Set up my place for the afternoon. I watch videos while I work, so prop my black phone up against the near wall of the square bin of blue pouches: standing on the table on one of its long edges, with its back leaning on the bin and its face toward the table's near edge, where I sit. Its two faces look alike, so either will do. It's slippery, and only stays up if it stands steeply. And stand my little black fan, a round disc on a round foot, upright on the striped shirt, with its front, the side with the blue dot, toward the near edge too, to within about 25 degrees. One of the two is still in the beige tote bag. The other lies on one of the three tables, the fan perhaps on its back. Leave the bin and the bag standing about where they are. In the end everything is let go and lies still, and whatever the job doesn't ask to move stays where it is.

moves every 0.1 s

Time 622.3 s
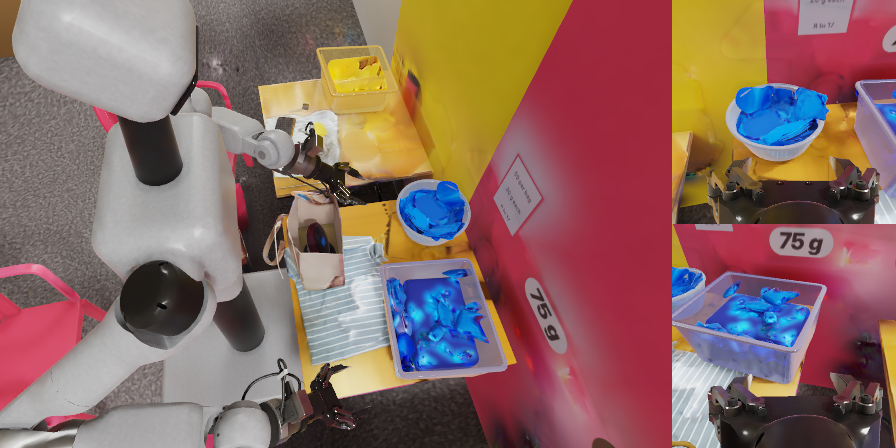C559 R521740289571561536544502410088e375684257 L526741421580560500502496400089e389703468

L494496496504506503494
L488491492508513507494
L488484491510516507489e522459539
L489482491510515506492e532442547
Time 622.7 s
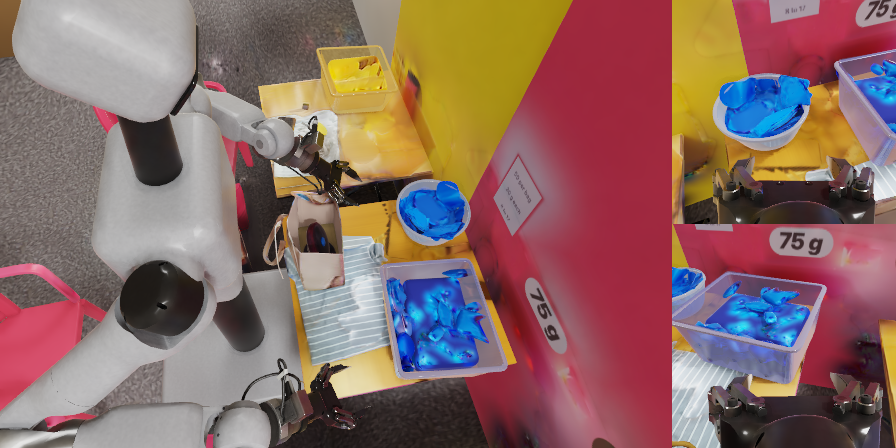C559 R521740289571561536544502410088e375684257 L521738418573568493486506401080e394692477

L487485491510515507489
L486486490510516507493
L487486491510516506489e536430528
L487487491511516507492e533432520
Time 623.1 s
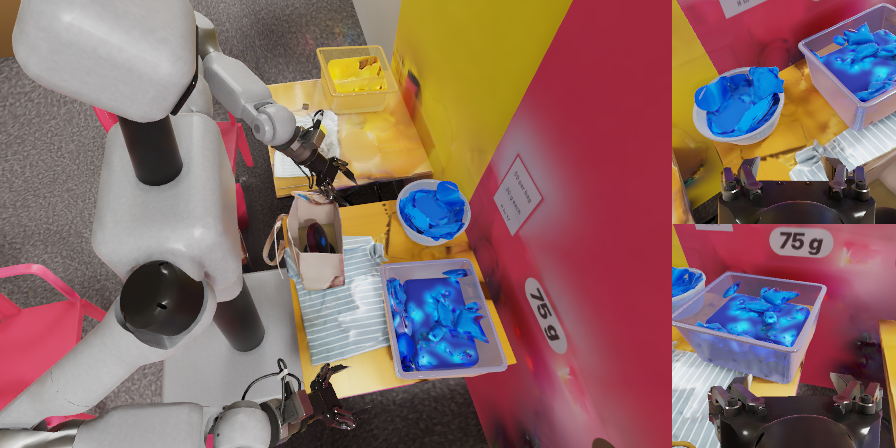C559 R521740289571561536544502410088e375684257 L515734415564576488466514407070e407669490

L486489493509516505489
L491492495508511505493e520457506
L492493501510508505495e530450504
L496495497507506505500e535457503
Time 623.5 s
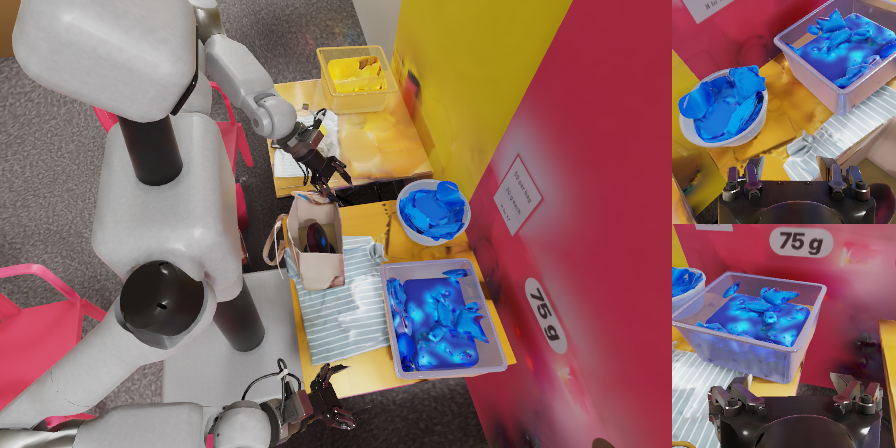C559 R521740289571561536544502410088e375684257 L512731411558580484452518414059e414654493

L489494496511512508493e543434499
L484493498515517510494e552406492
L479494501519521512495e556390485
L475495510523523514500e557374475
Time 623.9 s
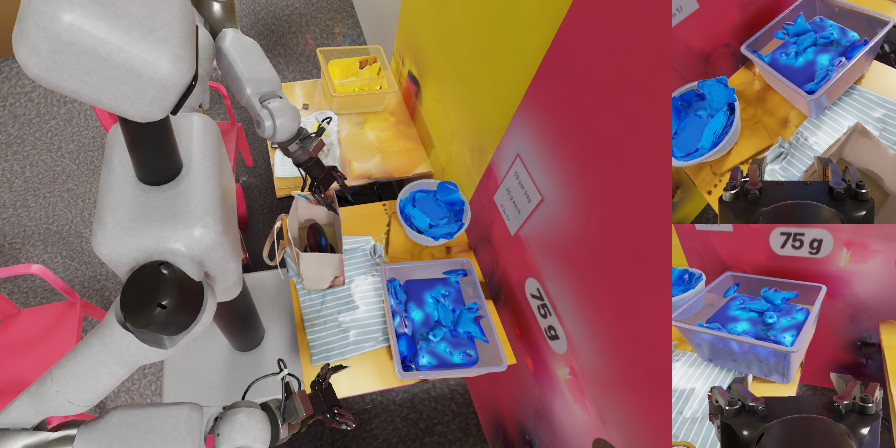C559 R521740289571561536544502410088e375684257 L509730400551583476438516423054e426644492

L472497522528524514500e554366464
L473499533530523514500e548367454
L476500535529521512500e542380447
L483500528524518509500e536408446
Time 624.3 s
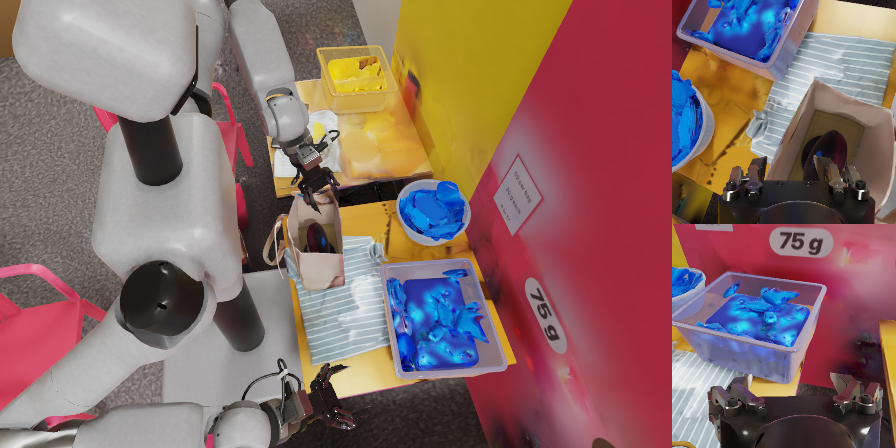C559 R521740289571561536544502410088e375684257 L499731403531594488416521450053e445612480

L489502509516515507500
L488506494511515508500
L493503494506510504500e522474468
L495503495505508503500e518474466
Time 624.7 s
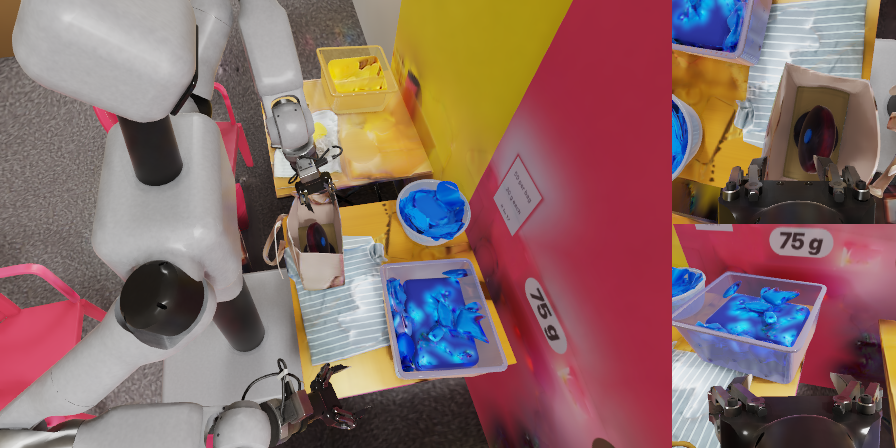C559 R521740289571561536544502410088e375684257 L495732402522598496407519468053e456596465

L491504498506509505500
L492504496506510505500
L497502497504505502500e511480468
L497502497503504502500e509476462
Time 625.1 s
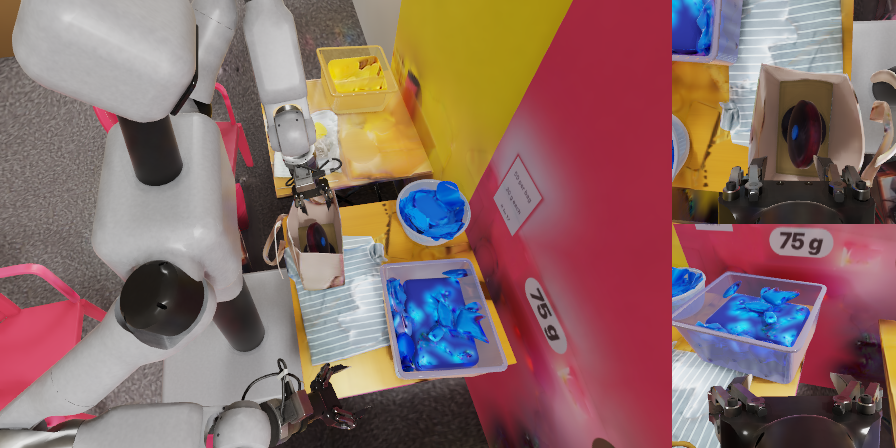C559 R521740289571561536544502410088e375684257 L492734400516599500403515479053e462590453

L497501501504506502500
L496502499504506502500
L496502497504506503500e509484463
L495503496504506503500e509481455
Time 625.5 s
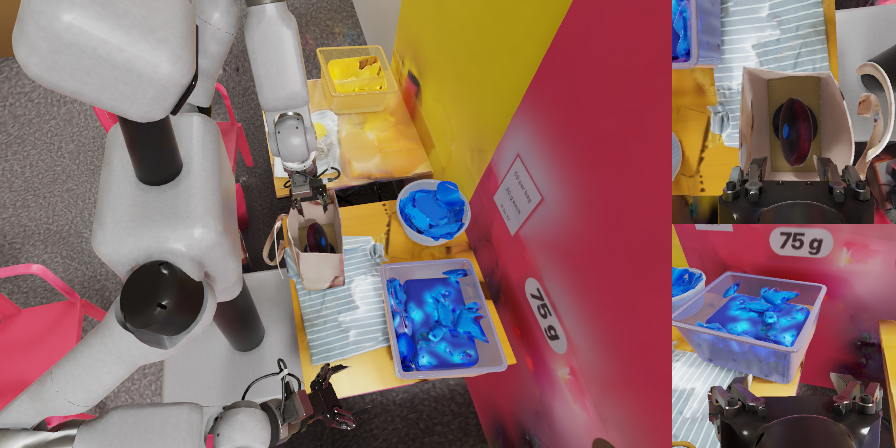C559 R521740289571561536544502410088e375684257 L490735399512599503402512487053e465584443

L500500501504504501500
hold
Le499497494
Le499497495
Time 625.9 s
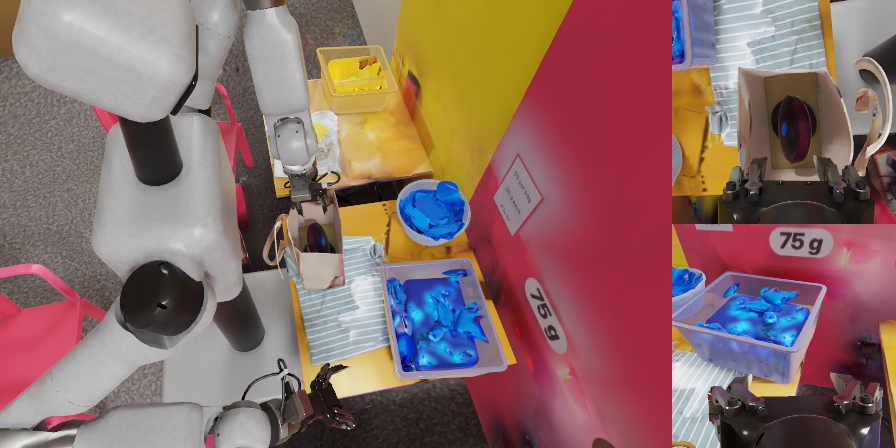C559 R521740289571561536544502410088e375684257 L490735399511599506401512491053e466581435

hold
hold
hold
L499515499
L498530498500501499500
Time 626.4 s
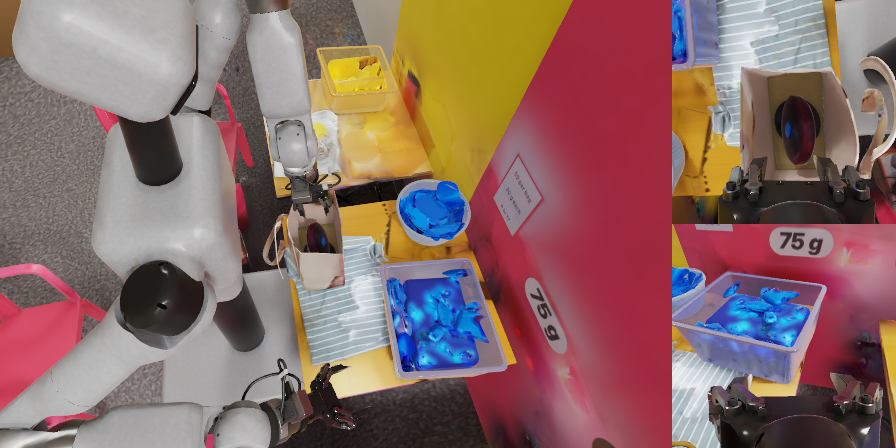C559 R521740289571561536544502410088e375684257 L491738399513599506401514491053e470583434

L493533498
L492529498
L495525499
L496522499500501500500
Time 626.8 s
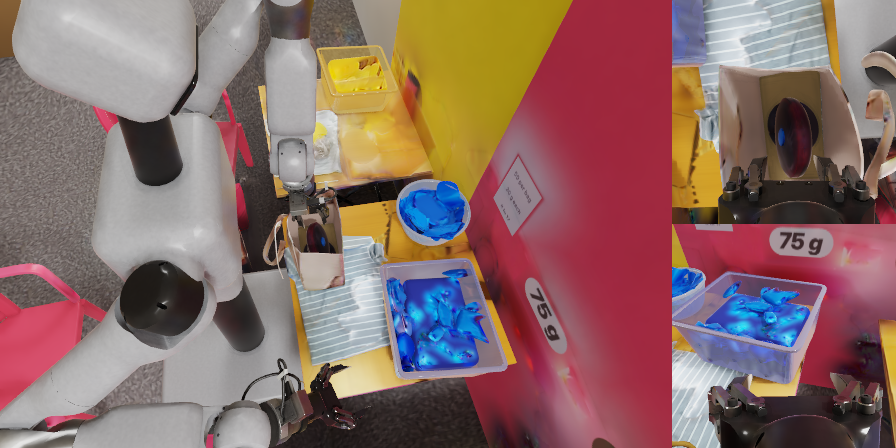C559 R521740289571561536544502410088e375684257 L490749398513599506401514492053e482592432

L497518499e518523506
L497515499e514521509
L498512498
L498510498
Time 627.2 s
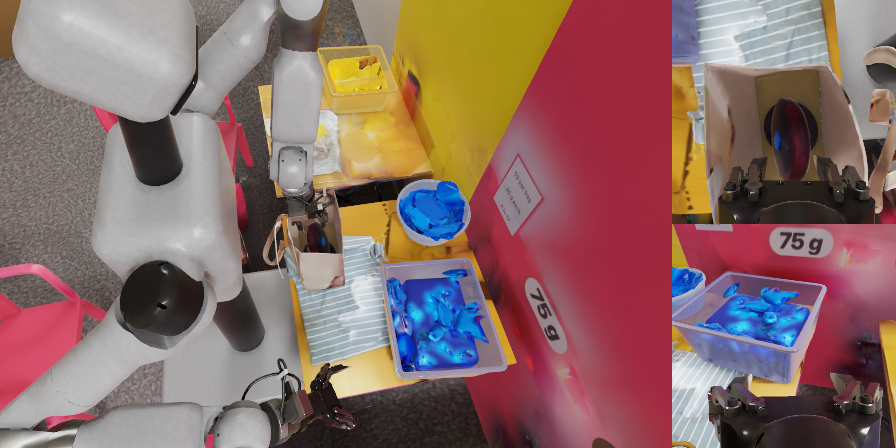C559 R521740289571561536544502410088e375684257 L489754398513599506401514492053e487599433

L498509499
L498508499
L499508500
L499508499e506511505
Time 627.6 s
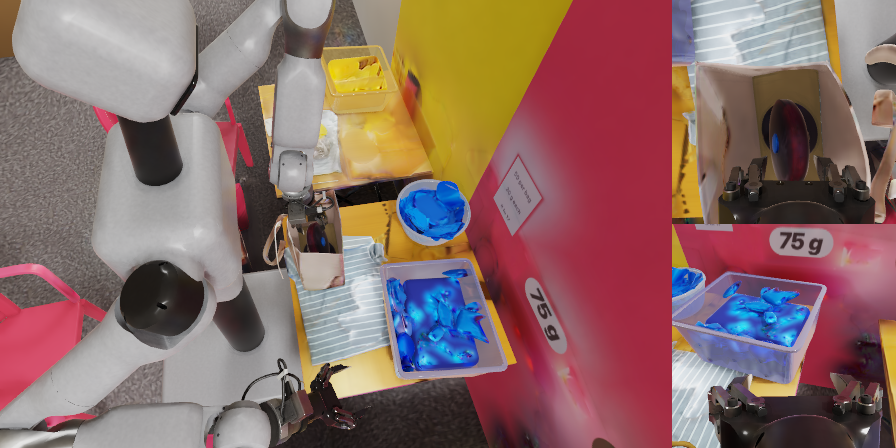C559 R521740289571561536544502410088e375684257 L489757398513599506401514493053e490602433

L499505499e504508506
L499502498
hold
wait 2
L500503499500500500495
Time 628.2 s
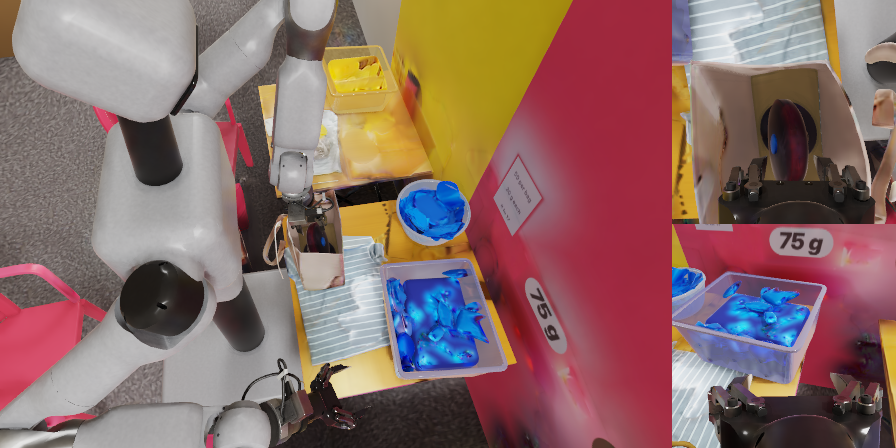C559 R521740289571561536544502410088e375684257 L488758398513599506401514492053e491605434

L500506499500500500495
L499508499
L499508500
L499508501
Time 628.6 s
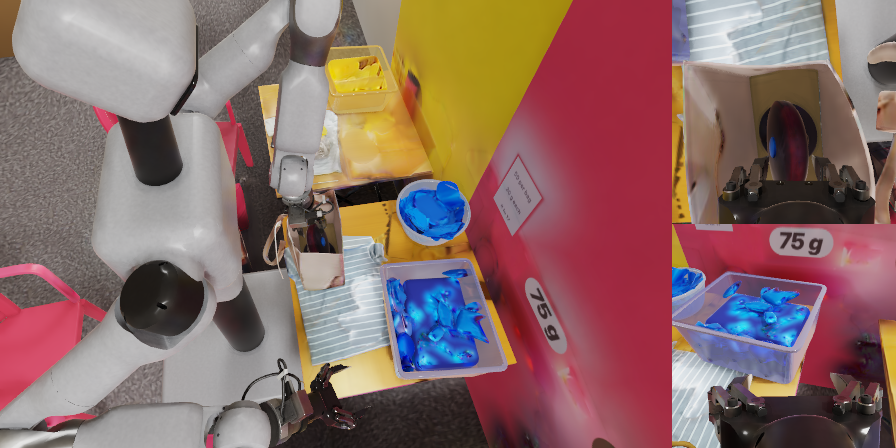C559 R521740289571561536544502410088e375684257 L488761398513599506401514492049e493607434

L500508500
L499508500e505511504
L499508500e504511506
L499508499
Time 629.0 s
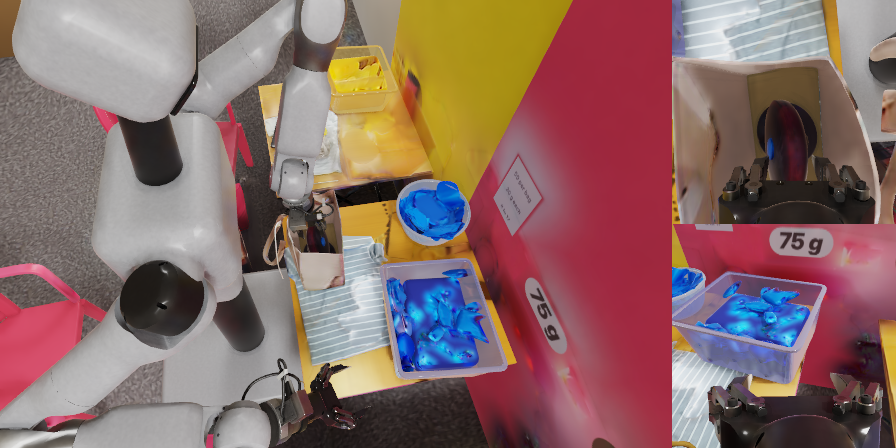C559 R521740289571561536544502410088e375684257 L488763398513599506401514492049e494611435

L500507499
L500507500
L499507500
L499504500500500500460
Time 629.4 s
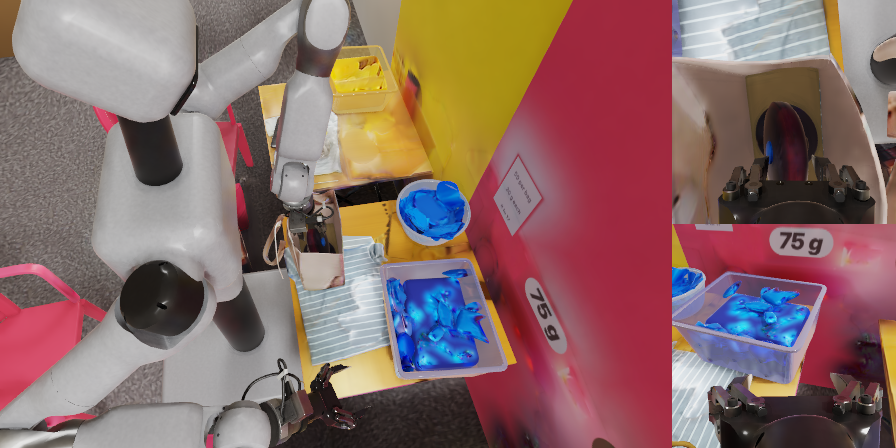C559 R521740289571561536544502410088e375684257 L488766398513599506401514492044e496614434

L499501500500500500460
L500500501500500500462
L499500501500500500462
L499500501500500500462
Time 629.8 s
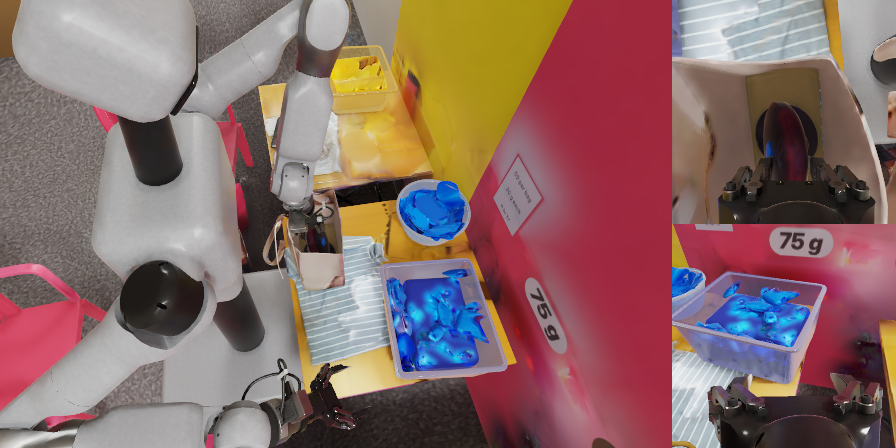C559 R521740289571561536544502410088e375684257 L488766398513599506401514492039e496614435

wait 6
L500497500
L501493500
L502489499
L503488498
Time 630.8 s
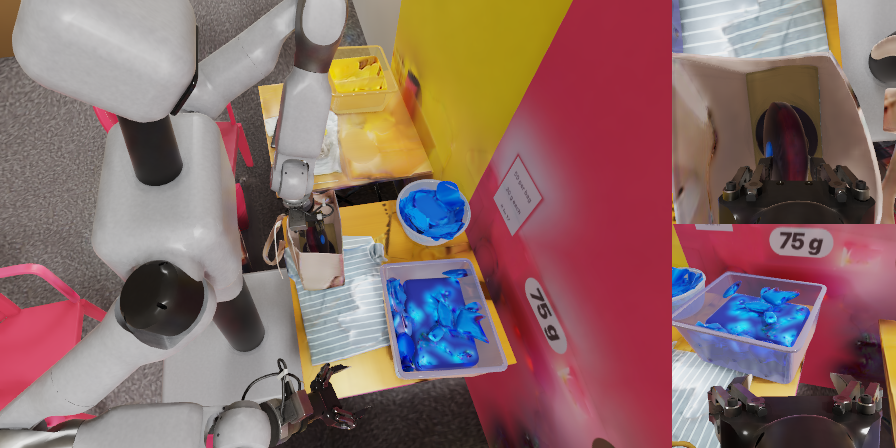C559 R521740289571561536544502410088e375684257 L488764399513599507401513492039e495611435

L503492498
L502497497
L502499497
L502499497
L502499498
L502499498
L501499498
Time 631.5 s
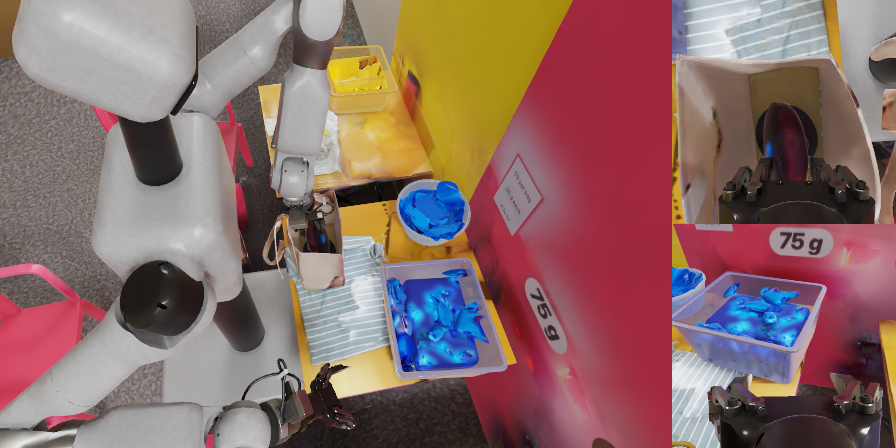C559 R521740289571561536544502410088e375684257 L488763398513599506401513492039e494610435

L501500498
hold
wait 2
L499485500
L498470500
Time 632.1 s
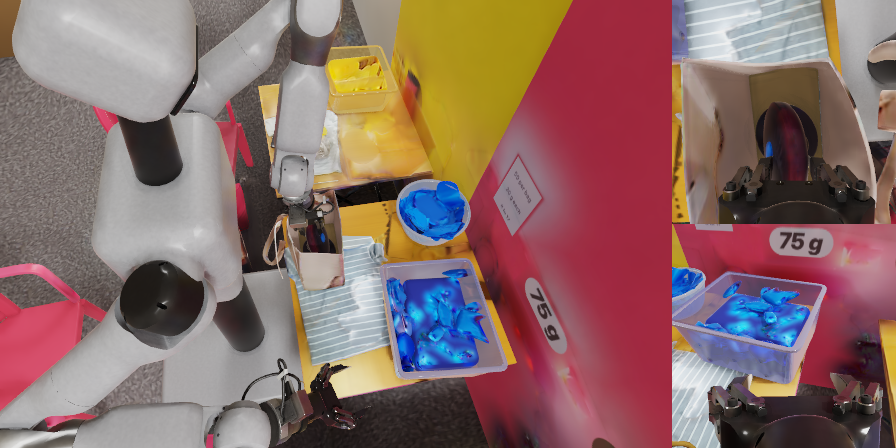C559 R521740289571561536544502410088e375684257 L488759398513599506401513492039e491607436

L499472499
Re502491491 L499471499
Re503489489 L497467499e469462497
R498501501 L498462499e462457494
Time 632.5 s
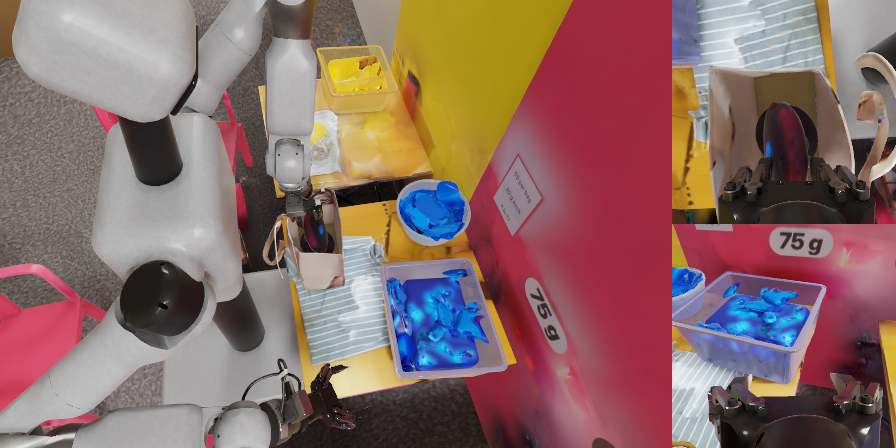C559 R521740289571561536544502410088e375682255 L487749398512599506401513492039e482595437

R500500500 L499462500
L499461499
Re503489489 L499461499500501499490e450464495
Re504487488 L501475499e464472487
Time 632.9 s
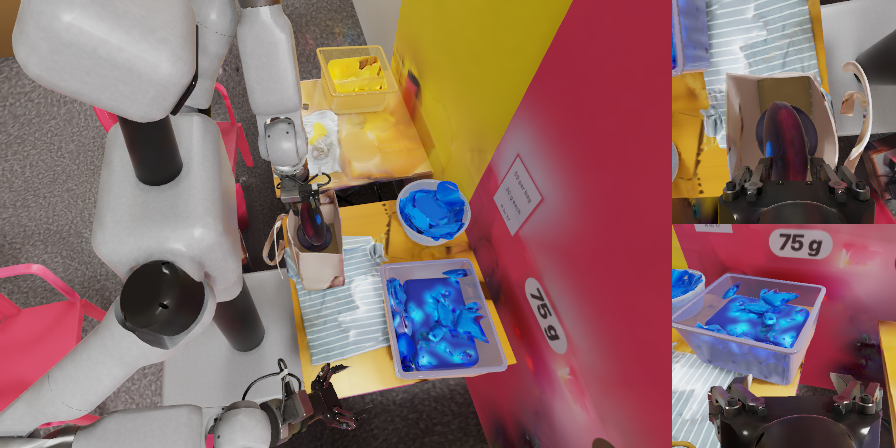C559 R521740289571561536544502410088e376681254 L486733397512599506401513493039e463580436

R499502500 L503475501500504498490
L499469502500506500490
L502462501500506499490e442477498
Re503490491 L504475500500504498490e460482488
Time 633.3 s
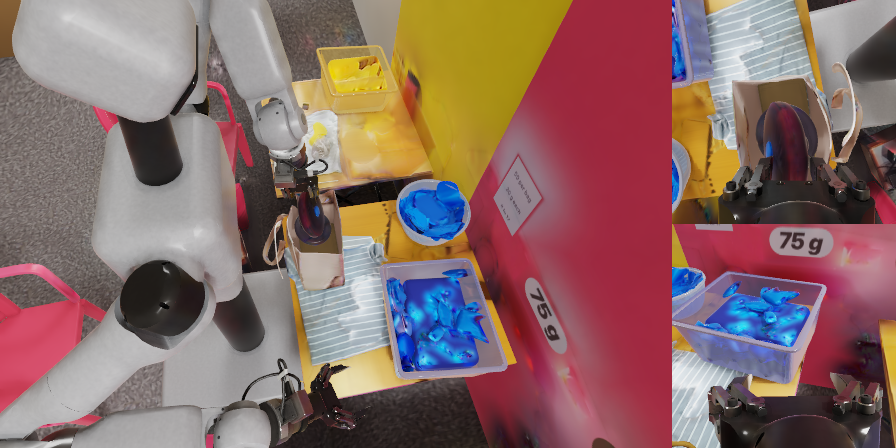C559 R521740289571561536544502410088e376679252 L485721397513599504401513500039e446572435

Re503488490 L506474502501506498490
L502468501501510500490
L507461499500512498490
L511469495500515497490
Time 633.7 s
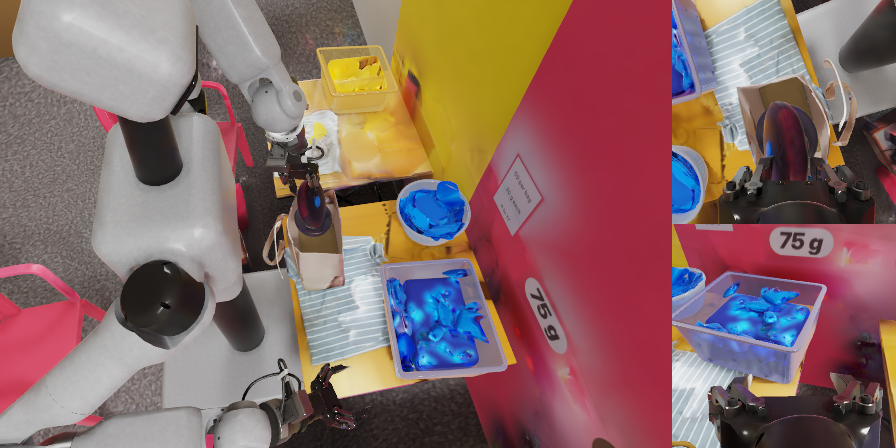C559 R521740289571561536544502410088e377677250 L486709397513599504402512516039e431569436

L513478493501518497490e481498499
Re503490492 L513487491502518497490e496499497
Re503490492 L513492492503516497490
L512496490503517498490
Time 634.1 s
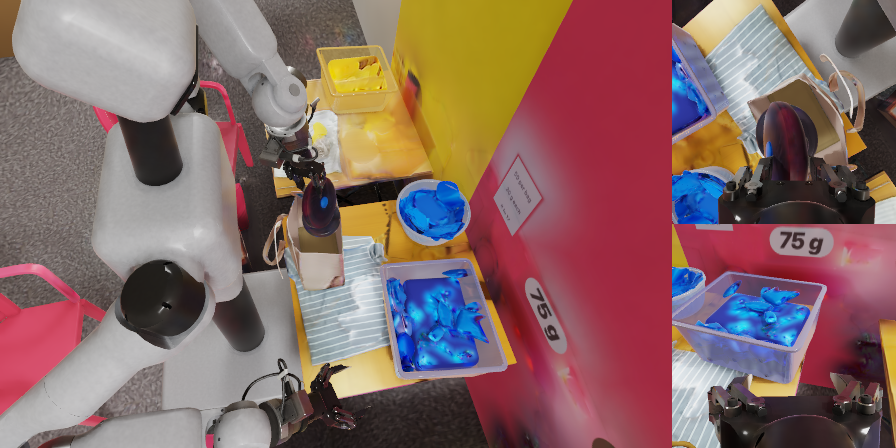C559 R521740289571561536544502410088e378675249 L491704394518598503410515541039e428569436

L512497490504518498490
L512497490504518498490e514503504
L512497490503518498490e515504508
Re503492494 L512498487502519498490
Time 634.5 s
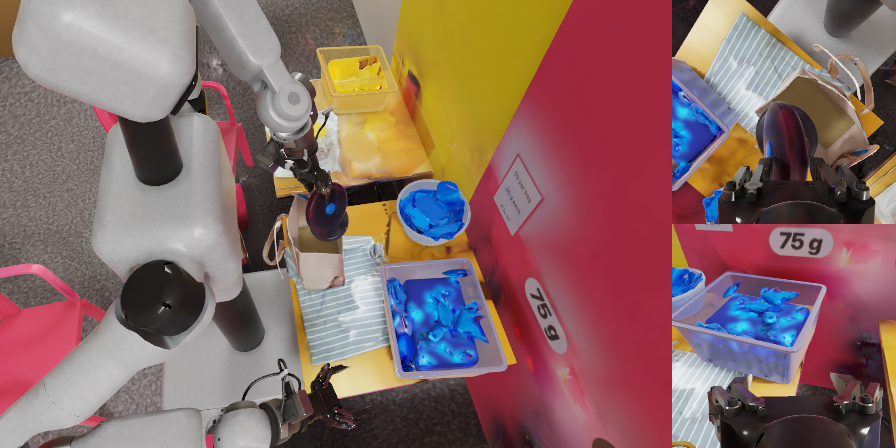C559 R521740289571561536544502410088e378675248 L496703390522598503425515564039e433569436

Re503491493 L513498489503519498490
L512498489503518498490
L513498489503518498490e515505505
L512499489503519498490e517506508
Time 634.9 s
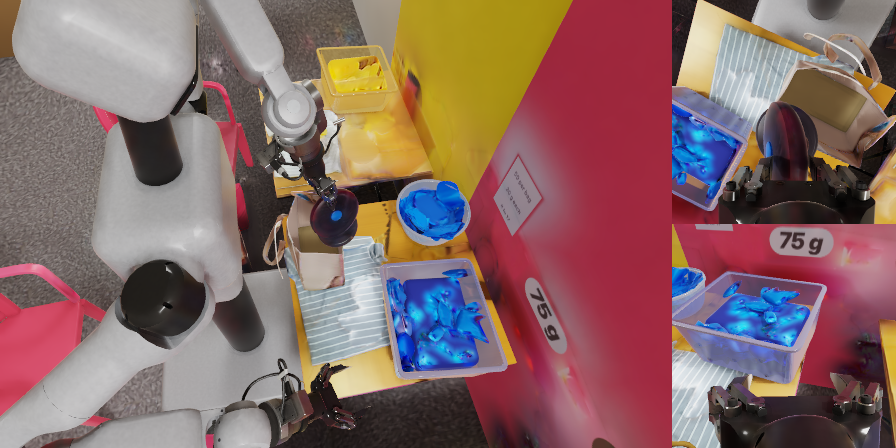C559 R521740289571561536544502410088e378673247 L500703386525597502443513581039e436570435

L512499488503518499490
R503491510499492501500 L511500489503518498490
R506483519497484503500 L512500489503519498490
R509479522496481503500e542483460 L511501489503519498490e517507507
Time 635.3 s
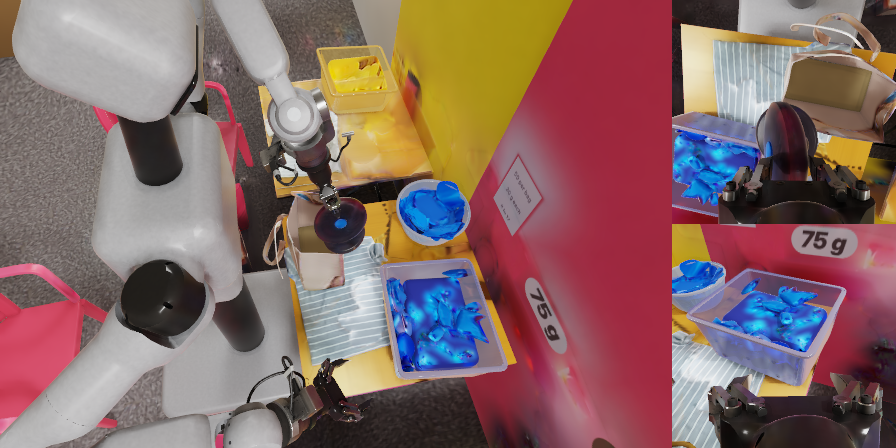C559 R522736294563564544556502417088e386671239 L505703381528596499471510595039e442571436

R510478523496481503500e547481461 L512501489503518498490e519509509
R507481522496480504493 L510502488503518498490
R508480522496480503493 L511502488503518498490
R510479521496481502493 L511502489503518498490
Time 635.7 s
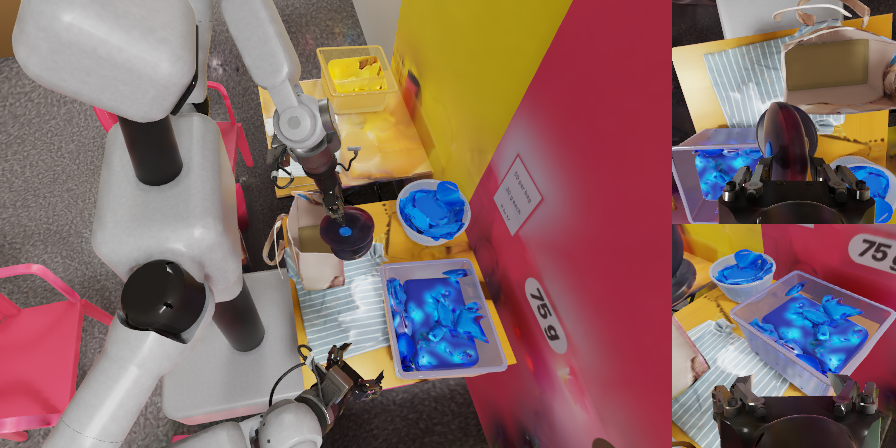C559 R525729305545569556577502437082e406664226 L509703377530595496497505600039e449574437

R510478521497481502500e557478476 L511503489503518498490e518510508
R510478521497481503500e560475480 L511503489503518498490e520512510
R509481521496481504500 L510504488502518499490
R510481520496482503494 L510504488503519498490
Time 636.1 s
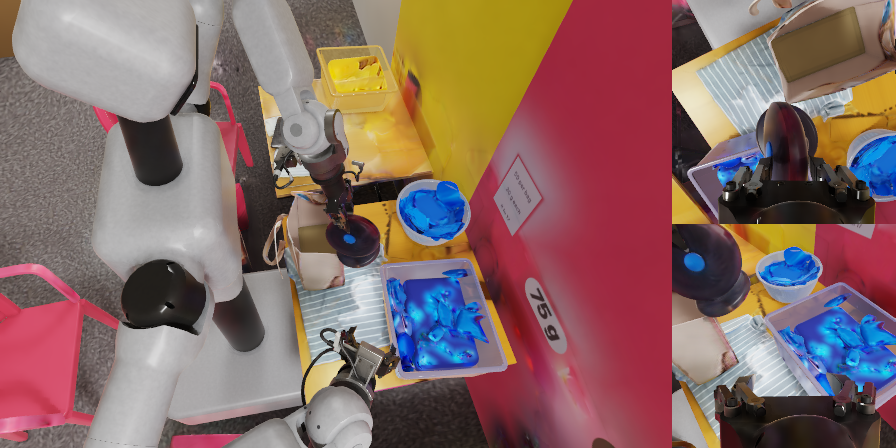C559 R528721315524574563592504460079e430657219 L513705372531595492525500597039e455577440

R511479520496482503494 L510505488503518498490
R511479521497481503494 L510506488503518498490e519513506
R511478521497481503500 L510506489503518498490e520515509
R512478520497482502500 L509506488502518499490
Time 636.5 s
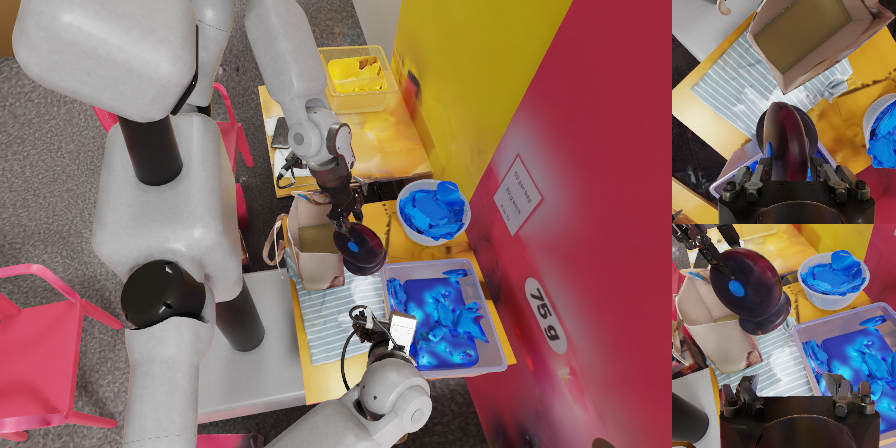C559 R530714324505577564598508483073e452651219 L516707368531594489547494588039e462581441

R512478521497481502500 L510506488503518499490
R512479521497481503495 L511505489503518498490
R512478521496482503495 L510506488503518498490
R512480519497484502493 L508506489502516498490
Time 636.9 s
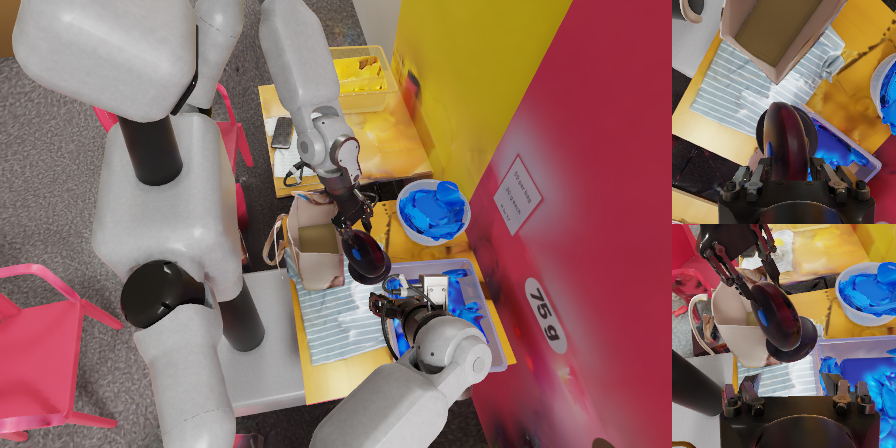C559 R533705334482580557598513513068e477641227 L520710363530594485571489570039e468586441

R511483517498486501500 L508505491502514498490
R509487513498489501500 L506503493502511499490e505500493
R506491508499494500500 L505501496501506500490e499494489
R505492506499495500500e513483513 L505501498501505499490
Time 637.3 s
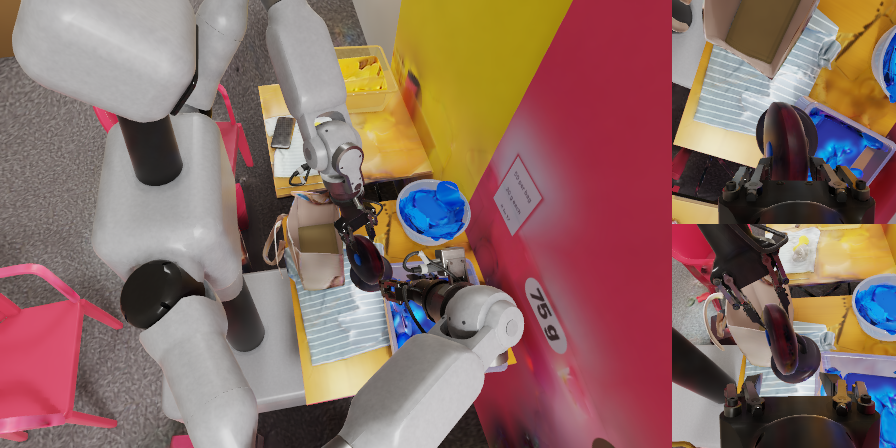C559 R535701339473580553595515526064e489636234 L522711360528594483580487559039e471586439

R503492506499494501500e514480515 L506501499501505498490
R504493507498494501500 L504502498501505499490
R503495504499495501500 L503501497501504500490e498493489
R502495505500496501500 L504501497500504499490e497491487
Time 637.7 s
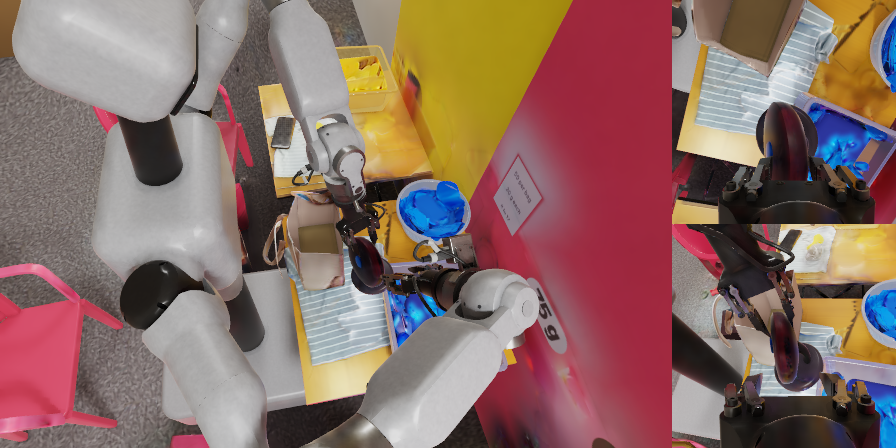C559 R536698342468581549593517534064e494630239 L522712359528594481584486553039e471586438

R502495505500497501500 L506500500501504498490
R502496505499496501500e508485512 L504500501501503499490
R502496505499496500500e508482513 L504500499501503499490
R502496502 L503501499e499496492
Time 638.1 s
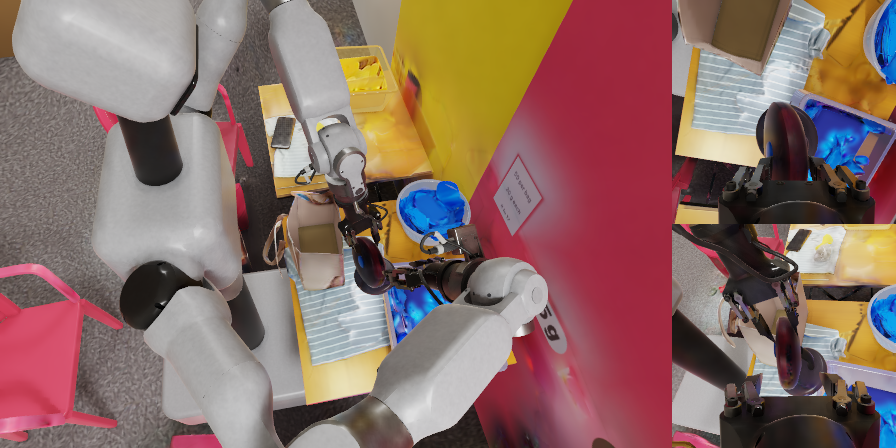C559 R536697344465581547591518538064e497626243 L523712359528594481586484548039e471585436

R501498501 L502500499e498495492
L502499501
L502499501
L502499501
L502499501
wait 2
R494511507500499501500
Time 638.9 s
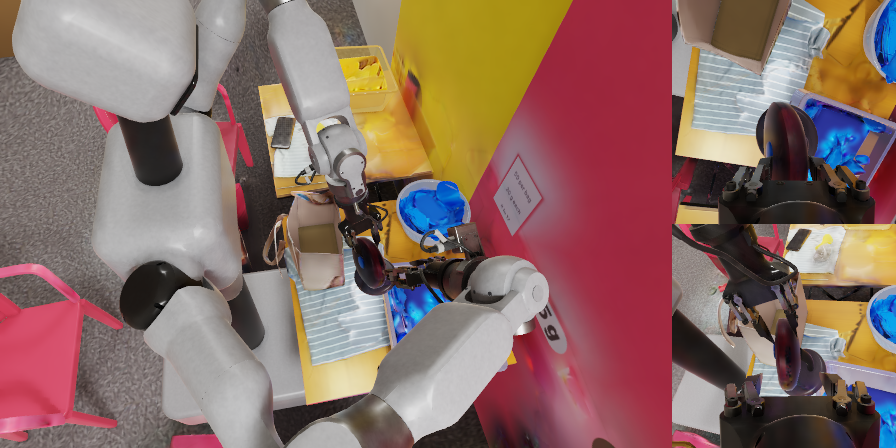C559 R537697344465581547591518538064e497625244 L524712359528594481586484548039e471584434

R488523513
R483530515501498502500
R487520509
R489517508e504497505
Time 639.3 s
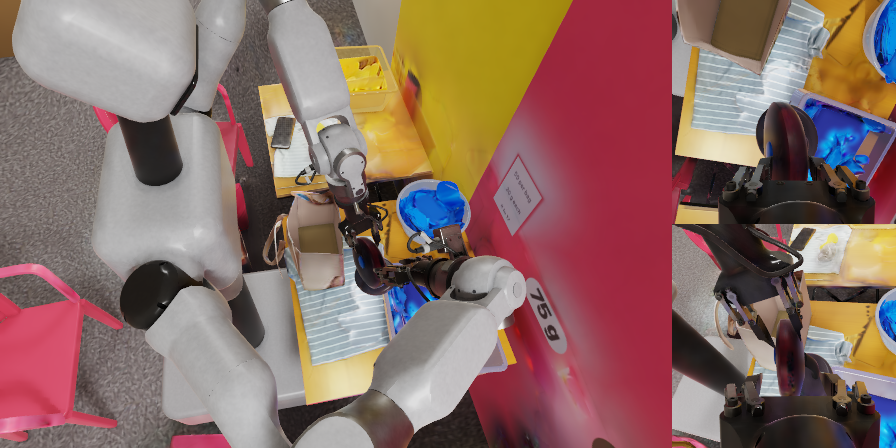C559 R532706349463580547590518539064e499628245 L524712359528594481586483548039e471584434

R491516509e504495506
R490516508
R492512506
R493509504
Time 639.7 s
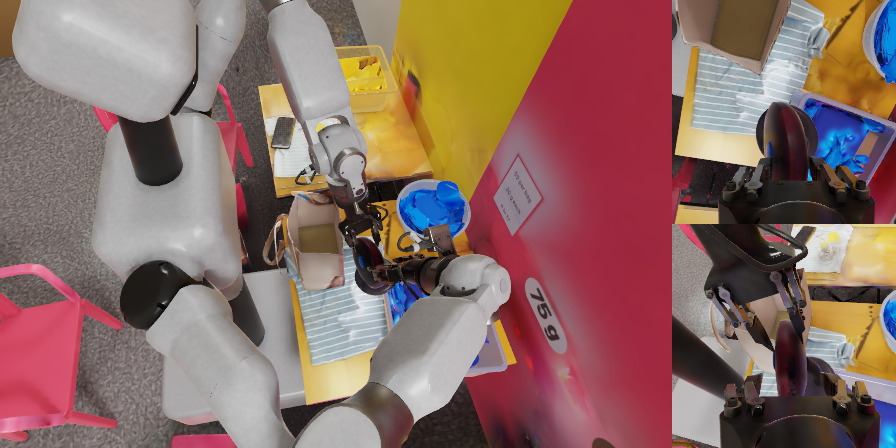C559 R530711352463580547590518540064e500627246 L524712359529594481586483548039e471584434

R495508503
R496507504
R495507503
R495507503
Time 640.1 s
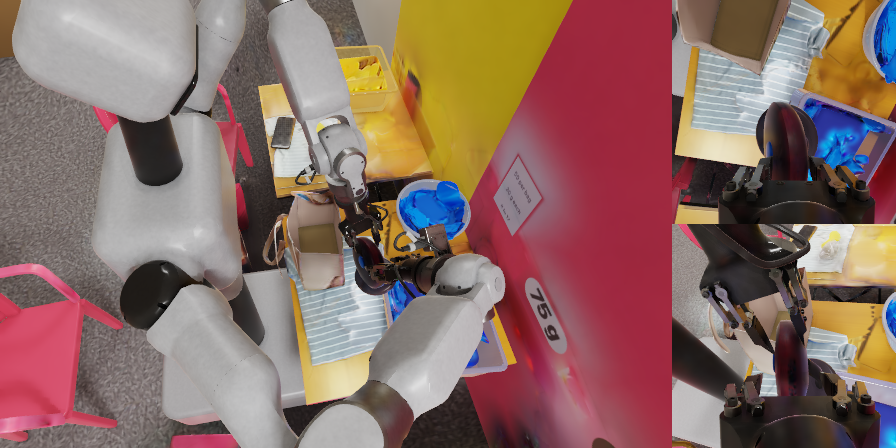C559 R529713354463580547590518540064e501627247 L524712359529594481586483548039e471584434

R495507503
R495507503
R496506502e503497504
R497504501500500502460e502497504
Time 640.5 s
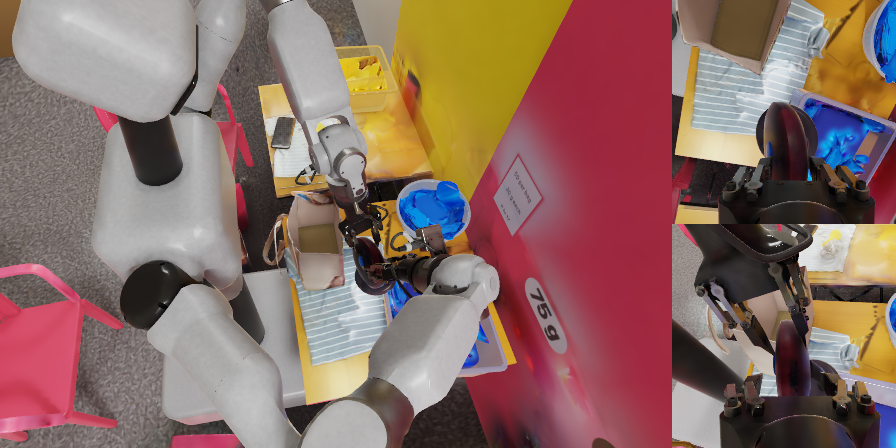C559 R528715355463580547590519540059e502627248 L524712359529594481586483548039e471584434

R498501500500500501460
R500500499500500500460
R497501499500499501463
R497501499500499501463
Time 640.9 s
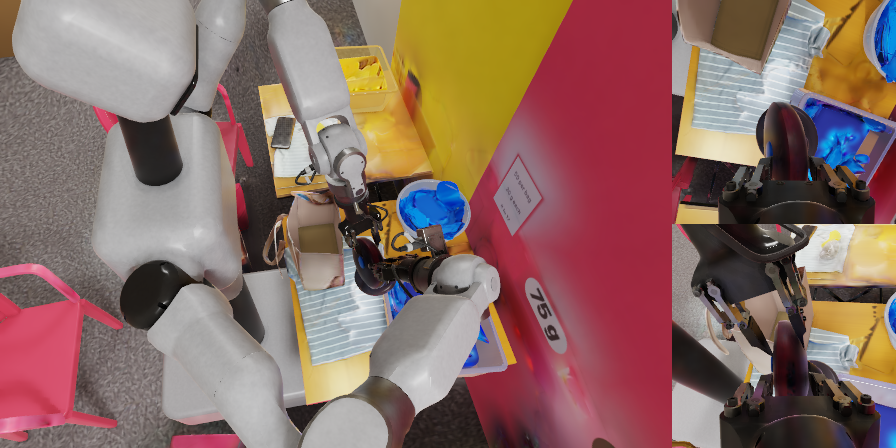C559 R528715355463580548590518539038e502627248 L524712358528594481586484548039e471584434

R497500499499499501463
R497501499
R497501499
R498500499
R498500499
R498500499
R498500499
R498500499
R498500499
R498500499 L501500501500500500524
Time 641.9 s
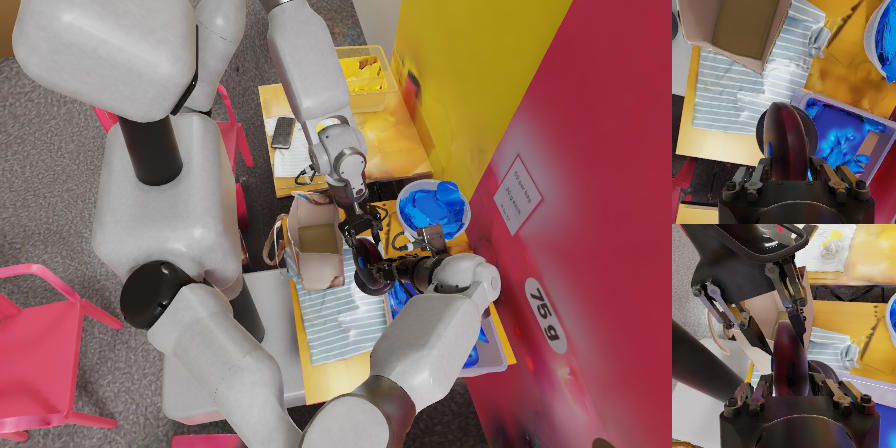C559 R528715355462580547590519540038e502627248 L524712358528594481586484548039e471584434

R498500499 L501500501500500500524
L501501501500500500521
R501500501 L498501499500500501506
R502500501 L497501499
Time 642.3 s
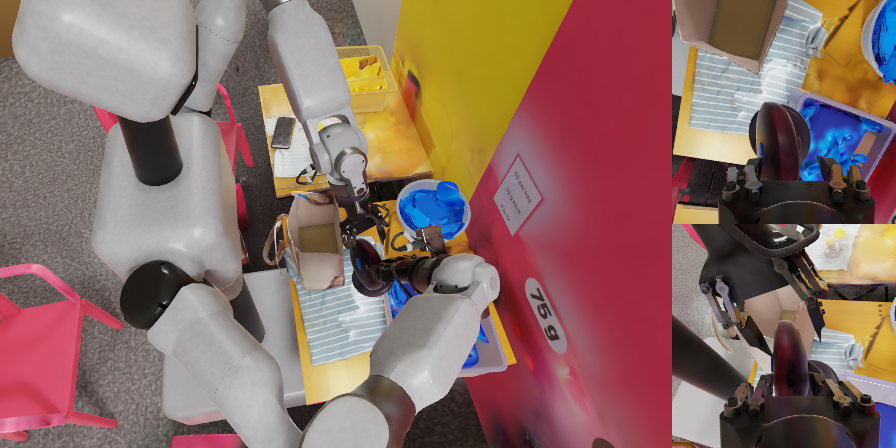C559 R527715354461580546589520540038e502627248 L524712359529594481586483548061e470584434

R502500501 L498501499
R502500501 L498501499
L495487502
L491472505
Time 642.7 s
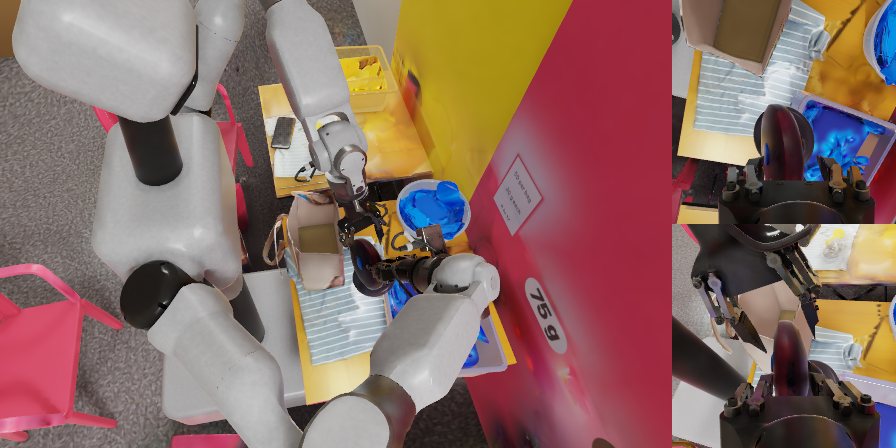C559 R527715355462580546589520540038e502627249 L523711359527594482586484548061e469583435

L491462505
L494475503e471482496
L498481511497497498500e468484501
L500483524496493497500
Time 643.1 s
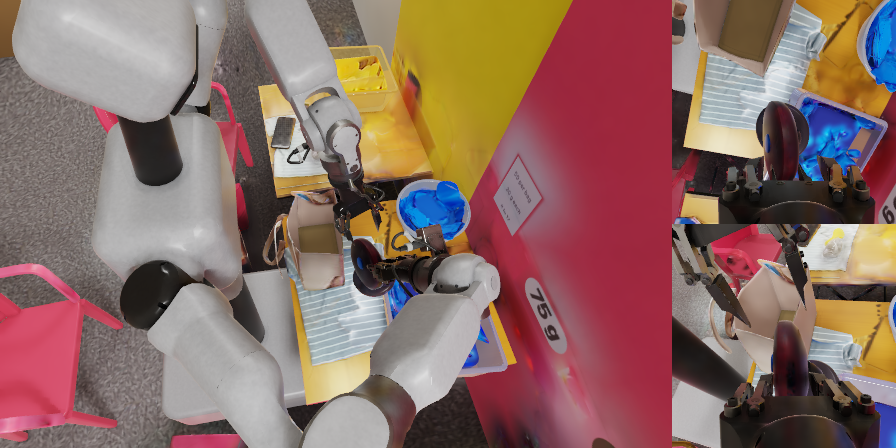C559 R527715355462580546590520540038e502627248 L521699363530593480585484551061e456577438

R494512494502504504490 L504490529493490496500
R489524488503508508490 L506500528492490496500e476500520
R485531484503509510490 L505506527493490497500e481501514
R485530486504508510490 L506507528494489496500
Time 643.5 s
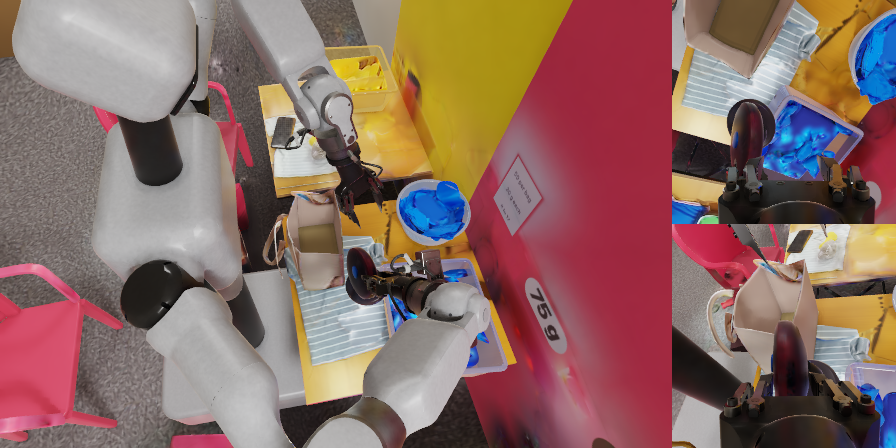C559 R524724351459574554591527532038e499633243 L524698373539589475576485564061e447578447

R484530485504509511490 L506508529493489496500
R485529484503509510490 L504508528492490498500
R486529486503509510490 L505508530492489498500
R486530487503508510490 L506509534492487497500
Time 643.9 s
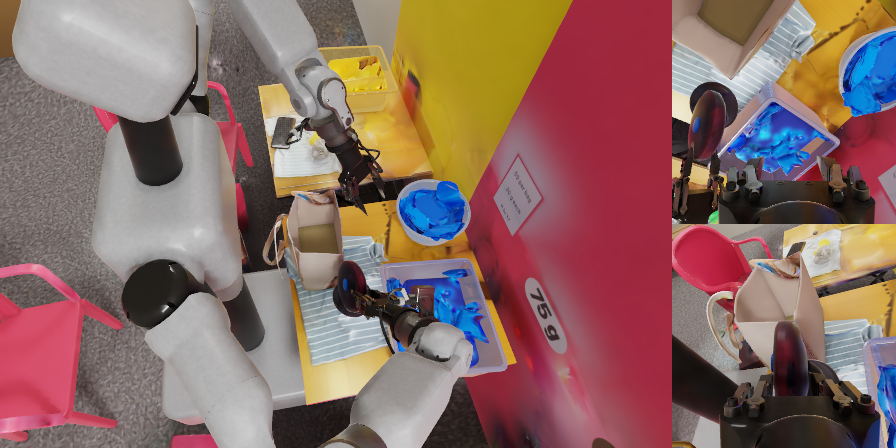C559 R519736345457565562590538523038e496640239 L527701385547583472564489576061e442583458

R487528487502507509490 L503509529494489497500
R487528491502506507490 L501509528494490498500
R485530495502506506490 L502509530494489498500
R482534494502505507490 L503510533494488498500
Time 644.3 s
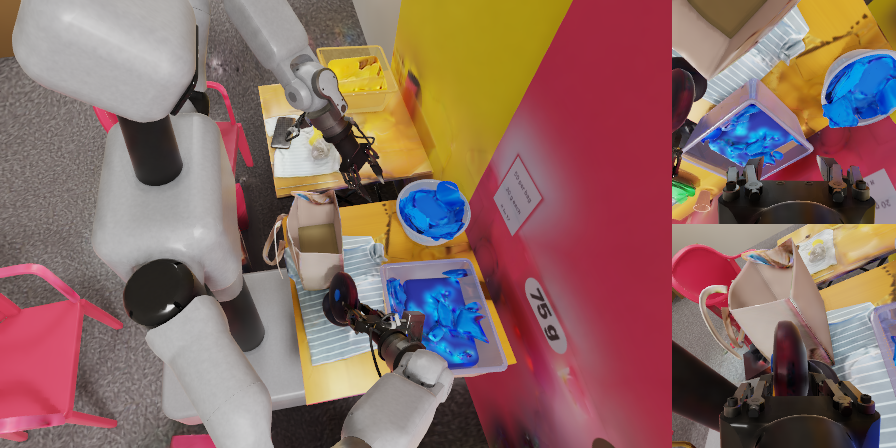C559 R514748342457559568588545516038e495646238 L529704397555579473551494586061e436590468

R488520496501503504490 L501506519496493499500e489516517
R490521501 L500506521496493500500e487517518
R488526506 L502508529495490499500
R483532506 L502510535495487499500
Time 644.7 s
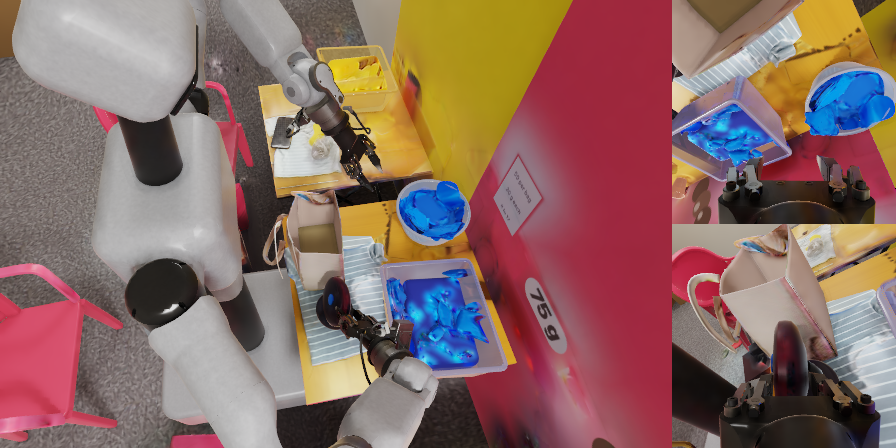C559 R510758343457558569587547515038e497651239 L530707408559577475539499592061e429598475

R489530503 L500511535495488499500
R494527501 L499511535495488499500
R497527500e516507516 L499511536495487499500
R497517499e514501514 L500506523497492499500e482520512
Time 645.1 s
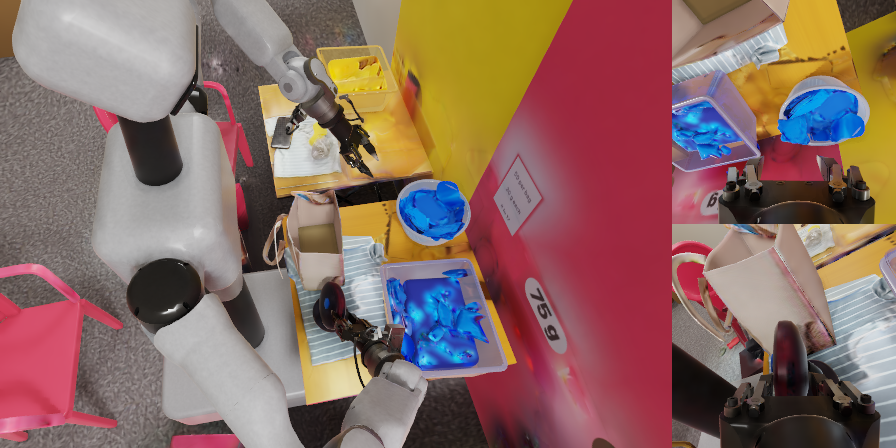C559 R507769344457558569587547515038e502655244 L530711421564574481524504597061e421605480

R498507498 L499507523497492500500e481521512
R502500499 L499509530496490500500
L498512537495488500500
L499507524497492499500
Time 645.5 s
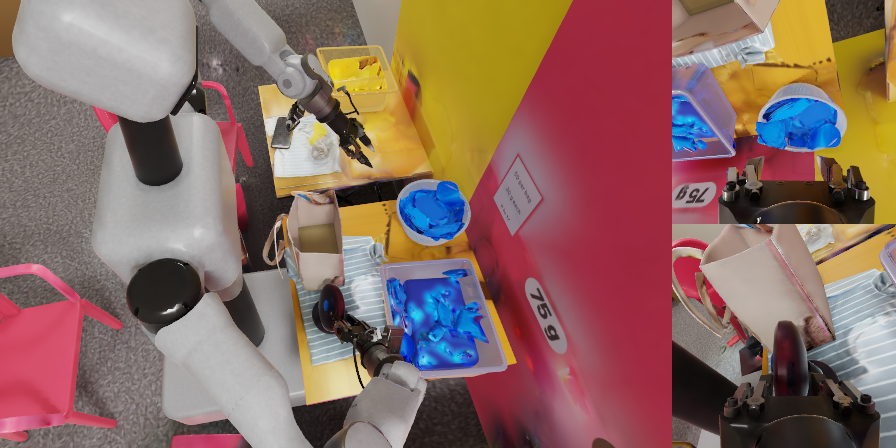C559 R508770343457558569587547514038e503654245 L529715432566573485511509599061e415610483

Re506493506 L497507523498492500500
Re507492508 L495509529497490500500
L496513535497487502500e524453474
L496511525501492503500
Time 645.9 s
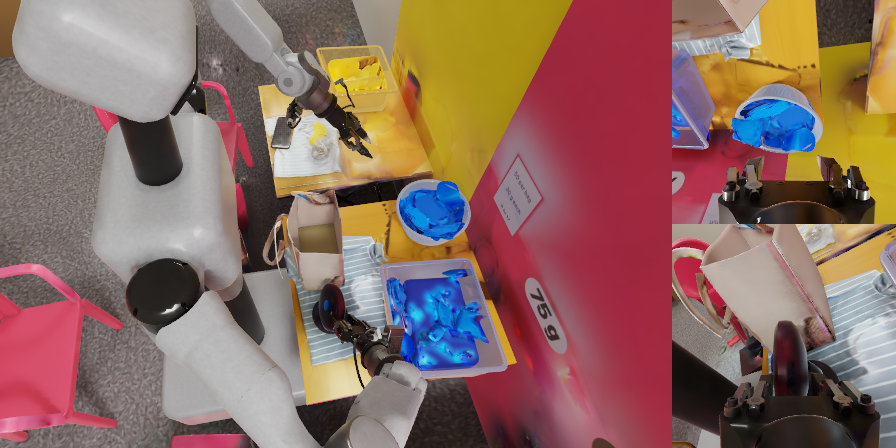C559 R508769344457558569587547515038e505653247 L529717442568573491498514599061e417603479

L497506509501498502500
L498502500
hold
hold
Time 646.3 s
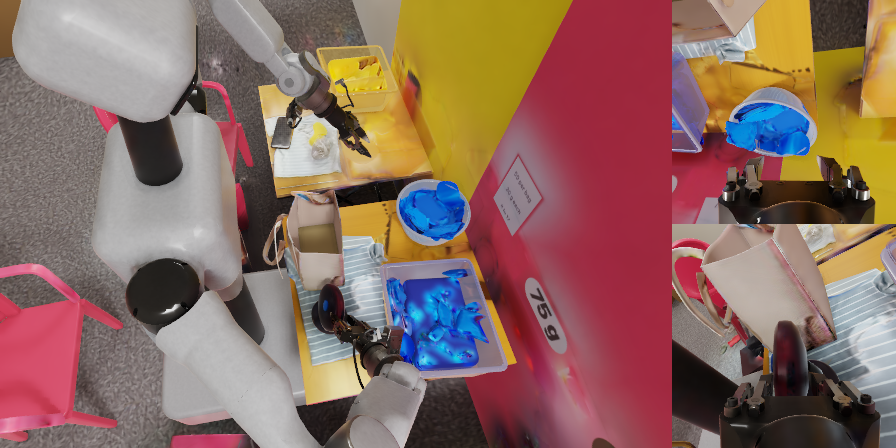C559 R507770343457558569587548515038e505652247 L528719444567574493497513599061e419600477

hold
hold
hold
R500502500
R500505500
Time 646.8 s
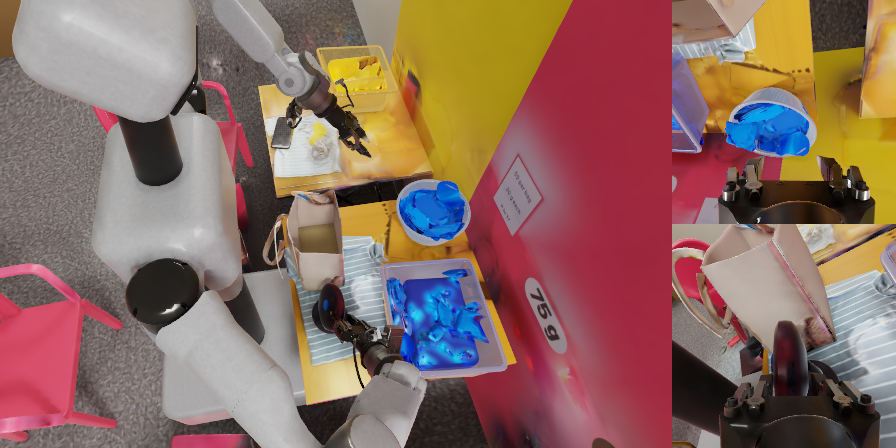C559 R508770344457558569587547515038e505652247 L528719444567574493496513599061e419600477

R500506500
R499507499
R500507500e507500508
R500507500e508500510
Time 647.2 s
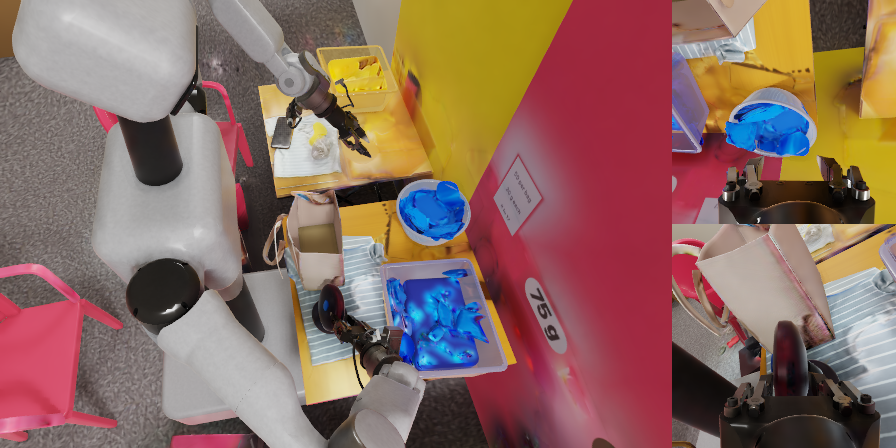C559 R507772344457557570587547515038e507653249 L528719444567574493496513599061e419600477

R501507498
R502508497
R500500500500500500490
R500500500
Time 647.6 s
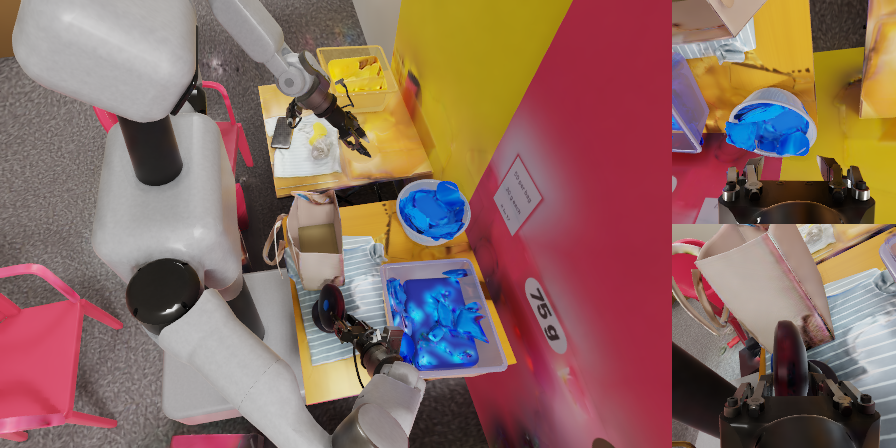C559 R507772345456557570587547516038e508653251 L528719444567574493496513599061e419600477

hold
hold
hold
R500501499500500500524
R500501499500500500524
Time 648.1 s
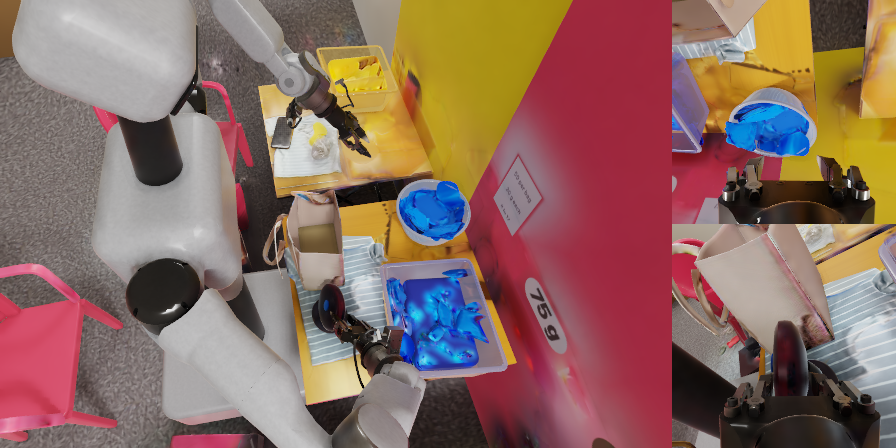C559 R508772344457557570587547515039e508653251 L528719444567574493496513599061e419600477

R500501499500500500522
R499501499500500500507
hold
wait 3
R507491488
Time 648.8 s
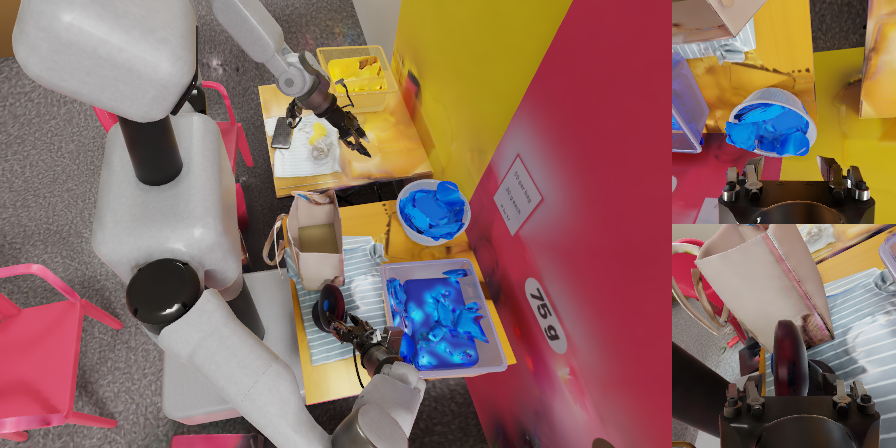C559 R508772344456557570587547516062e507653250 L528719444567574493496513599061e419600477

R514481477
R522477470
R522477470
R521478470
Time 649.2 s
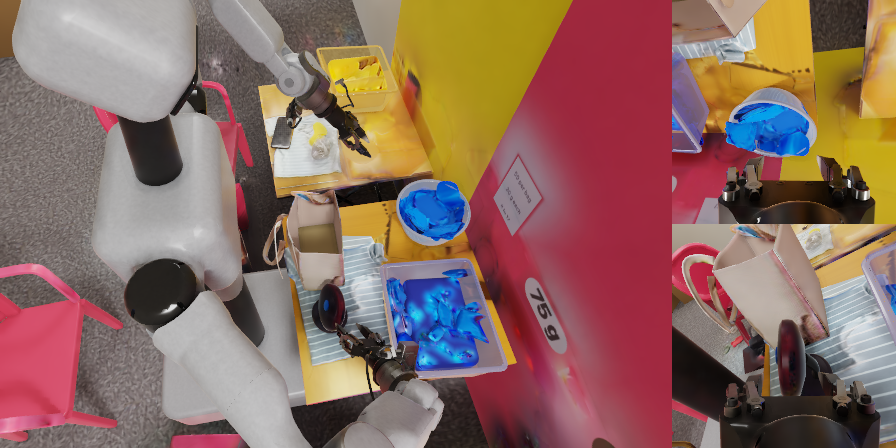C559 R514763333456556570586548516062e503648245 L528719444567574493496513599061e419600477

R521478470
R514487482
R507496493
hold
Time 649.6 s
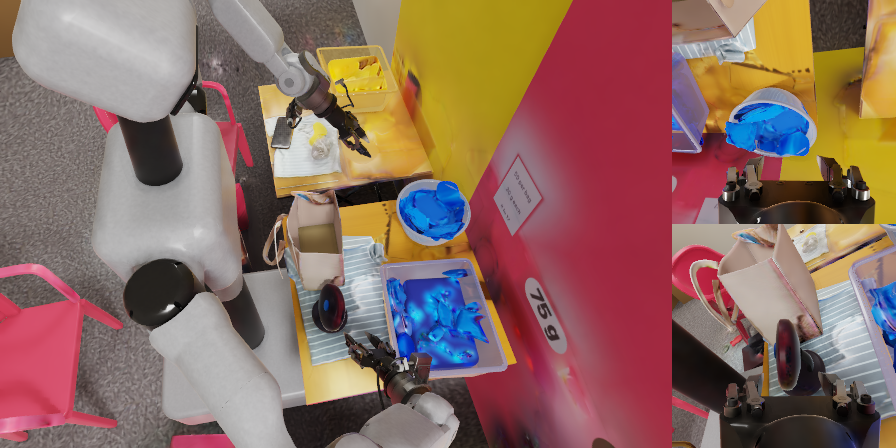C559 R518758327457557570587547516062e500645242 L528719444567574493496513599061e419600477

hold
L502502502e501502502
L507507507499497501500e505509506
L514514516497493502500e509520513
L518521525495489502500e511530518
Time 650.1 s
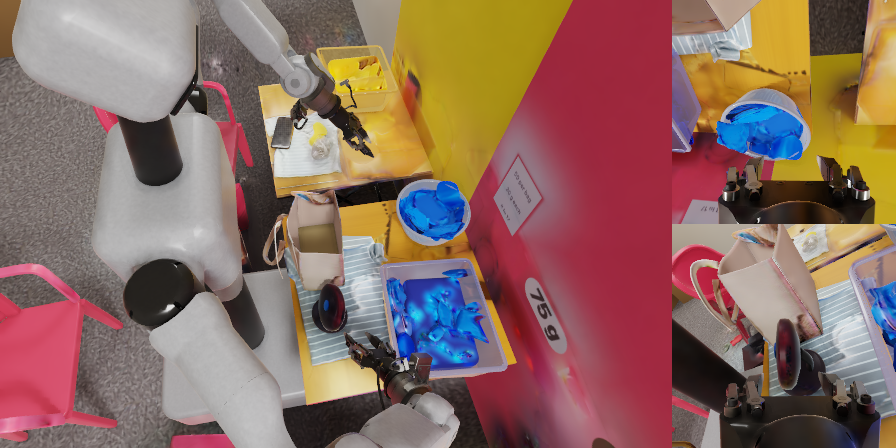C559 R518758327457557570587547516062e500645242 L531723448565575495489515598061e421606481

L519530535494485503500e510539522
L516539545493481505500e507548523
L509547557492477506500e501554522
L496554570492473508500e493557519
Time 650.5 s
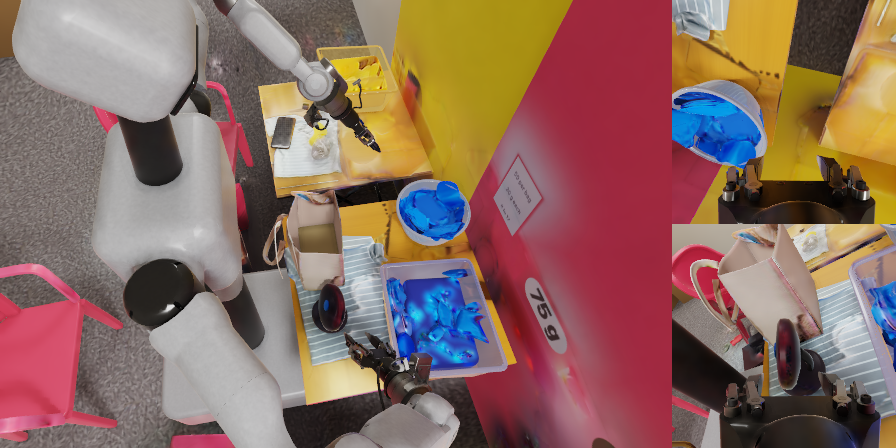C559 R518758327457557570587547516062e500645242 L535740467559581505461523589061e422625489

L477561582492470510500e484556514
L457564591492467511500e474553509
L434565597493465513500e466548504
L414560597495464514500e461540499
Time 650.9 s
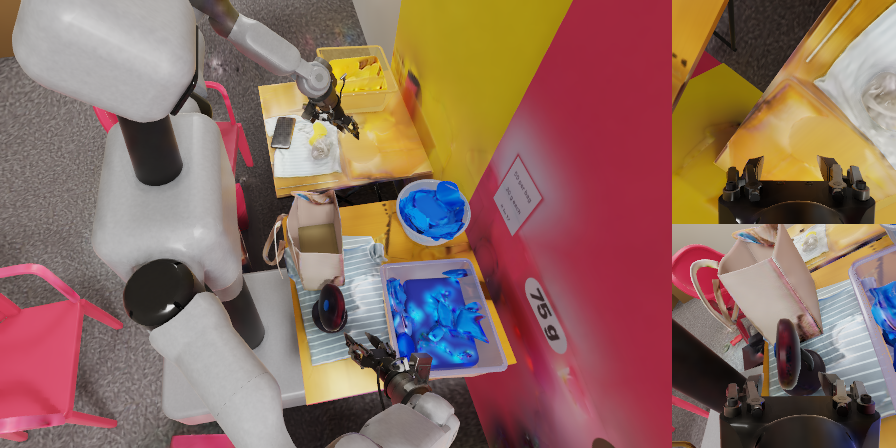C559 R518758327457557570587547516062e500645242 L514765502538591519422521559061e412644492

L398551593497465514500e458530495
L389540584498468514500e458521492
L388528573499471513500e461513490
L402517557500476510500e467507490
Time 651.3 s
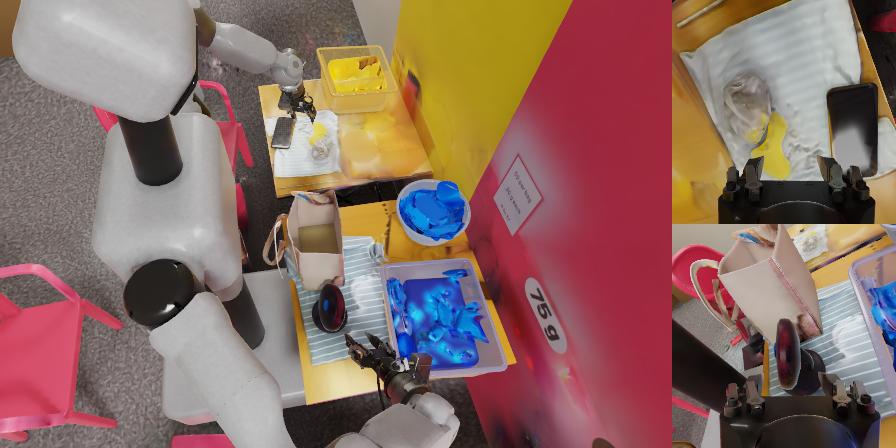C559 R518758327457557570587547516062e500645242 L476780530513596526403507524061e398652490

L423507542500482507500e475501492
L452502525500489504500e485500495
L481499512501496501500e494500498
L497499503
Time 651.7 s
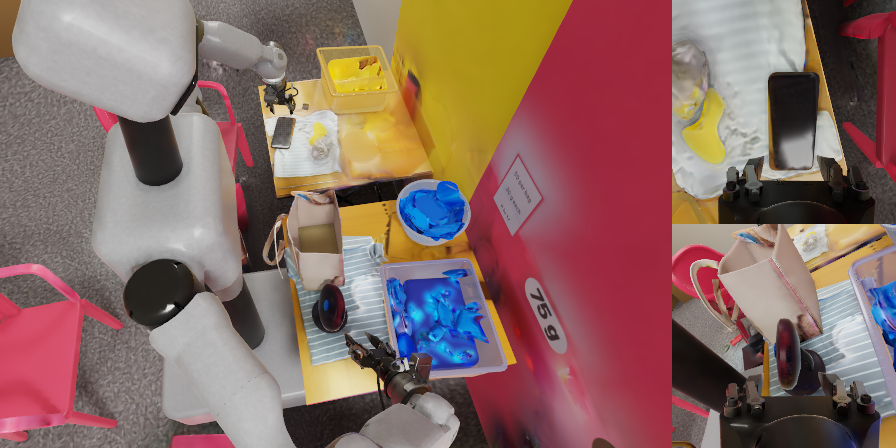C559 R518758327457557570587547516062e500645242 L455782541502596527400500507061e391653488

hold
hold
hold
L498514501500501500520
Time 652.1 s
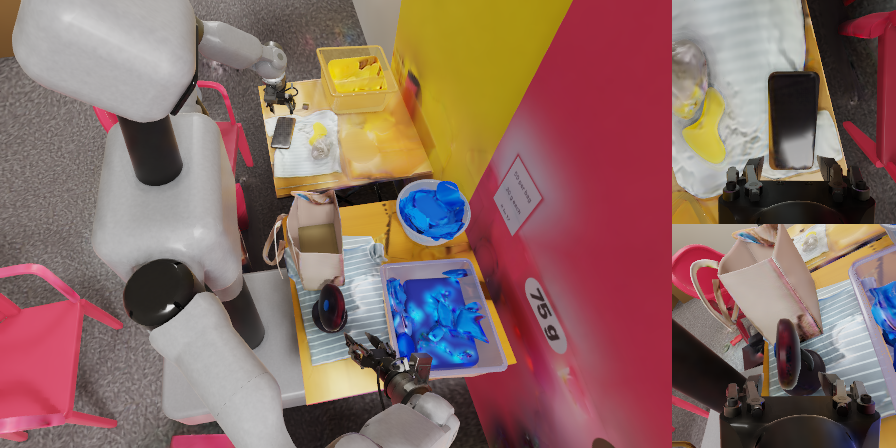C559 R518758327457557570587547516062e500645242 L455783541503596527400501508063e392652488

L497527501500502500520
L491526501500502502514
L490521503500502502511
L494519504500501501508
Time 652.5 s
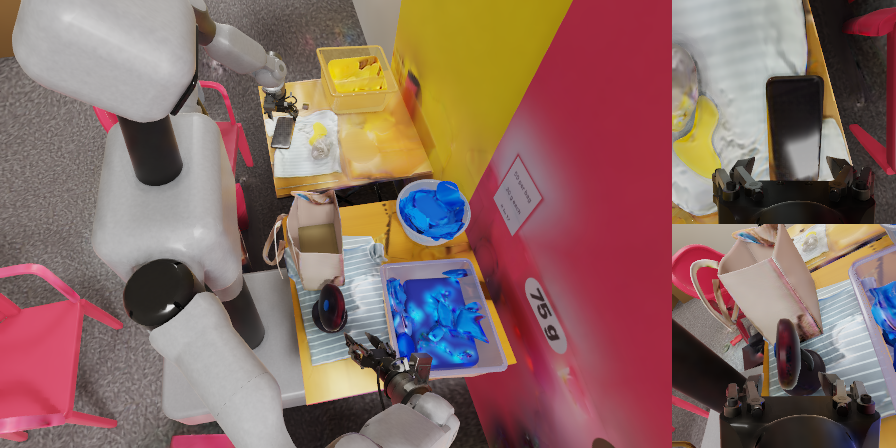C559 R518758327457557570587547516062e500645242 L455791541504596527401502510082e401650491

L494518505501501502506
L494513504
L494510503
L496509503
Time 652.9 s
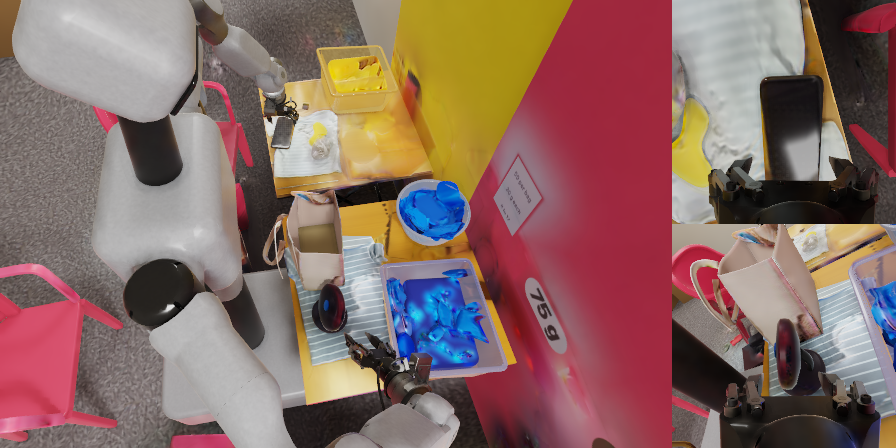C559 R518758327457557570587547516062e500645242 L454797542503596527401501511087e412649493

L497509503
L497508504
L497507504
L498507504
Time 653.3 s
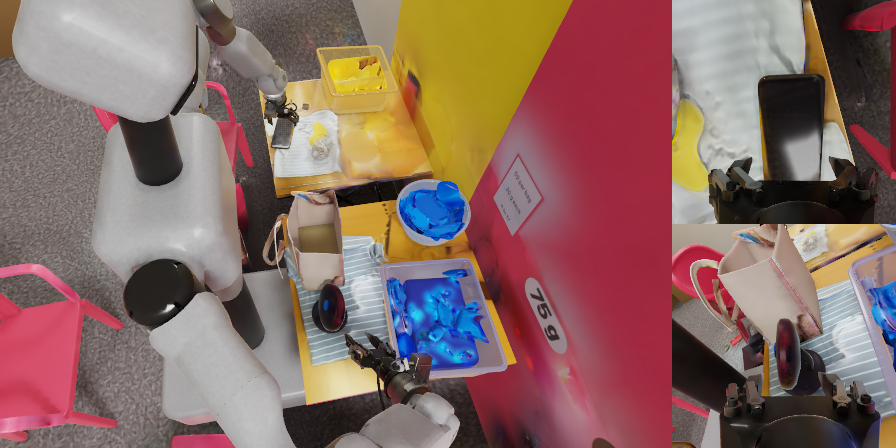C559 R518758327457557570587547516062e500645242 L454800543503596527401500511087e417649493

L498506502
L497503502
L497501501
hold
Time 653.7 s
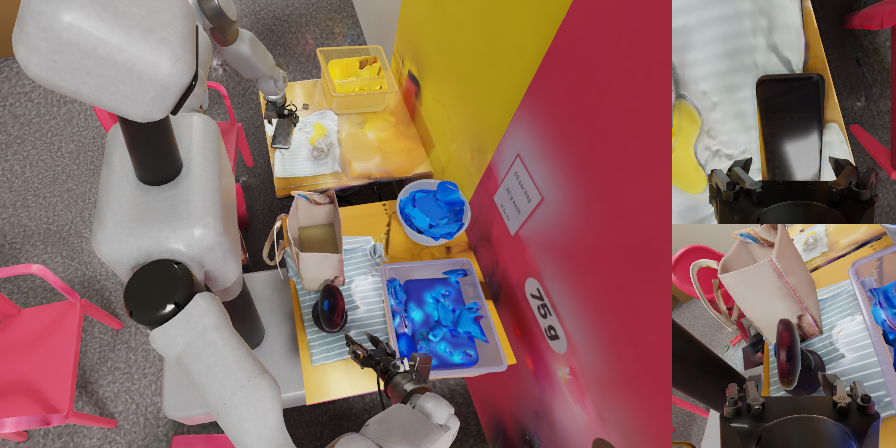C559 R518758327457557570587547516062e500645242 L454801544503596527401500511087e420650493

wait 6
L500503501
L500505502
L499505502
L499505502
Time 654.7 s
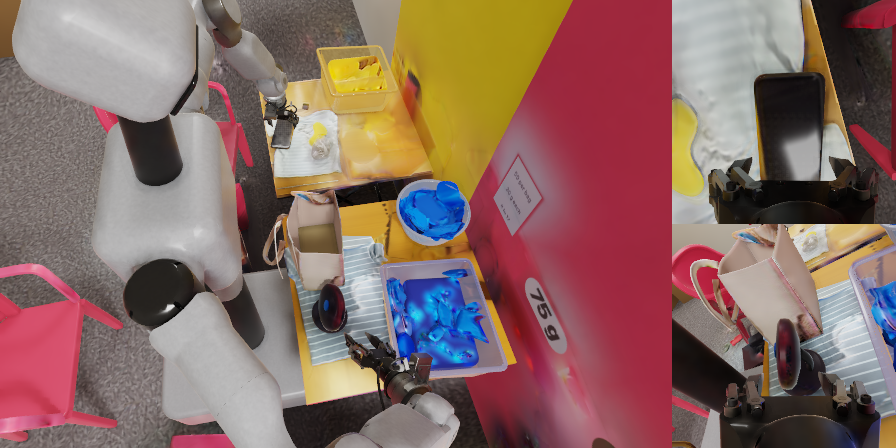C559 R518758327457557570587547516062e500645242 L454803544503596527401500511087e422650493

L500507502
L500505502
L500504502
L501505502
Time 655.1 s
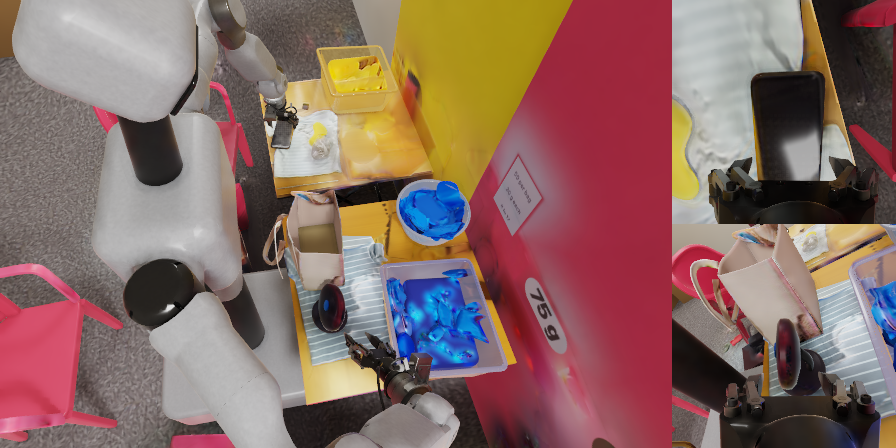C559 R518758327457557570587547516062e500645242 L453805545503596528401500511087e426652493

L501506502
L501507502
L500507502
L501506501
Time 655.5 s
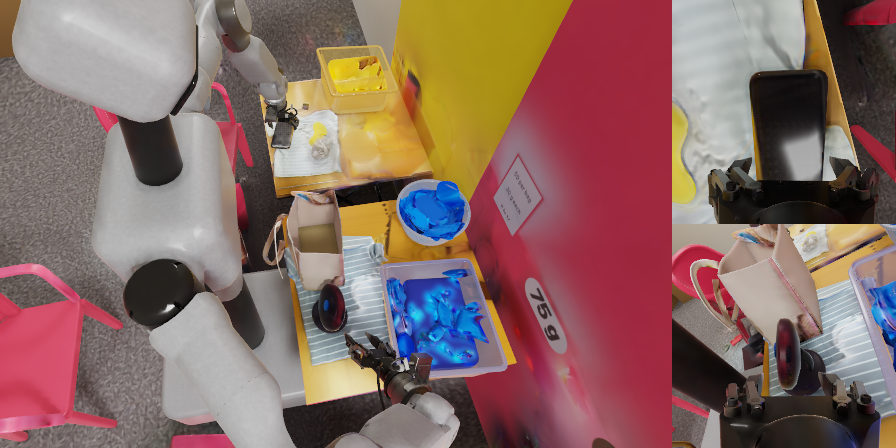C559 R518758327457557570587547516062e500645242 L454807546503596527401500510088e429653493

L500500500
L500500500
L500500499
L500499499
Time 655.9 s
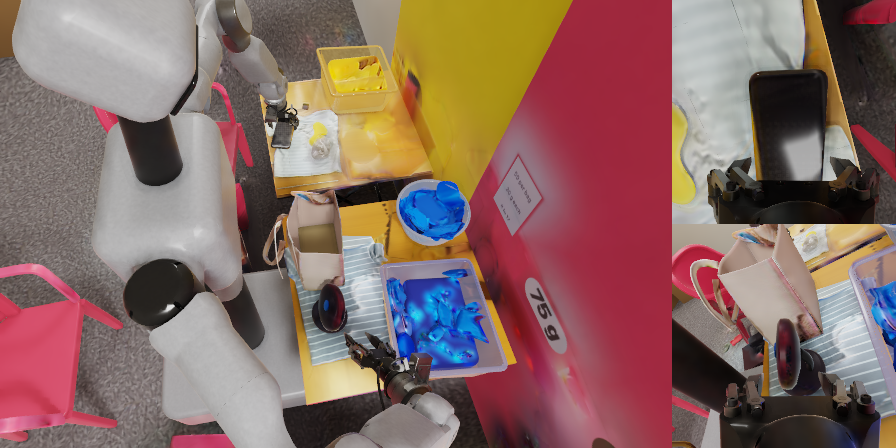C559 R518758327457557570587547516062e500645242 L454807546503596528401500511088e429654493

L500498499
L499498498
L500498498
L500499499
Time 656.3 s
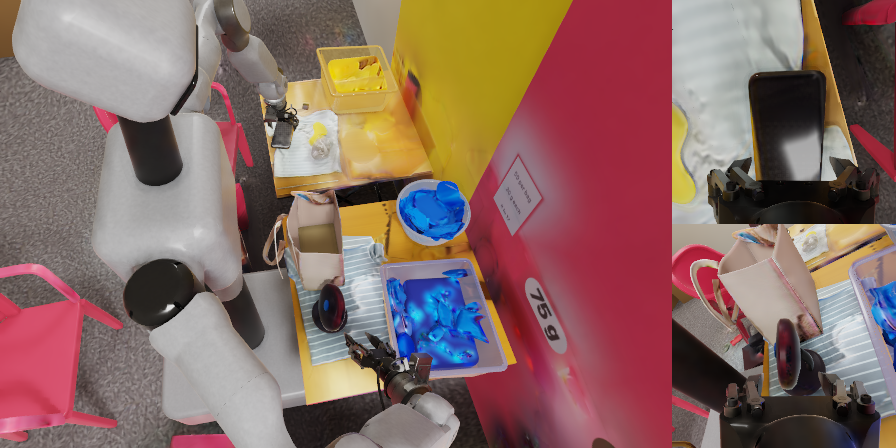C559 R518758327457557570587547516062e500645242 L453807546503596528401500511088e428653493

L501499500500499500460
L500499500500499500460
L500499499500500500460
L499500498499500500460
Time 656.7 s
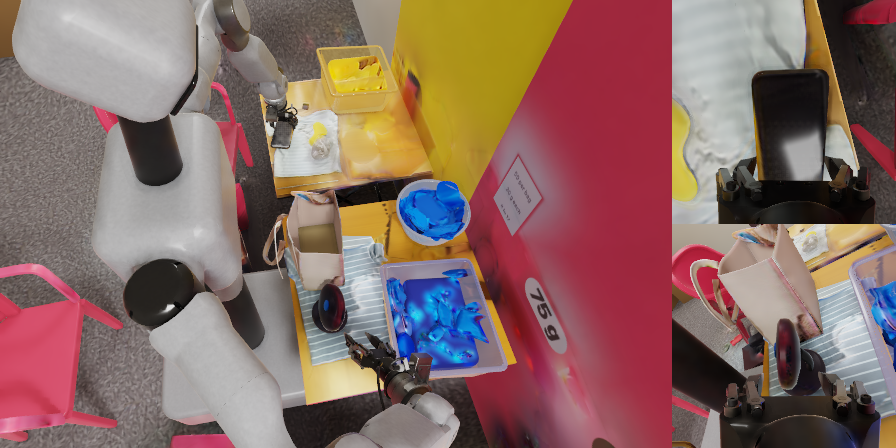C559 R518758327457557570587547516062e500645242 L454806546503596528401500510077e428653493

L499500499499500500460
L500500500500500500460
hold
hold
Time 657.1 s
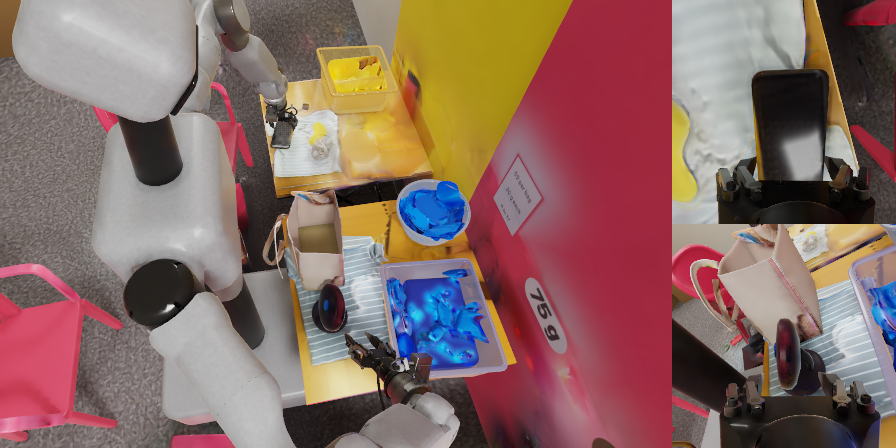C559 R518758327457557570587547516062e500645242 L454806546503596528401500510077e427653493

hold
hold
L500490500
L500480500
L504470499
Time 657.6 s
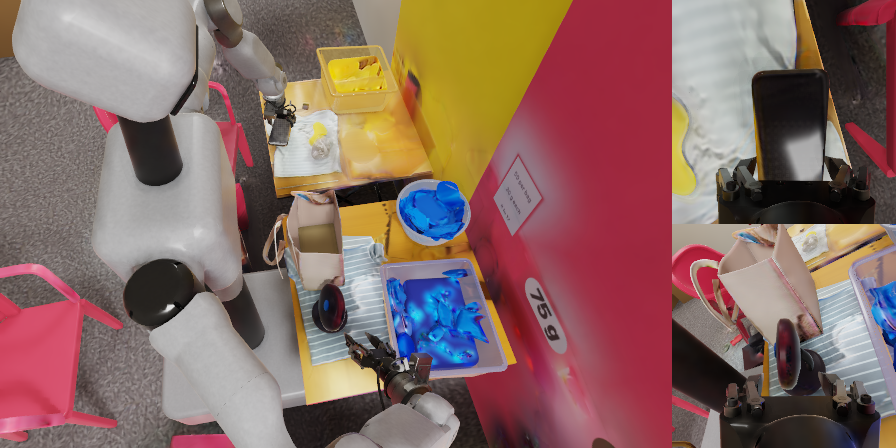C559 R518758327457557570587547516062e500645242 L452801546501596528401498511077e420651493

L509465497
L513463496499499497490
L515475497500499496490
L518474495500499496490
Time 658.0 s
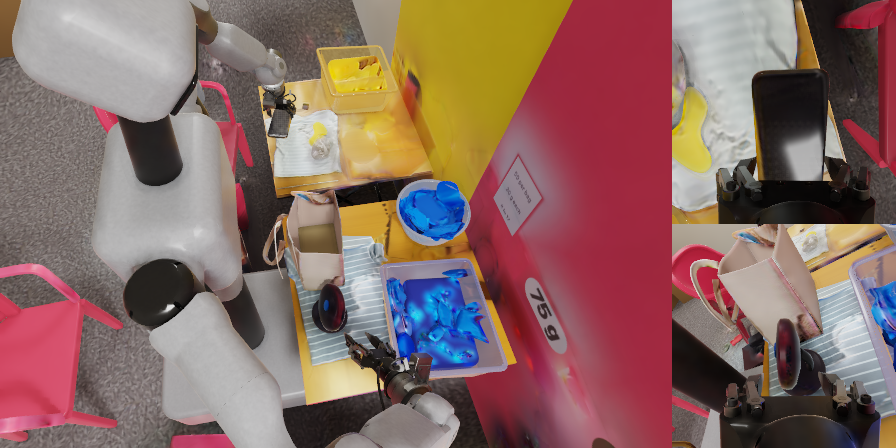C559 R518758327457557570587547516062e500645242 L453790544501596528401498510077e401651491

L516469493
L520463493499500496490
L527466489499501495490
L529471486499500495490
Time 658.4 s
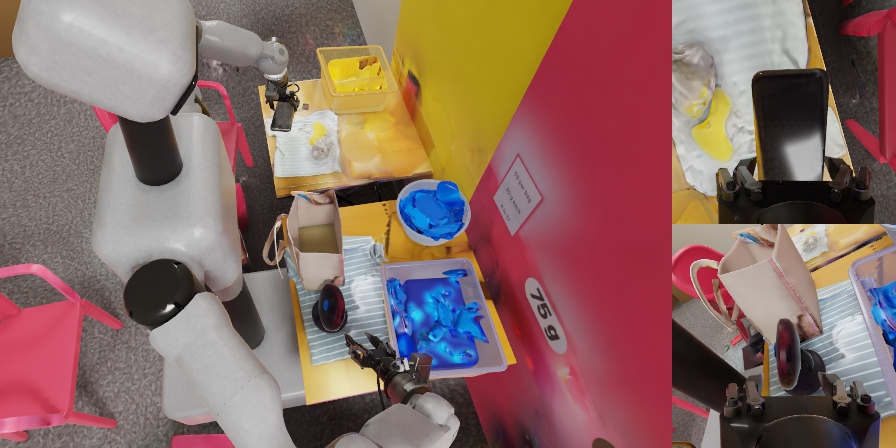C559 R518758327457557570587547516062e500645242 L457779542503596526401500510077e389654487

L528476486499501495490
L529479484499501495490
L529482482499501495490
L534482480498502495490
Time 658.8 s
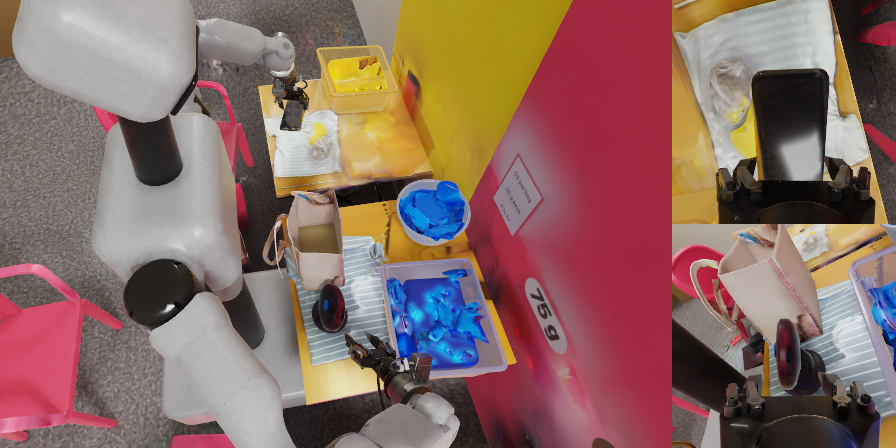C559 R518758327457557570587547516062e500645242 L467771535508597525401505511077e387656486

L522488488499501497490
L523488488499501496490
L526486483499500496490
L533483480499501495490
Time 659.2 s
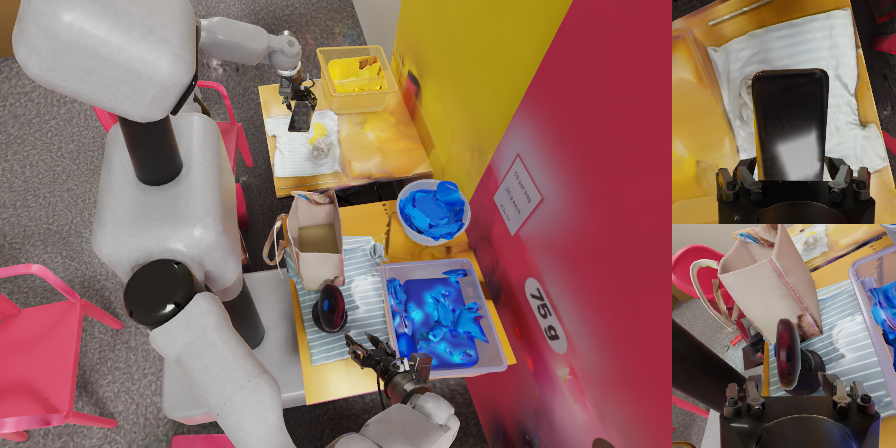C559 R518758327457557570587547516062e500645242 L477766528513597522401510512077e388656486

L525487486499502496490
L523487487499501496490
L526486484499500496490
L534483479498502495490
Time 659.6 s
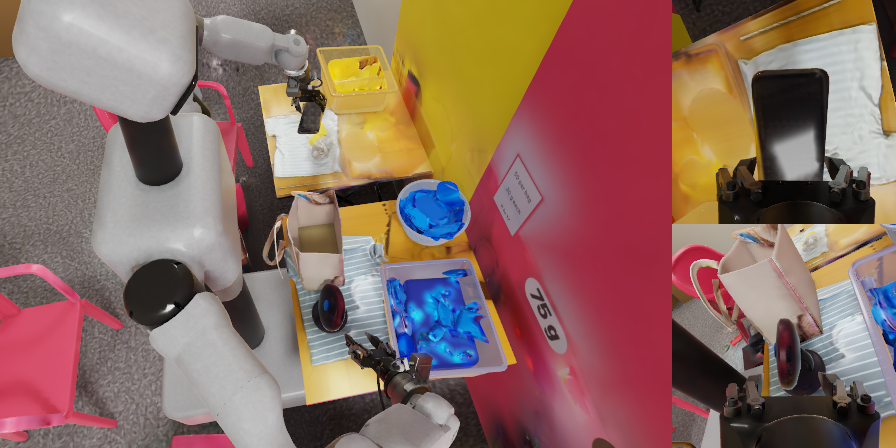C559 R518758327457557570587547516062e500645242 L486762521518596520402515513077e390655487

L524487486499502496490
L522487487499501497490
L526486483499500496490
L534482479499501495490
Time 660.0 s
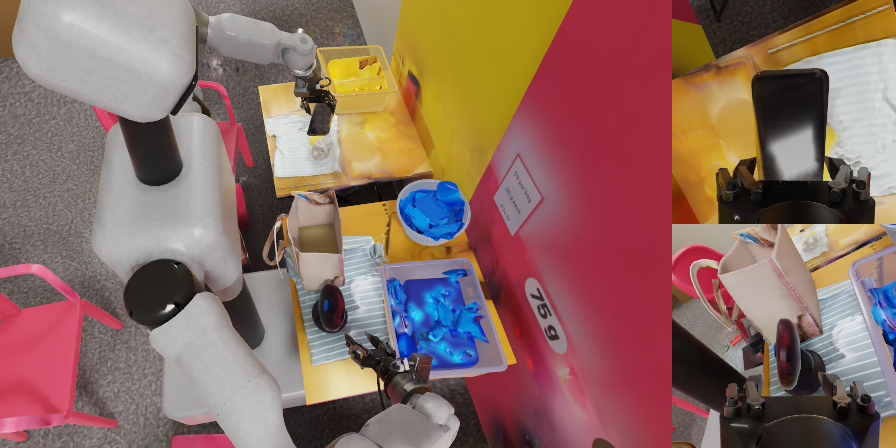C559 R518758327457557570587547516062e500645242 L495757515522596518403520513077e394655488

L523487486499501496490
L522488486499502496490
L525487481498501496490
L531484475498501495490
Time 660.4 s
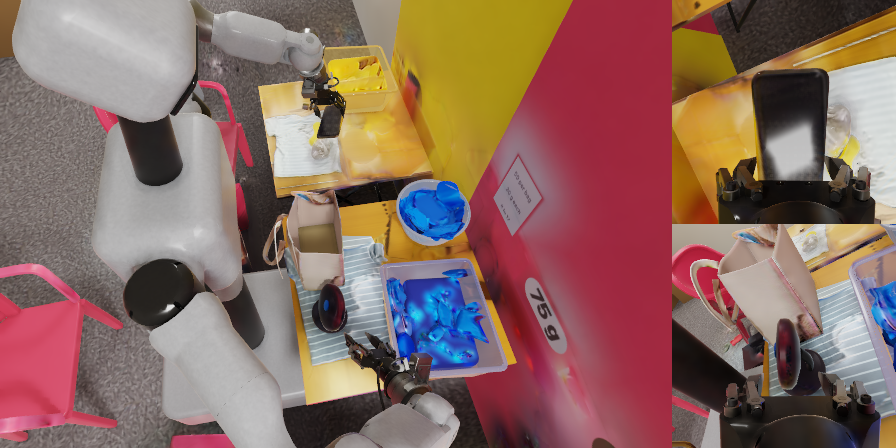C559 R518758327457557570587547516062e500645242 L503753508527595515404525514077e397653490

L521488485499501496490
L520489484499501496490
L523487479499501496490
L529484473499502495490
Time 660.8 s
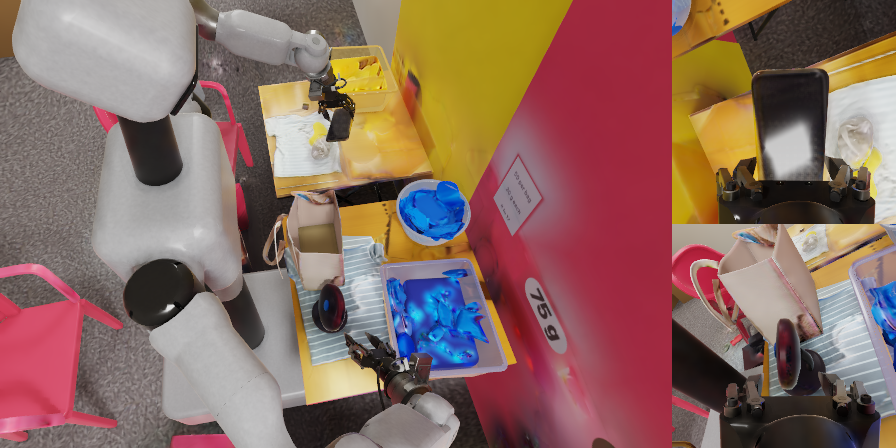C559 R518758327457557570587547516062e500645242 L511749500531594514405529514077e401652491

L520489483499501497490
L519490482499501497490
L522489478499501496490
L526486471498502495490
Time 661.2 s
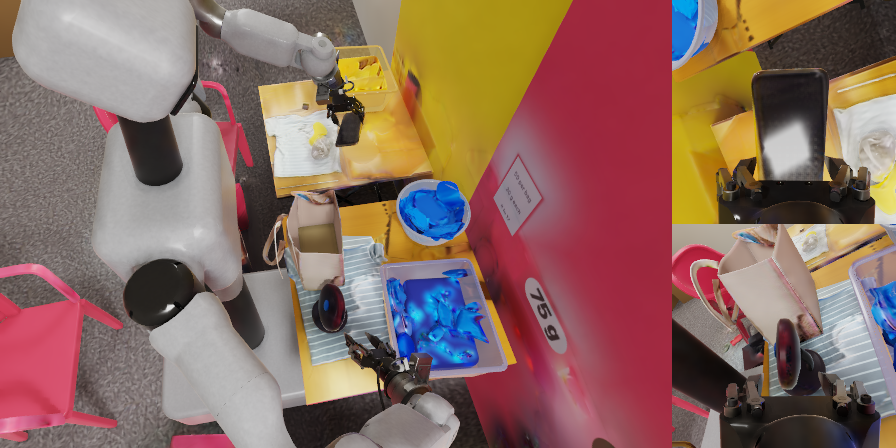C559 R518758327457557570587547516062e500645242 L518746492535593511407533515077e406650492

L517490482499501496490
L517490481499501496490
L520490476498501496490
L523488469498502495490
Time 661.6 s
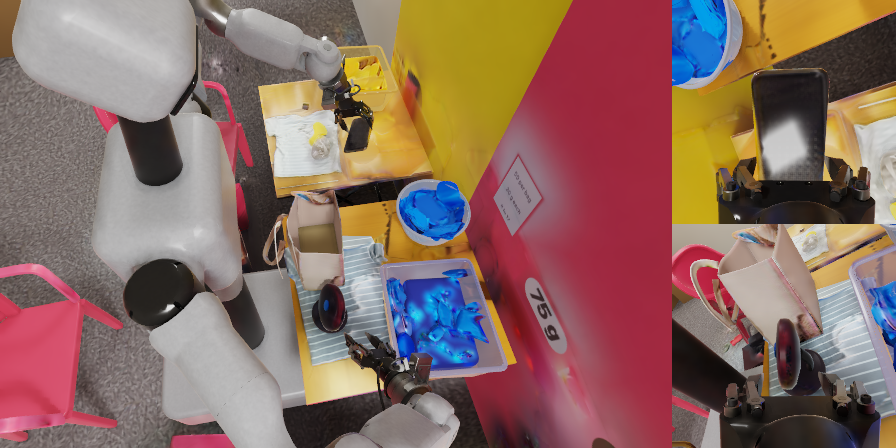C559 R518758327457557570587547516062e500645242 L525743483540591509409538515077e410648492

L522488469499502495490
L521489467498502496490
L521490467498502496490
L520491468499501495490
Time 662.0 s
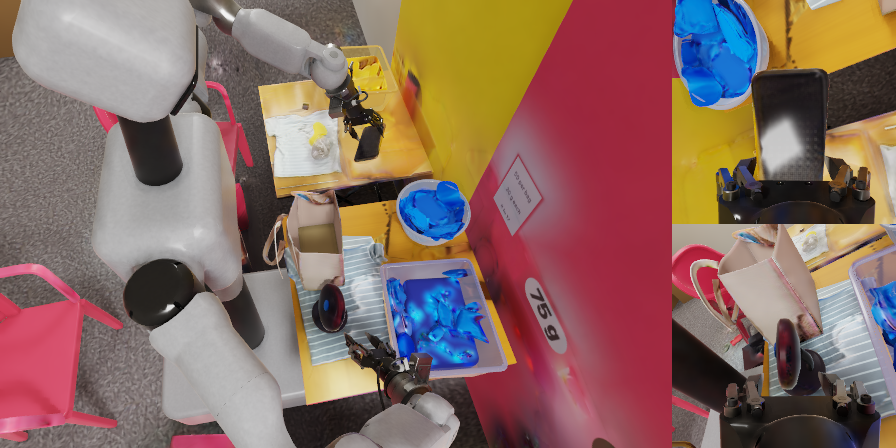C559 R518758327457557570587547516062e500645242 L533739471545589506411544515077e417645493

L518491466498501495490
L517492465498502496490
R509491508498503502500 L518492466498502496490
R518482515496506504500 L517492465498502496490
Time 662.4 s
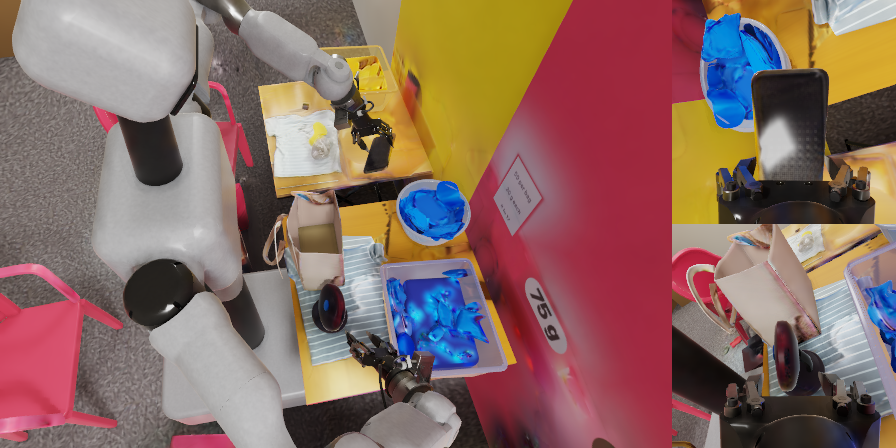C559 R519758327457557570586549513062e500645242 L539737460549587503414549515077e424642493

R524475520496506504500 L516492465499502496490
R516483513498503502500 L510495476499501497490
R515484513498503502493 L510495475499501497490
R519481515497506504493 L512495471499501496490
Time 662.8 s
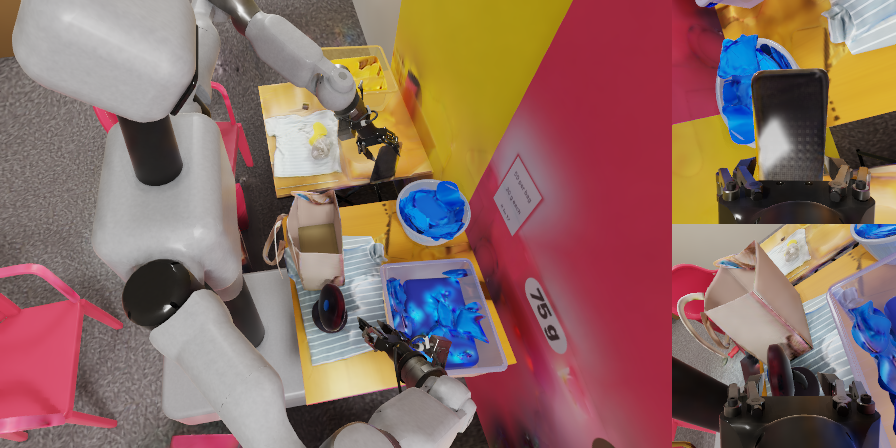C559 R527750334459558570584555503058e502641245 L544735448554584502416553515077e431640492

R524475520497506504495 L515493461498502495490
R517484512498504502500 L509496475498501497490
R516484512497504502500 L509496475499501497490
R519481515496506504500 L512494471499501496490
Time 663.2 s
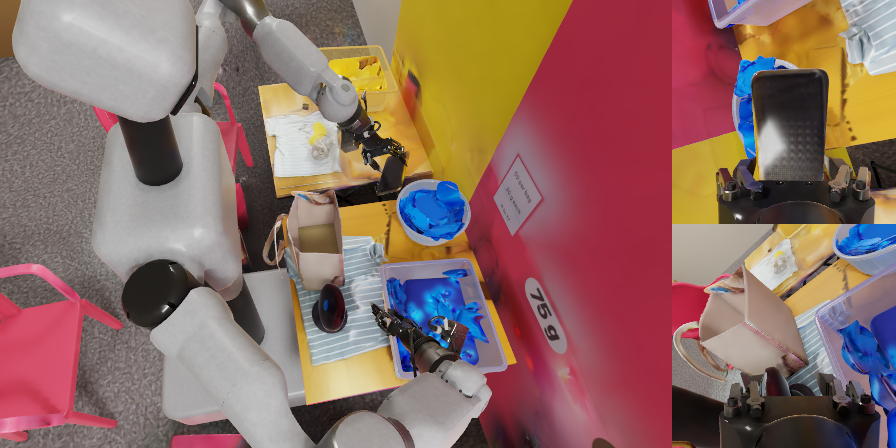C559 R534742339461559570580559494055e504637247 L548734437558582499419557514077e439640491

R525475520496506504500 L513493460498503496490
R517484512498504502500 L509495475499501497490
R517484512498504502492 L509496475499501497490
R520482514496506504492 L512495469498501497490
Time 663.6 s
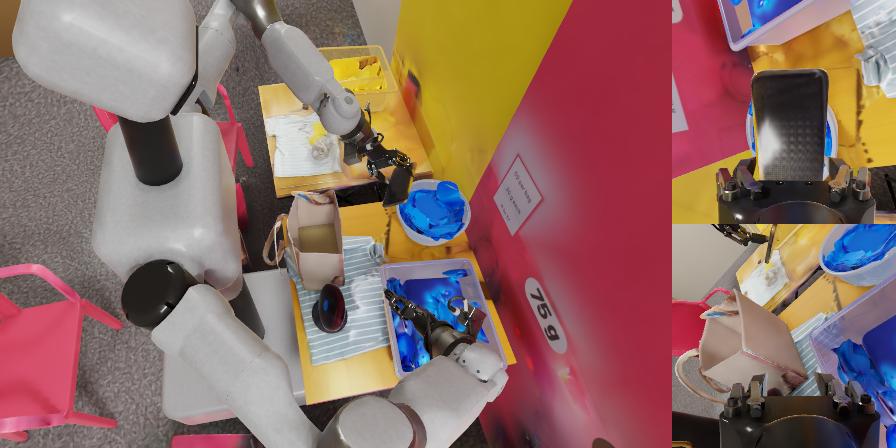C559 R541735345462560570576564486051e506634251 L551733426561580497421560514077e448639489

R525475520496507503494 L513494461498502496490
R517484512498504502500 L510495475499501497490
R516484512498504502500 L508496474499501497490
R520481515496506504500 L512494470498501496490
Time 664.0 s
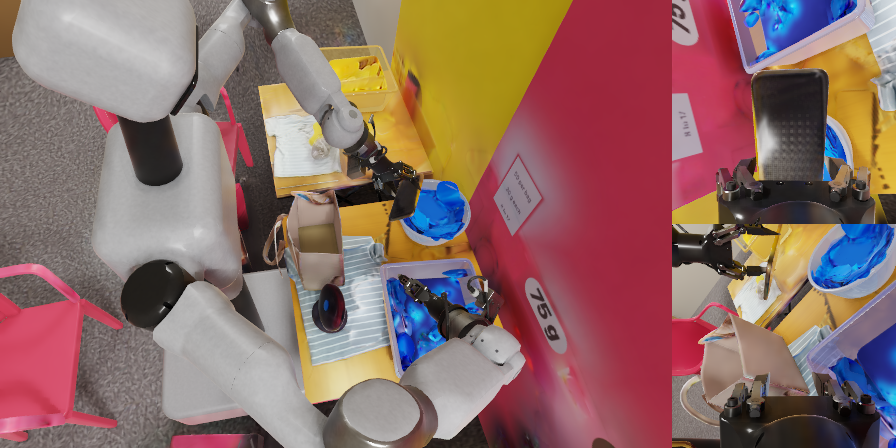C559 R548728350465562570571567477048e508630255 L555732414564577494424564513077e457638484

R523476518496506503500e509480523 L513493466499502495490
R518483512497504502500e508480522 L511494479501501496490e530463474
R514489507497504502493 L509495485501501497490
R513490507498504503493 L509495485
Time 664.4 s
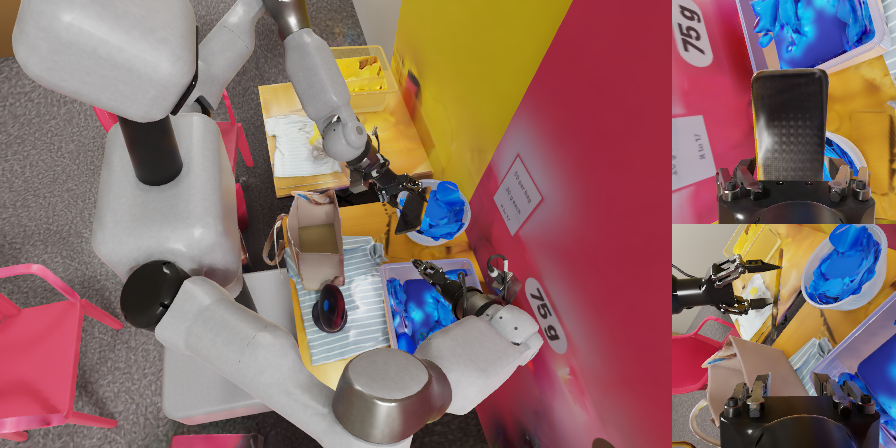C559 R554722355466563570566569470044e511624262 L558731404566574492427567513077e469627476

R512489508498503502494e505483521 L509495484500500498490e518484481
R510490508498502501500e505480524 L509494487500501497490e515485483
R509493504498502500500 L506496490
R507495502 L505497493
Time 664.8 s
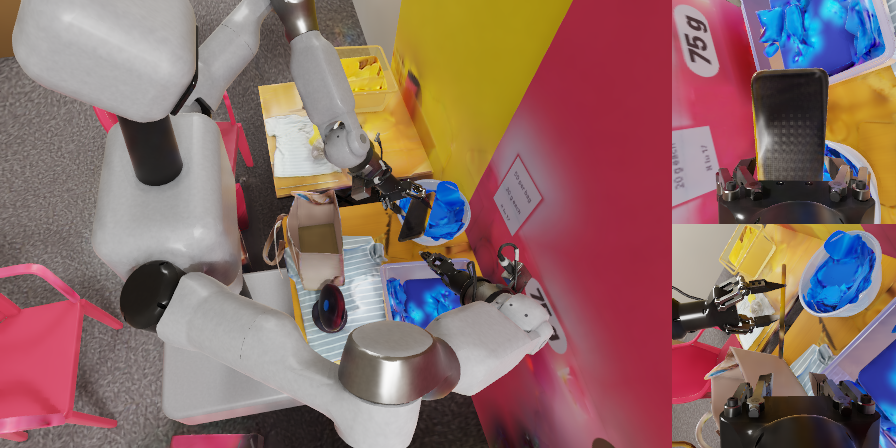C559 R558718358467563570564569467040e513619269 L560730399568573491428568514077e474622470

R506496502499502501500e502487517 L505496493500500498490e509487486
R505495503e503483523 L506496493e509483484
R505496502498500500500 L505496495
R506497501498501500500 L505496495
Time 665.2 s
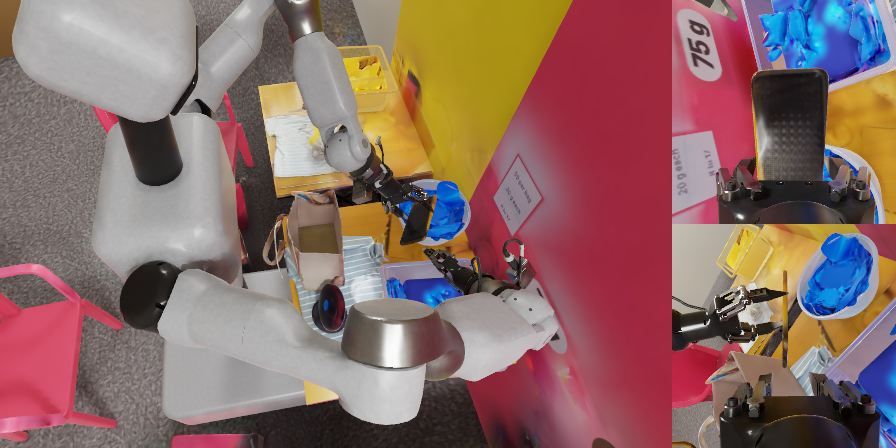C559 R559717359468564570563570465040e514615274 L561730396568573491429569513077e477619466

R505496503 L505496495499500498490e507486485
R504497501e501491513 L505496496e506487487
R502498500e501492512 L503497501
L502497501
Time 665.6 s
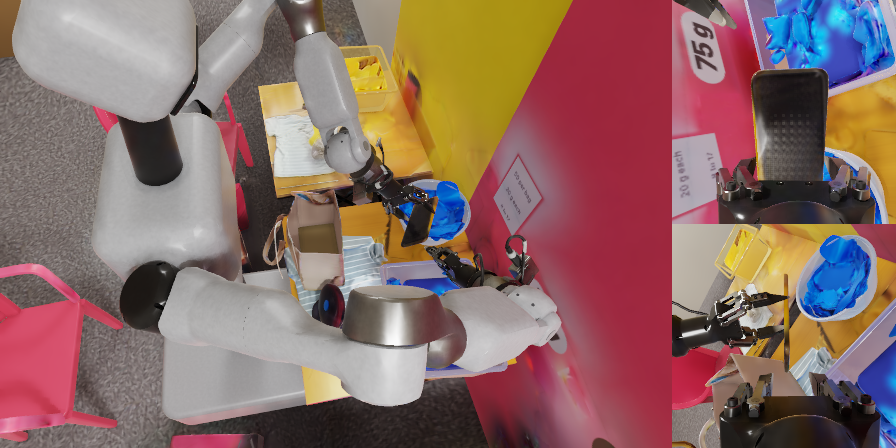C559 R560716360468565569562569464040e514613278 L561729395569572490429569513077e479616462

L502497500
L502497500
L502497500
L502498500
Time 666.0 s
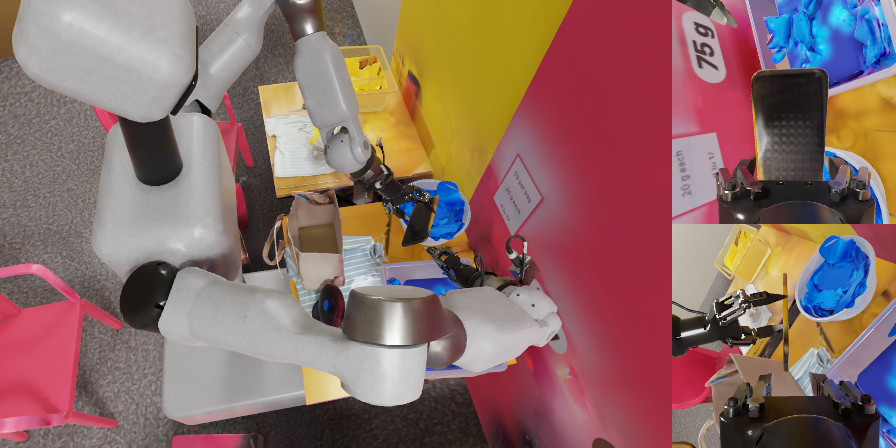C559 R560716360468565569562569464040e514613278 L562729395569572491429570513077e479616462

L501499499
L501499499
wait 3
R495509512
R491518523
R486522527
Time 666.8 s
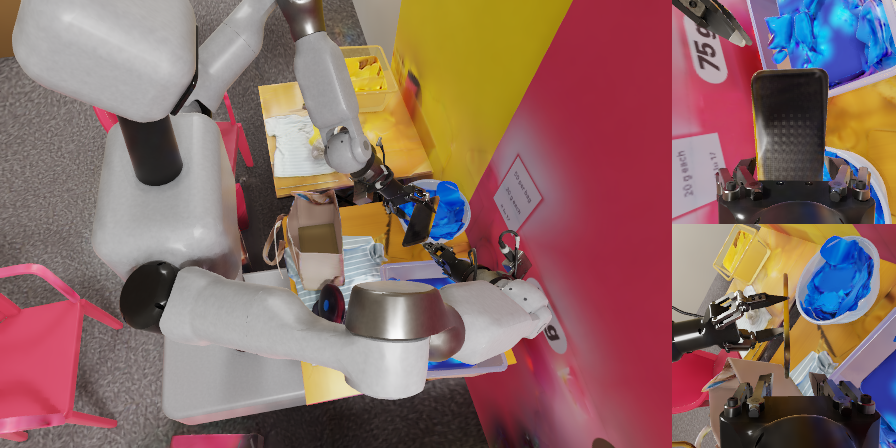C559 R560719364469565570563569464040e515613280 L562729395569571491430570513077e479615462

R491514515e506499520
R494512512e505497522
R495513511
R493513511
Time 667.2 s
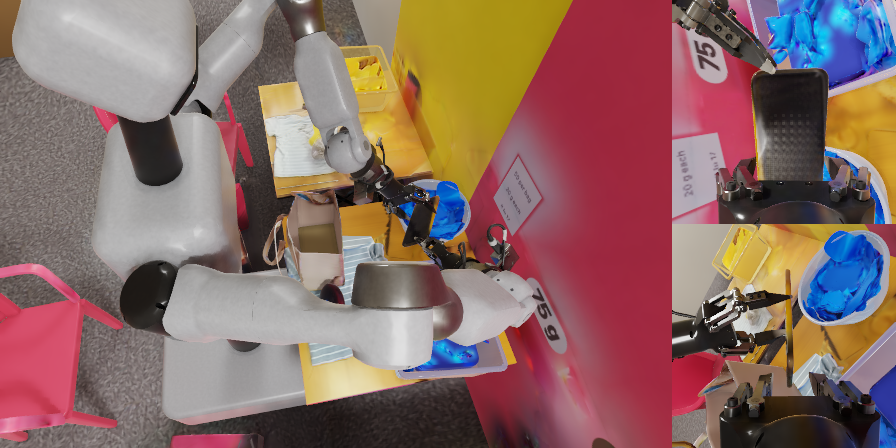C559 R557724371468565569562569464040e517613287 L562729395569571491430570513077e479615462

R493511510
R496507507e502500511
R497506506e502499512
R497507504
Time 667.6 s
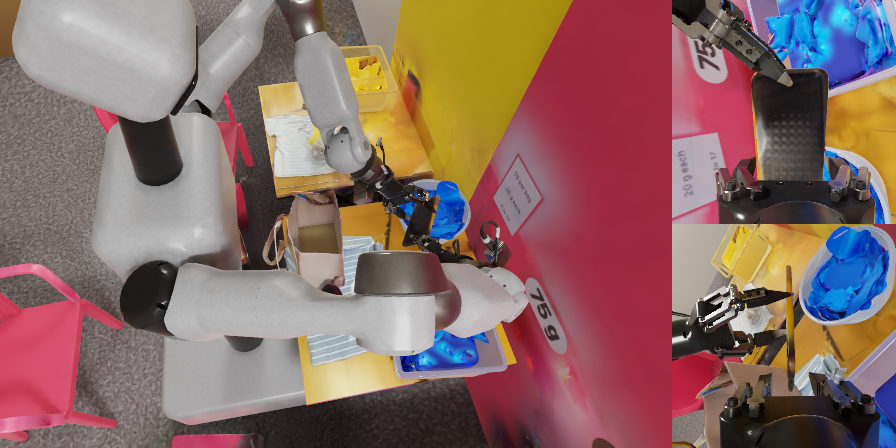C559 R555727374468564570562569464040e518614290 L562729395569571491430570513077e479615462

R498506504
R497507504
R497506505
R497506506
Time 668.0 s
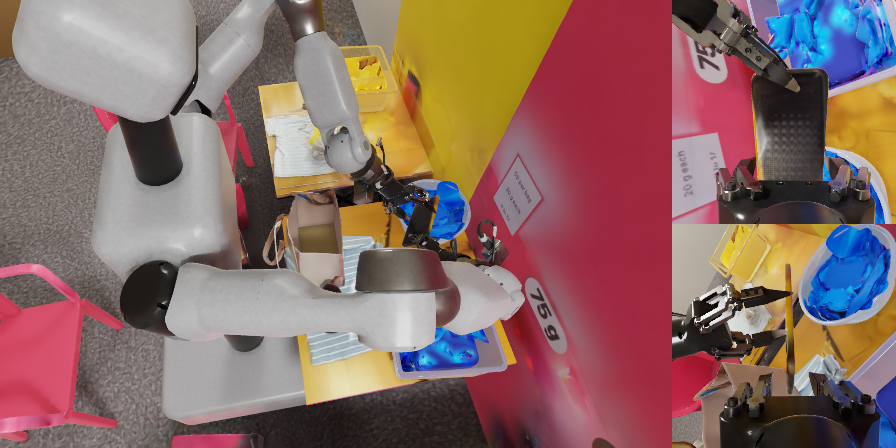C559 R555728375468565569562569464040e518614292 L562729395569571491430570513077e479615462

R497506505
R498504503499500500461
R498502502499500500460
R499501501500500501472
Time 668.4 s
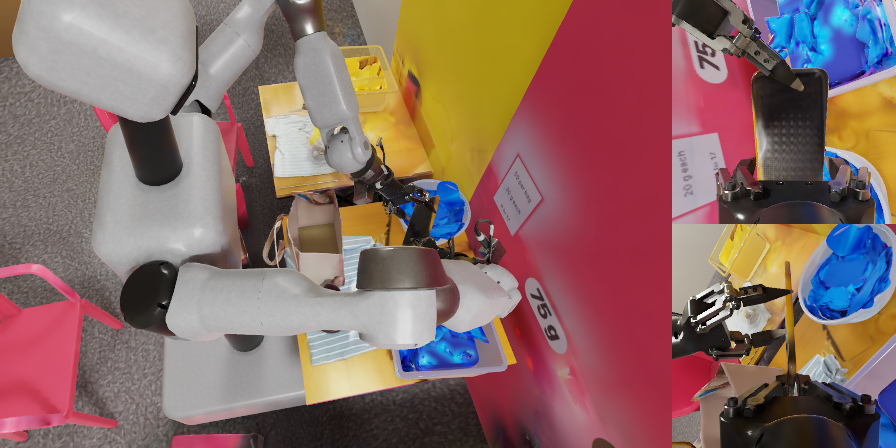C559 R554730376468565569562569463008e519615292 L562729395569571491430570513077e479615462

R500500500500500500492
R500500500500500500493
R500501500500500500493
R500500501500500500493
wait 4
L500500500500500500514
L500500500500500500512
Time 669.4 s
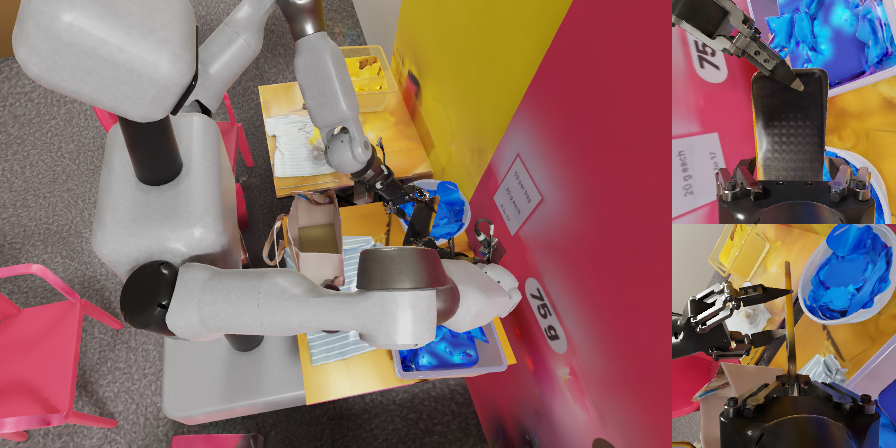C559 R554730376468565569562569463008e519615292 L562729395569571491430570513080e479615462

L500500500500500500511
hold
hold
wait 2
L489490502
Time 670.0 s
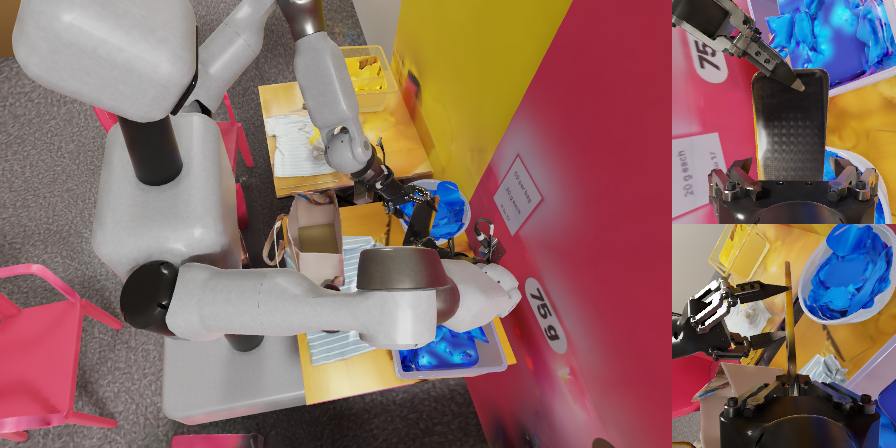C559 R554730376468565569562569463008e519615292 L562729395570571491430570513087e479615462

L479479504
L476476505e478469499
L478477511e474465496
L479477520
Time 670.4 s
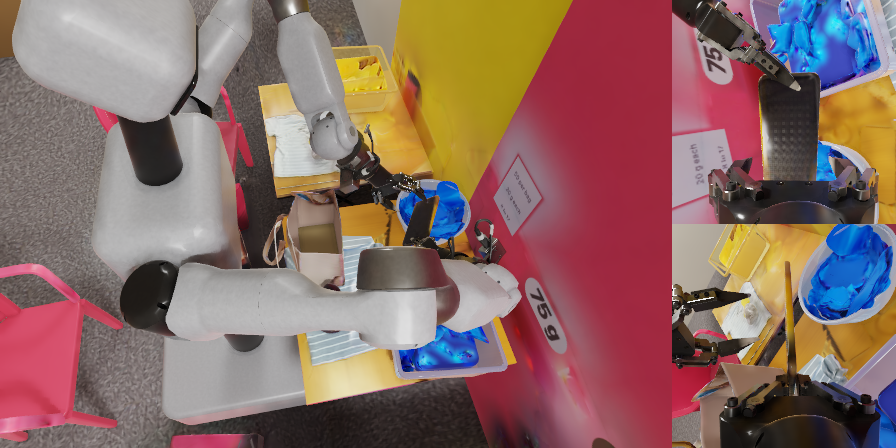C559 R554730376468565569562569463008e519615292 L554720397569571490430570513087e471606463

L483482520
R495502485501497497493 L486486522e471476499
R491504471501494494493 L487487526e469474497
R489504463501494493493 L488486533
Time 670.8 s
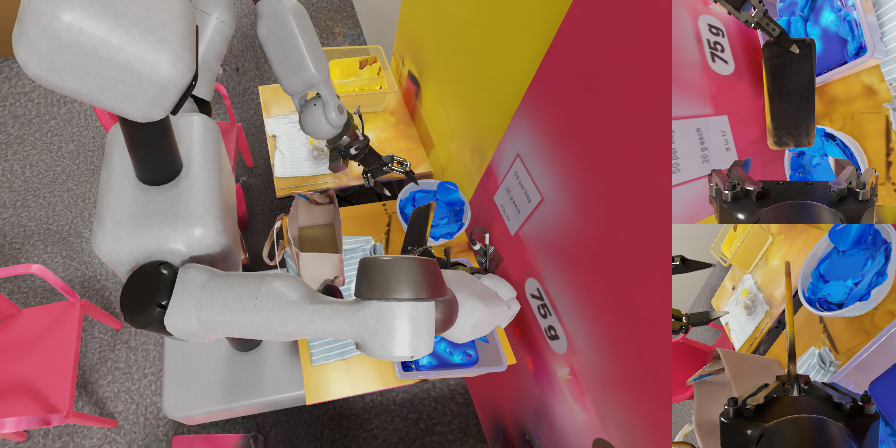C559 R552731370468566568567567467008e518614289 L548714405569571490430570513087e458597464

R493501479501496495493 L493492522
R492501479501496495493 L493492521
R490502472501494493493 L490490525e470486500
R489503463501494493493 L488486532e462485500
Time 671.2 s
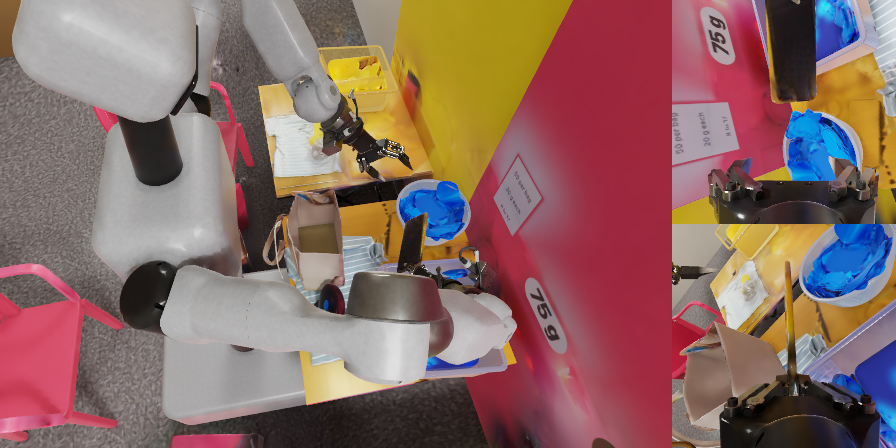C559 R549732360469568567575561473008e515612283 L544710414569571489430570513087e446593467

R492502478501497496493e493499480 L493491522
R493502479502497495493e492499478 L498497510
R491502473502494493493
R489503465501494492493
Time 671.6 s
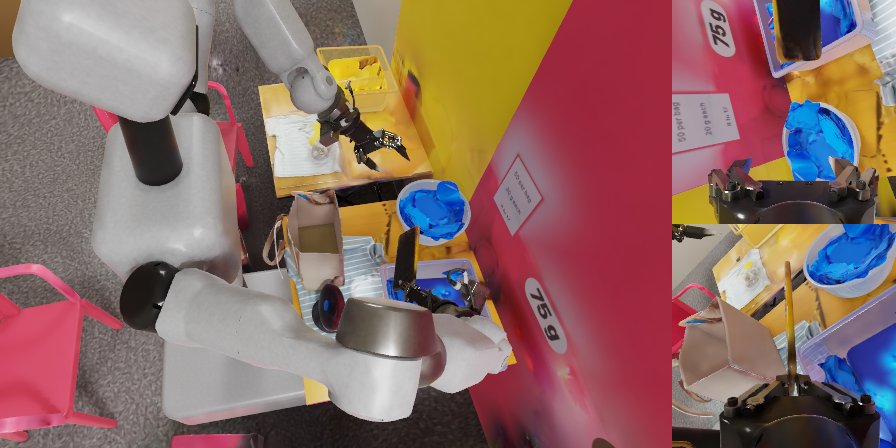C559 R546733349470569566582554480008e512611274 L543708420570571491430570513087e440591467

R492501479501496495493
R493503479501496495493
R491505472501495493493 Le502495494
R490506464501495493493e485502471 Le502494494
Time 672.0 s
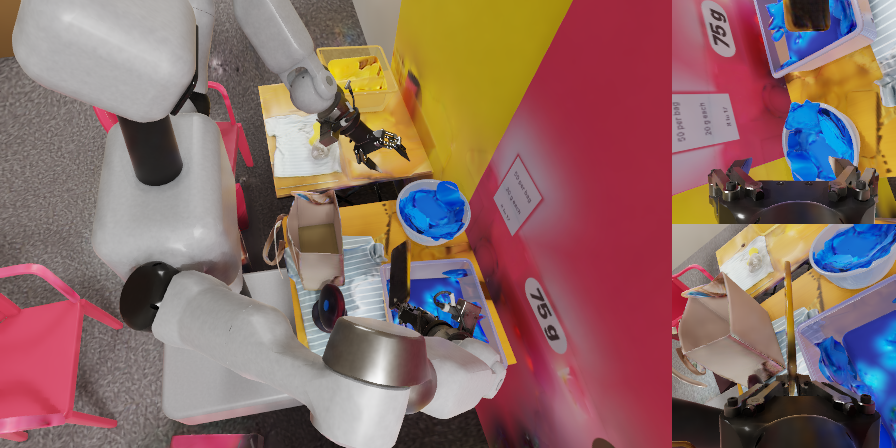C559 R541735337472571564588546488008e507610267 L543708420569571490430570513087e441590466

R490508467502494493493e486506472
R492510469502495493493
R492511471501495494493
R493515472501496494493
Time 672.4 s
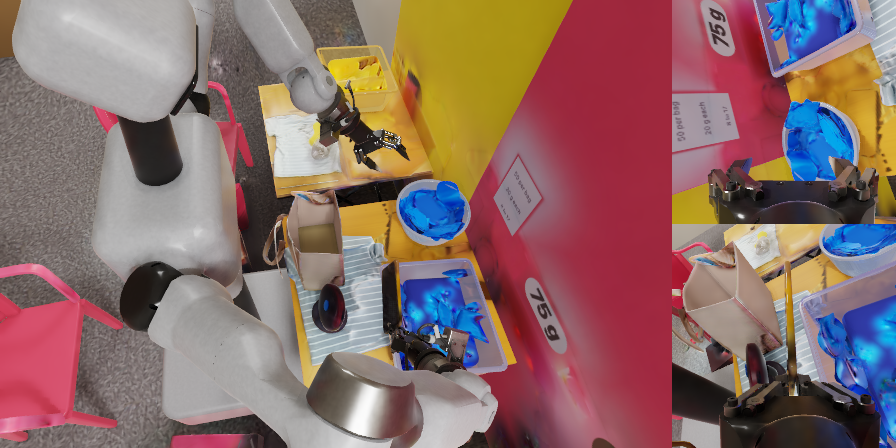C559 R538739325473573563593538497008e503612258 L543708420569571491430570513087e441590466

R494519472502496494493
R494521470501496494493
R495525472500496495493
R496526475501497496493e498520485
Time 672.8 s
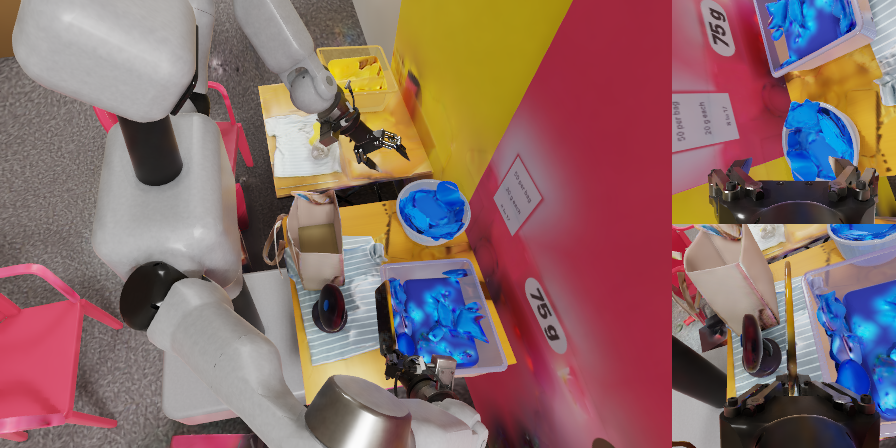C559 R535747314474574563595530504008e502617254 L543708420569571491430570513087e441589465

R496529474501497496493e498523484 Le502496495
R499517485501499497493 Le502496495
R501518488500499497493
R500525485501497496493
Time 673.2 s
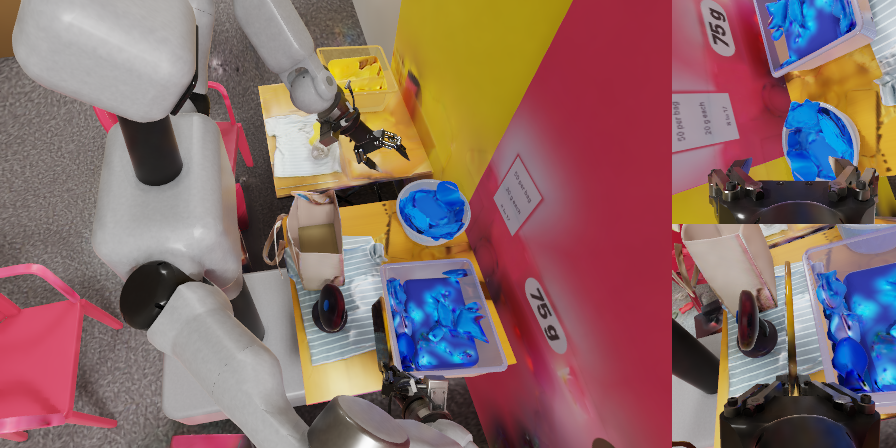C559 R535756307476574563596525507008e502624250 L543708420569571491430570513087e441589464

R497530480501498497493
R502531486500499498493
R506534493500499498493e506532495
R506535496e505534495
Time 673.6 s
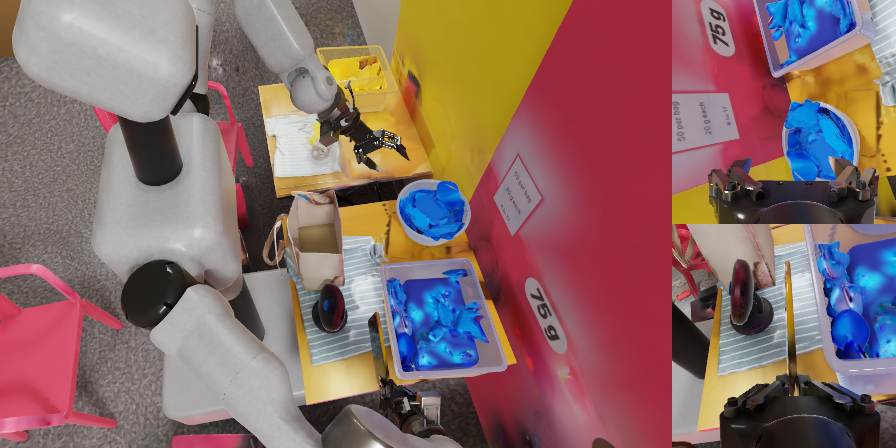C559 R535768302476574562597523510008e505634249 L543708420569571491430570513087e441588464

R508533499
R509529503
R509524505
R507520503e502522500
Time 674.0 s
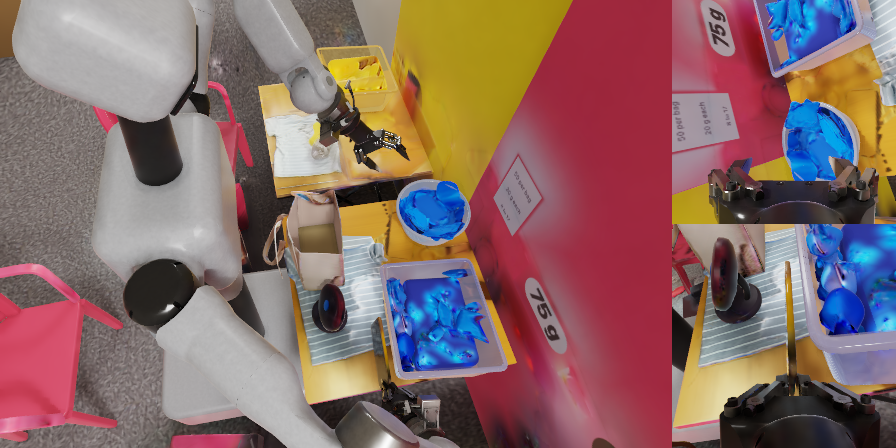C559 R538779303476574562597523510008e509644252 L543708420569571491430570513087e441588464

R505514502e498518495
R505510502
R505509503
R504508504
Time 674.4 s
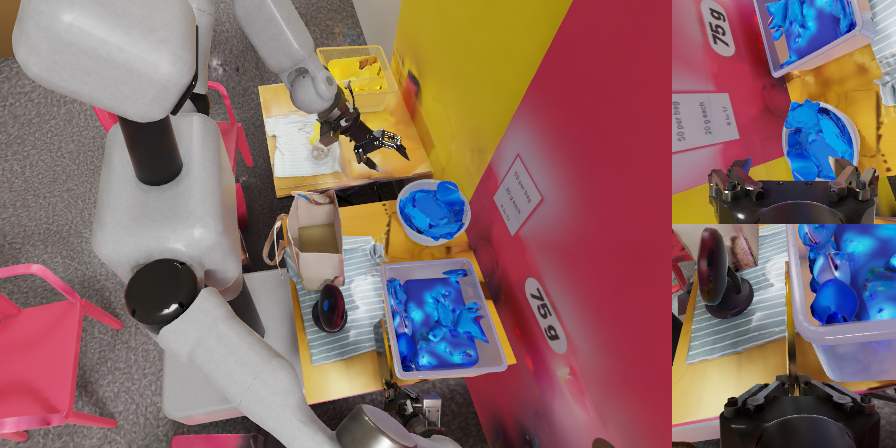C559 R540784304477575562597523509008e509650251 L543708420569571491430570513087e441588464

R503507503
R503506503e498509498
R503505503e498509497
R503505502
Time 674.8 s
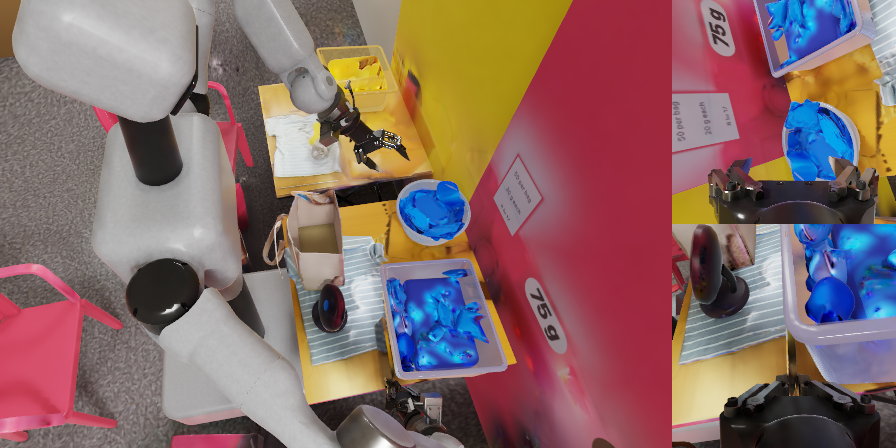C559 R541786305477575563597522509008e509653252 L543708420569571491430570513087e441588464

R502506501
R501503502
hold
hold
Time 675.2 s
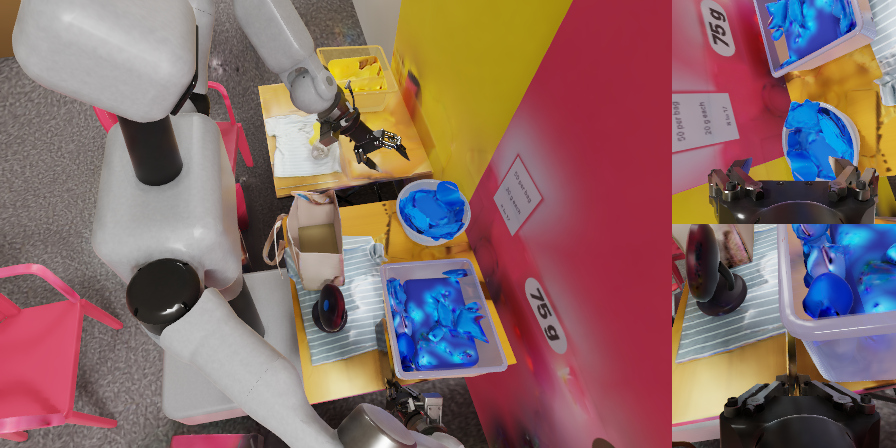C559 R541787305477575562597523509008e509654252 L543708420569571491430570513087e441588464

hold
R502502501501499499493
R503504501
R503505500
R503505500
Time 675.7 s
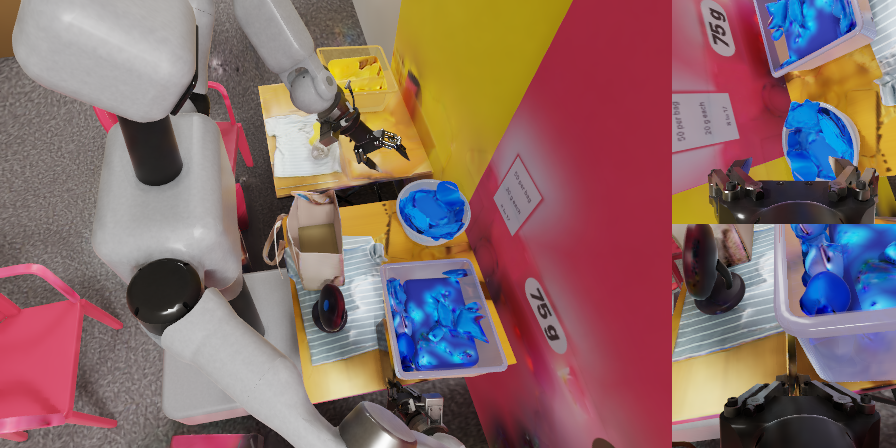C559 R542788305477574563597522510008e510656253 L543708420569571491430570513087e441588464

R504505501500500499493
R502504501
R501504500
R500505499
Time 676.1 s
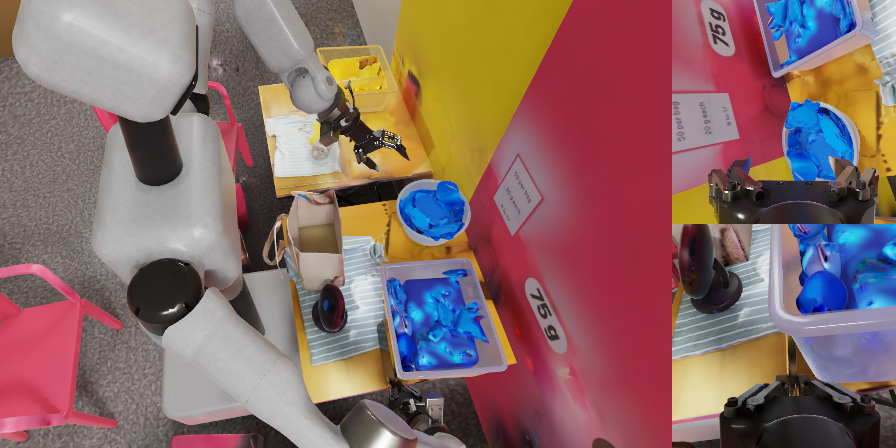C559 R543789306477574563597521511008e510657254 L543708420569571491430570513087e441588464

R500500500
R500500500
hold
hold
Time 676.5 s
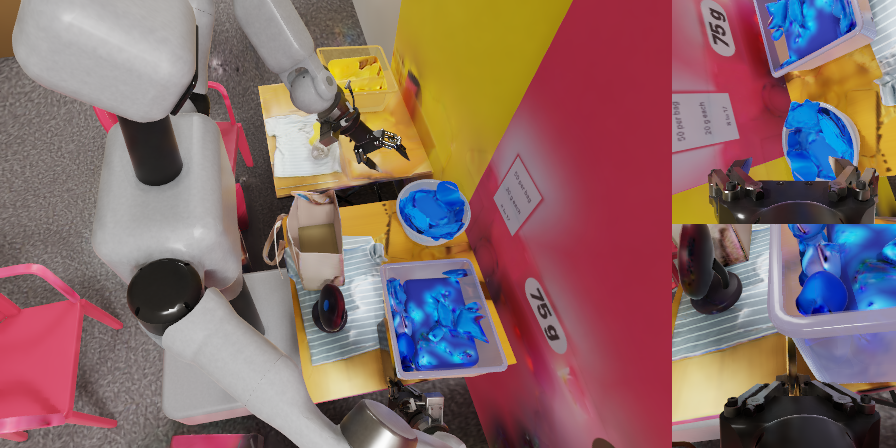C559 R543789306477574563597521510008e510657254 L543708420569571491430570513087e441588464

hold
R500502499502500500493
R500503499503500500493
R500503499503499500493
R500503499503499500493
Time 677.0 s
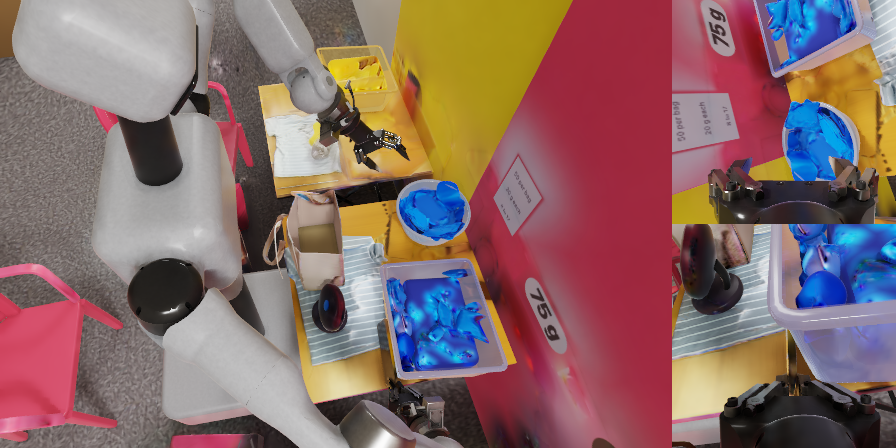C559 R543789306477572566597520512008e510659254 L543708420569571491430570513087e441588464

R500500500500500500493
R500500500500500500493
R500499500
hold
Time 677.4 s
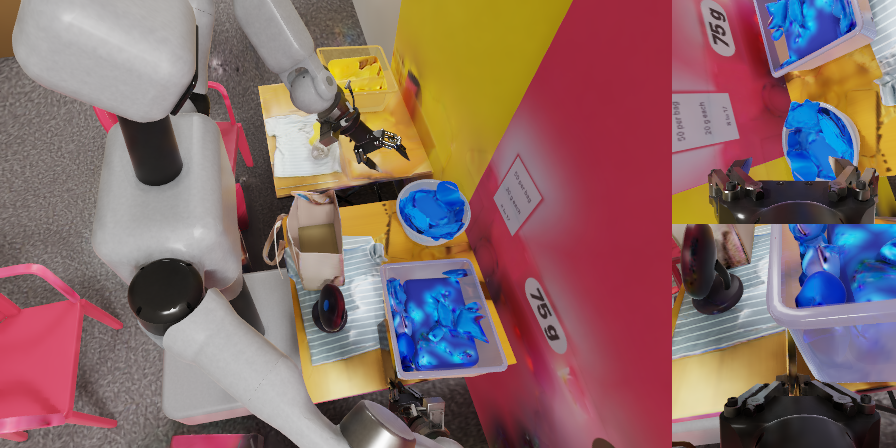C559 R544789306477572566597520512008e510659254 L543708420569571491430570513087e441588464

hold
hold
R500499501501500500514
R499500501501500500509
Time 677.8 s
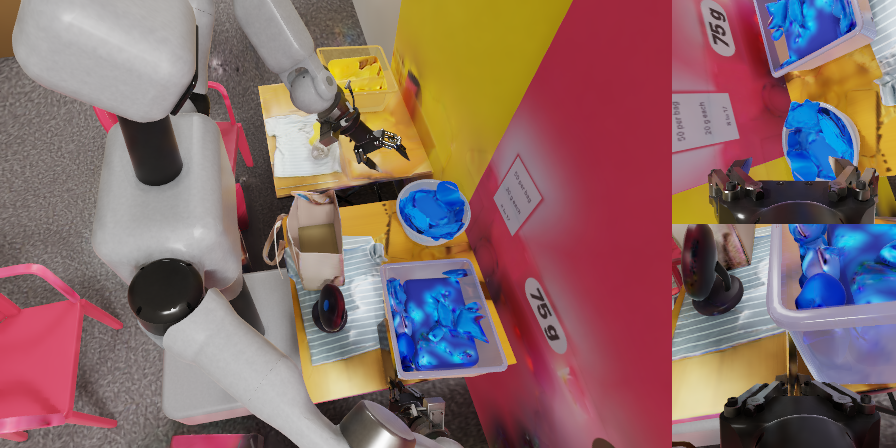C559 R544789306477571566597520512013e510659254 L543708420569571491430570513087e441588464

R499500499500500500507
hold
hold
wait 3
R502495494
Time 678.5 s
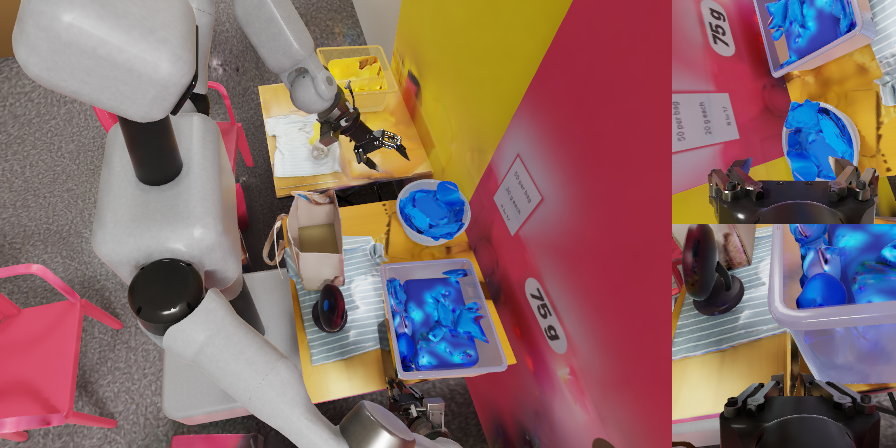C559 R543789306477571566597520512017e510659254 L543708420569571491430570513087e441588464

R504489489
R505484485
R504482484
R498474478
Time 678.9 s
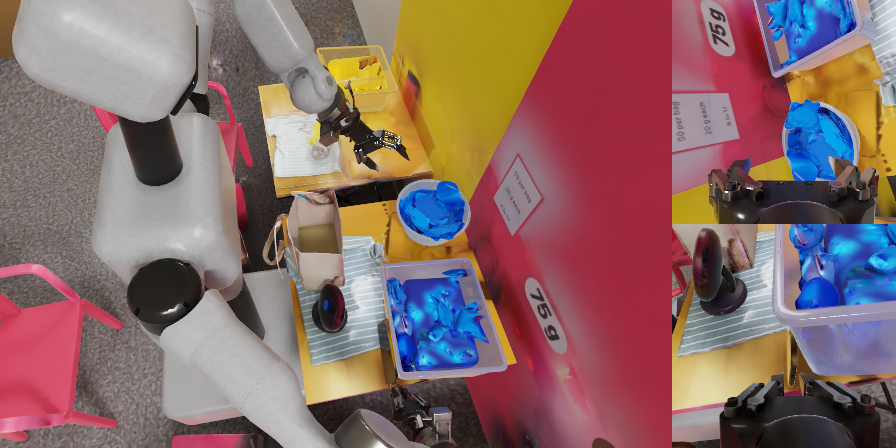C559 R545783300477572566597520512017e508656251 L543708420569571491430570513087e441588464

R491467473
R490463470e470478467
R489462472e466482468
R496476487
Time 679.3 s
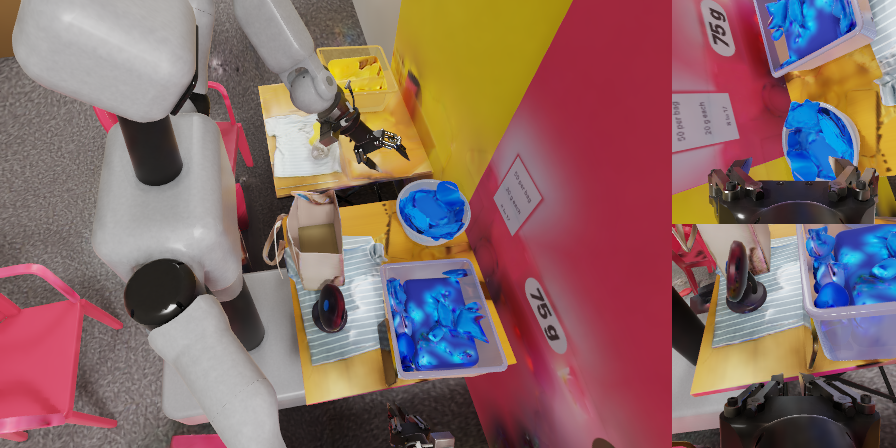C559 R540770287476572565597521512017e497648239 L543708420569571491430570513087e441588464

R501491500
R500499504
hold
hold
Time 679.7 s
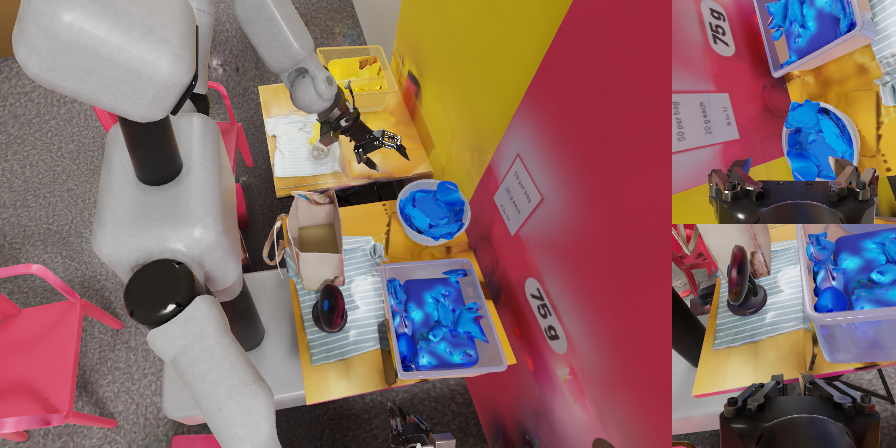C559 R541768287477572566597520512017e496647238 L543708420569571491430570513087e441588464

hold
hold
hold
hold
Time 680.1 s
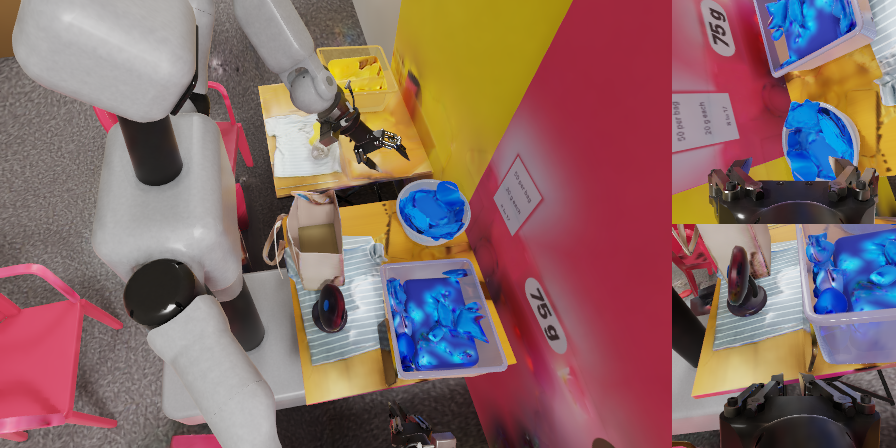C559 R541768288477572566597520512017e496647238 L543708420569571491430570513087e441588464

hold
hold
hold
hold
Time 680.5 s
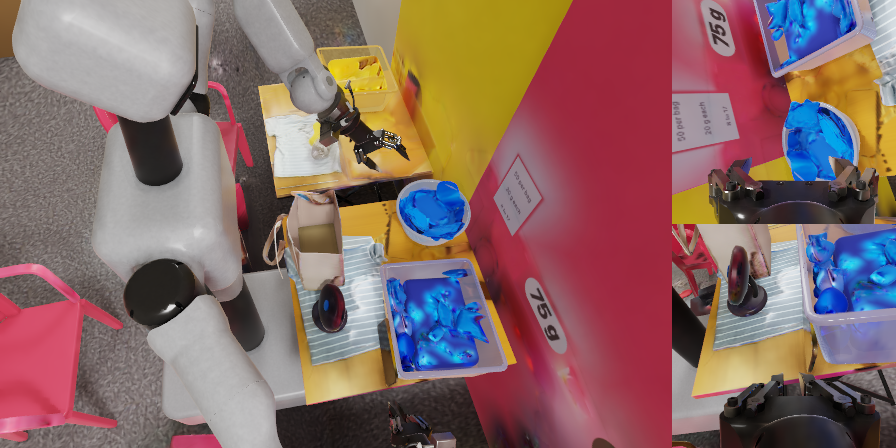C559 R541768288477572566597520512017e496647238 L543708420569571491430570513087e441588464

hold
hold
hold
hold
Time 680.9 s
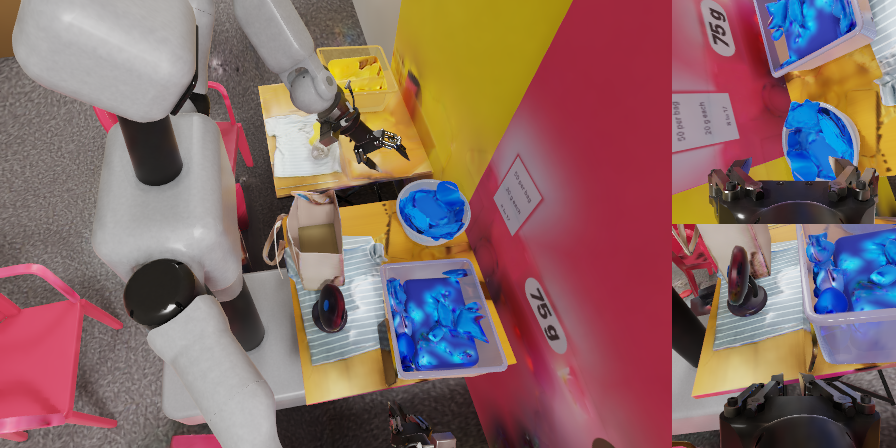C559 R541768288477572566597520512017e496647239 L543708420569571491430570513087e441588464

done
